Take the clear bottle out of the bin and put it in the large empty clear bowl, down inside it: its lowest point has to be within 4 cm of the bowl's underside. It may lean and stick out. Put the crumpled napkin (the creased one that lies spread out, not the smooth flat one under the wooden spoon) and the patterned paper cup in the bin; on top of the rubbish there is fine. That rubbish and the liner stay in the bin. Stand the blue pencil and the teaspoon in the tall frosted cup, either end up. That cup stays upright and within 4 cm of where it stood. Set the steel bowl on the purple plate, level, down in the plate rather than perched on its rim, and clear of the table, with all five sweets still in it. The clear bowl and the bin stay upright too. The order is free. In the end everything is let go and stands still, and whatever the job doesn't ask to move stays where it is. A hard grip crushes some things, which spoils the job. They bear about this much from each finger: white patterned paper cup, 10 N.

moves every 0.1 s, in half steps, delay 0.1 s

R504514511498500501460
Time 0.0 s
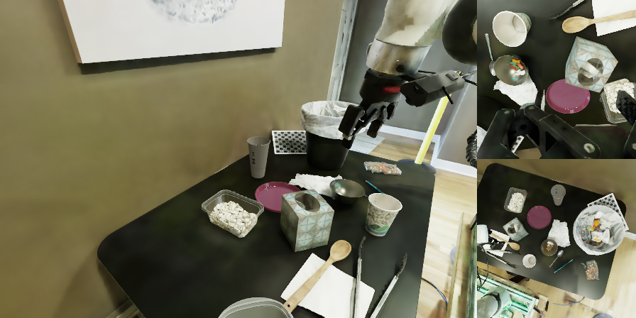C527 R570556376498598521413508451089e666458294

R506526523498500501460
R513554548487500505460
R517576570476498509460
R524604596457502511464
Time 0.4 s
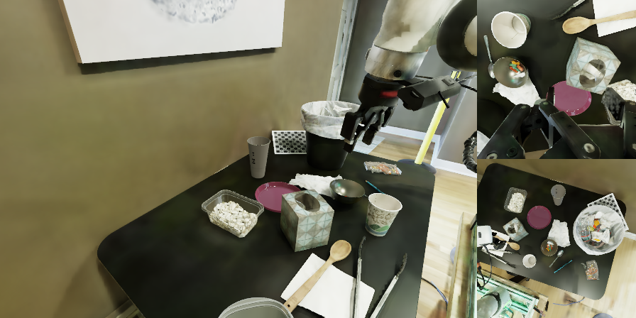C527 R571560379497598518413506452061e663457298

R525626610445506511474
R523638623448514504483
R519644636458520496493
R515648641479524482500
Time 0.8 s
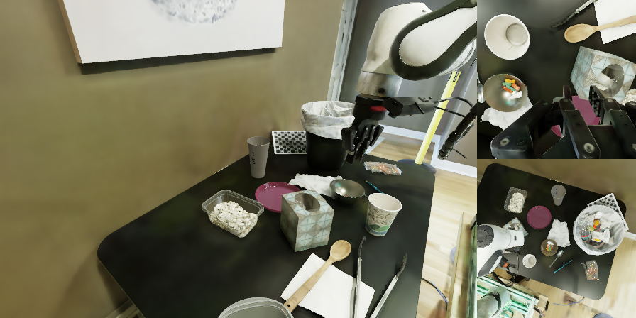C527 R578576392493600495410492456030e652452317

R511652643494526472500
R511646636513522466500
R513636629527518463500
R510614611528512471500
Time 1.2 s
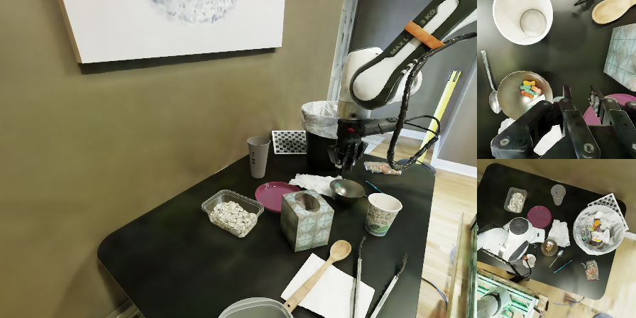C527 R583597410505600493406503467030e633454341

R506592593523508481500
R502560570514506491500
R500536553509504495500
R496514537506502498500
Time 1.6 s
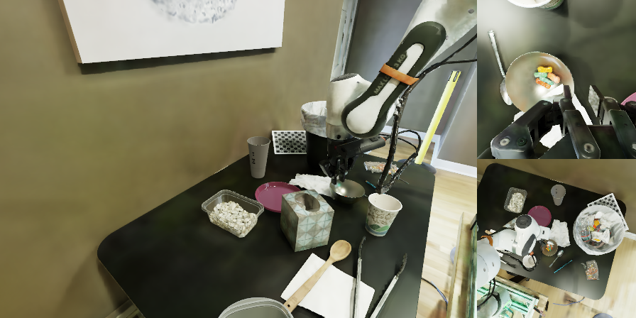C527 R585612421515599502405515472030e623461354

R495502527
R494496519
R495496517
R497496514
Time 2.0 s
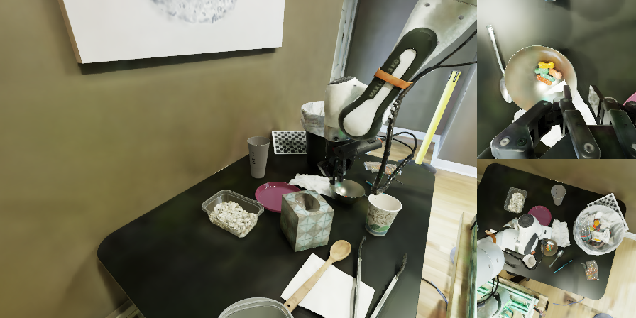C527 R585613424516599503405516472030e621463356

R496498512
R496498508
R497500503
hold
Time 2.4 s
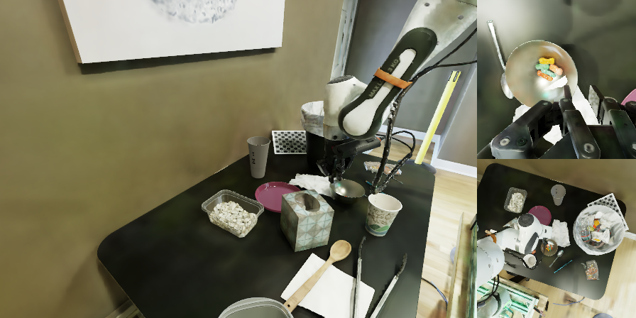C527 R585613425516599504405516473030e621463356

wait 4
R503514501
R503530503
R505550502
R506566504
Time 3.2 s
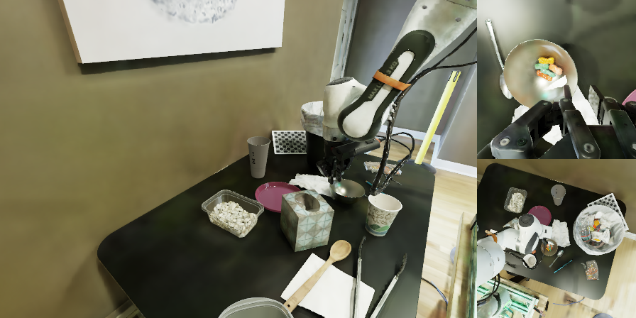C527 R585614425516599504405516473030e620464357

R506568504
R504564505
R502550506
R500536506
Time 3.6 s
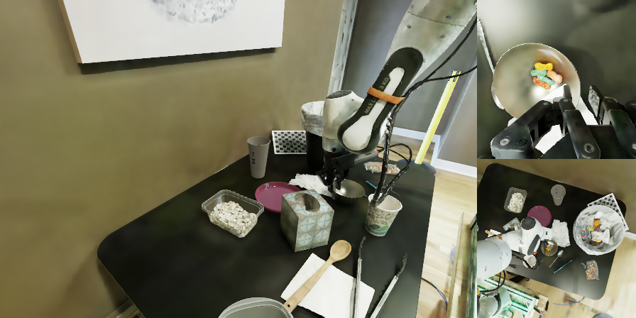C527 R586623425516599504405516473030e616468362

R499520504
R499508504
hold
hold
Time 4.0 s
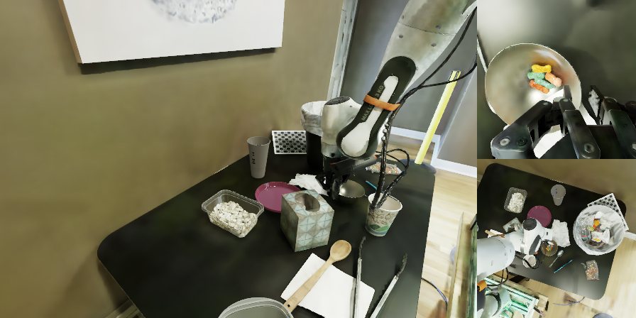C527 R586627426516599504405517473030e614471364

hold
hold
R502500499500500500470
R502500499500500500470
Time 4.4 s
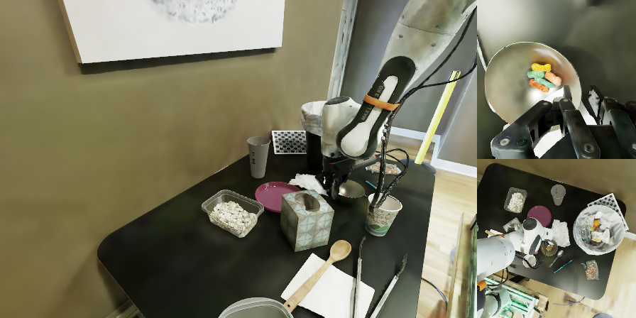C527 R586627426516599504405517473028e614471364

R502500499500500500473
R502500499500500500483
R502500499500500500493
hold
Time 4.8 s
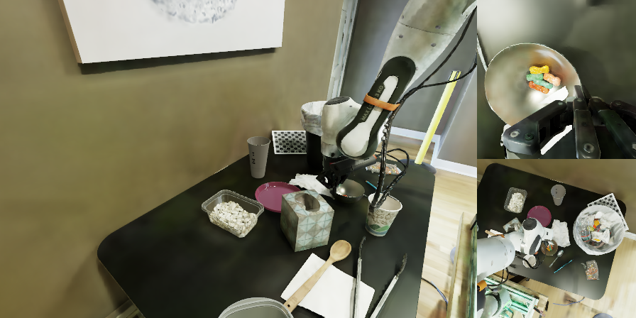C527 R586627426516599504405517473003e614471364

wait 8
R499484498
R499468498
R499448498
R499430498
R504434492
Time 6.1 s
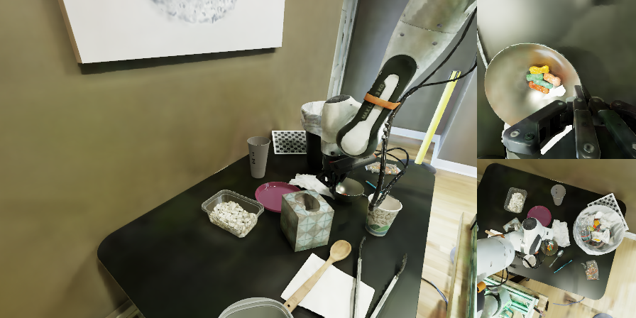C527 R585625427515599505405516473003e615470364

R508442487
R510460481
R510474480495500498497
R510482481494500496497
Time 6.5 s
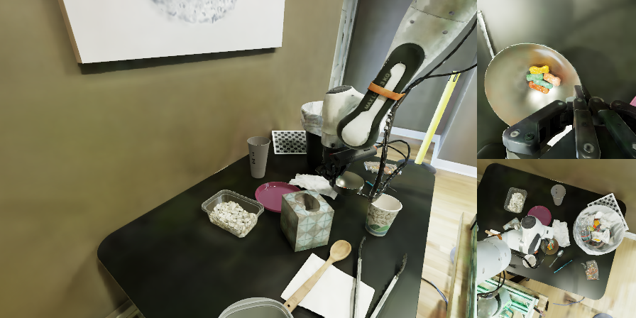C527 R585619428515599507405516474003e617467361

R508484482494498496497
R507484485495498498497
R505484485
R503484486
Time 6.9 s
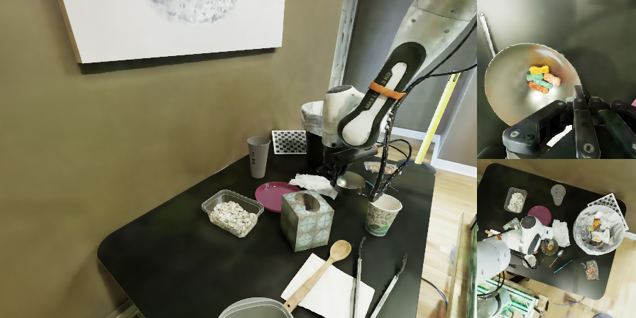C527 R585619427516599506405517474003e618466360

R502488489
R501494491
R501498496
hold
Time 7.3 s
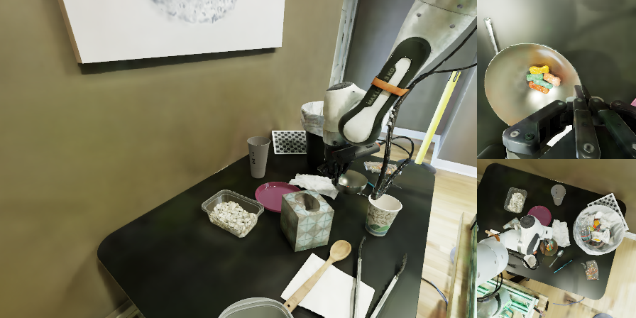C527 R586617426516599505405517473003e619465359

R498504501
R496504501
R496504501
R496504501
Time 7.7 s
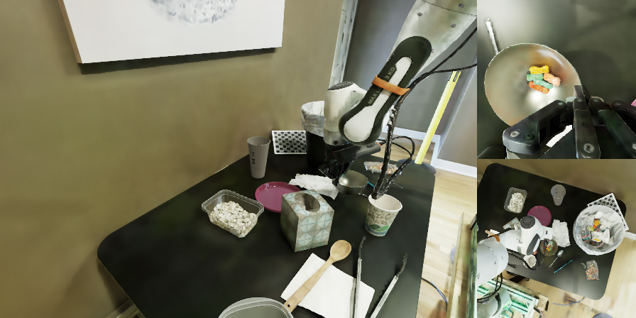C527 R586617426516599504405517472003e619465359

R497504503
R499504503
R499504503
R499504503
R499504503
R499504503
R499504503
R499504503
R499502503
R497502503
R498502505
R498500505
R488496509
R479492512
R457486517500494500497
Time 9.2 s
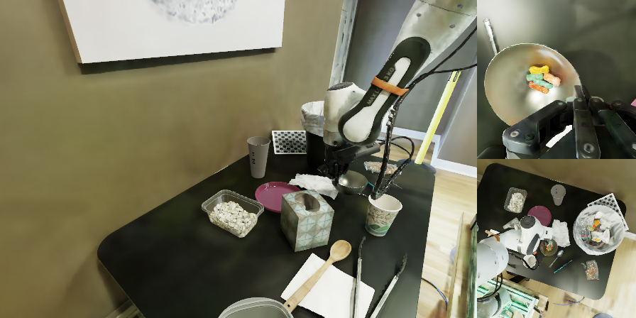C527 R586617426516599504405516473003e619465359

R441482519499488498497
R416478520499472496497
R397478520499460496497
R371482513499444496497
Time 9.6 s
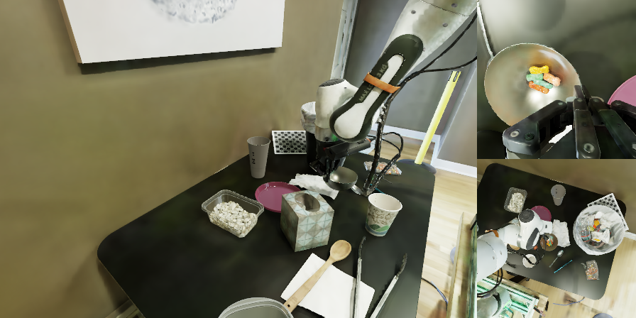C527 R576614429514599506408516465003e617466359

R353488504499432496497
R344498491500424494497
R343506482502420493497
R359512481502428493497
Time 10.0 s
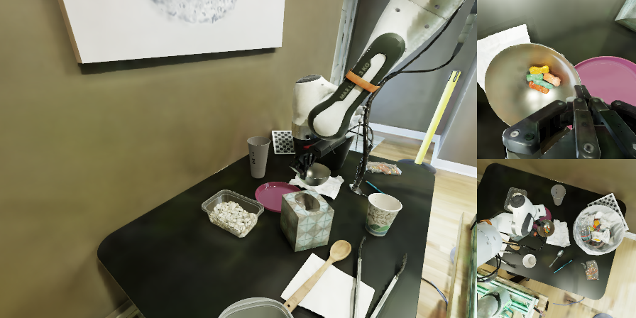C527 R554612428510599510424514437003e612469360

R374514482502436493497
R407518483502454493497
R429522481502468493497
R457520486504482492497
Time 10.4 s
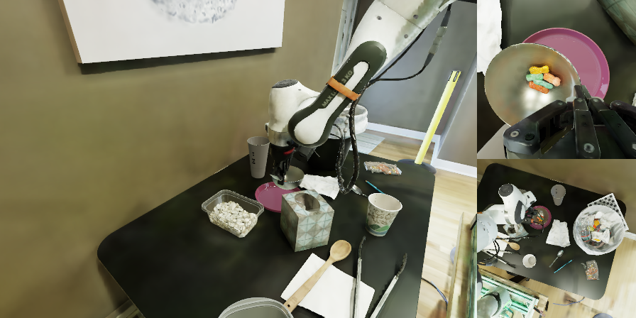C527 R534614422507599513446514417003e605474361

R474516488504488494497
R490508497504494494497
R499502503504496494497
R501498508505498496497
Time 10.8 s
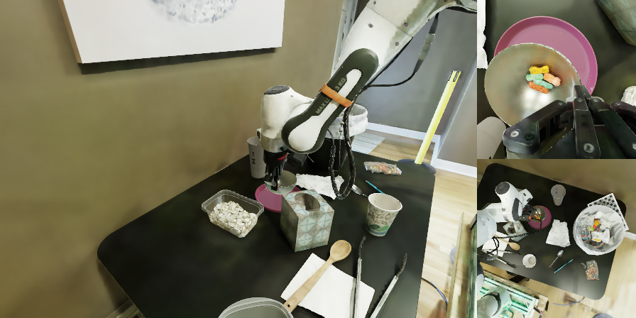C527 R530617419507599513451514414003e602477362

R503496508505498496497
R503496508
R503496508
R502496506
R503498503
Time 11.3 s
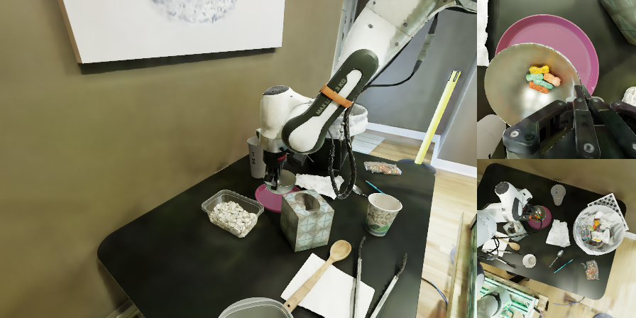C527 R529616420507599514453516413003e602477362

hold
hold
hold
hold
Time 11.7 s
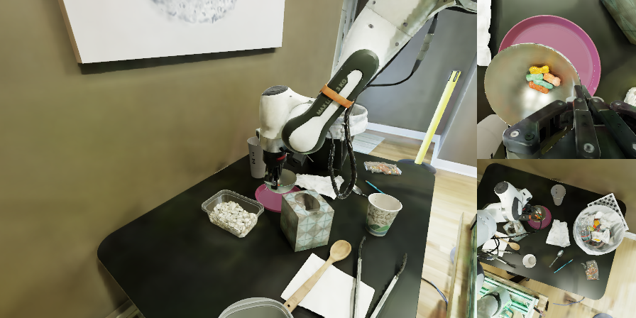C527 R530616420508599515452517414003e602477362

hold
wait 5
R500512500
R500522500
R498532501
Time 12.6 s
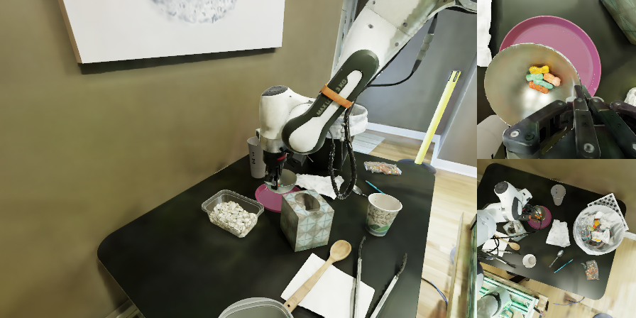C527 R530617420509598515452517414003e601477362

R496540501
R492544503
R491546503
R489540504
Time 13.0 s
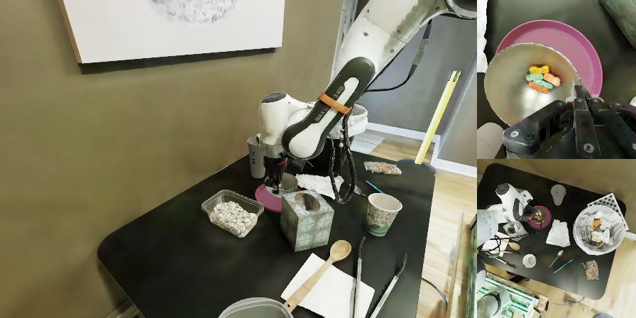C527 R531621420511598514452518414003e600479363

R489532504
R489520504
R487510505
R489506504
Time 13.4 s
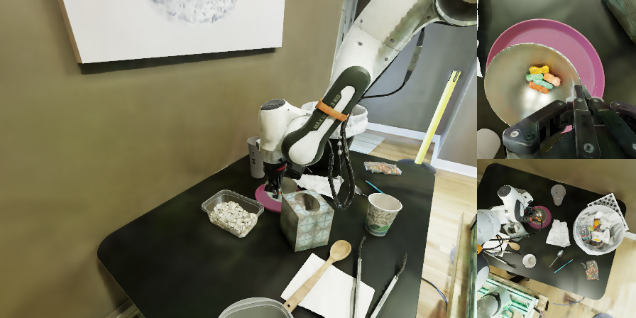C527 R531626420511598514452518414003e598482364

R489504504
R491504503
R491504503
R492504503499500504525
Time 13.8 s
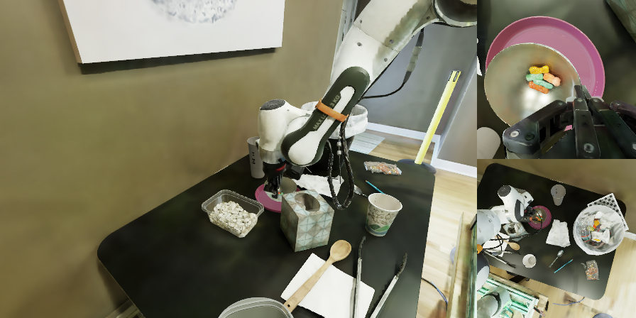C527 R530626420510598515452518414003e598482364

R496504501499500503525
R498502501499500503523
R500502500498500501514
hold
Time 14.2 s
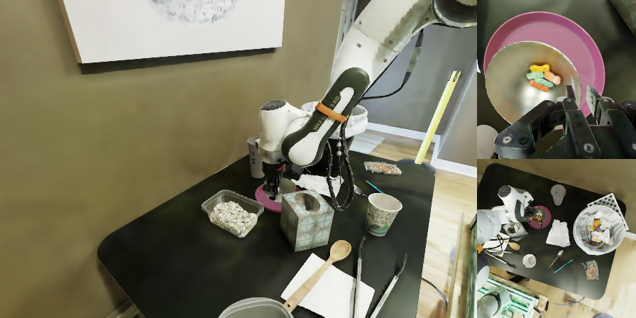C527 R530626420509598515452517414023e598482364

hold
hold
hold
hold
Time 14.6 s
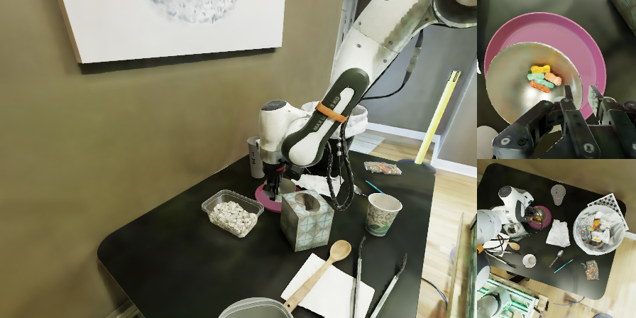C527 R530626421509599515452517414028e598482364

R499500496
R498500494
R499500496
hold
hold
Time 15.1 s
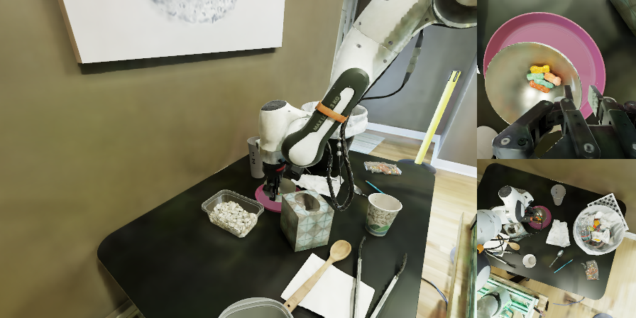C527 R530626420509599515452517414028e598482364

hold
hold
hold
hold
R499484496
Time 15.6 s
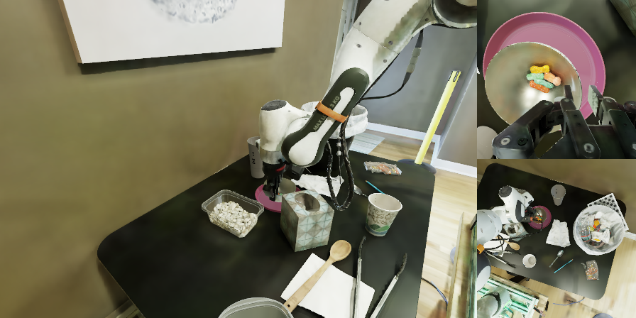C527 R530626420508599514452517414028e598482365

R498468494
R502434499500500500540
R510404505501500497540
R533382533500498500540
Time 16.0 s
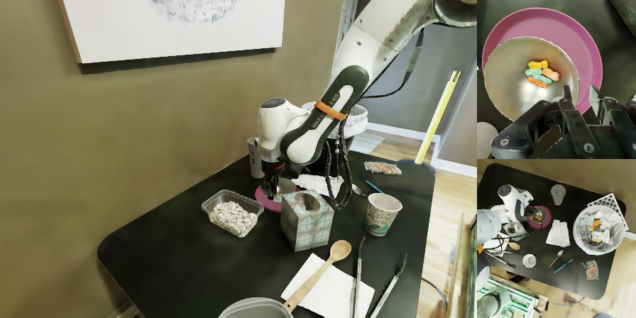C527 R528624421507599514452516414035e599481364

R555372559498496501539
R577372583496492506529
R592374596493488509520
R597378597488482515511
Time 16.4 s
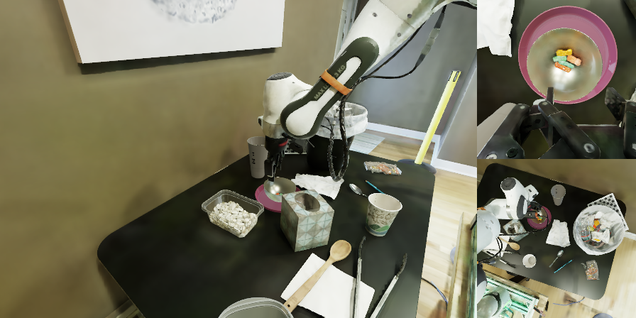C527 R532607432504599513454514412072e607474364

R595378593485478518500
R591376588484474521500
R586374586485472523500
R583370583485472523500
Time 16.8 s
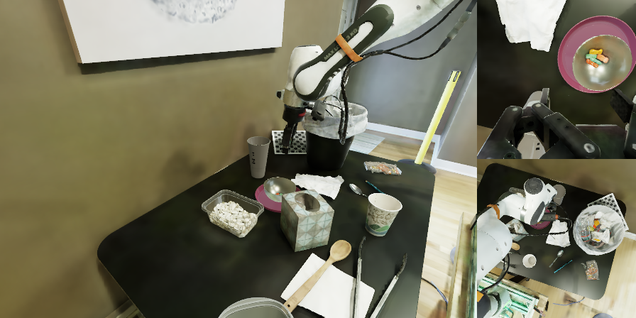C527 R546590449492599506462503407078e620469366

R582370581485470523500
R581368577485470523500
R580368575485470524500
R580368573484472525500
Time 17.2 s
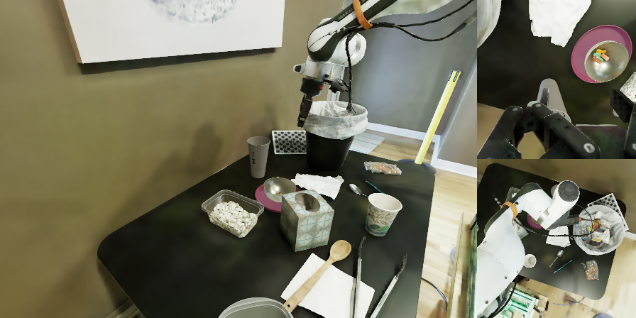C527 R557573461480598498475493404078e629467367

R581368573484472525500
R584376578484472525500
R586386586484472525500
R590426591483474523500
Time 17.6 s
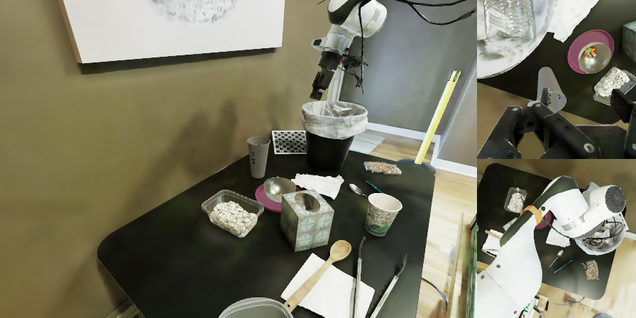C527 R573550473468594485493482402078e637469372

R592460595483478523500
R589522589484480521500
R587568583484480521500
R574608569487484517500
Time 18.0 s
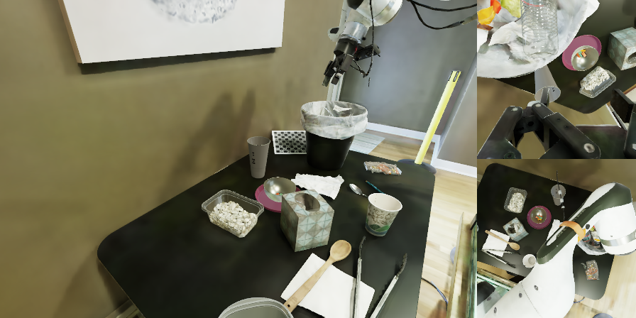C527 R589542484460588474507475403078e643481385

R563628558490488514500
R545616541493492509500
R532594529495496504500
R518556519
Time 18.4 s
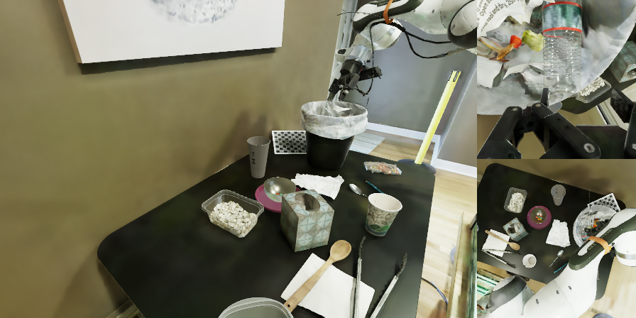C527 R599560491454583467516472406078e647498396

R510530511
R506510504500500494500
R504502501499500492500
R504502499499500492500
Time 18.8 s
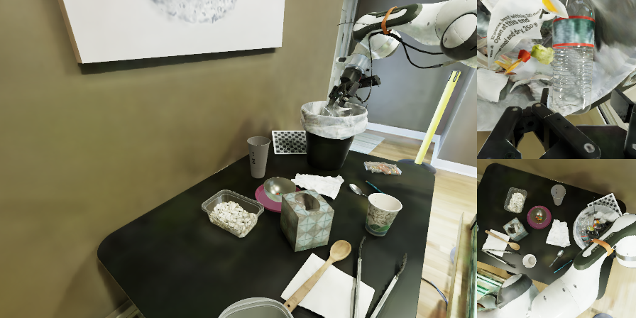C527 R601566493452582467517472406078e648504399

R506504498499500492500
R505506496497500492500
R505506496497500492500
R506506498497500492500
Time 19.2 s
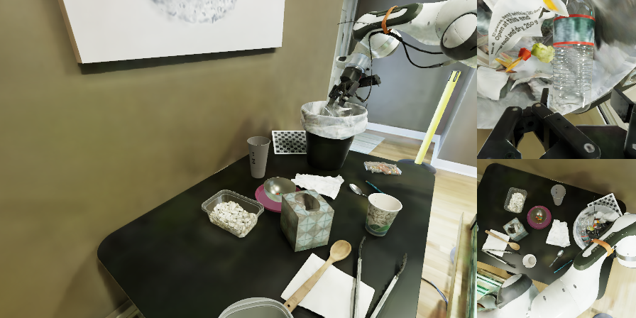C527 R601565493453582467518472406078e648504399

R504506499499500492500
R503506501500502494500
hold
hold
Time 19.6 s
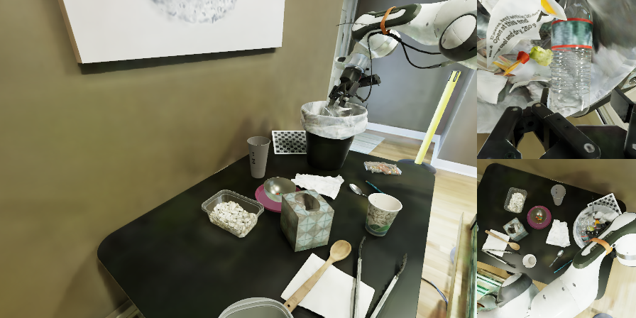C527 R601566493455583466518471406078e647504399

hold
hold
hold
hold
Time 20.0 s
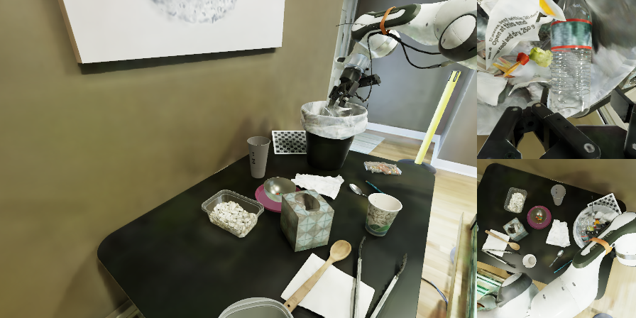C527 R601566493455583466517471406078e647504399

hold
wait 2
R493510498
R487522494500498500500
R480542486499496503500
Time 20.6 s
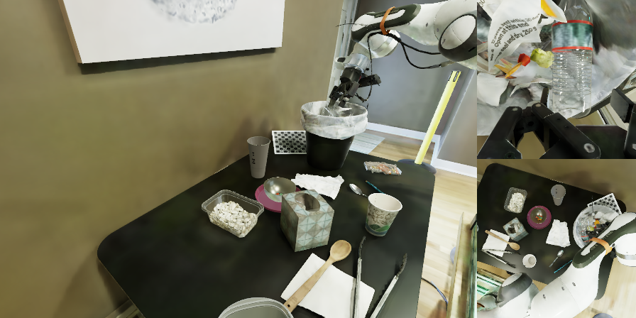C527 R601566493455583467516471406078e647504399

R475558479499494503500
R474566475499494503500
R477564472501494502500
R479552471501494504500
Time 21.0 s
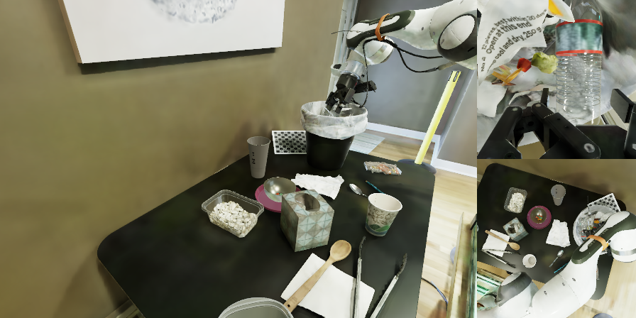C527 R598574492456583466517470406078e646504399

R484542472501494504500
R488524472501494504500
R491512476
R492504477
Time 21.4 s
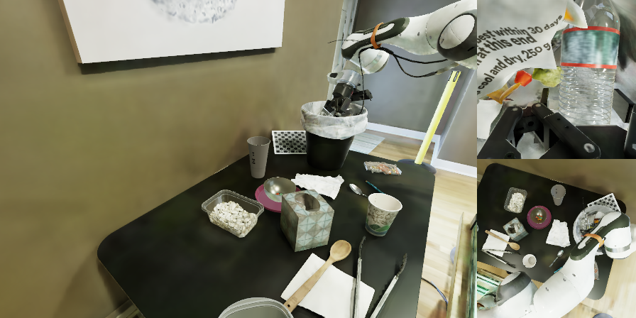C527 R595582491456583466517470406078e646504399

R493502479
R493500479
R495498481
R496496482
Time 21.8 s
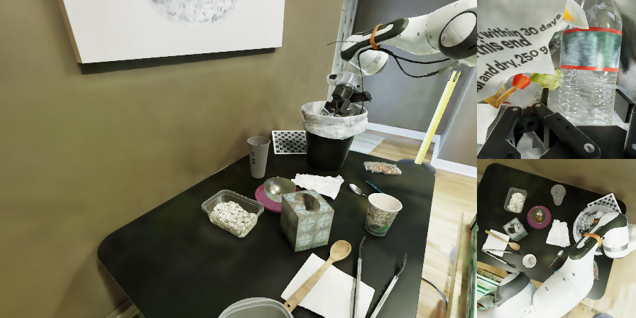C527 R595583490456583466517470406078e646503398

R496494484
R496492484
R496494484
R496494484499498504460
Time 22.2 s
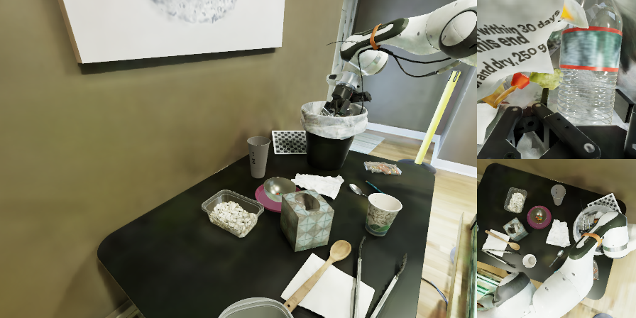C527 R595583490457583466518471406078e646502398

R497496486499498503460
R498500490499500503460
R498502494499500503460
R497502497499500503460
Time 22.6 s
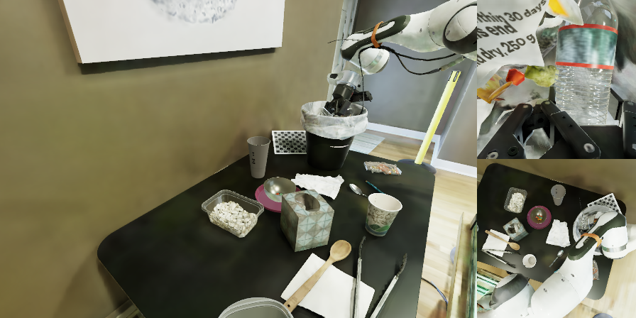C527 R595582488456583466519472406063e646500397

R499502496498500501460
R499502498498500501460
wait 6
R494492500
R487482500
R479456501
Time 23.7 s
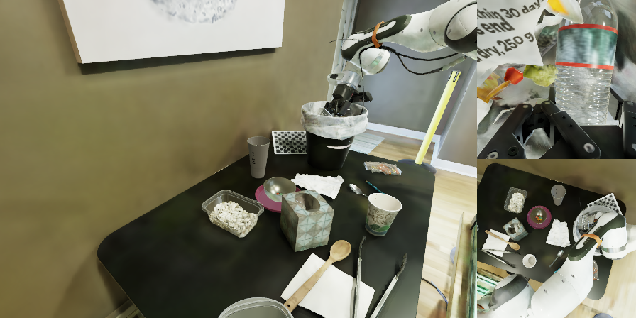C527 R594582488455583466520472406063e646499397

R472432504
R472400504
R474378505
R481382505
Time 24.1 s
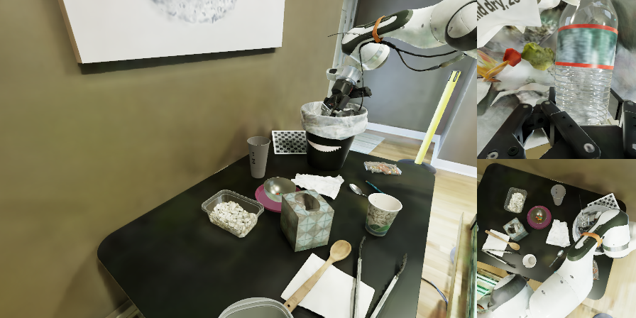C527 R592577488455582465520471406063e646499397

R487394505
R492428507
R496454508
R496476508
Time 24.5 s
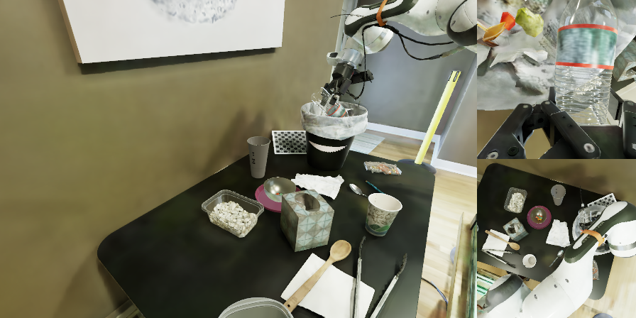C527 R590560487455582465521472406063e645496395

R496486506
R494490506
R494490506
R494490506
R495490508
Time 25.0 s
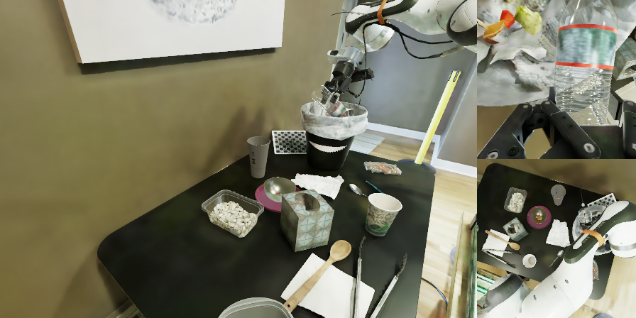C527 R590559487455582465521471406063e645496395

R496492508
R496498508
R500504506
R502508506
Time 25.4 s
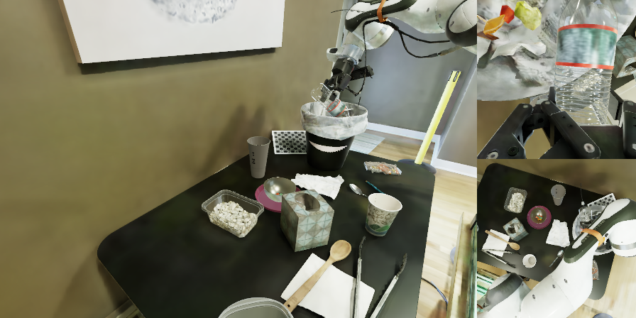C527 R589557488455582465520471406063e644496396

R503506503
R503504501
hold
hold
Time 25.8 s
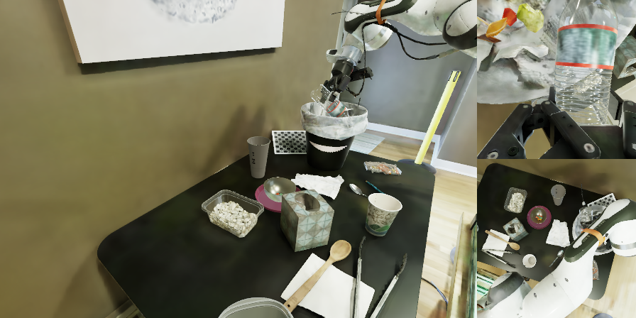C527 R590558488455582465519471406063e644498396

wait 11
R497484499
R493470498
R480438492497502499490
R466414487
R450402463494506496490
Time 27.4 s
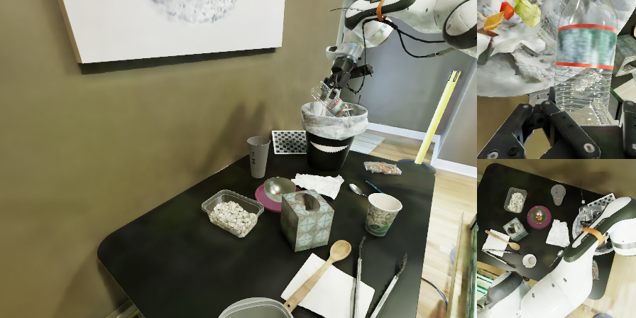C527 R588554487456582465520471407063e643497396

R440400441492506495490
R438430403487510492490
R440460375481512490490
R446496345475516484490
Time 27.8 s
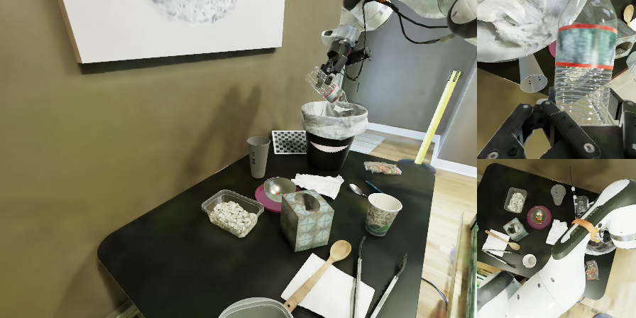C527 R580540480456582462517467407063e640490391

R449520329474520480490
R451534316472522474490
R451540311470526470490
R450542310471528468490
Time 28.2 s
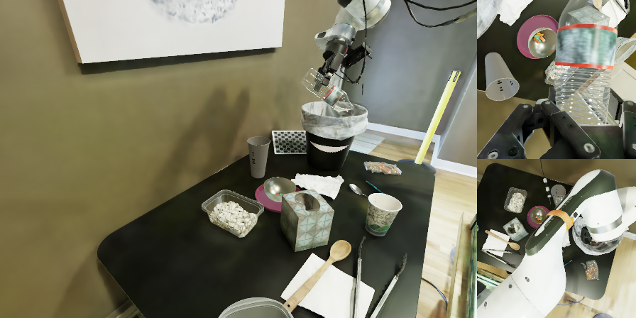C527 R571539458461579452508451413063e639475379

R451542311473528465490
R450542314476528462490
R449542318477528459490
R448544321481530458490
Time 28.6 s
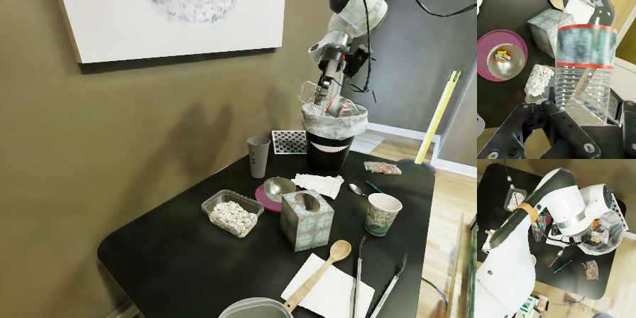C527 R563544431468575443489437423063e637465367

R445546324483530457490
R446548326484530455490
R445552329486530454490
R444556333487530453490
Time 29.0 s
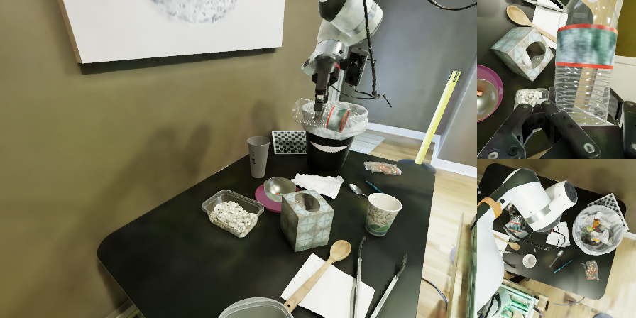C527 R554549405476573436466432435063e634459355

R441558336489530451490
R440562339492530450490
R439564341494532449490
R437568344496532448490
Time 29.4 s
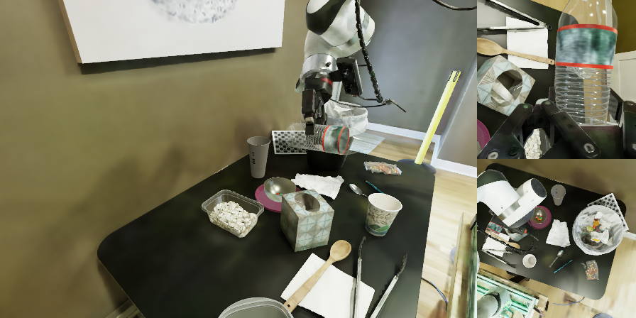C527 R545557381485571432442438447063e630457348

R438570346496532448490
R436574351498532448490
R432576352501532449490
R426582354501532449490
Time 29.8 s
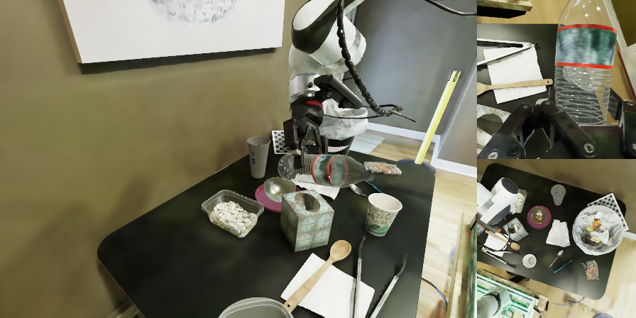C527 R536566357494572430421454459063e626457345

R422586354501532449490
R420588355501530451490
R418590355504530452490
R417590358504526458490
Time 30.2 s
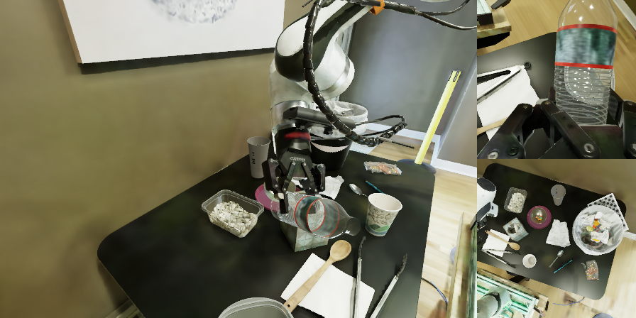C527 R527578335502572431406477473063e618460346

R413588359506522464490
R413582365505516473490
R413578370503510480490
R422566390502506487490
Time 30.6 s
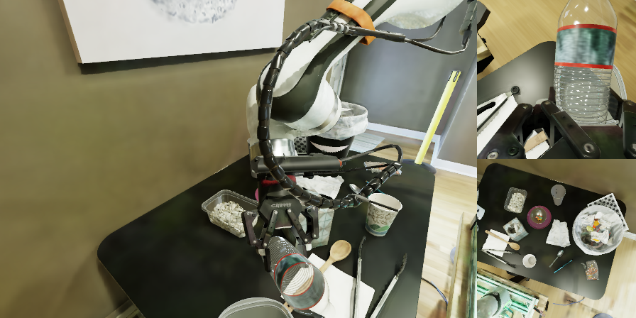C527 R518590314508573432401496484063e607466348

R431556408502504493490
R444540439
R457526462
R465514481
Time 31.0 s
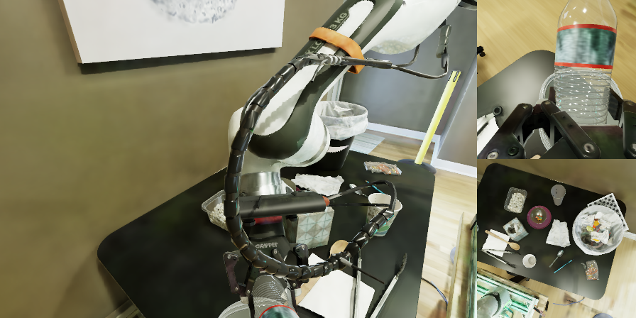C527 R512597301510572432401500486063e598472348

R473508491
R476506492
R480506492
R482506492
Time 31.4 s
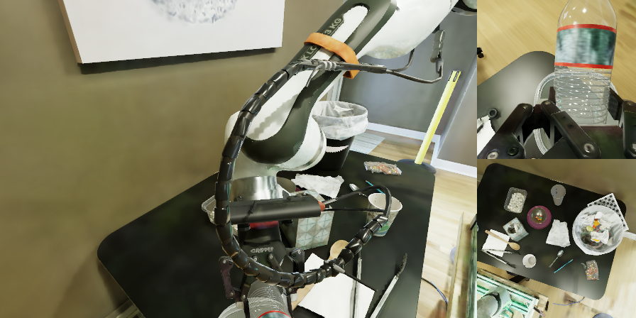C527 R510598300509572431401500487063e597473349

R482506492
R483504489
R488502490
R493500492
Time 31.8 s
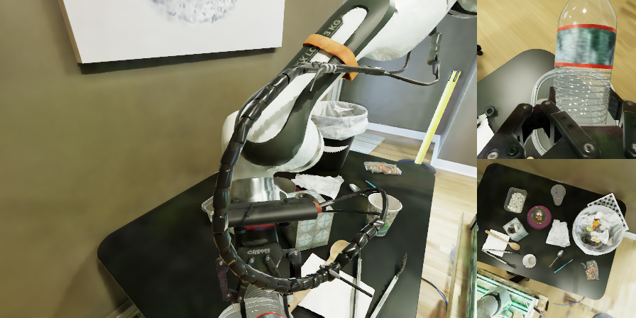C527 R509599300509573432401500487063e596474349

R497500497
hold
hold
hold
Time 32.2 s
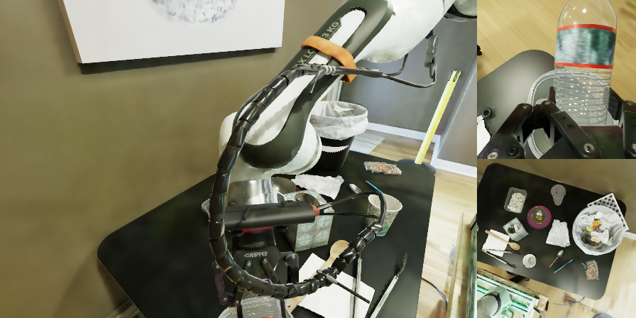C527 R508599299509573432401500486063e595475350

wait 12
R501516502
R499532503
R499562503
R497588503
R497606503
R496614501
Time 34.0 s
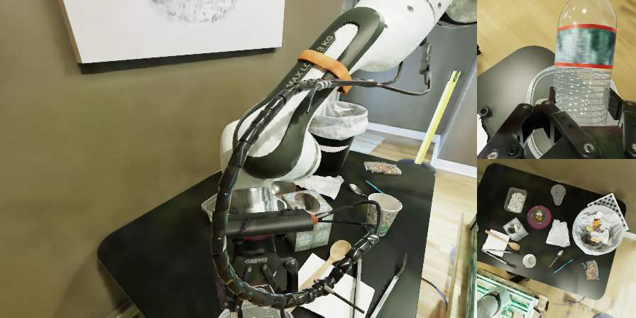C527 R508605300509573432401501487063e593478351

R494602500
R487590500
R485570499
R484556502
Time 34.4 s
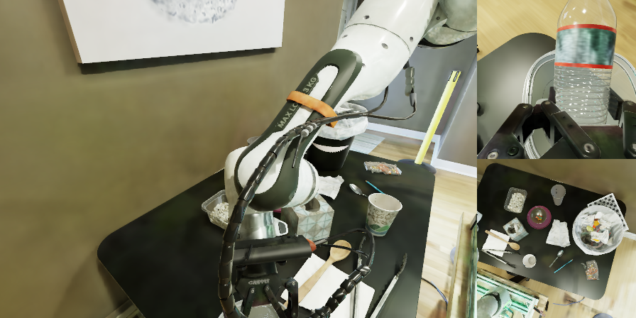C527 R509618299509573432401502488063e588486354

R485542501
R488534502
R489526504
R491522503
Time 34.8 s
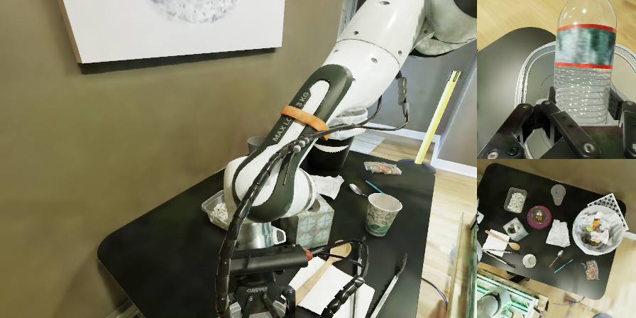C527 R508622299509572432401501488063e586489355

R491520505
R493518505
R493518505
R492518503
R492516503501496502514
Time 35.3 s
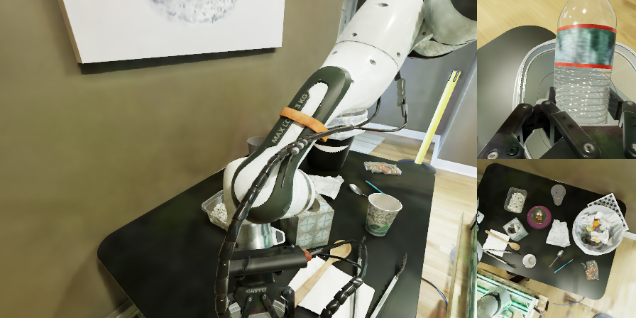C527 R508623299509573432401501487063e585490355

R494512500500498500511
R496506501500498500511
R498500501500500500506
hold
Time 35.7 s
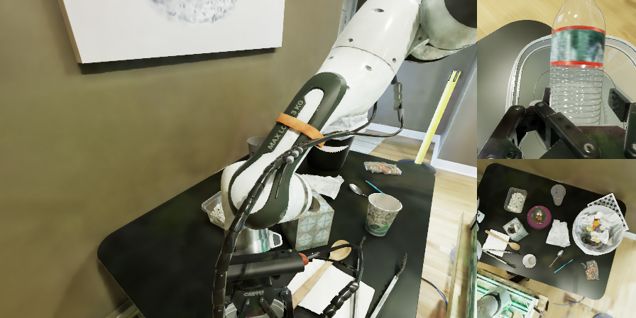C527 R507625300510573433401500486074e584491354

R503496501
R504496499
R504496499
R504496499
R504496501
R504496499
R504496499
R504496499
R504496499
R504496499
R504496499
R504496499
R504496501
R504496501
R504496501
R504496499
R502496499
hold
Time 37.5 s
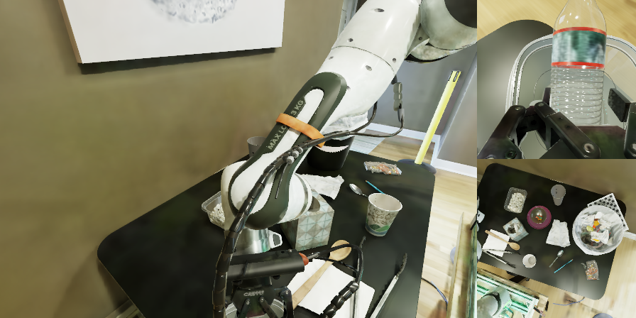C527 R507625300510573433401500486074e584491354

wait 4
R499486509
R496472518
R494446536
R492426550
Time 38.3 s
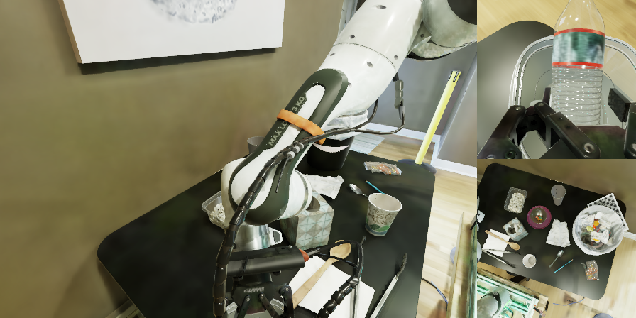C527 R507623301510573432401500486074e585490355

R492408554500500500460
R491400552500500500460
R493414534500500500460
R495430517499502498469
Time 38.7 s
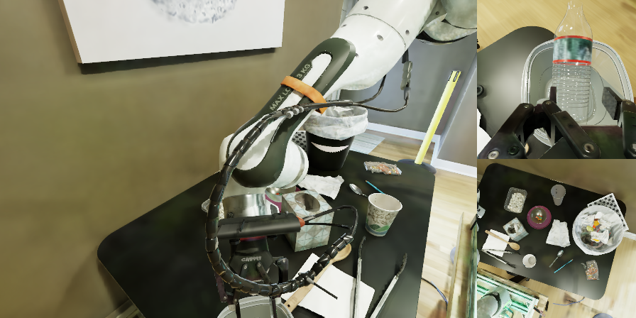C527 R506611309509573432401500486056e590483355

R498440505499502498479
R501444497497504499489
R513424508495508498500
R526402518493514498500
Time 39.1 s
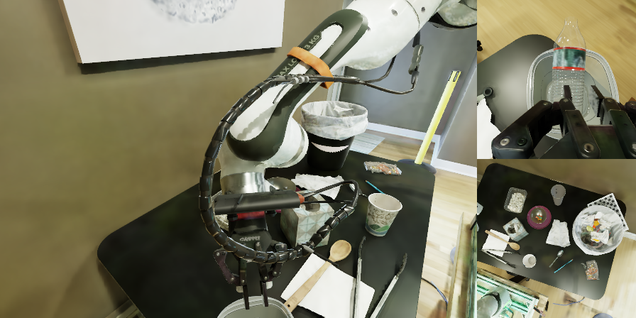C527 R506601310509572432401500487029e595478354

R556400548488522496500
R581406571486528497500
R610438594482540496500
R630464606476550498500
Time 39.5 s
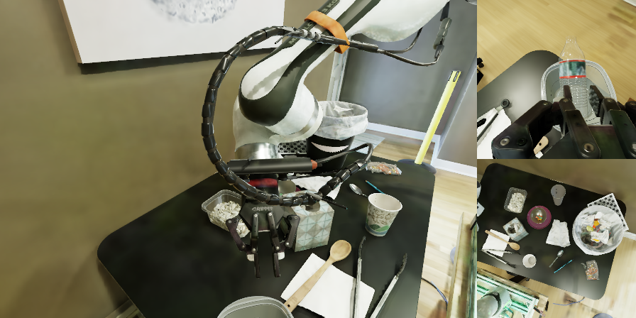C527 R512587317504567426400503498029e605469352

R641486613474558499500
R646494615473564501500
R641496615474570505500
R637492614477574506500
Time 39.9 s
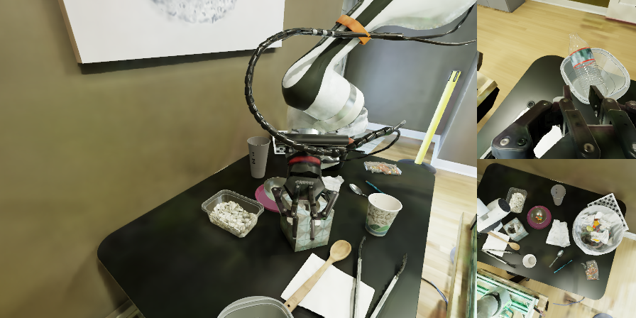C527 R530585332485557419403508523029e618461351

R634490613482576509500
R632488612484578508500
R630486613488580509500
R628486613491582510500
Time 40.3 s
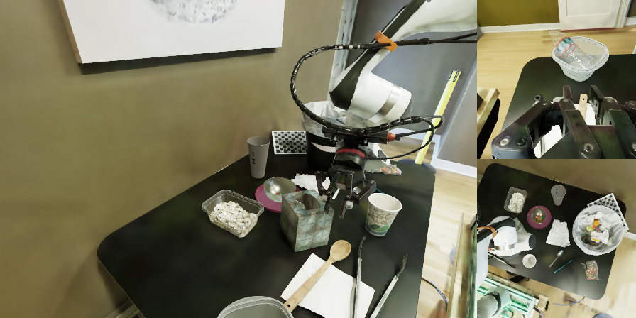C527 R554586352449545427422513562029e631456347

R627486616495582510500
R625486617497584510500
R623488617498584507500
R623488617501586504500
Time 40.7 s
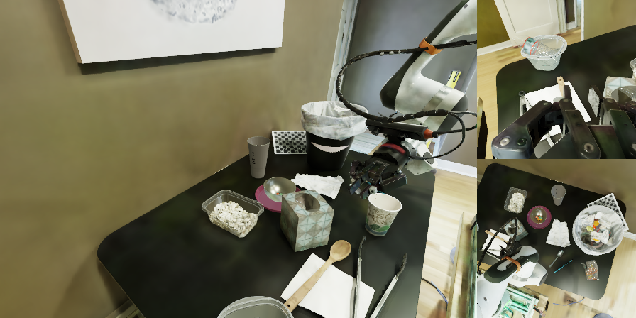C527 R571586367424540449450515585029e639454343

R623488617503584501500
R626490618506586498500
R628494620508586493500
R631498621509586488500
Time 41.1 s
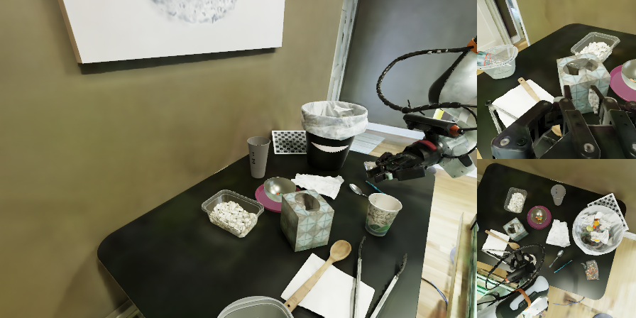C527 R592584386408538491497516599029e646452336

R634502618507584483500
R635504615506584481500
R630522608503582480500
R627536603501582478500
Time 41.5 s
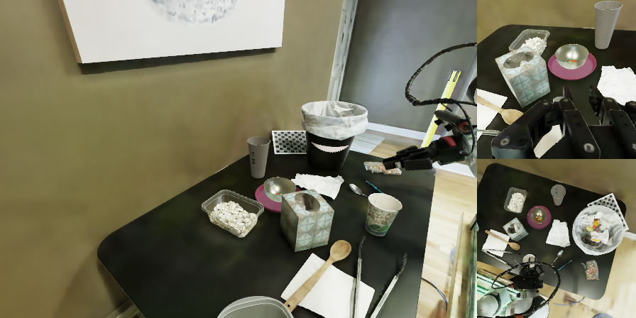C527 R609585402413542527535512593029e648451328

R607568585498572477500
R592594567498562475500
R563628545494550477500
R542658529490542478500
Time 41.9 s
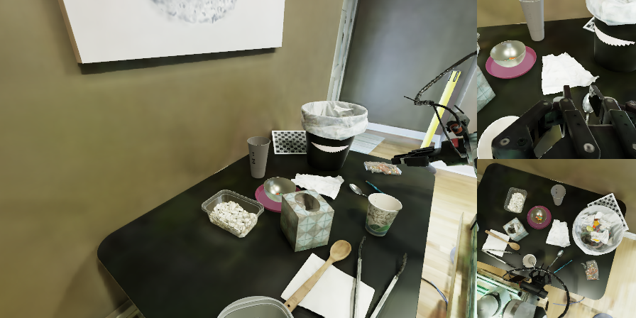C527 R627590417438547563574506567029e648452330

R524680519489532481500
R512694517489524483500
R504680516491512486500
R502668512491506488500
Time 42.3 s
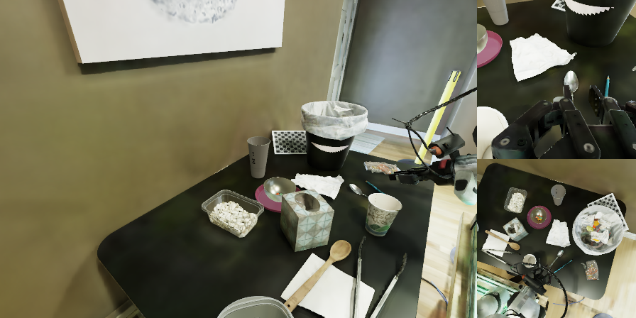C527 R631605418454551573586503552029e650455349

R500632511493500492500
R500598511494498494500
R499566509495496493500
R502544510498496494500
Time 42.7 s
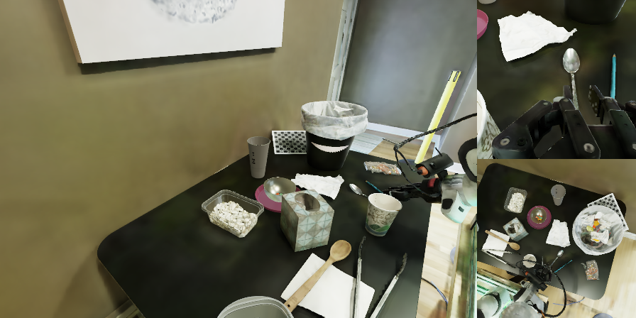C527 R631623419459554573588502548029e653467371

R501530508498496494500
R500526506498496494500
R499524504498496494500
R499524503498496494500
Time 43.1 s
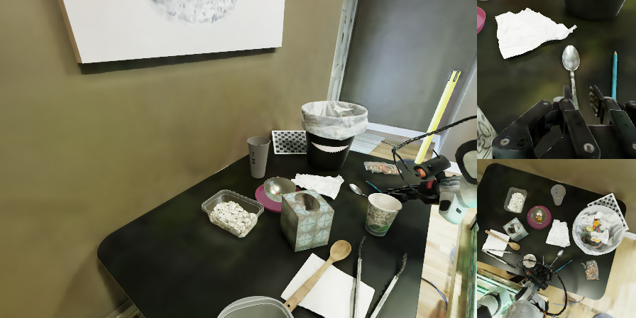C527 R631624420459554573588502548029e653469373

R500524500498498494500
R500520500
R500514500
R502506499
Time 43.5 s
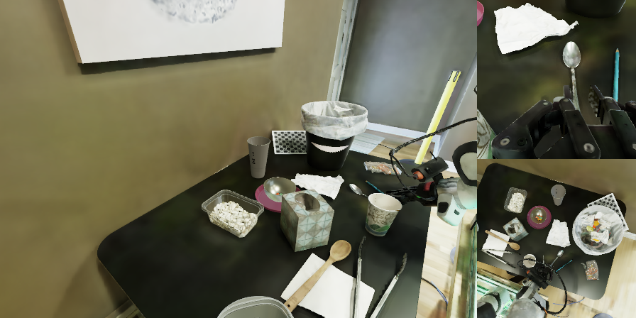C527 R631627420459555573587501549029e653471375

hold
R504498499
R504496499
R502496499
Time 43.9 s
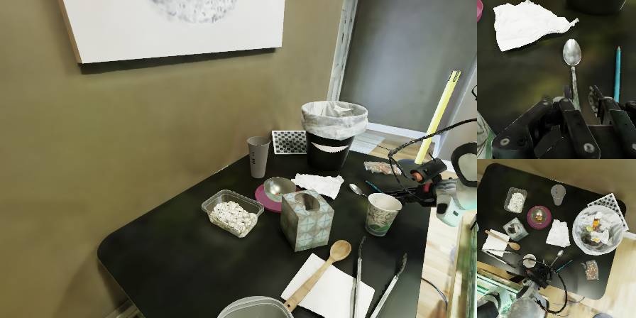C527 R631628420459556572587500549029e653472376

R500496500
R499496498
R499496498
R499496498
R499496498
R499496498
R499496498
R499496498
R500496500
R500496500
R500496500
R499496498
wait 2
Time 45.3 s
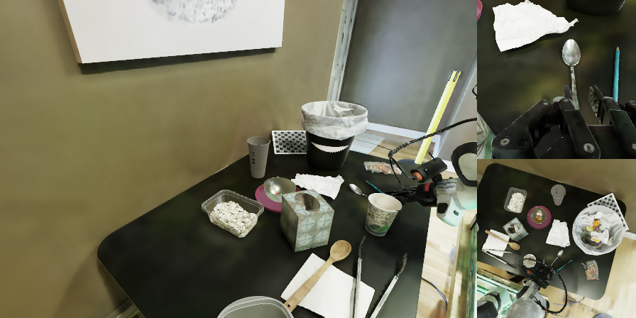C527 R631628420459556572587500549029e652471376

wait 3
R503518501
R506536500
R506546500
R505554502
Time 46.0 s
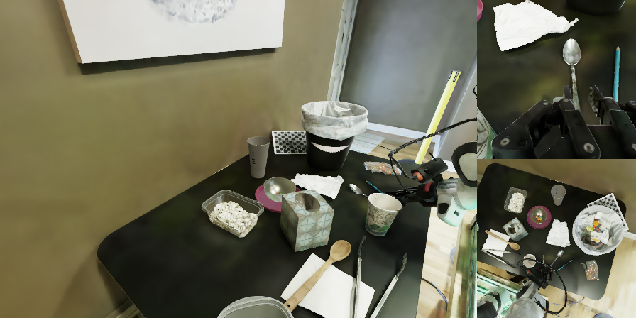C527 R631628419459556572587500549029e653472376

R504552505
R503548508
R503542509
R503536509
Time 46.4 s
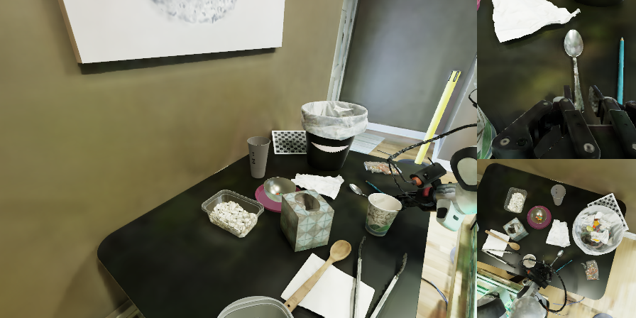C527 R631632419459557571587501549029e653475380

R503532509
R505528509e521536529
R505526507e522532526
R505522507
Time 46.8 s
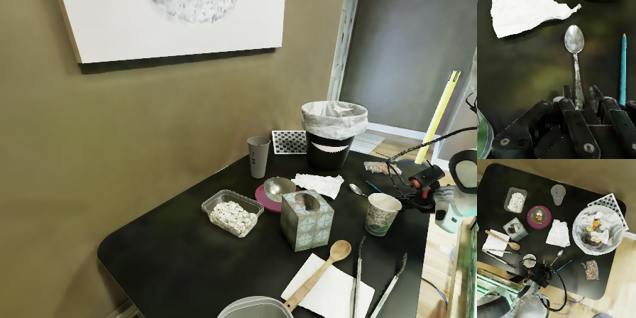C527 R631634419459558571587501549029e653477382

R503520508
R499518509
R496518508
R496516506
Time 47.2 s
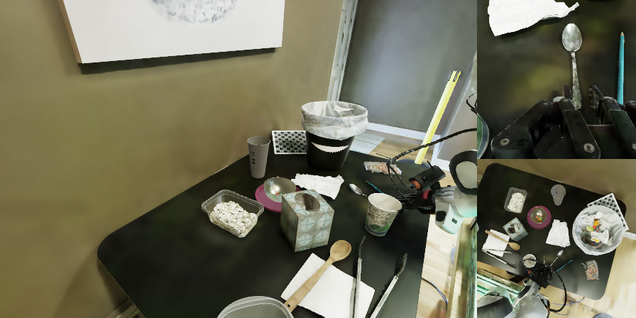C527 R632635419460557572587500549029e654478383

R499514503
R498508501
hold
hold
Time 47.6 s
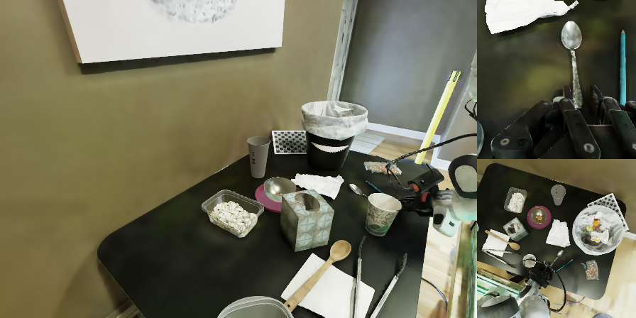C527 R632637420460556573588500548029e656481385

hold
hold
hold
hold
hold
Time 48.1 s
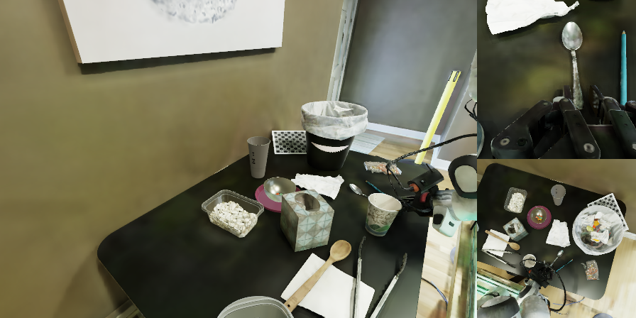C527 R632637420459555573587500549029e656481385

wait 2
R502500499
hold
R502502499498500501470
R502500499498500501470
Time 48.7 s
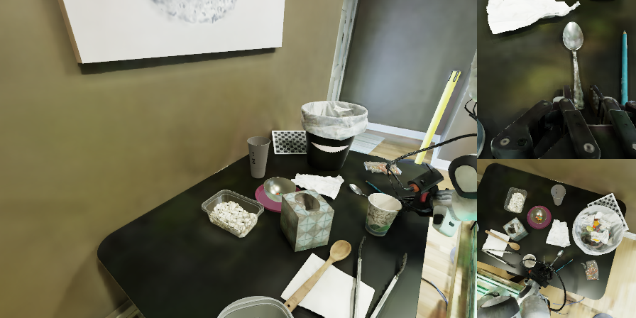C527 R631637420459556572587500549028e656481385

R502500499498500501473
R501502497498500501483
R501502497498500501491
R501502497498502501491
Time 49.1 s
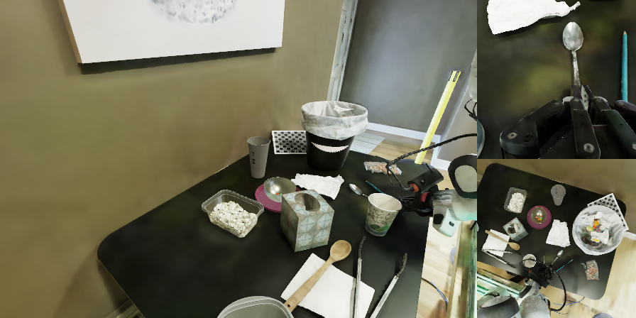C527 R631637420459556572587500549009e656481385

R501502497498502501491
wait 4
R501484497
R501468497
R501444497
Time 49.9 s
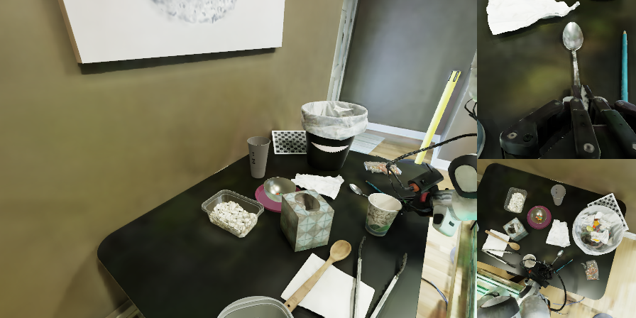C527 R632637420459556572587501549009e656480384

R499422498
R496420501
R492426501
R487444500
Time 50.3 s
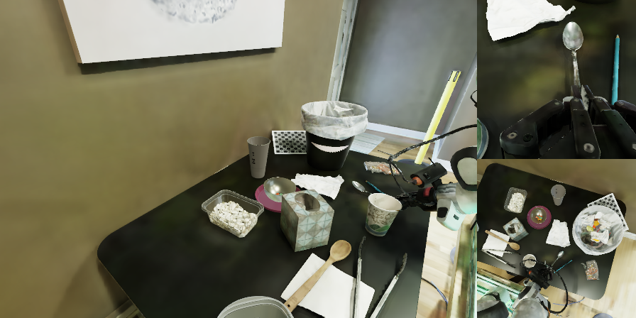C527 R633632420460558571588501548009e655475379

R487460498
R487472498
R487478498
R487480500
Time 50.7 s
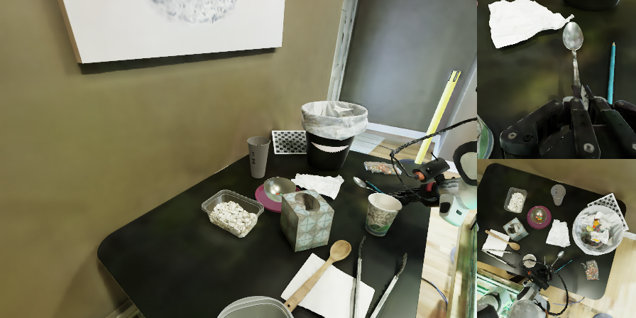C527 R633628420460558572588501548009e654471376

R488480502
R490482502
R492486503
R496490501
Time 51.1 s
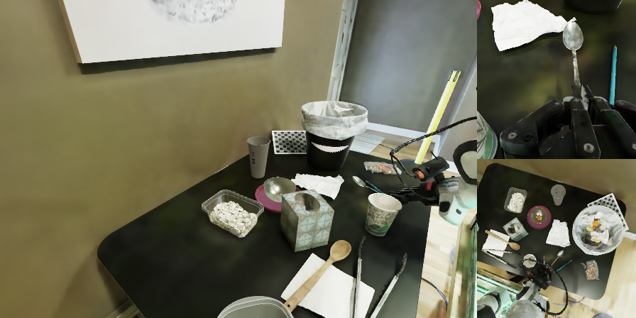C527 R632627420460557572587501549009e654470374

R498496501
hold
hold
hold
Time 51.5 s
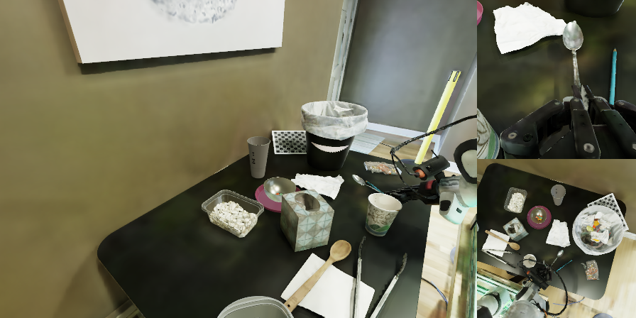C527 R632626420459556572587501549009e654469373

R497486510
R493470517502498499491
R489436536504490501491
R485408548504484499491
R483382559508470497491
R482364568511458496491
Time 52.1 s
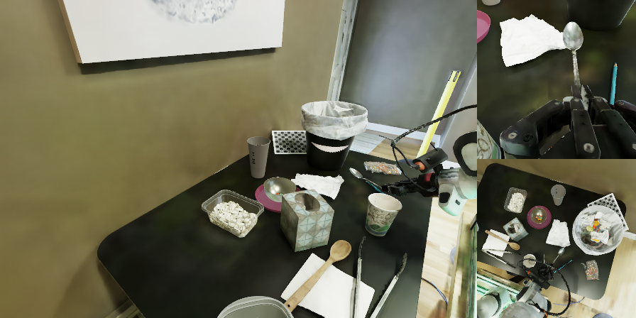C527 R629618424454554571584501554009e652464367

R482368568516448496491
R485378565517442494491
R488392562518436491491
R488404560520432491491
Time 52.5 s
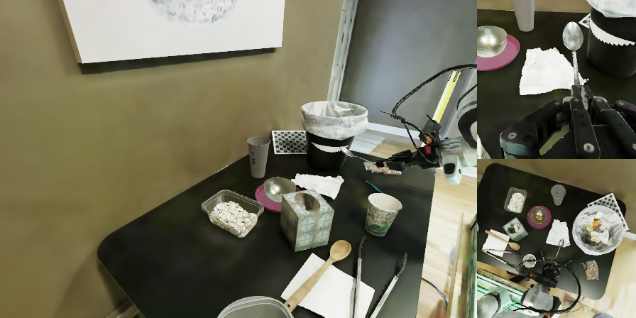C527 R623598432435548559565495576009e651457352

R478408563524428489491
R466410565526426489491
R456416567526424489491
R450418569527424486491
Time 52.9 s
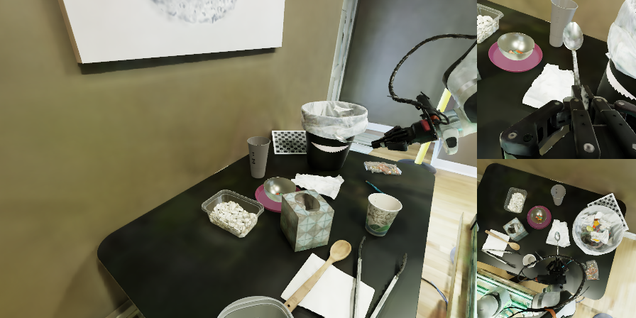C527 R618583439419547535530482594009e651455348

R438424571528424484491
R428434573527422482491
R418444572529422479491
R412452574530424478491
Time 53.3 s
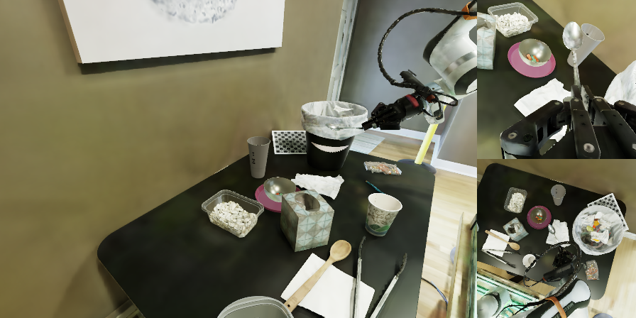C527 R611570446415551513495468595009e650455349

R408462574532426478491
R405466573534426477491
R402474571538426476491
R400478570540426475491
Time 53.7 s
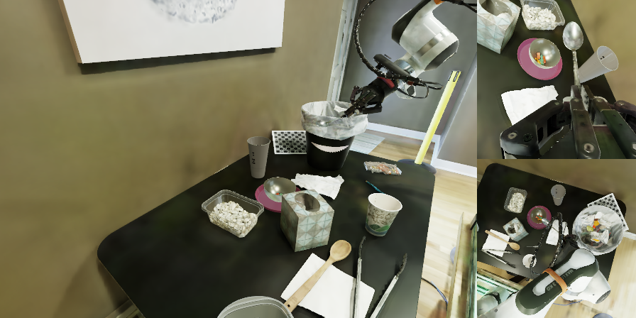C527 R595560453425565489451457576009e646457355

R395484570542426474491
R393488568544428474491
R388492568548430474491
R387496570550432473491
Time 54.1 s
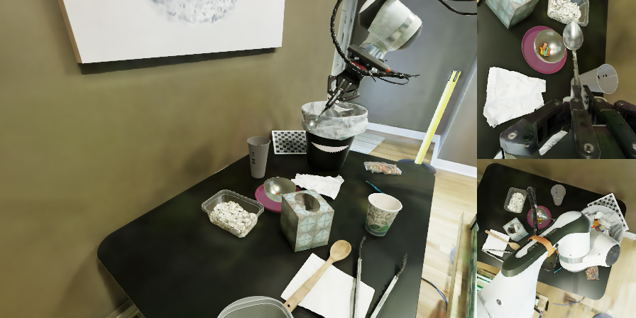C527 R581555458440578481425455548009e641460359

R384498574554434474491
R382500574556436473491
R378500576559438475491
R378500576561440474491
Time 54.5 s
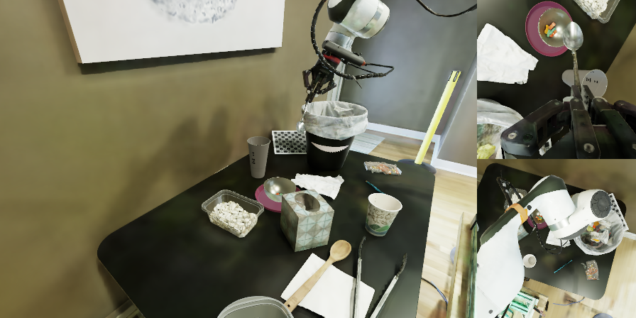C527 R562550465463592488407463504009e633463363

R372498576563442475491
R368498575566444476491
R355508580562448478491
R346520585556452480491
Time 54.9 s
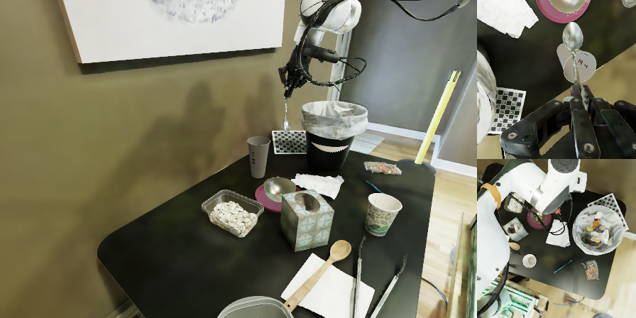C527 R543546471477597512407481469009e624466364

R357544588543464484491
R373564590530476489491
R408568582519486493491
R437564574511492496491
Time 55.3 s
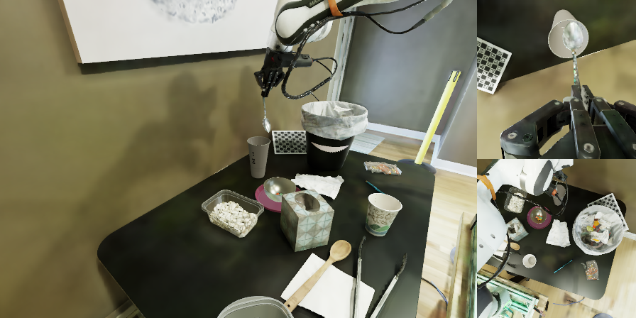C527 R523548478481594529413497451009e615473368

R460548561506496498491
R473536550
R482526538
R487524530
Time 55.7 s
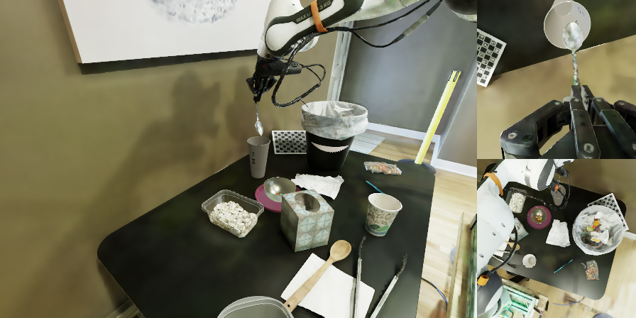C527 R517553483480593531414499450009e610480372

R492524524
R494526519
R496526518
R498528518
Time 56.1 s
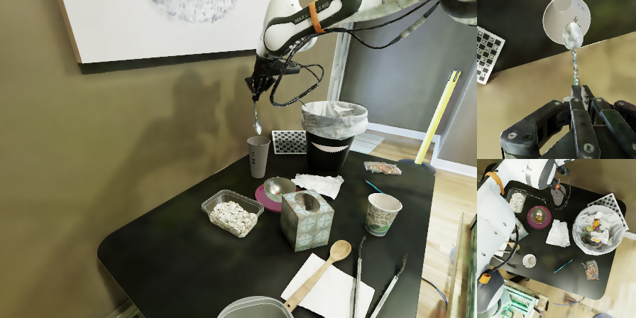C527 R516553484480593532414499450009e609481373

R497524516
R498516511
R498506507
hold
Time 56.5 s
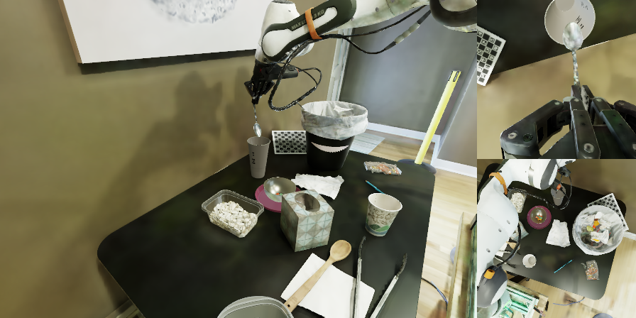C527 R516556486481593532414500449009e607484375

R502494499
R503494497
R502498495
R502500495
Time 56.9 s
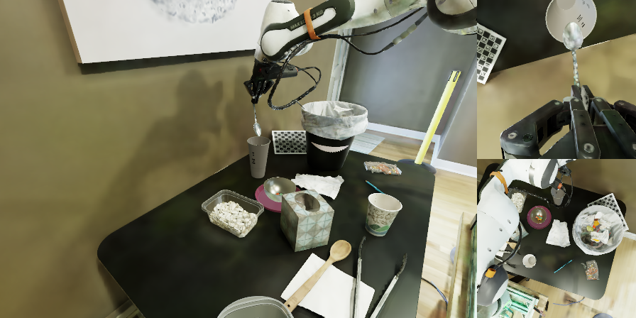C527 R516556487481593532414500449009e607485375

R502500495
R502500495
R502500495
R502500495
R502500495
R502500495
R502500495
R502500495
R502500495
R502500495
R502498495
R501498497
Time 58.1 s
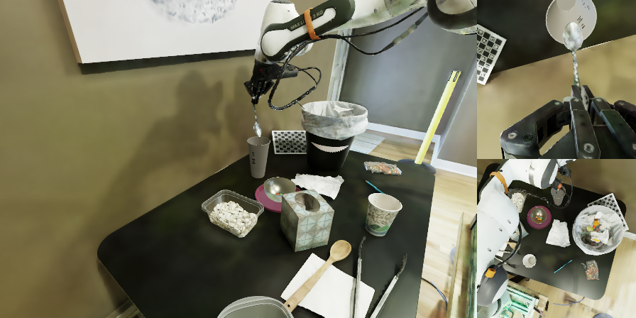C527 R516556487482593531414500449009e607484375

hold
hold
hold
hold
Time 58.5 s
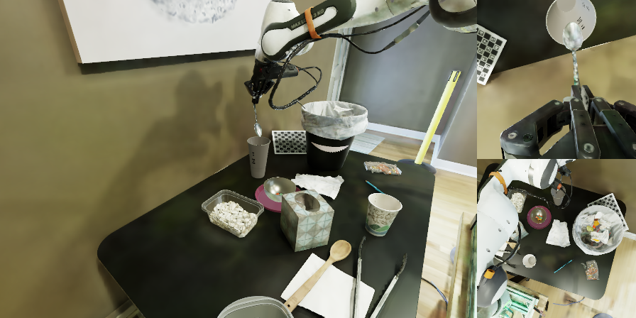C527 R516556486482593531414500448009e607484375

hold
R500518500
R499538498
R501568497
R499592498
R497608499
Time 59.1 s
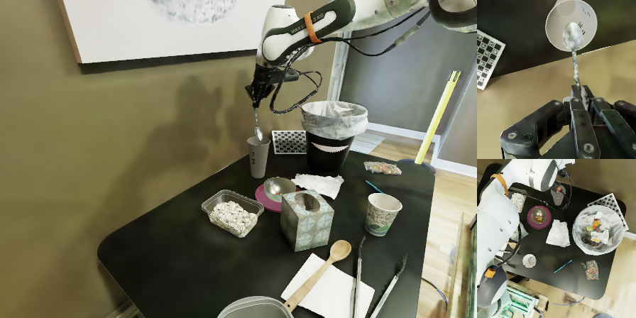C527 R517561485482594530414500448009e607484375

R494616500
R492620501
R490620502
R489618504504502505491
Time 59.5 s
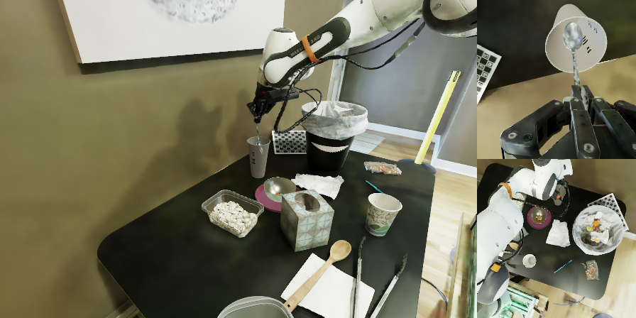C527 R519578483482594530415501448009e606487376

R489616504504502505491
R487604505504502505491
R487592505
R485572505
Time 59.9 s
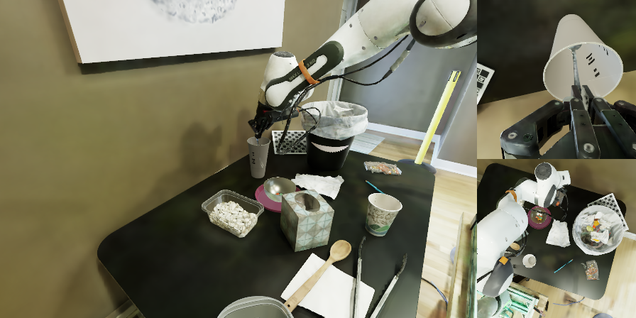C527 R520594483482594530415500448009e604492378

R483556506
R483538506
R482528509
R482518509e496522512
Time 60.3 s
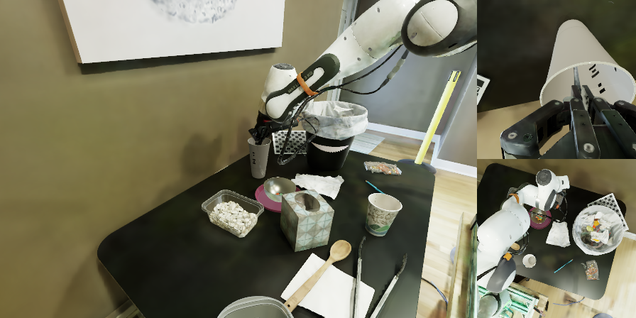C527 R520602482482594530415500447009e602495380

R482514509
R482512509
R482510509
R482510509
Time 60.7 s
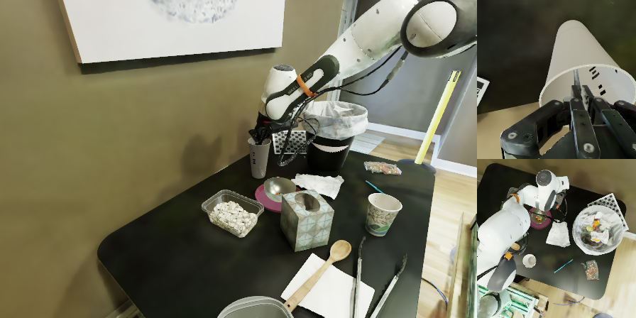C527 R520602482482594530415500448009e602495380

R484510508
R487508511503500501514
R491502512503500501508
R495500510502500499508
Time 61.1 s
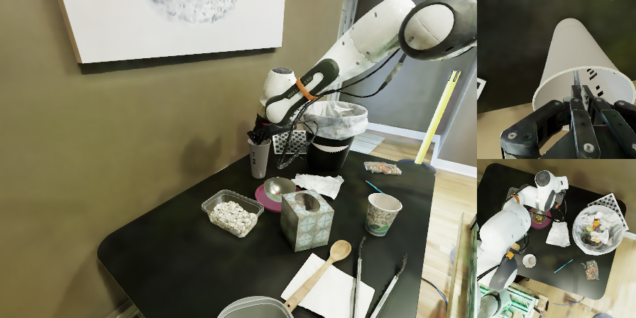C527 R518604482481593532414500448013e602497381

R498498505
hold
hold
R502500495
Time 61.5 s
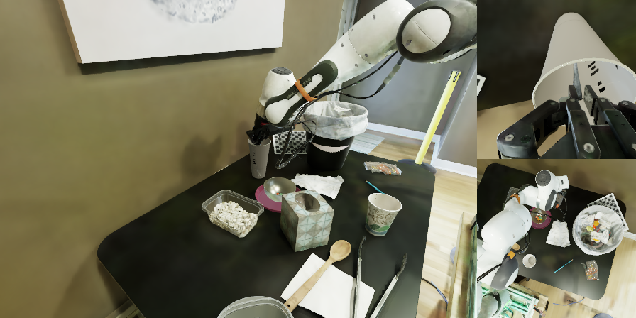C527 R517604484480593533414500448017e602498381

R502500495
R502500495
R502500495
R502500495
R502500495
R502500495
R503500497
R504500499
R504498499
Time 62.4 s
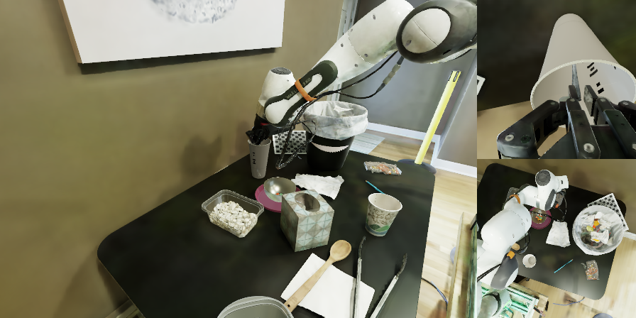C527 R517604483481593532415500448017e601498381

hold
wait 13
R503484497
R504468494
R507438491
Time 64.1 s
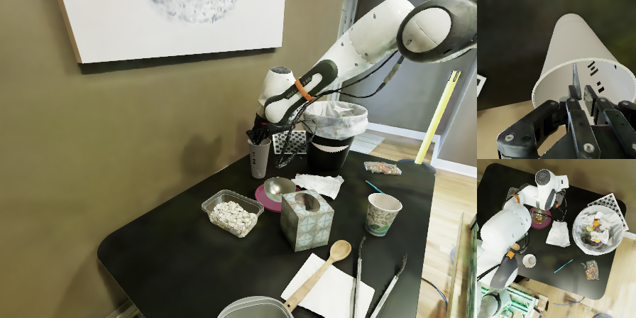C527 R517603483481593532414501448017e602497381

R510414486
R514420480498500501523
R519434476498500501523
R526452467496500501520
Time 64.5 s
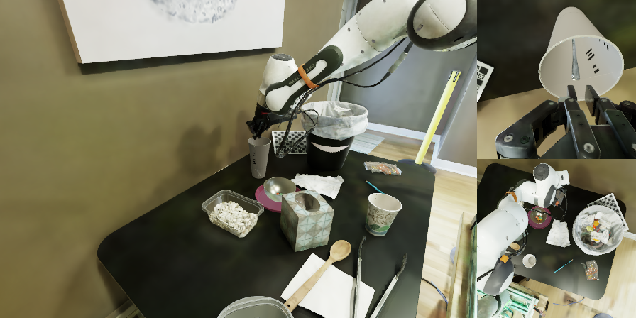C527 R518592483482592533414501449024e604491378

R533466462496498499511
R559464447494496496500
R580456433492494495500
R612464411489490487500
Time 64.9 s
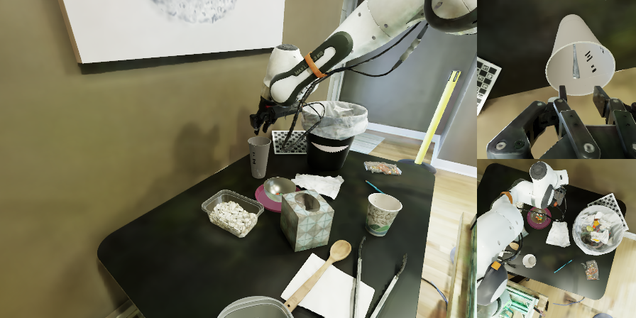C527 R523586479483593532414502449040e607484374

R635474392487484481500
R647504377486480478500
R647530372485478476500
R637566378485478476500
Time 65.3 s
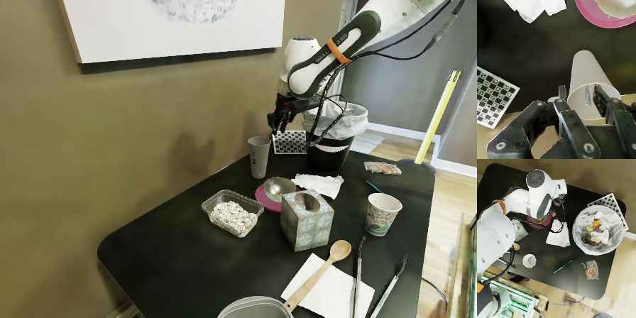C527 R541584467491596526416507446040e615472367

R626592389485476476500
R602620410485476476500
R582638432487476477500
R558646454491478480500
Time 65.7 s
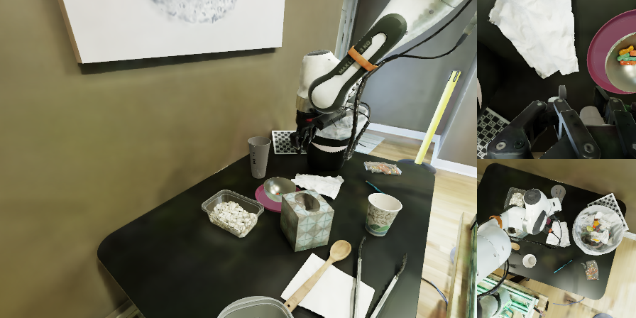C527 R559595452503598517421513439040e620467362

R537654472493478486500
R519638487497484492500
R505622496499488498500
R493584505501492502500
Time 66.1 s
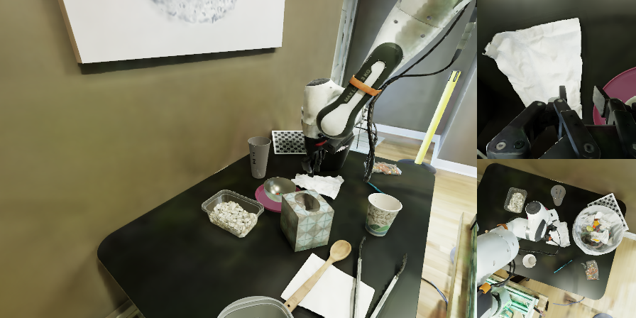C527 R572618442514598511429518432040e616472368

R486556509503494503500
R478530516504494505500
R475516520506496506500
R473510520505496507500
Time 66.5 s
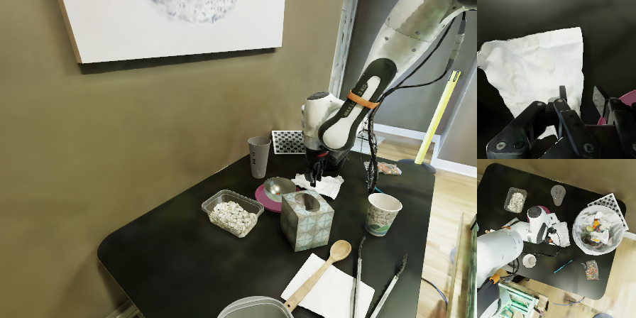C527 R574626441516598510430518431040e613476371

R473510520505496507500
R475510520505496507500
R475510520505496507500
R478512516504496505500
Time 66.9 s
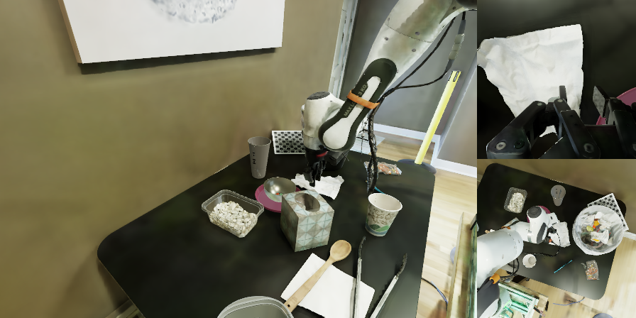C527 R573625441515598510430518431040e613476371

R483512512
R490508508
R495504504
hold
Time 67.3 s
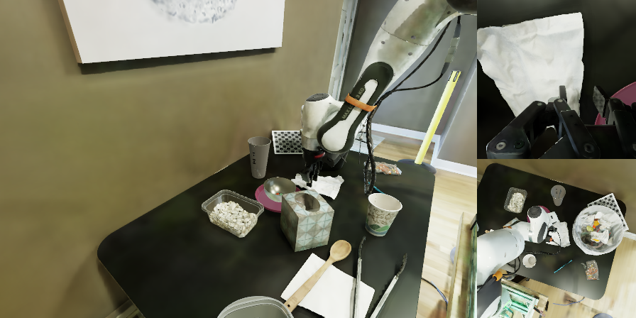C527 R571627443513598512431518430040e612478372

hold
R499496498
R501498497
R501498496
R501498496
R501498496
R501498497
R501498497
R501498497
R501498497
R503498497
R503498497
R503498497
R503498497
R501504497
R501508496
R500514494
R498518494
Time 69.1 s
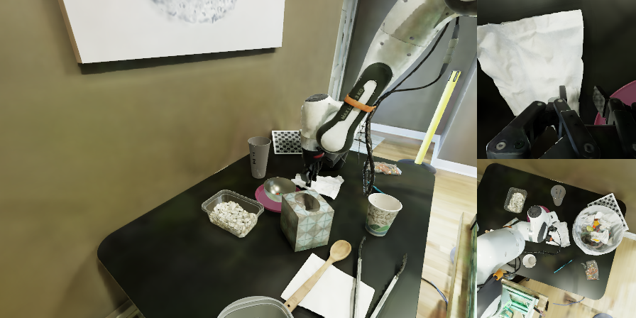C527 R570627443512598512431518430040e612478373

R496524495
R494526496
R492528496
R491530499
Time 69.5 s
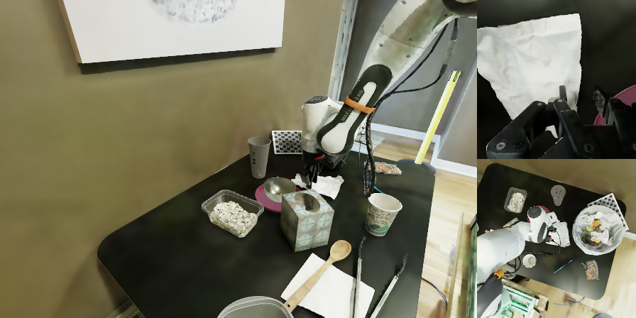C527 R570629442513598512432517429040e612479373

R492528501
R493530505
R494530506
R495530508
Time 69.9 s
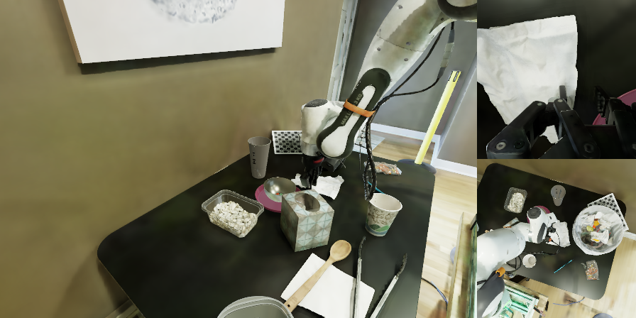C527 R570631441513599511432517429040e611480374

R493528511
R494528513
R493524515
R493522517
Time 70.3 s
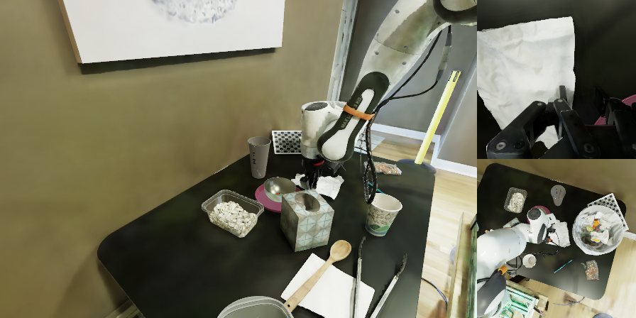C527 R570634440513599511432516429040e610481374

R493520517
R493518517
R493518517
R495518517
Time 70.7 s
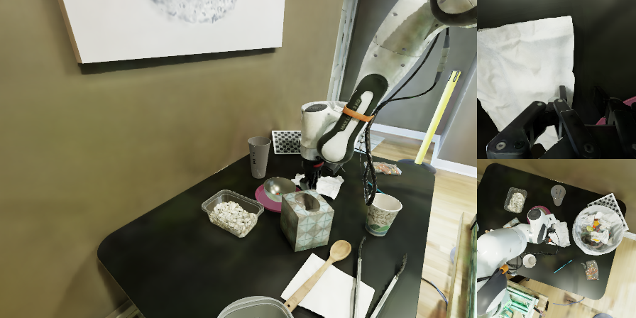C527 R570635440512599510432516429040e610482375

R495518517
R495518517
R495518517
R493516517
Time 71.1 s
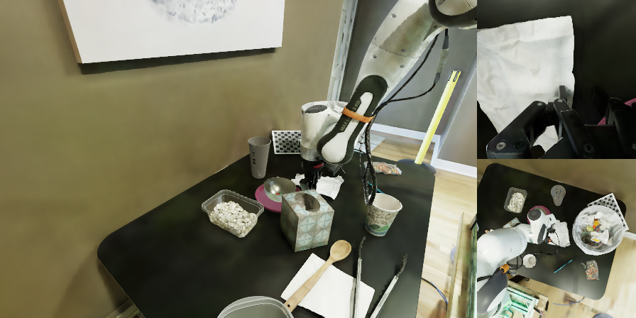C527 R570636440512599510432516429040e609483375

R493516517
R493516517
R495518517
R497518514
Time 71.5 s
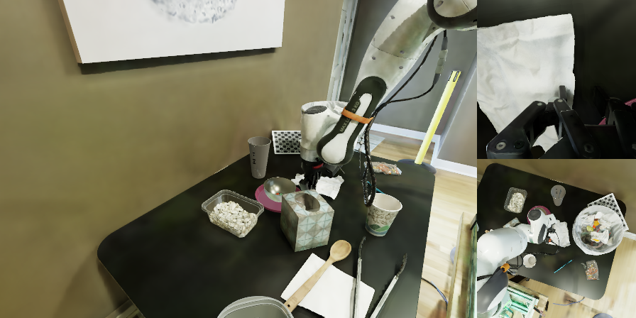C527 R570637440512599511431517429040e609483376

R497516510
R496512508
R498512507
R500500500
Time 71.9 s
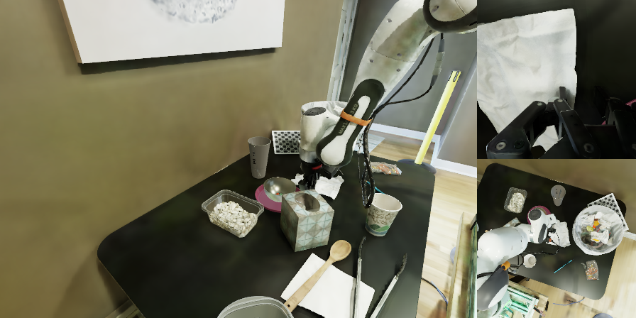C527 R569638441512599512431517429040e608484376

hold
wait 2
R500500500500500500460
R500500500500500500460
R502500499500500500463
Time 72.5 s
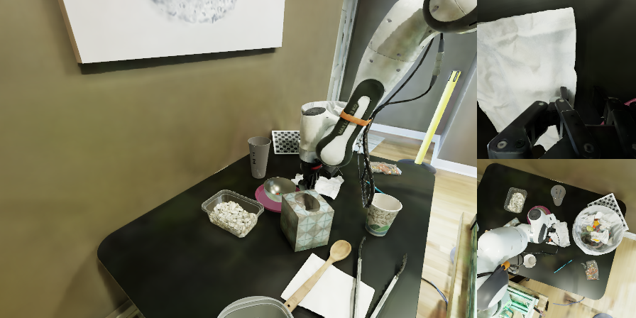C527 R569638441512598512431517429032e608484376

R502500499500500500473
R501502497500500500483
R498502494498500501491
R499502496498500501491
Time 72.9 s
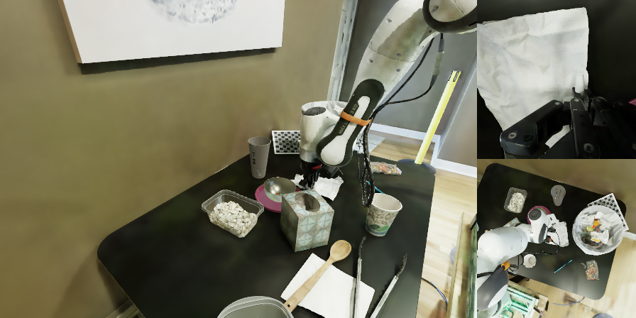C527 R569637442512598513431518430009e608484376

R501502496498500501491
R501502496
R501502496
hold
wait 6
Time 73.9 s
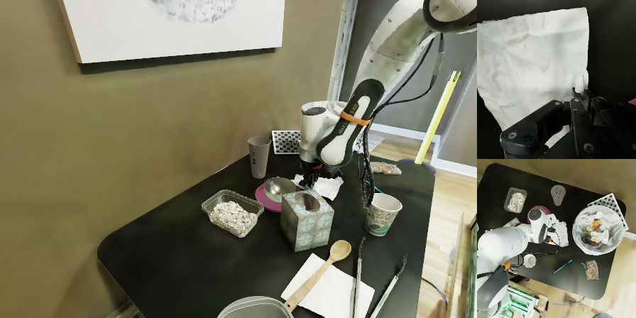C527 R569638442512599512431517430009e608485376

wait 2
R501484497
R501468497
R502438499
R502410499
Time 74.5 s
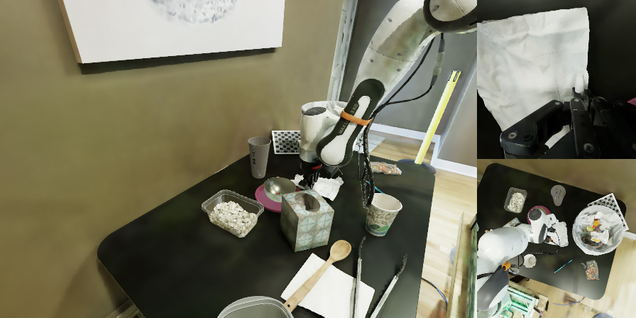C527 R569637441512599512431517430009e609484376

R508374505
R516352509
R530330519
R541320526
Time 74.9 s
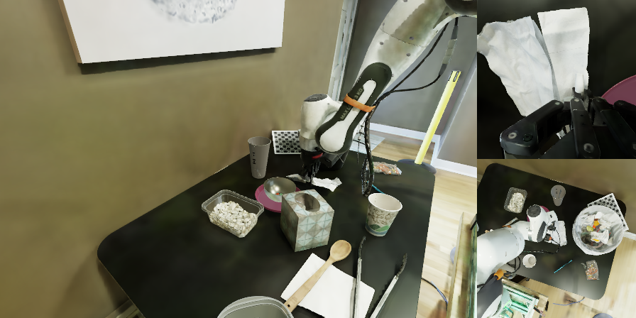C527 R568625443511599512431516430009e613477372

R547314530
R548312532
R523310523499502498491
R500308517500504500491
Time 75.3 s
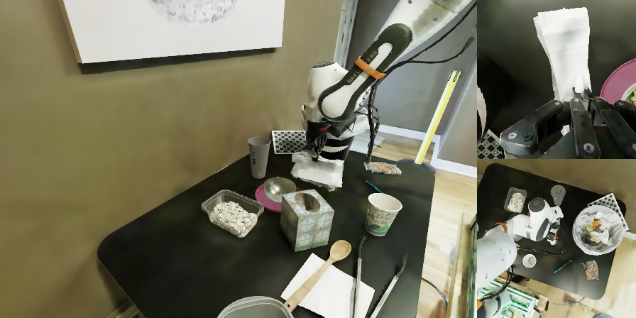C527 R574601449512599512431517430009e622466363

R471304513503514501491
R453300511503522503491
R445300511506534504491
R441300513506544506491
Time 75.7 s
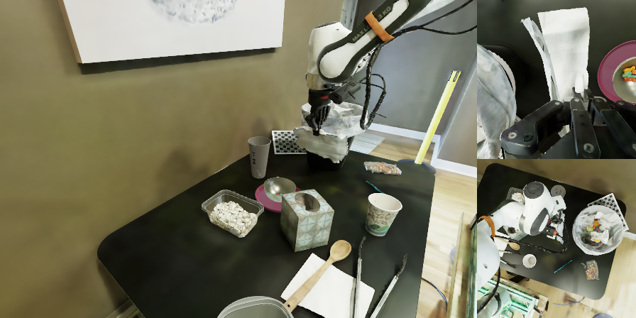C527 R572578451512598513428517433009e627460355

R442302515509550507491
R443302518510554509491
R458304532510554509491
R473306544508554510491
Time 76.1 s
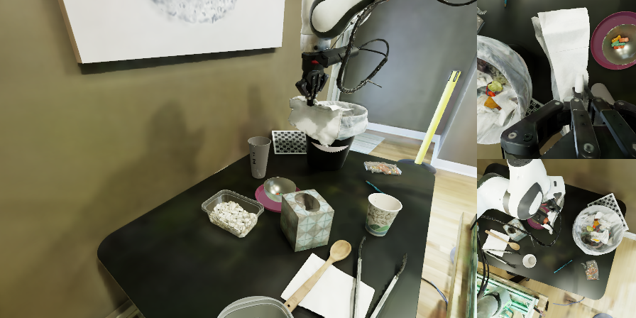C527 R562547453511598515414517453009e628458349

R506324564507554508491
R532342582507552508491
R568378605507554508491
R592404624506554511491
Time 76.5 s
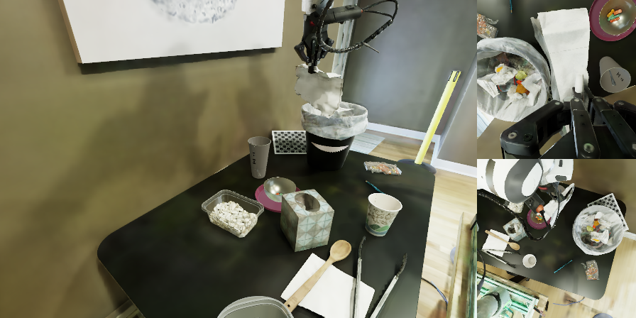C527 R564522460511598518404515475009e628458350

R611432632506556511491
R623446634506556511491
R623458630508554510491
R618464627507552508491
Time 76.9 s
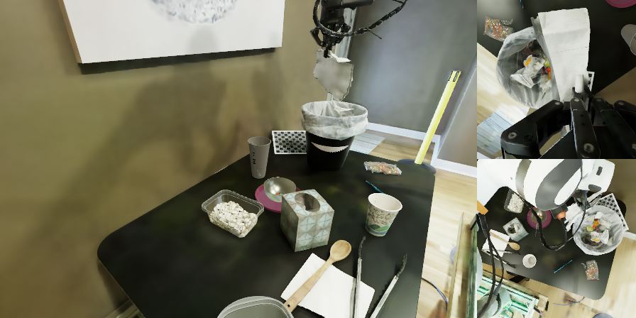C527 R583513479511598519401511501009e629461358

R598486618507544508491
R579506614505536507491
R549530599504526505491
R527546588503518503491
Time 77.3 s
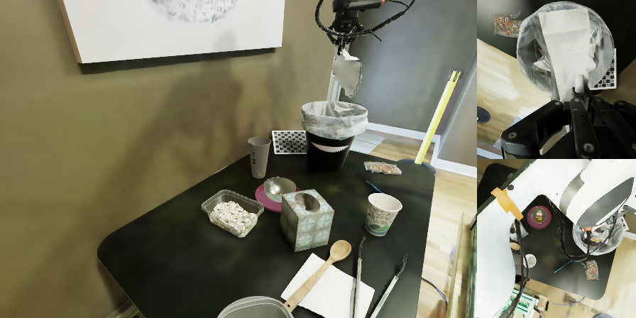C527 R600514495511597519402507521009e630467367

R507538566503512501491
R495522551504510501491
R490502538507508502491
R489490529507506502491
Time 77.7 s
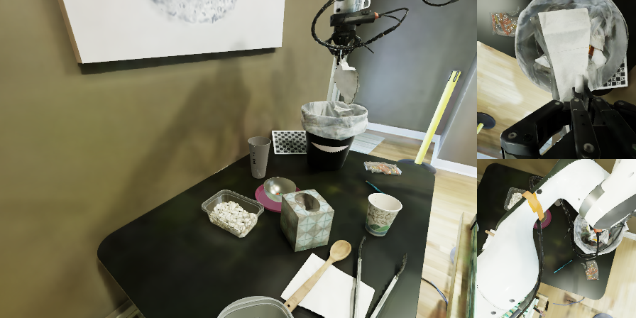C527 R603523503512598517403507525009e629473375

R493482522507504502491
R494478519507504502491
R495478517507504502491
R495478517507504502491
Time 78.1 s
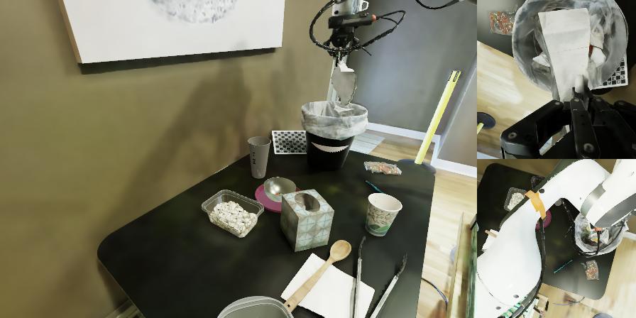C527 R602524504512598518403507525009e628474376

R497480516507504502491
R497480514505504502491
R496484512504504501491
R496488508
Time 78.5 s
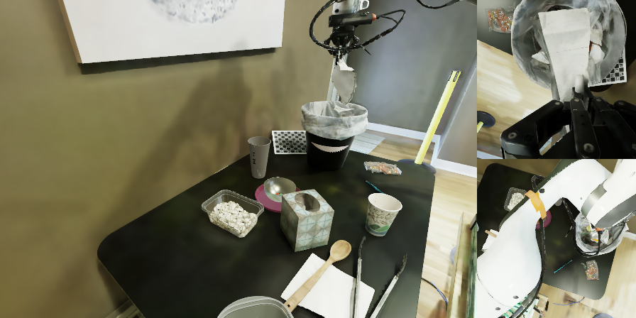C527 R603522505511597519404506526009e628474377

R495496504
hold
hold
R503502497
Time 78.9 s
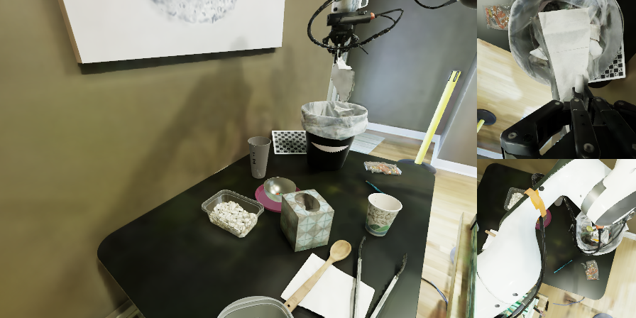C527 R601521507511597521404506527009e628475377

R504500494
R504498494
R502498493
R502498493
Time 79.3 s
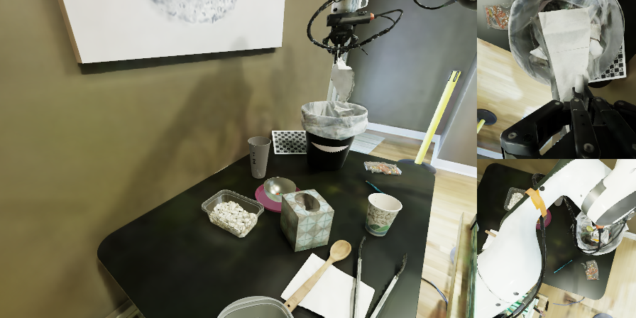C527 R602521507512597521404506527009e627475377

R502500495
R501500496
hold
hold
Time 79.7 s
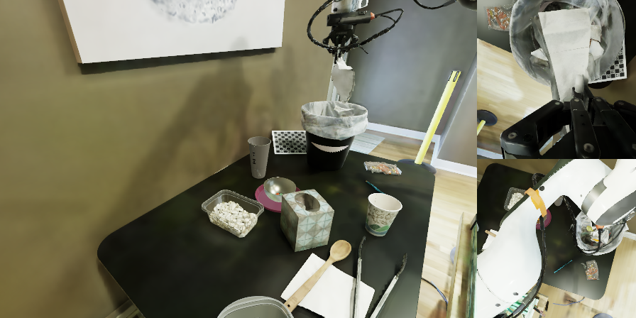C527 R602522506512597520404506527009e627475377

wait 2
R501514497
R501530497
R501564496
R501592497
R497614499
R496624495
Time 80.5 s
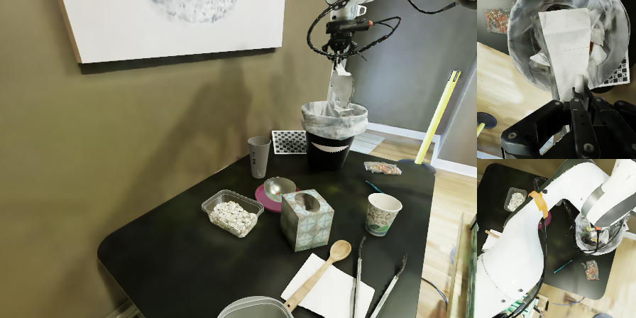C527 R602528506512597519404507527009e627475377

R491622493
R485618493
R478608497
R473602501
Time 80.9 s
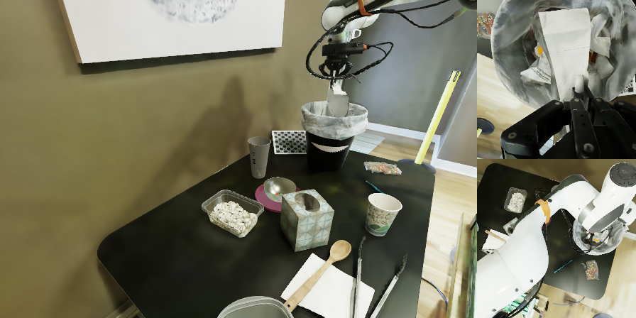C527 R601548506512598518404507527009e627476378

R469596507506500500491
R465592510506500500491
R464592513
R463590515506500500491
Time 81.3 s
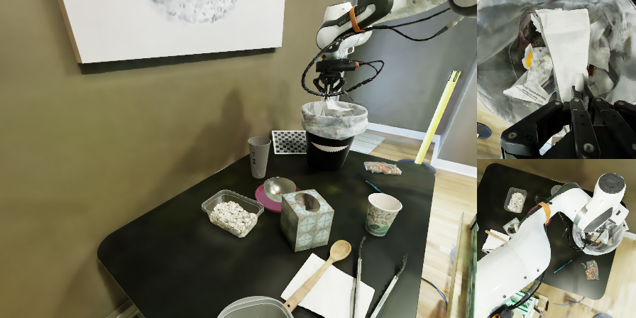C527 R597561506511598518404506528009e625478379

R464582517506500500491
R466578517506500500491
R472558516506498500491
R478540516506498500491
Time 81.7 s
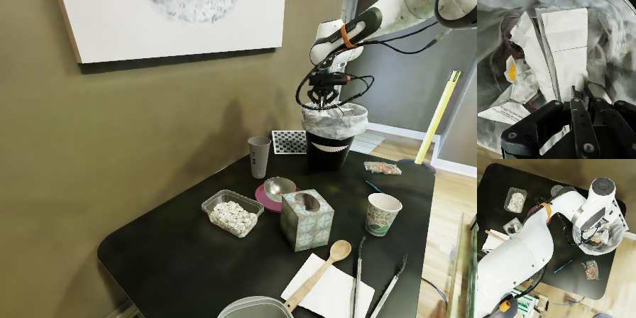C527 R593572506511598517404506528009e622482382

R486520516506498500491
R490508514506498500491
R490502514506498500491
R490502514506498500491
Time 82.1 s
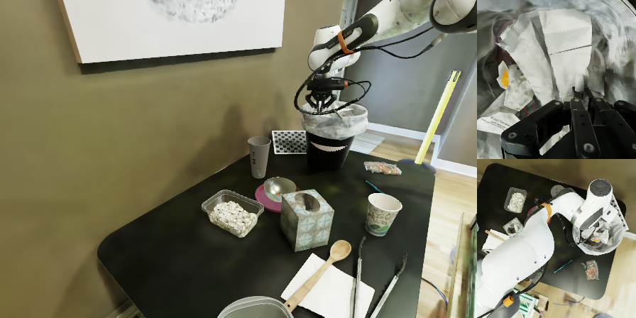C527 R591577507511598517404506528009e621484383

R490504514506498500491
R490504514506498500491
R494504513506500500531
R495504510504500499531
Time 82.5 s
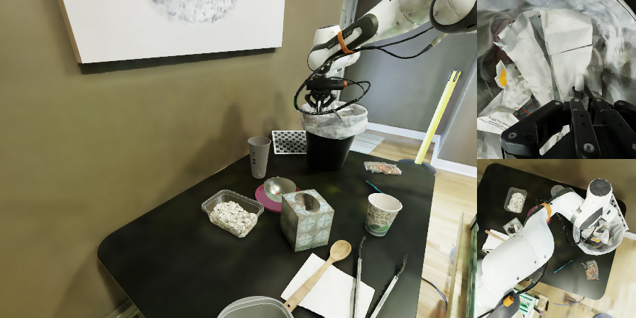C527 R590576507511598518404505528009e621484383

R499504509504500499530
R501502504502500499521
R503500501500500500512
hold
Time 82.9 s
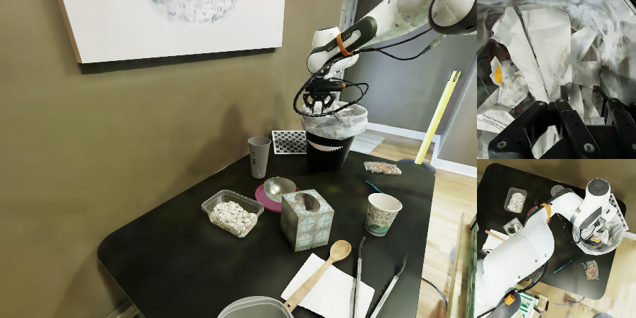C527 R590577509511597521404505528038e621485383

hold
hold
hold
hold
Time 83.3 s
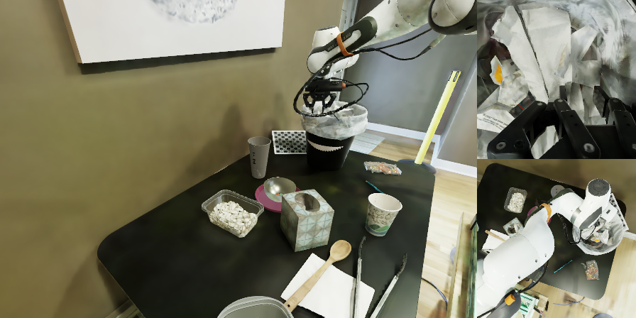C527 R590577509511597521404505528040e621485384

hold
hold
hold
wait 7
R501482497
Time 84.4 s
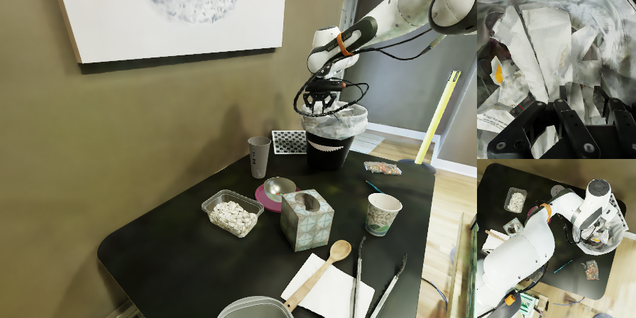C527 R590577509511597520404505528040e621485384

R499464498
R501432496
R502406493
R511406464498498501540
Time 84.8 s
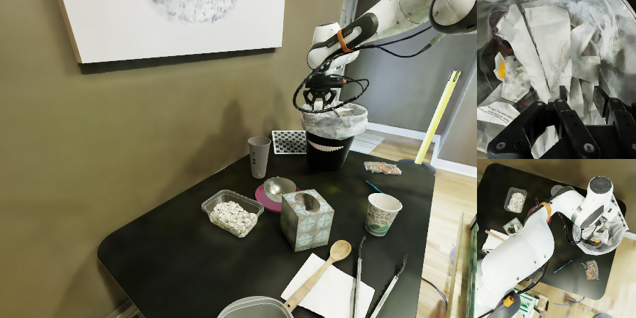C527 R590572509511597520404505529040e622484383

R518418438498498501540
R532438393491500505540
R544454352484502508537
R552466315472508516528
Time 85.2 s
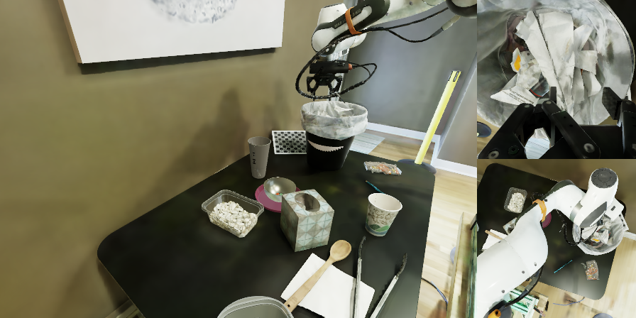C527 R592560503511598519405505529066e624476377

R556472295464512524518
R558486283456514531509
R560496283453516534500
R557516288452518537500
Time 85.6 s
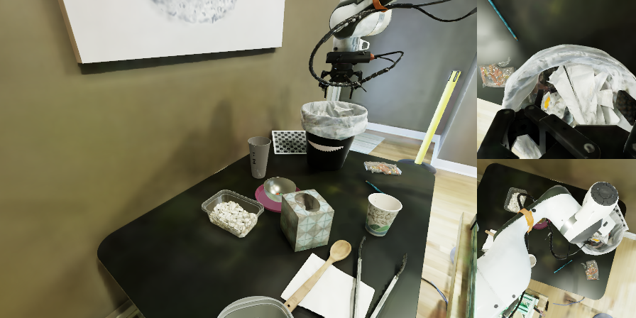C527 R600555478502600500406502535089e632464364

R555530293453520536500
R551548301453520536500
R549560306453520536500
R547574313453522536500
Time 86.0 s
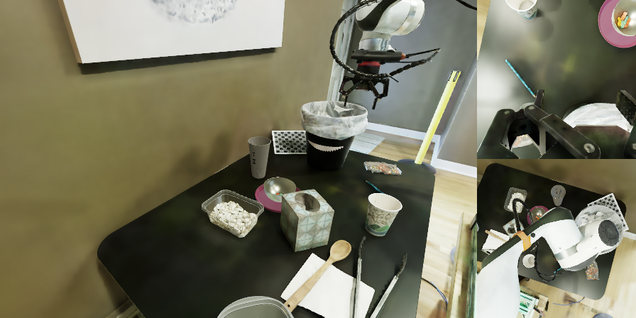C527 R608559450485596474410498544089e639458354

R548582321453524536500
R544596333453524536500
R541606343453526536500
R535624362453526534500
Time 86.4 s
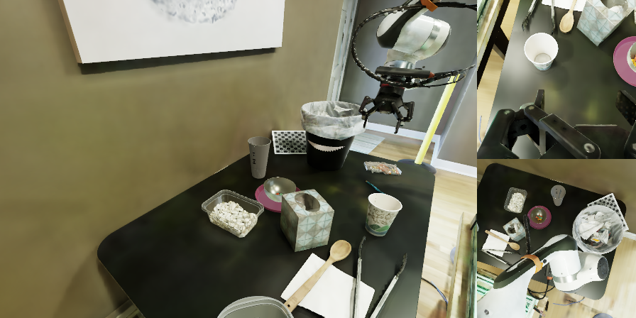C527 R615572425467582453415497553089e643457352

R529640381453526534500
R524660406454524531500
R518674427455524529500
R513678455464520524500
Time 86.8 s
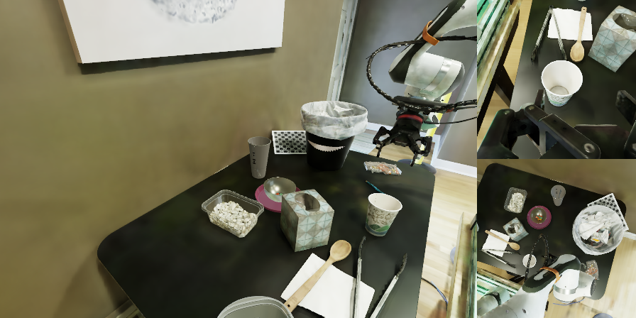C527 R619587408452565441421497561089e645460360

R510676475471516519500
R508648497483512511500
R504624511489508506500
R502586518496506501500
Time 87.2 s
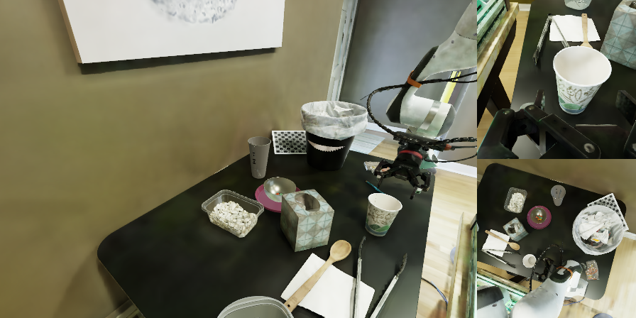C527 R621611399441548435426500567089e646475381

R503558520
R505534519503506497500
R505522515503506497500
R507516512503506497500
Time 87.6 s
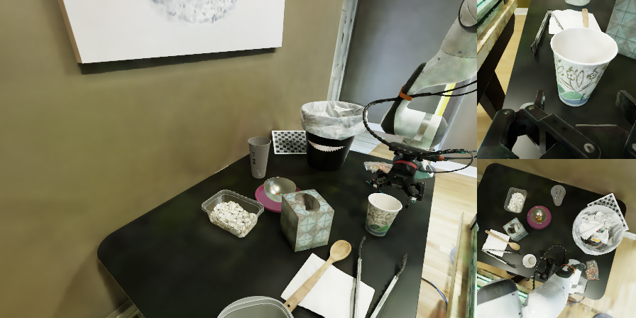C527 R621620400440545434426500567089e645484388

R506516511503506497500
R505516509503506497500
R506516506503506497500
R506516504503506497500
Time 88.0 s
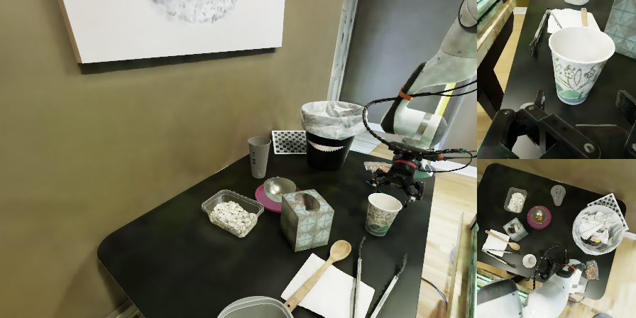C527 R620620401440545434426500568089e646484388

R505514502
R504510501
R502504499
hold
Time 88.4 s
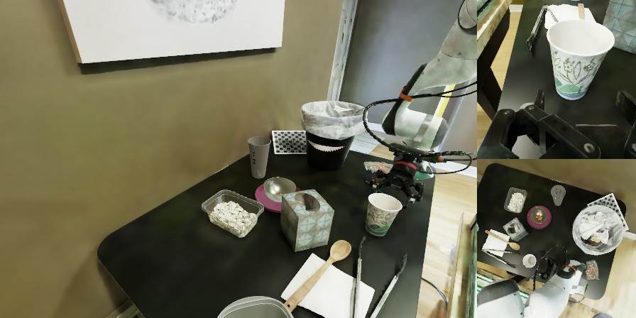C527 R621622402438546436428500569089e646485388

hold
R501498496
R501498496
R501498496
R501496497
R501496497
hold
R499496498
R497496499
R498496501
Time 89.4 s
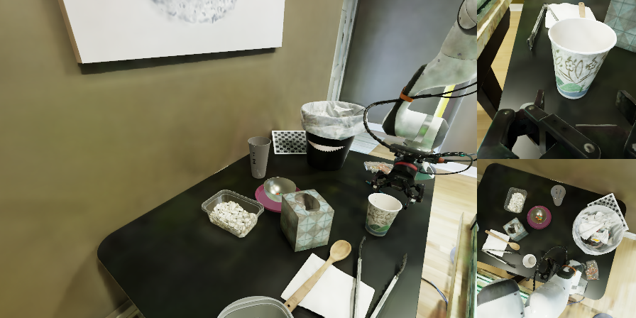C527 R621623401439546436428500569089e646485389

R498496501
hold
hold
hold
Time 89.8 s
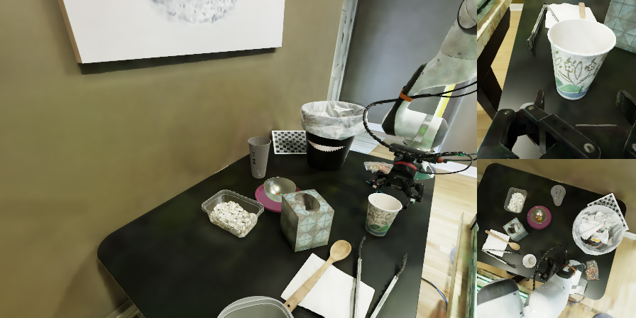C527 R621622401439547436428500569089e646484388

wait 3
R490504491
R481506483
R465510468
R453512457
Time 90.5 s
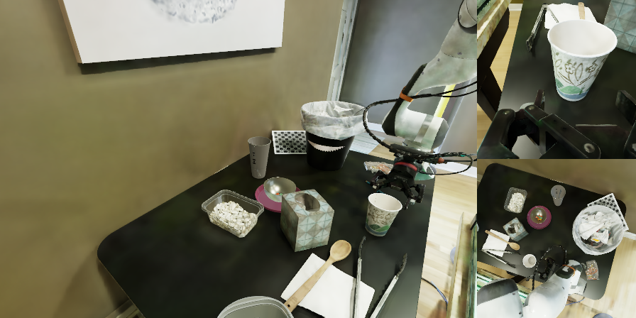C527 R620623400438547437428500570089e645484388

R449512453
R449512453
R455508459
R459506464
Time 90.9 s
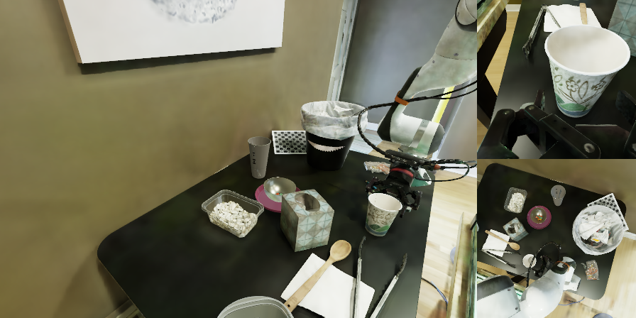C527 R613625394439547436428501570089e642483387

R469504473
R478502480
R483500489
R487498492
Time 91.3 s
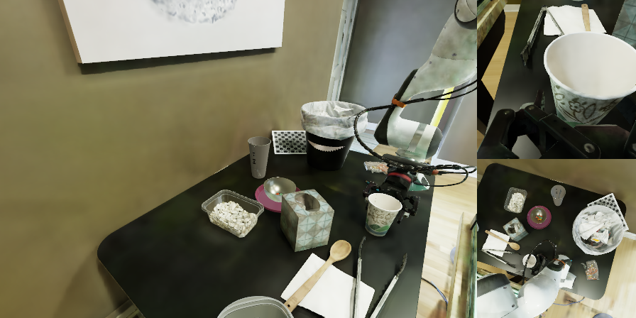C527 R610626389439547436428501570089e640482387

R488498496
R489498500
R492498501
R492498501
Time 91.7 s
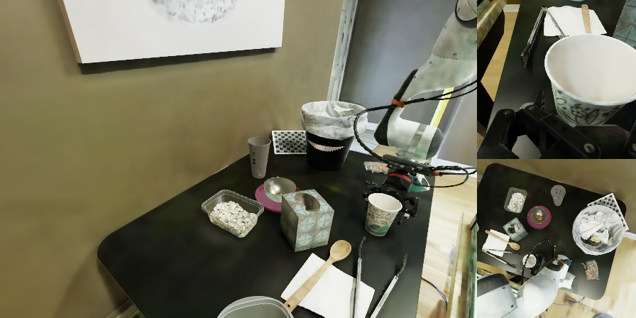C527 R609626388439547436428501570089e640482386

R492498501
R492498501
R492498501501498502491
R496500501501500502491
R499500503500500500493
hold
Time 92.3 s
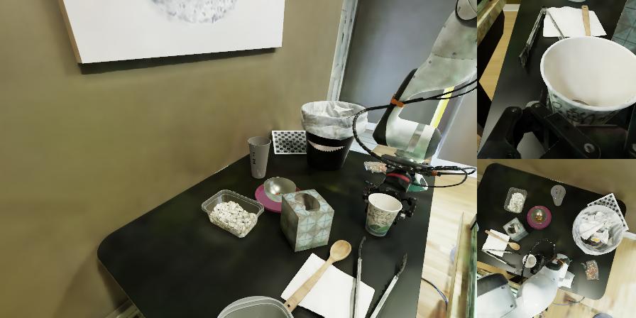C527 R608626388439547436428500569079e640482386

hold
hold
hold
hold
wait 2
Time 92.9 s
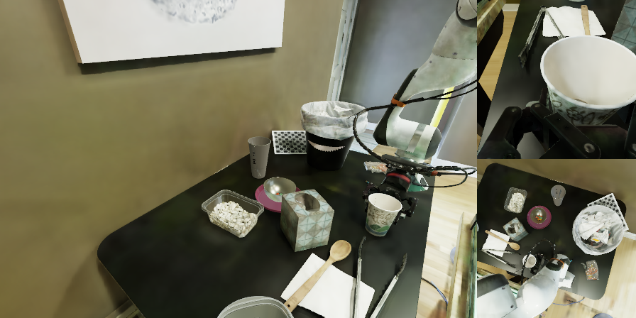C527 R608626389439547436428500569079e640482386

R500484500
R500470500
R500448500
R501430496
R503420490
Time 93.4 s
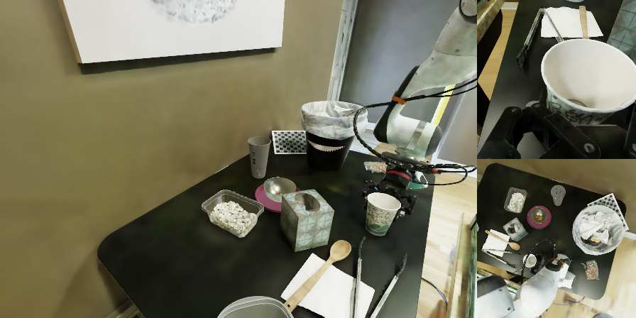C527 R607623390438548437428499570080e641480384

R504418488
R507432485494498500500
R509446484493498498500
R511466483493498498500
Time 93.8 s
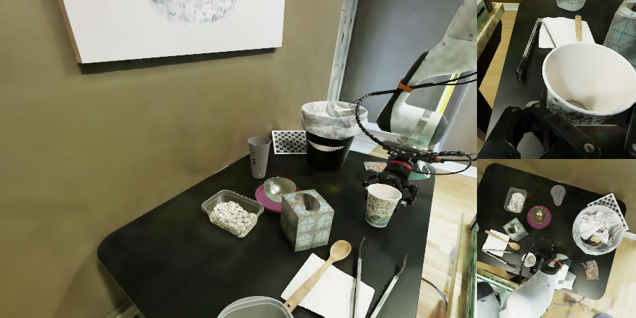C527 R606614391438548438428498570080e642473379

R514478484493498498500
R512484485491498499500
R512486487491498499500
R512488487491498499500
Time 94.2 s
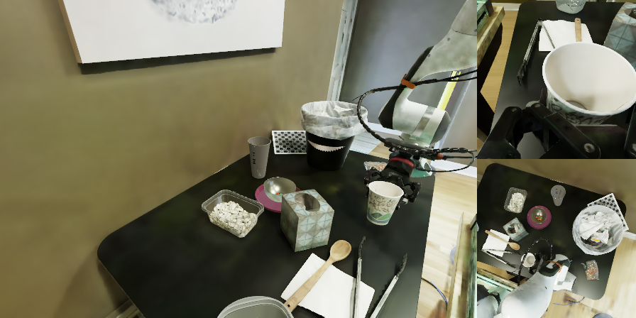C527 R606612390438548438429497570080e642472377

R512488487493498498500
R509490490493498498500
R505492496
R501496497
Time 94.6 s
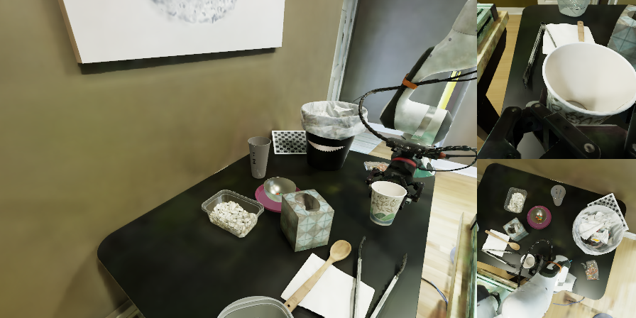C527 R608611389438547437428500570080e642472377

R498498501
hold
hold
hold
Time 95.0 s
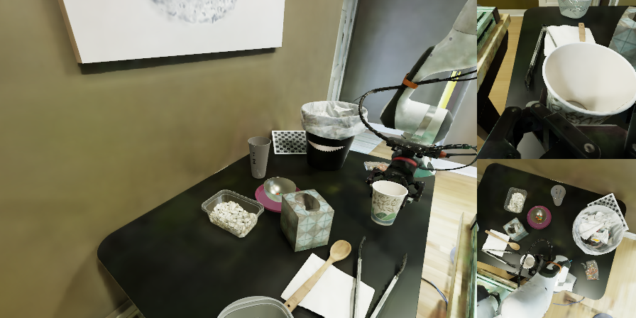C527 R608611388439546436428501570080e642471376

hold
R501502504
R501502504
hold
hold
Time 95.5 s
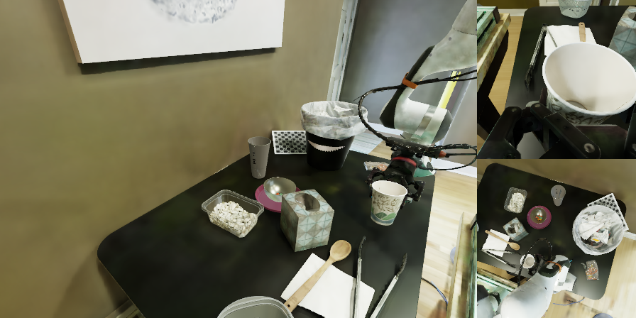C527 R608611388439547436428501569080e642471376

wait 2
R497496510
R495490517
R491474535
R490462548500502500500
R488440572500508500500
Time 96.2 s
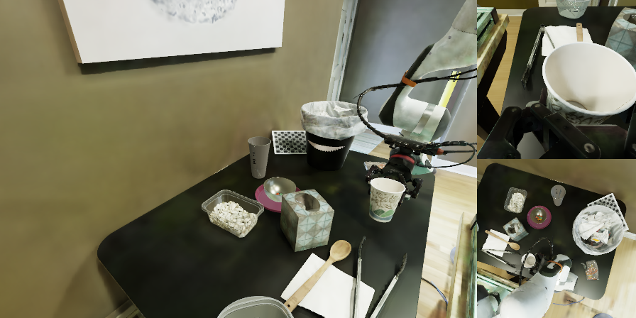C527 R607609391439546436428501570080e642471376

R487422588502512499500
R489396606502522499500
R490376619502532499500
R495358623503542501500
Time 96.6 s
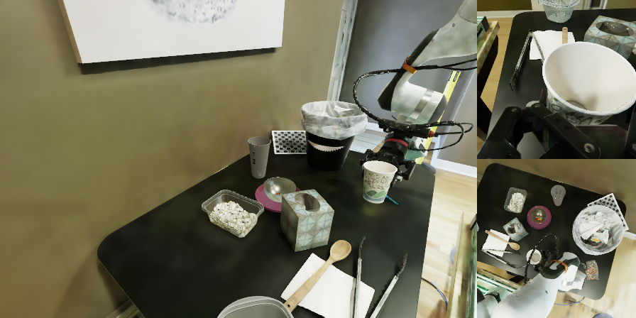C527 R606598404436547440432501573080e643468373

R500348623501550502500
R505344619501552502500
R508342616501554502500
R505344615501554502500
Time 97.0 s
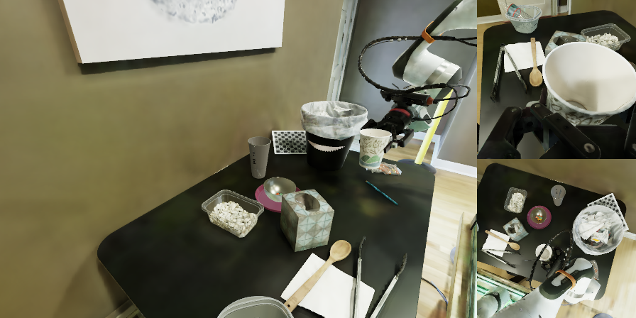C527 R607577423425549455450502586080e646462364

R504346618501552504500
R503354626501552504500
R502364635501552504500
R500388653501552502500
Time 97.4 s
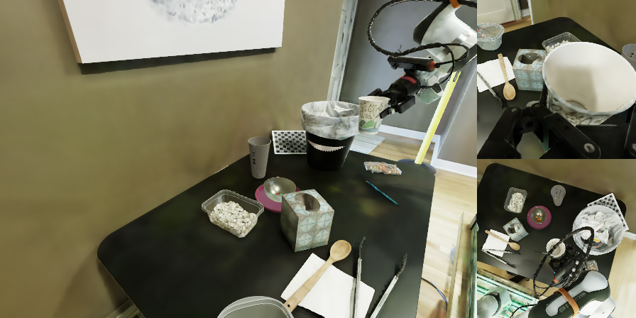C527 R608554440417549476473501596080e649457355

R500410670500554500500
R495442687500554500500
R491468699500554500500
R484502708500548500500
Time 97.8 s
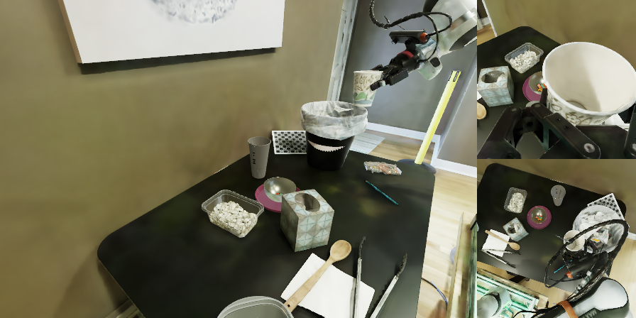C527 R609537462413550498498500600080e649457354

R479530712500544500500
R478552697498534501500
R478562682499526503500
R482560651499518503500
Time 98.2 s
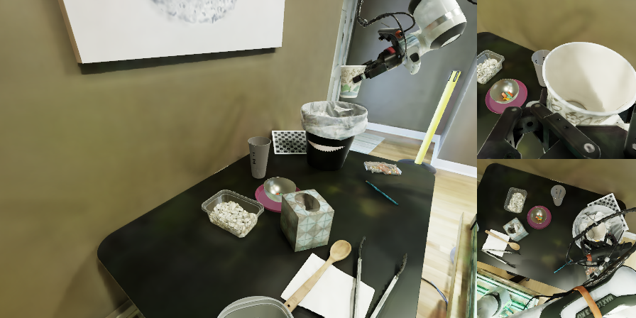C527 R607537487415551515517500599080e647462364

R487554630501514502500
R491540599501510502500
R494528577503508503500
R496518554503508503500
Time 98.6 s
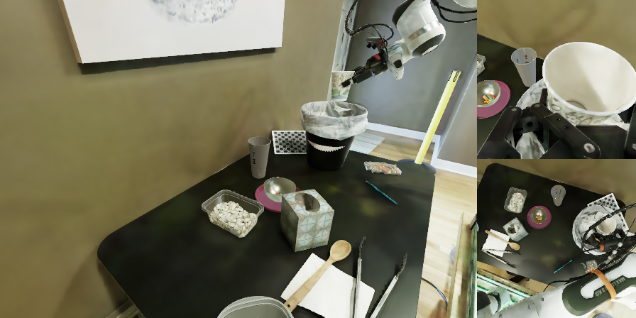C527 R605543500416551517521501598080e645470375

R498512541501508504500
R499510532501508504500
R500512530501508504500
R499514528501508504500
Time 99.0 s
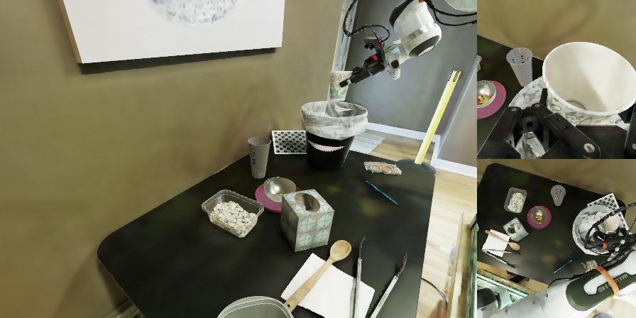C527 R604543503416551518521500598080e645472377

R499516526501506504500
R499514522501506504500
R502510516
R502504510
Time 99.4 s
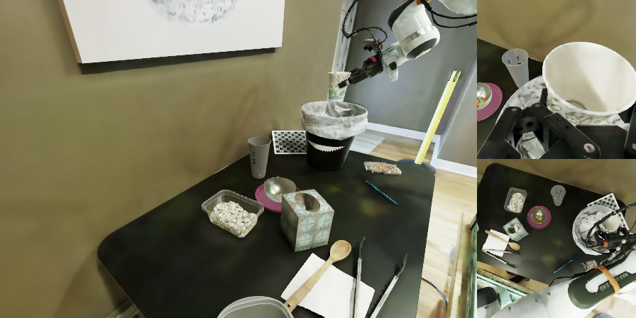C527 R604545506416550520524501597080e645473378

R501498504
R500496500
R499496498
R499498496
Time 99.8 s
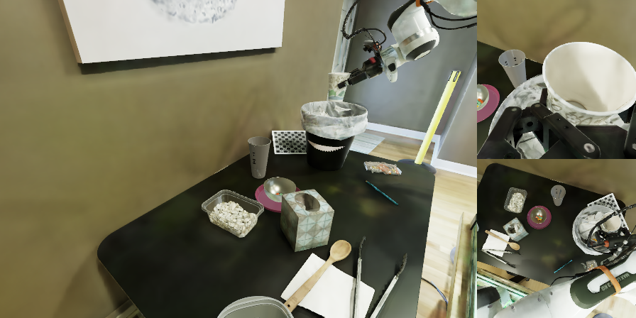C527 R604545507416550521525501597080e645474379

R501500496
R501500496
R501500496
R501500496
R501500496
R501500496
R501500496
R501500496
R501500496
R501500496
R501500496
R501500496
R501516496
R501532496
R501560496
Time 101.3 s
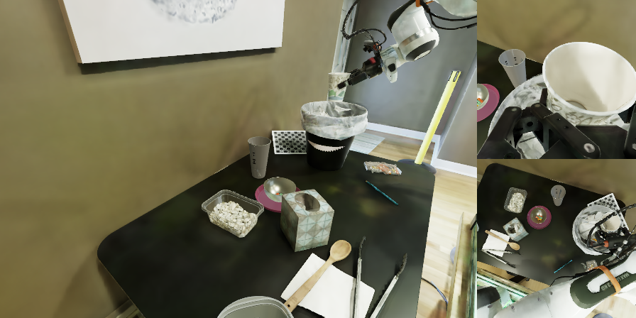C527 R604546507416550521524500597080e645474379

R499580498
R497596503
R496604508
R498594511
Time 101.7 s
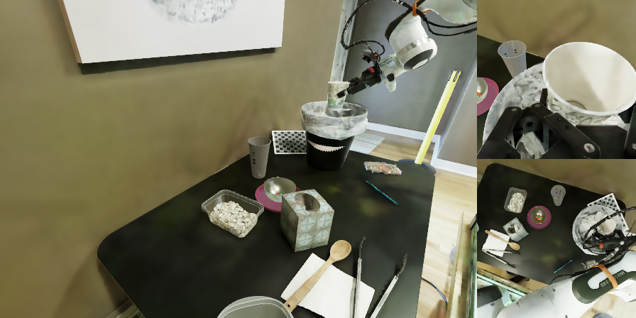C527 R605556505416550521524500597080e645476381

R498580513
R500560513
R500544513
R500530513
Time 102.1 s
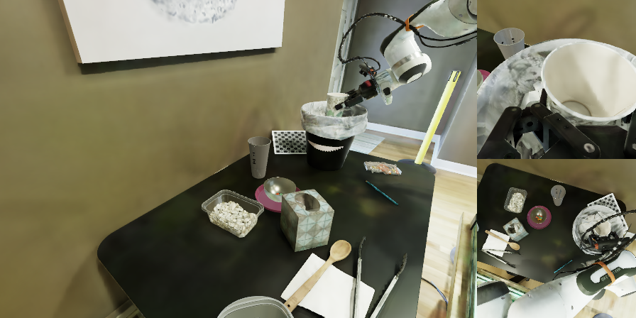C527 R604568505416550520524500597080e645479384

R498522513
R498514513
R498510513
R498508513
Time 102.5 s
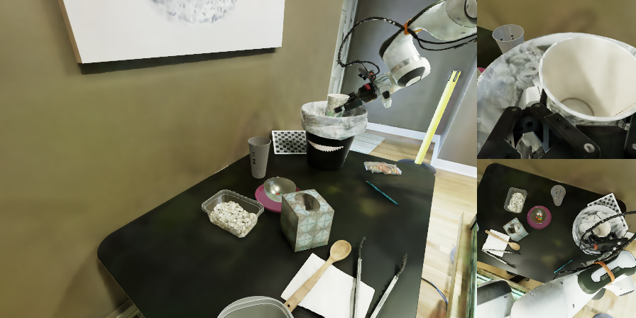C527 R604571505416550520524500597080e645480385

R498508513
R500506513
R500504513
R500502511500500500509
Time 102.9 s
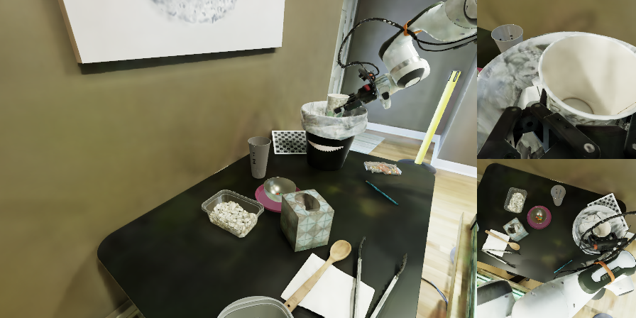C527 R604571505416550521524500597080e645481386

R499500509500500500509
R499498504500500500507
hold
hold
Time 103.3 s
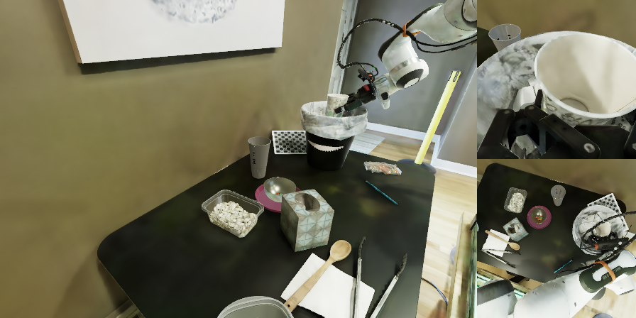C527 R604572506416550521524500597089e645482387

hold
hold
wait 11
R512490493
R528480490
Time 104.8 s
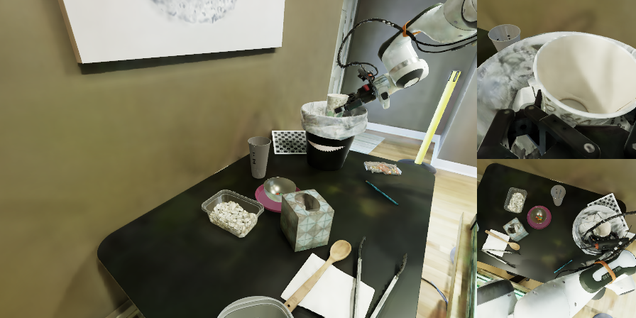C527 R604572507416550521525500597089e645482387

R548464485
R562450478
R572434470
R574424463
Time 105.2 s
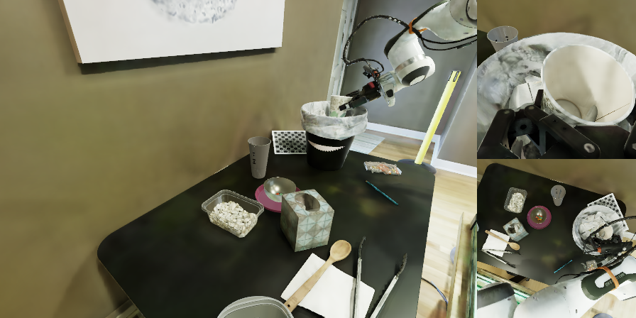C527 R609569507416549523526499597089e647481386

R570408458497496497500
R567396455497494497500
R558404432497494497460
R554416413499492496460
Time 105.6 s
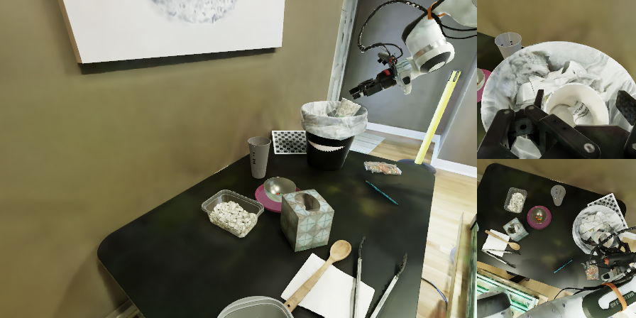C527 R620556506416549523526499597089e651477382

R547444370505480490460
R543464338511466483460
R537478321521448475464
R536486317528434471474
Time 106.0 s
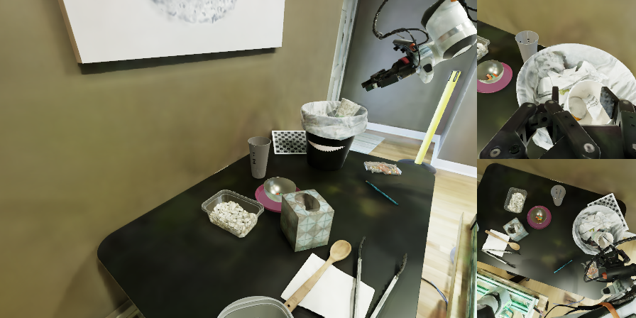C527 R629545491416552516516496599051e653468372

R533508331531428468483
R531528344533424467493
R524568377535422468500
R518598402535420468500
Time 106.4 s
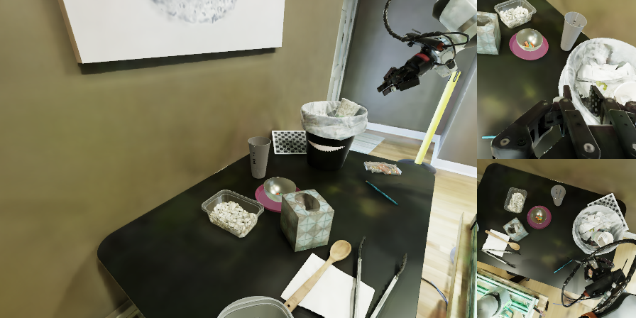C527 R635546469424565497481482596030e653462363

R509624435535418466500
R504638464535420466500
R503646486536420464500
R506652498536418464500
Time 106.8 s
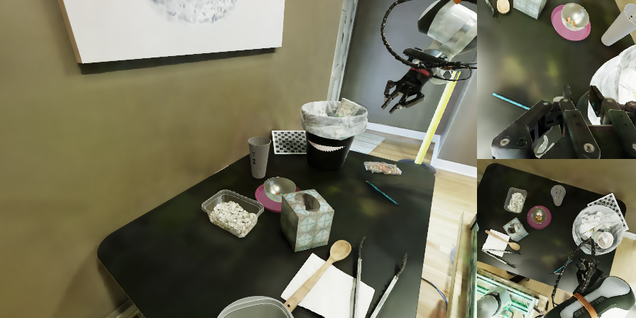C527 R636562459439577482443474578030e651462363

R509652501538418463500
R511650502536416464500
R511646502536416466500
R513642502536416466500
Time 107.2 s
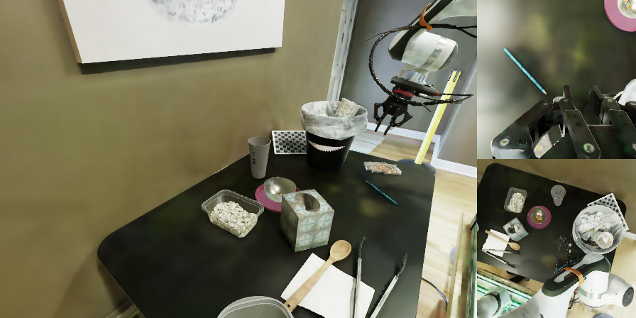C527 R636584459463590477414476546030e646465369

R513642502536416466500
R513644500536416464500
R511648500531424468500
R508650499528430471500
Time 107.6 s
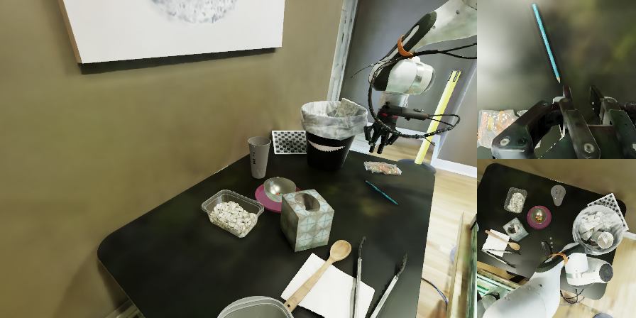C527 R636605460487598484401488507030e641469374

R509634501519448481500
R510618503514462486500
R510580509508474493500
R510550511507482495500
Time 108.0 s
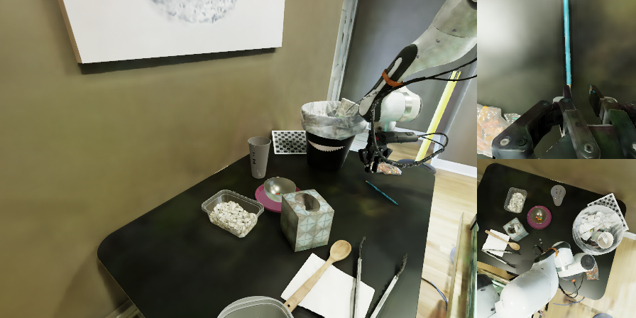C527 R636625458499600491401498485030e637476380

R507522512505486496500
R504506516504488499500
R502500516504488499500
R501500515504488499500
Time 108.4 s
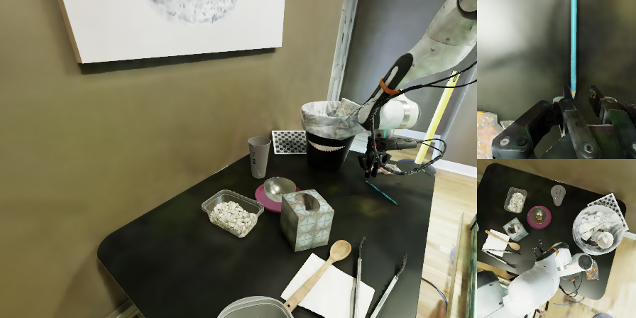C527 R637630458501600492401499483030e636479383

R503500514504488499500
R503500514504490499500
R502502512501492497500
R503502508
R502504506
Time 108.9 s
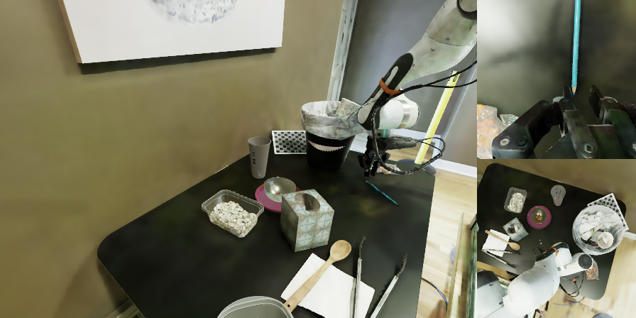C527 R637629459501600493402500480030e636479383

R501504502
hold
hold
hold
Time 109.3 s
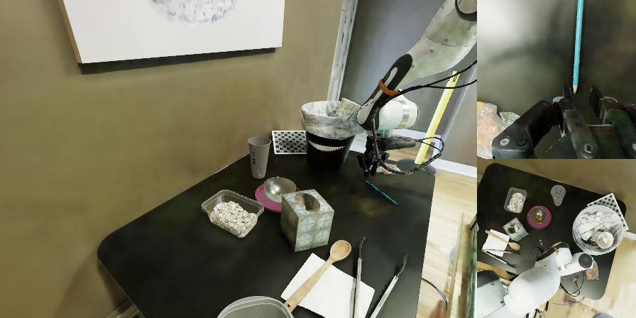C527 R637630460502600493402500478030e636479383

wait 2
R501512497
R501526496
R499532496
R498536501
R497530503
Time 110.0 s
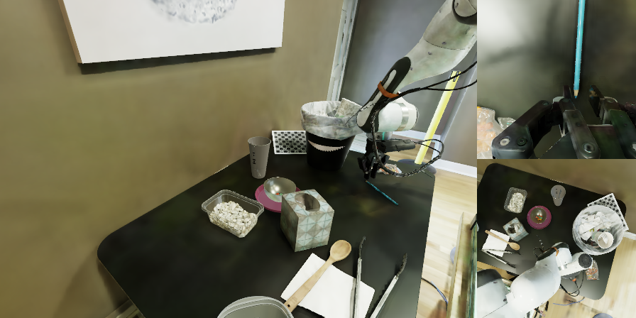C527 R638633459502600492402500478030e636481385

R496526506
R496520506
R496514506
R496512506
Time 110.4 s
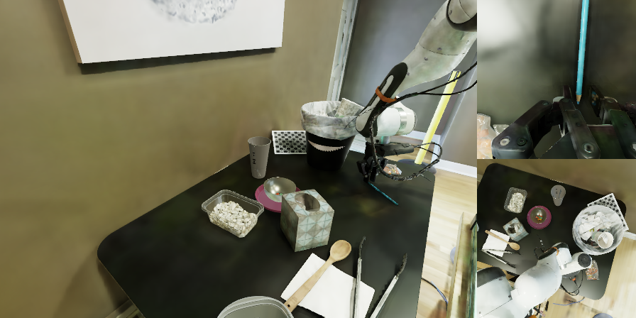C527 R638636459503600491403501478030e635483386

R496508506
R495508504
R495506504
R495506504
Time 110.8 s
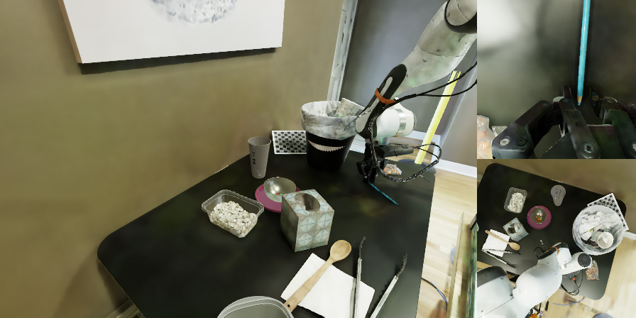C527 R638637459503600491403501478030e635484387

R495506504
R495504504
R495504504
R495502504503502503470
R495502504503502503470
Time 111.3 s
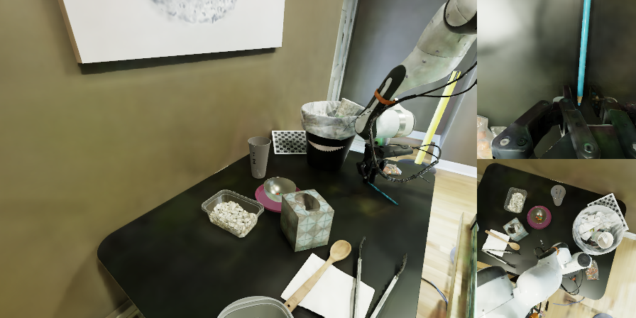C527 R638638459503600492403501477030e635484387

R498502501503502503473
R499500498501502502483
R499500496501500502493
R499500496501500502494
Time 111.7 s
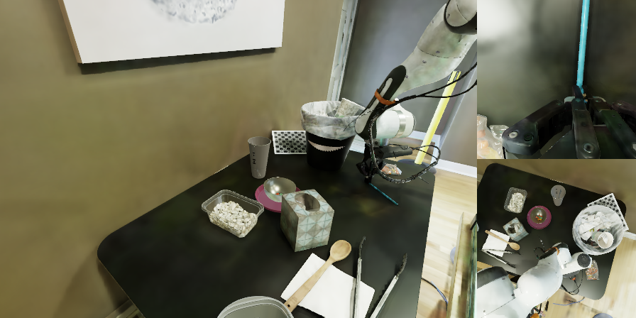C527 R637638460502600493402501478006e636485388

R499500496500500500494
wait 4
R499484496
R499468496
R499448496
R501428496
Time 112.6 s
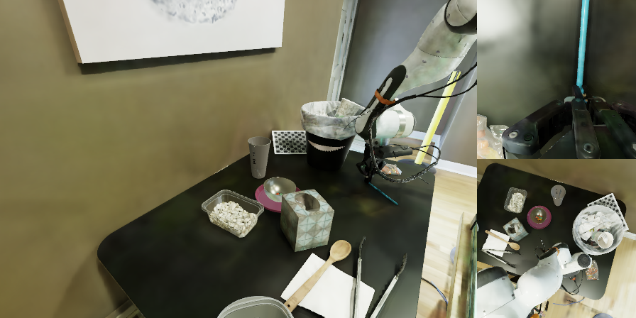C527 R637638460502600493402500478006e636485388

R501430491
R503438486
R506456481
R508470480493500498494
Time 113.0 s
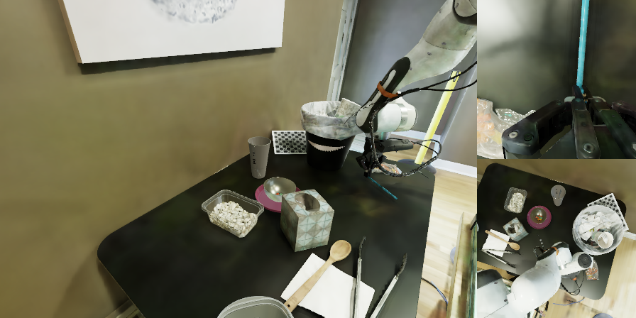C527 R636632462501600496402500478006e636481385

R510478481493500498494
R508480482493500498494
R509480484493500498494
R510480486495500498494
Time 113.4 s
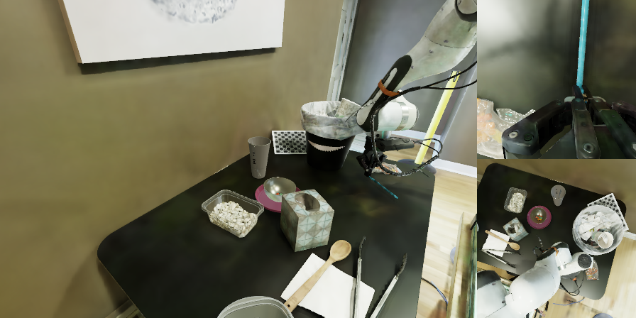C527 R636630461501600496402500478006e636480384

R509480488
R505484492
R502492493
R501498497
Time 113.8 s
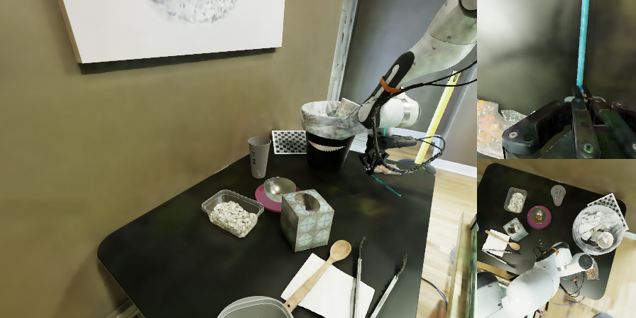C527 R637628460501600494402499479006e636478382

hold
R503504501
R503504503
R501504504
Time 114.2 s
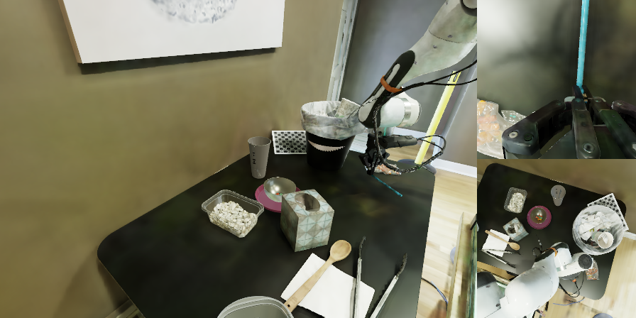C527 R637627459501600493402500478006e636477382

R499504504
R499504504
R499504504
R499504504
R499504504
R499504504
R499504504
R499504504
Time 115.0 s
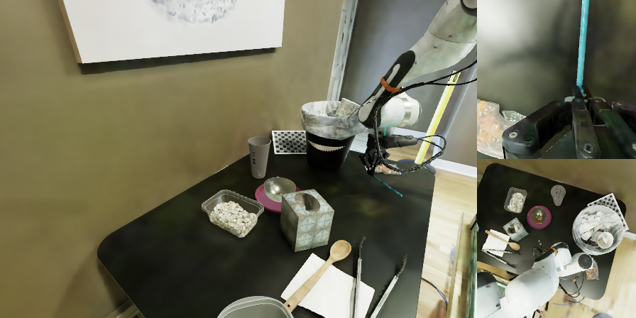C527 R637627459502600493402500478006e636477382

R499504504
R499504504
R499502504
R499502504
R499502504
R499500504
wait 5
R502486493
R506472487
R511440473499500498494
R516406456
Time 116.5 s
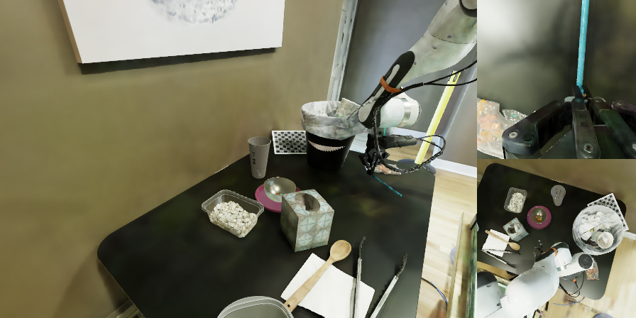C527 R637627460502600494402501478006e636477381

R511360436497502492494
R504328418496502489494
R475308413498504484494
R450304414499506479494
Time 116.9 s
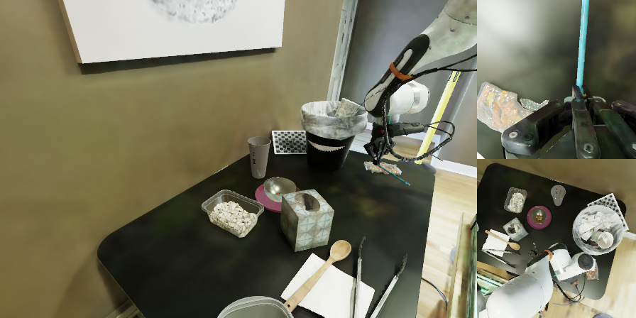C527 R640612458507600495403506478006e637469372

R417318430504510475494
R397336446509512471494
R378364469516514469494
R370386487522514467494
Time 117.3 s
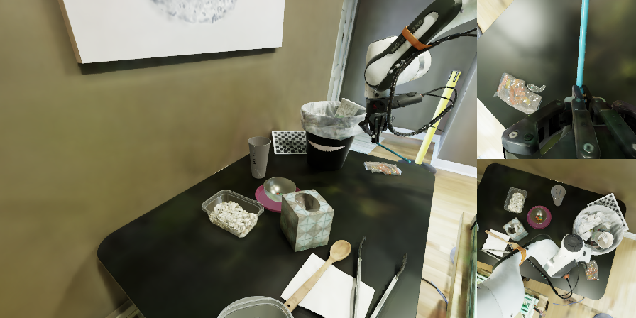C527 R627586453521598499404520483006e636458354

R361406510530516466494
R356418524535518466494
R353426536542520470494
R352432545549520472494
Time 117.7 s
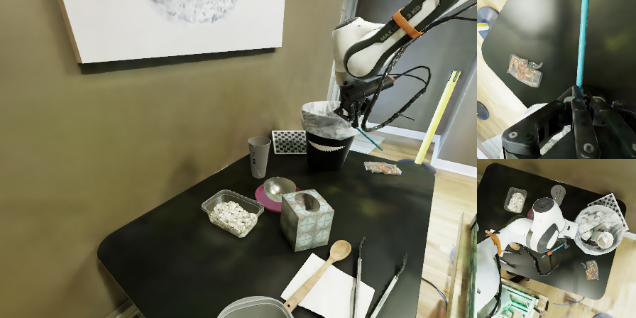C527 R607572454534593512407535492006e633456349

R352436549555520476494
R351438552561522480494
R351436554568522488494
R349434554574520493494
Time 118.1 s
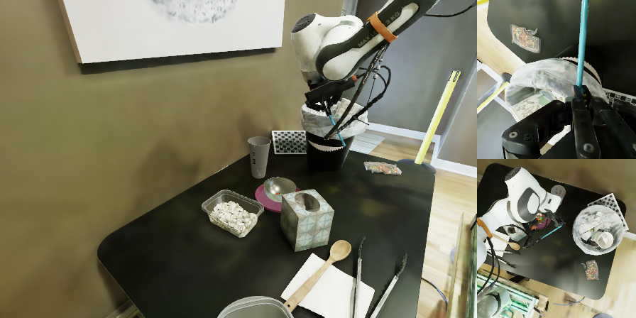C527 R584561461546582535411544512006e623460350

R353436553577518500494
R355436552579518506494
R355436552578516515494
R356436554577514519494
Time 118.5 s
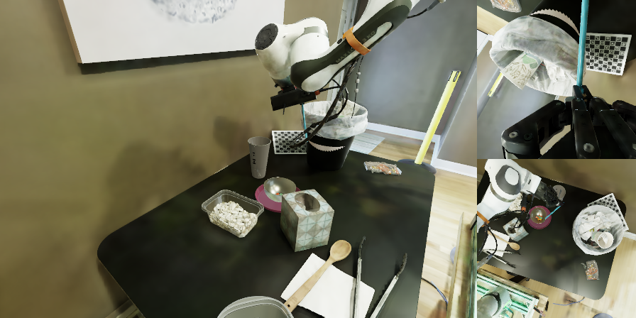C527 R557550469548560564412530537006e610466352

R364454564566512519494
R368474571555510516494
R394510577539508509494
R417536581527508505494
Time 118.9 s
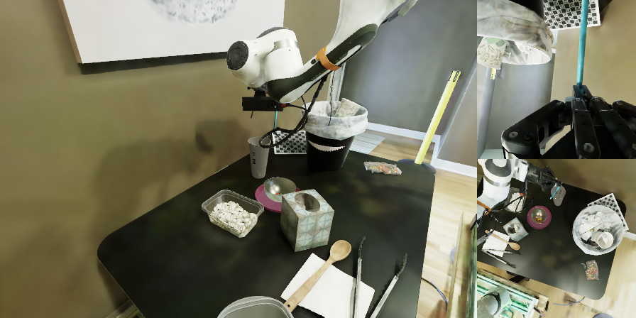C527 R538544475544543579411508545006e599475354

R447540566517508500494
R469532549511506496494
R482516532507506495494
R492502520503506497494
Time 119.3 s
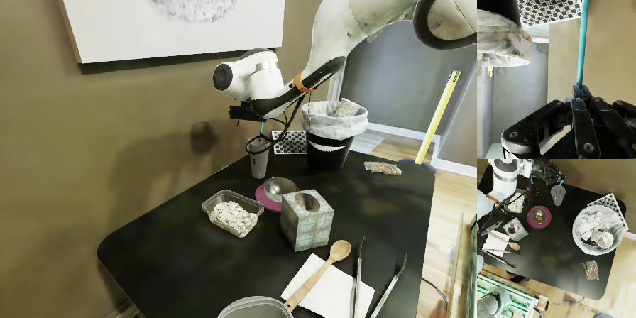C527 R527552485543536583411499547006e588489360

R500494511501506497494
R504490505501506496494
R509492501499506496494
R510494498498506494494
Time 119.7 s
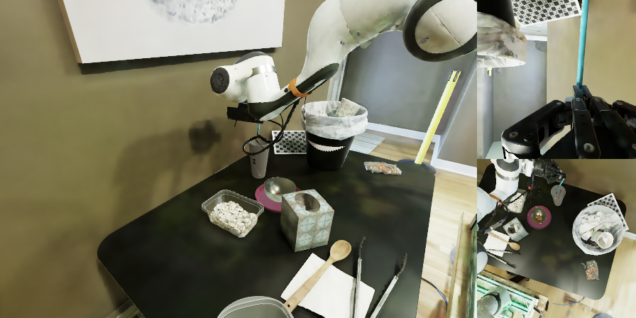C527 R525552487543535583412498547006e587493361

R510496498498504494494
R508498497498504494494
R505500496
R503500497
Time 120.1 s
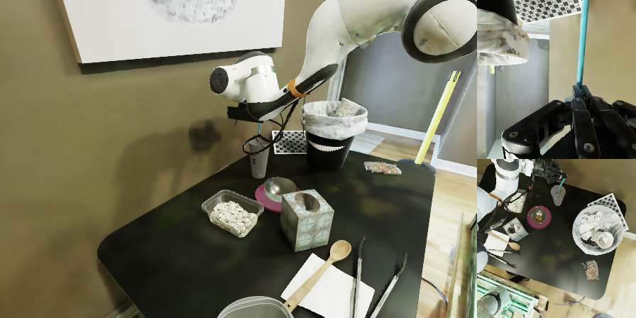C527 R526551488545534583412499548006e587493361

hold
hold
hold
hold
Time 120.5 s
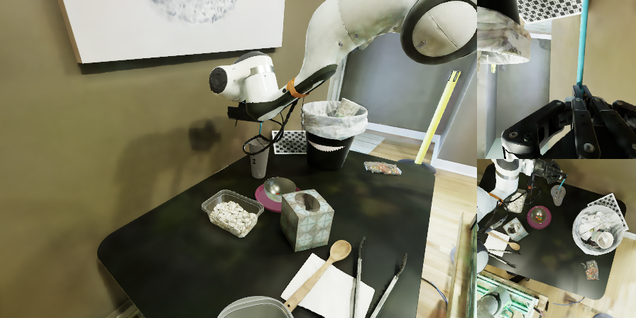C527 R526551488546534582413500549006e586494362

hold
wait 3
R499518498
R499534498
R498562494
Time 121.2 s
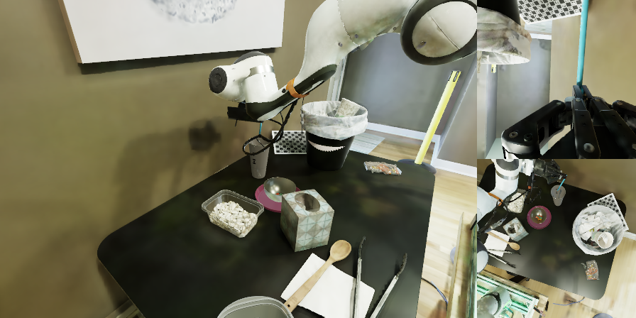C527 R526552487546534582413501549006e586494361

R496584495
R494600494
R492606496
R490606497502498506494
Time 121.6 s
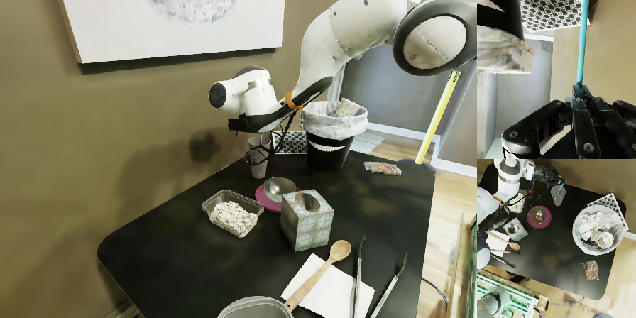C527 R527564486547534581413503549006e584499362

R487604500503498508494
R486602503503496508494
R485600505503496508494
R483588506503496508494
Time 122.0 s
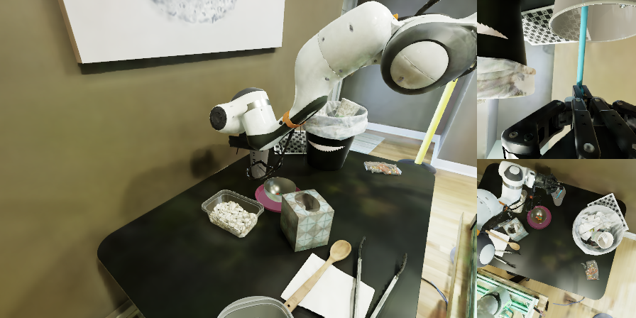C527 R527579484548534581413504550006e581506363

R483578506503496508494
R481560507503496508494
R484546508503496509494
R484532508503496509494
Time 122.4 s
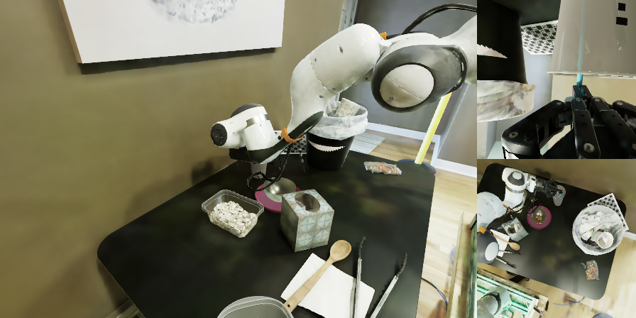C527 R527589483548534581413504550006e579512364

R486524509503498509494
R486516509503498508494
R488512509501498508494
R490508508501498508494
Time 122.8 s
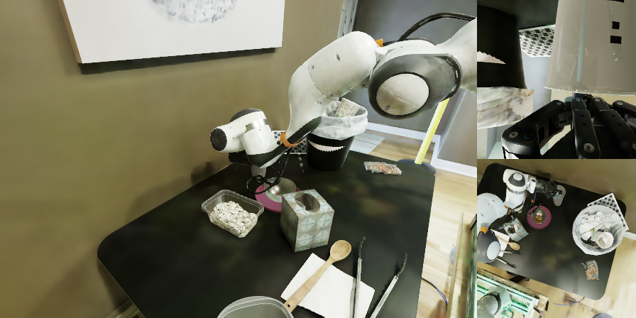C527 R526593483548533581413503550006e579515364

R492508507501498508494
R492506507500498506494
R494508506500498506494
R493508505500498506514
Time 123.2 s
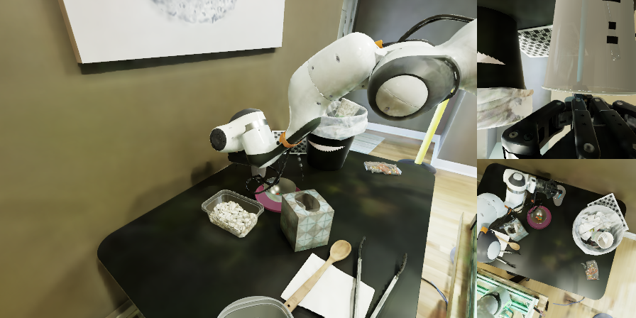C527 R525593484548533581413502550006e579516364

R495508504499498504511
R499504503501498504510
hold
hold
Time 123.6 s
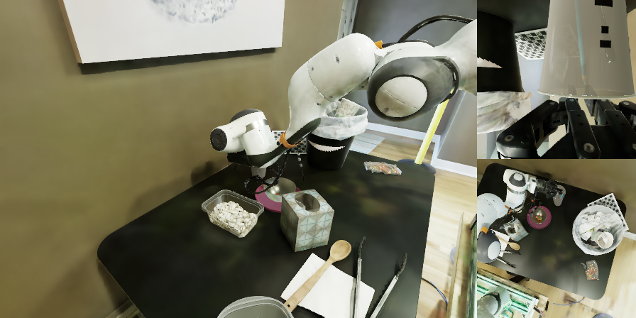C527 R524594484546534582413500549017e579516365

hold
hold
hold
hold
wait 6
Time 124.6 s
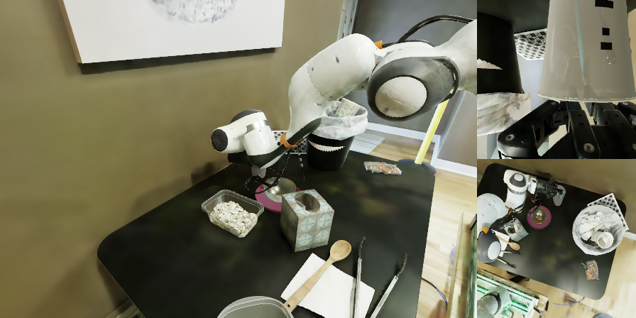C527 R525594484546534582413500549016e579516365

hold
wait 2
R497482492
R493468486
R486440473
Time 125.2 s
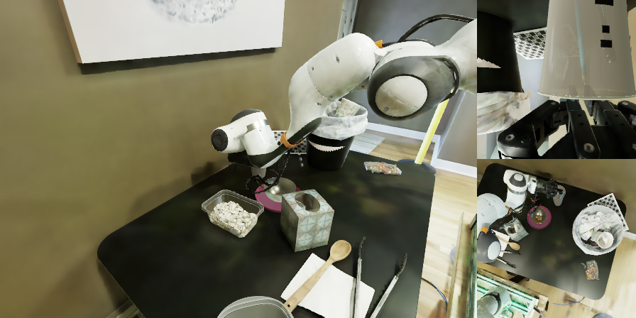C527 R525594484546534582413500549016e579516365

R482416462
R483396453
R487386445496502495500
R494396447495504493500
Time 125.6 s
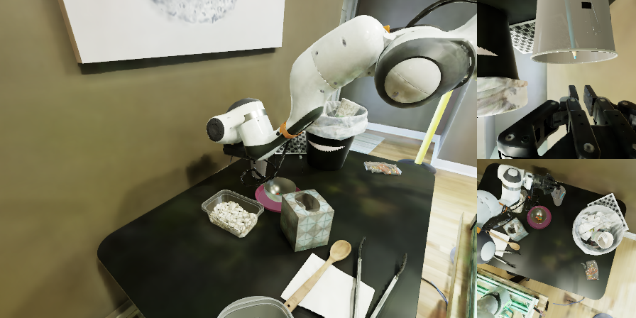C527 R520582481543534584412497547016e579509361

R499412451495506493500
R507444461494506494500
R511470471494506494500
R514492480494506494500
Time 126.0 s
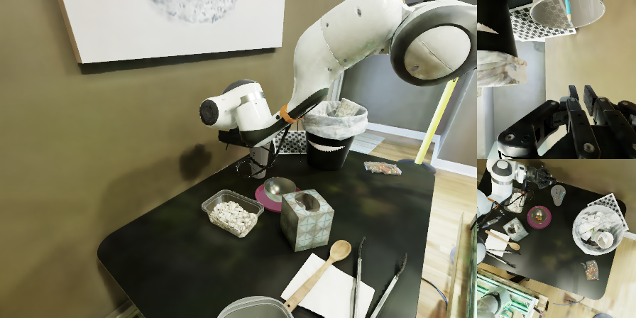C527 R517568476542533584411496546016e580500357

R516502486494508494500
R514504486494508494500
R512502487494506494500
R510502488494506494500
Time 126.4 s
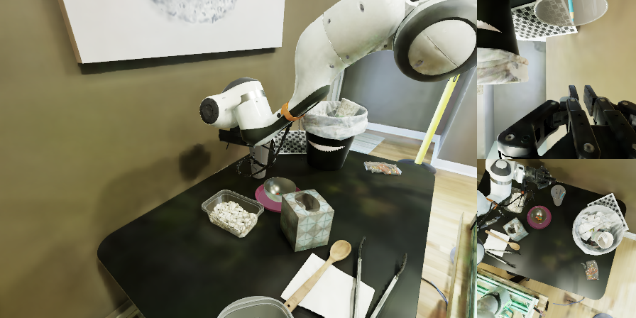C527 R518568475543533584411497546016e581499357

R510502488494506496500
R507500489494506496500
R502498493
hold
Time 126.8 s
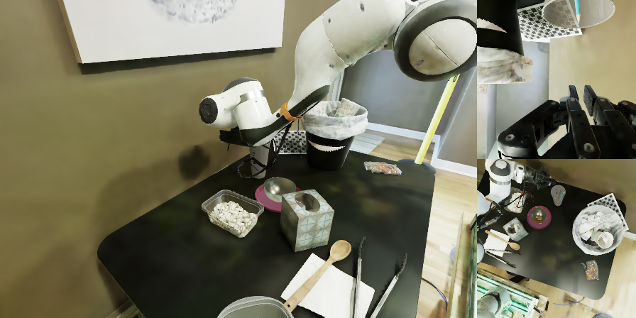C527 R519568474545534583412499548016e581499357

R497498503
R498500505
R498500505
R498502505
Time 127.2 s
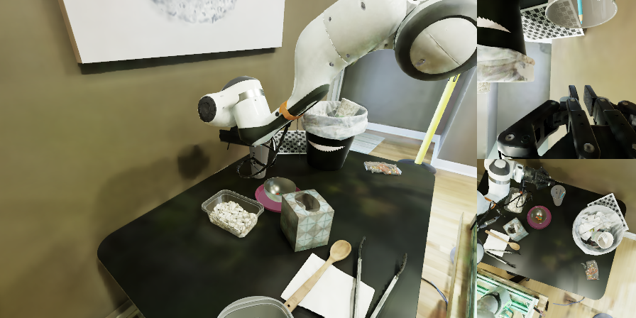C527 R519568473546534582413501549016e581499356

R498502505
R498504505
R499504504
R499504504
R499506503
R497504503
R496504501
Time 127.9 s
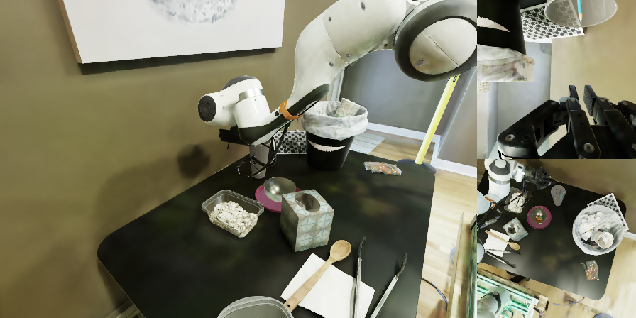C527 R519567474546534582413501549016e581499357

hold
hold
hold
hold
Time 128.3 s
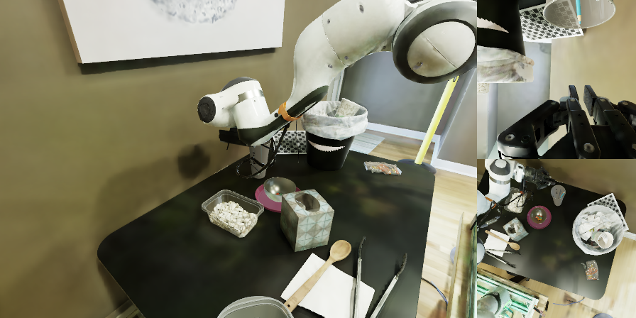C527 R519568474546534582413501549016e580500357

hold
hold
hold
hold
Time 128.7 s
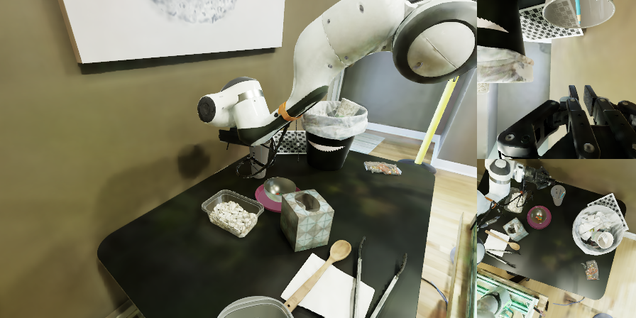C527 R519568474546534582413500549016e580500357

hold
hold
hold
hold
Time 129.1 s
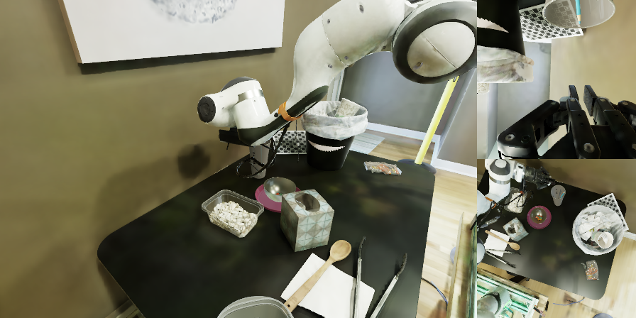C527 R519568474546534582413501549016e580500357

hold
hold
hold
hold
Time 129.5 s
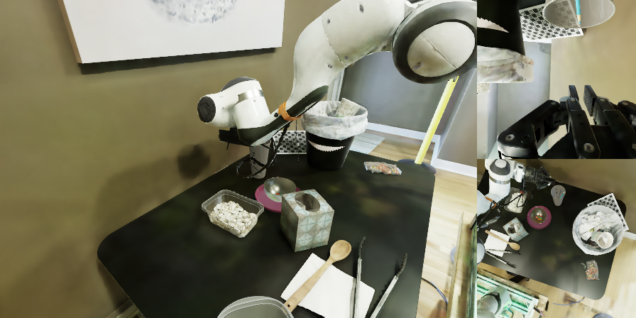C527 R519568474546534582413501549016e580500357

done
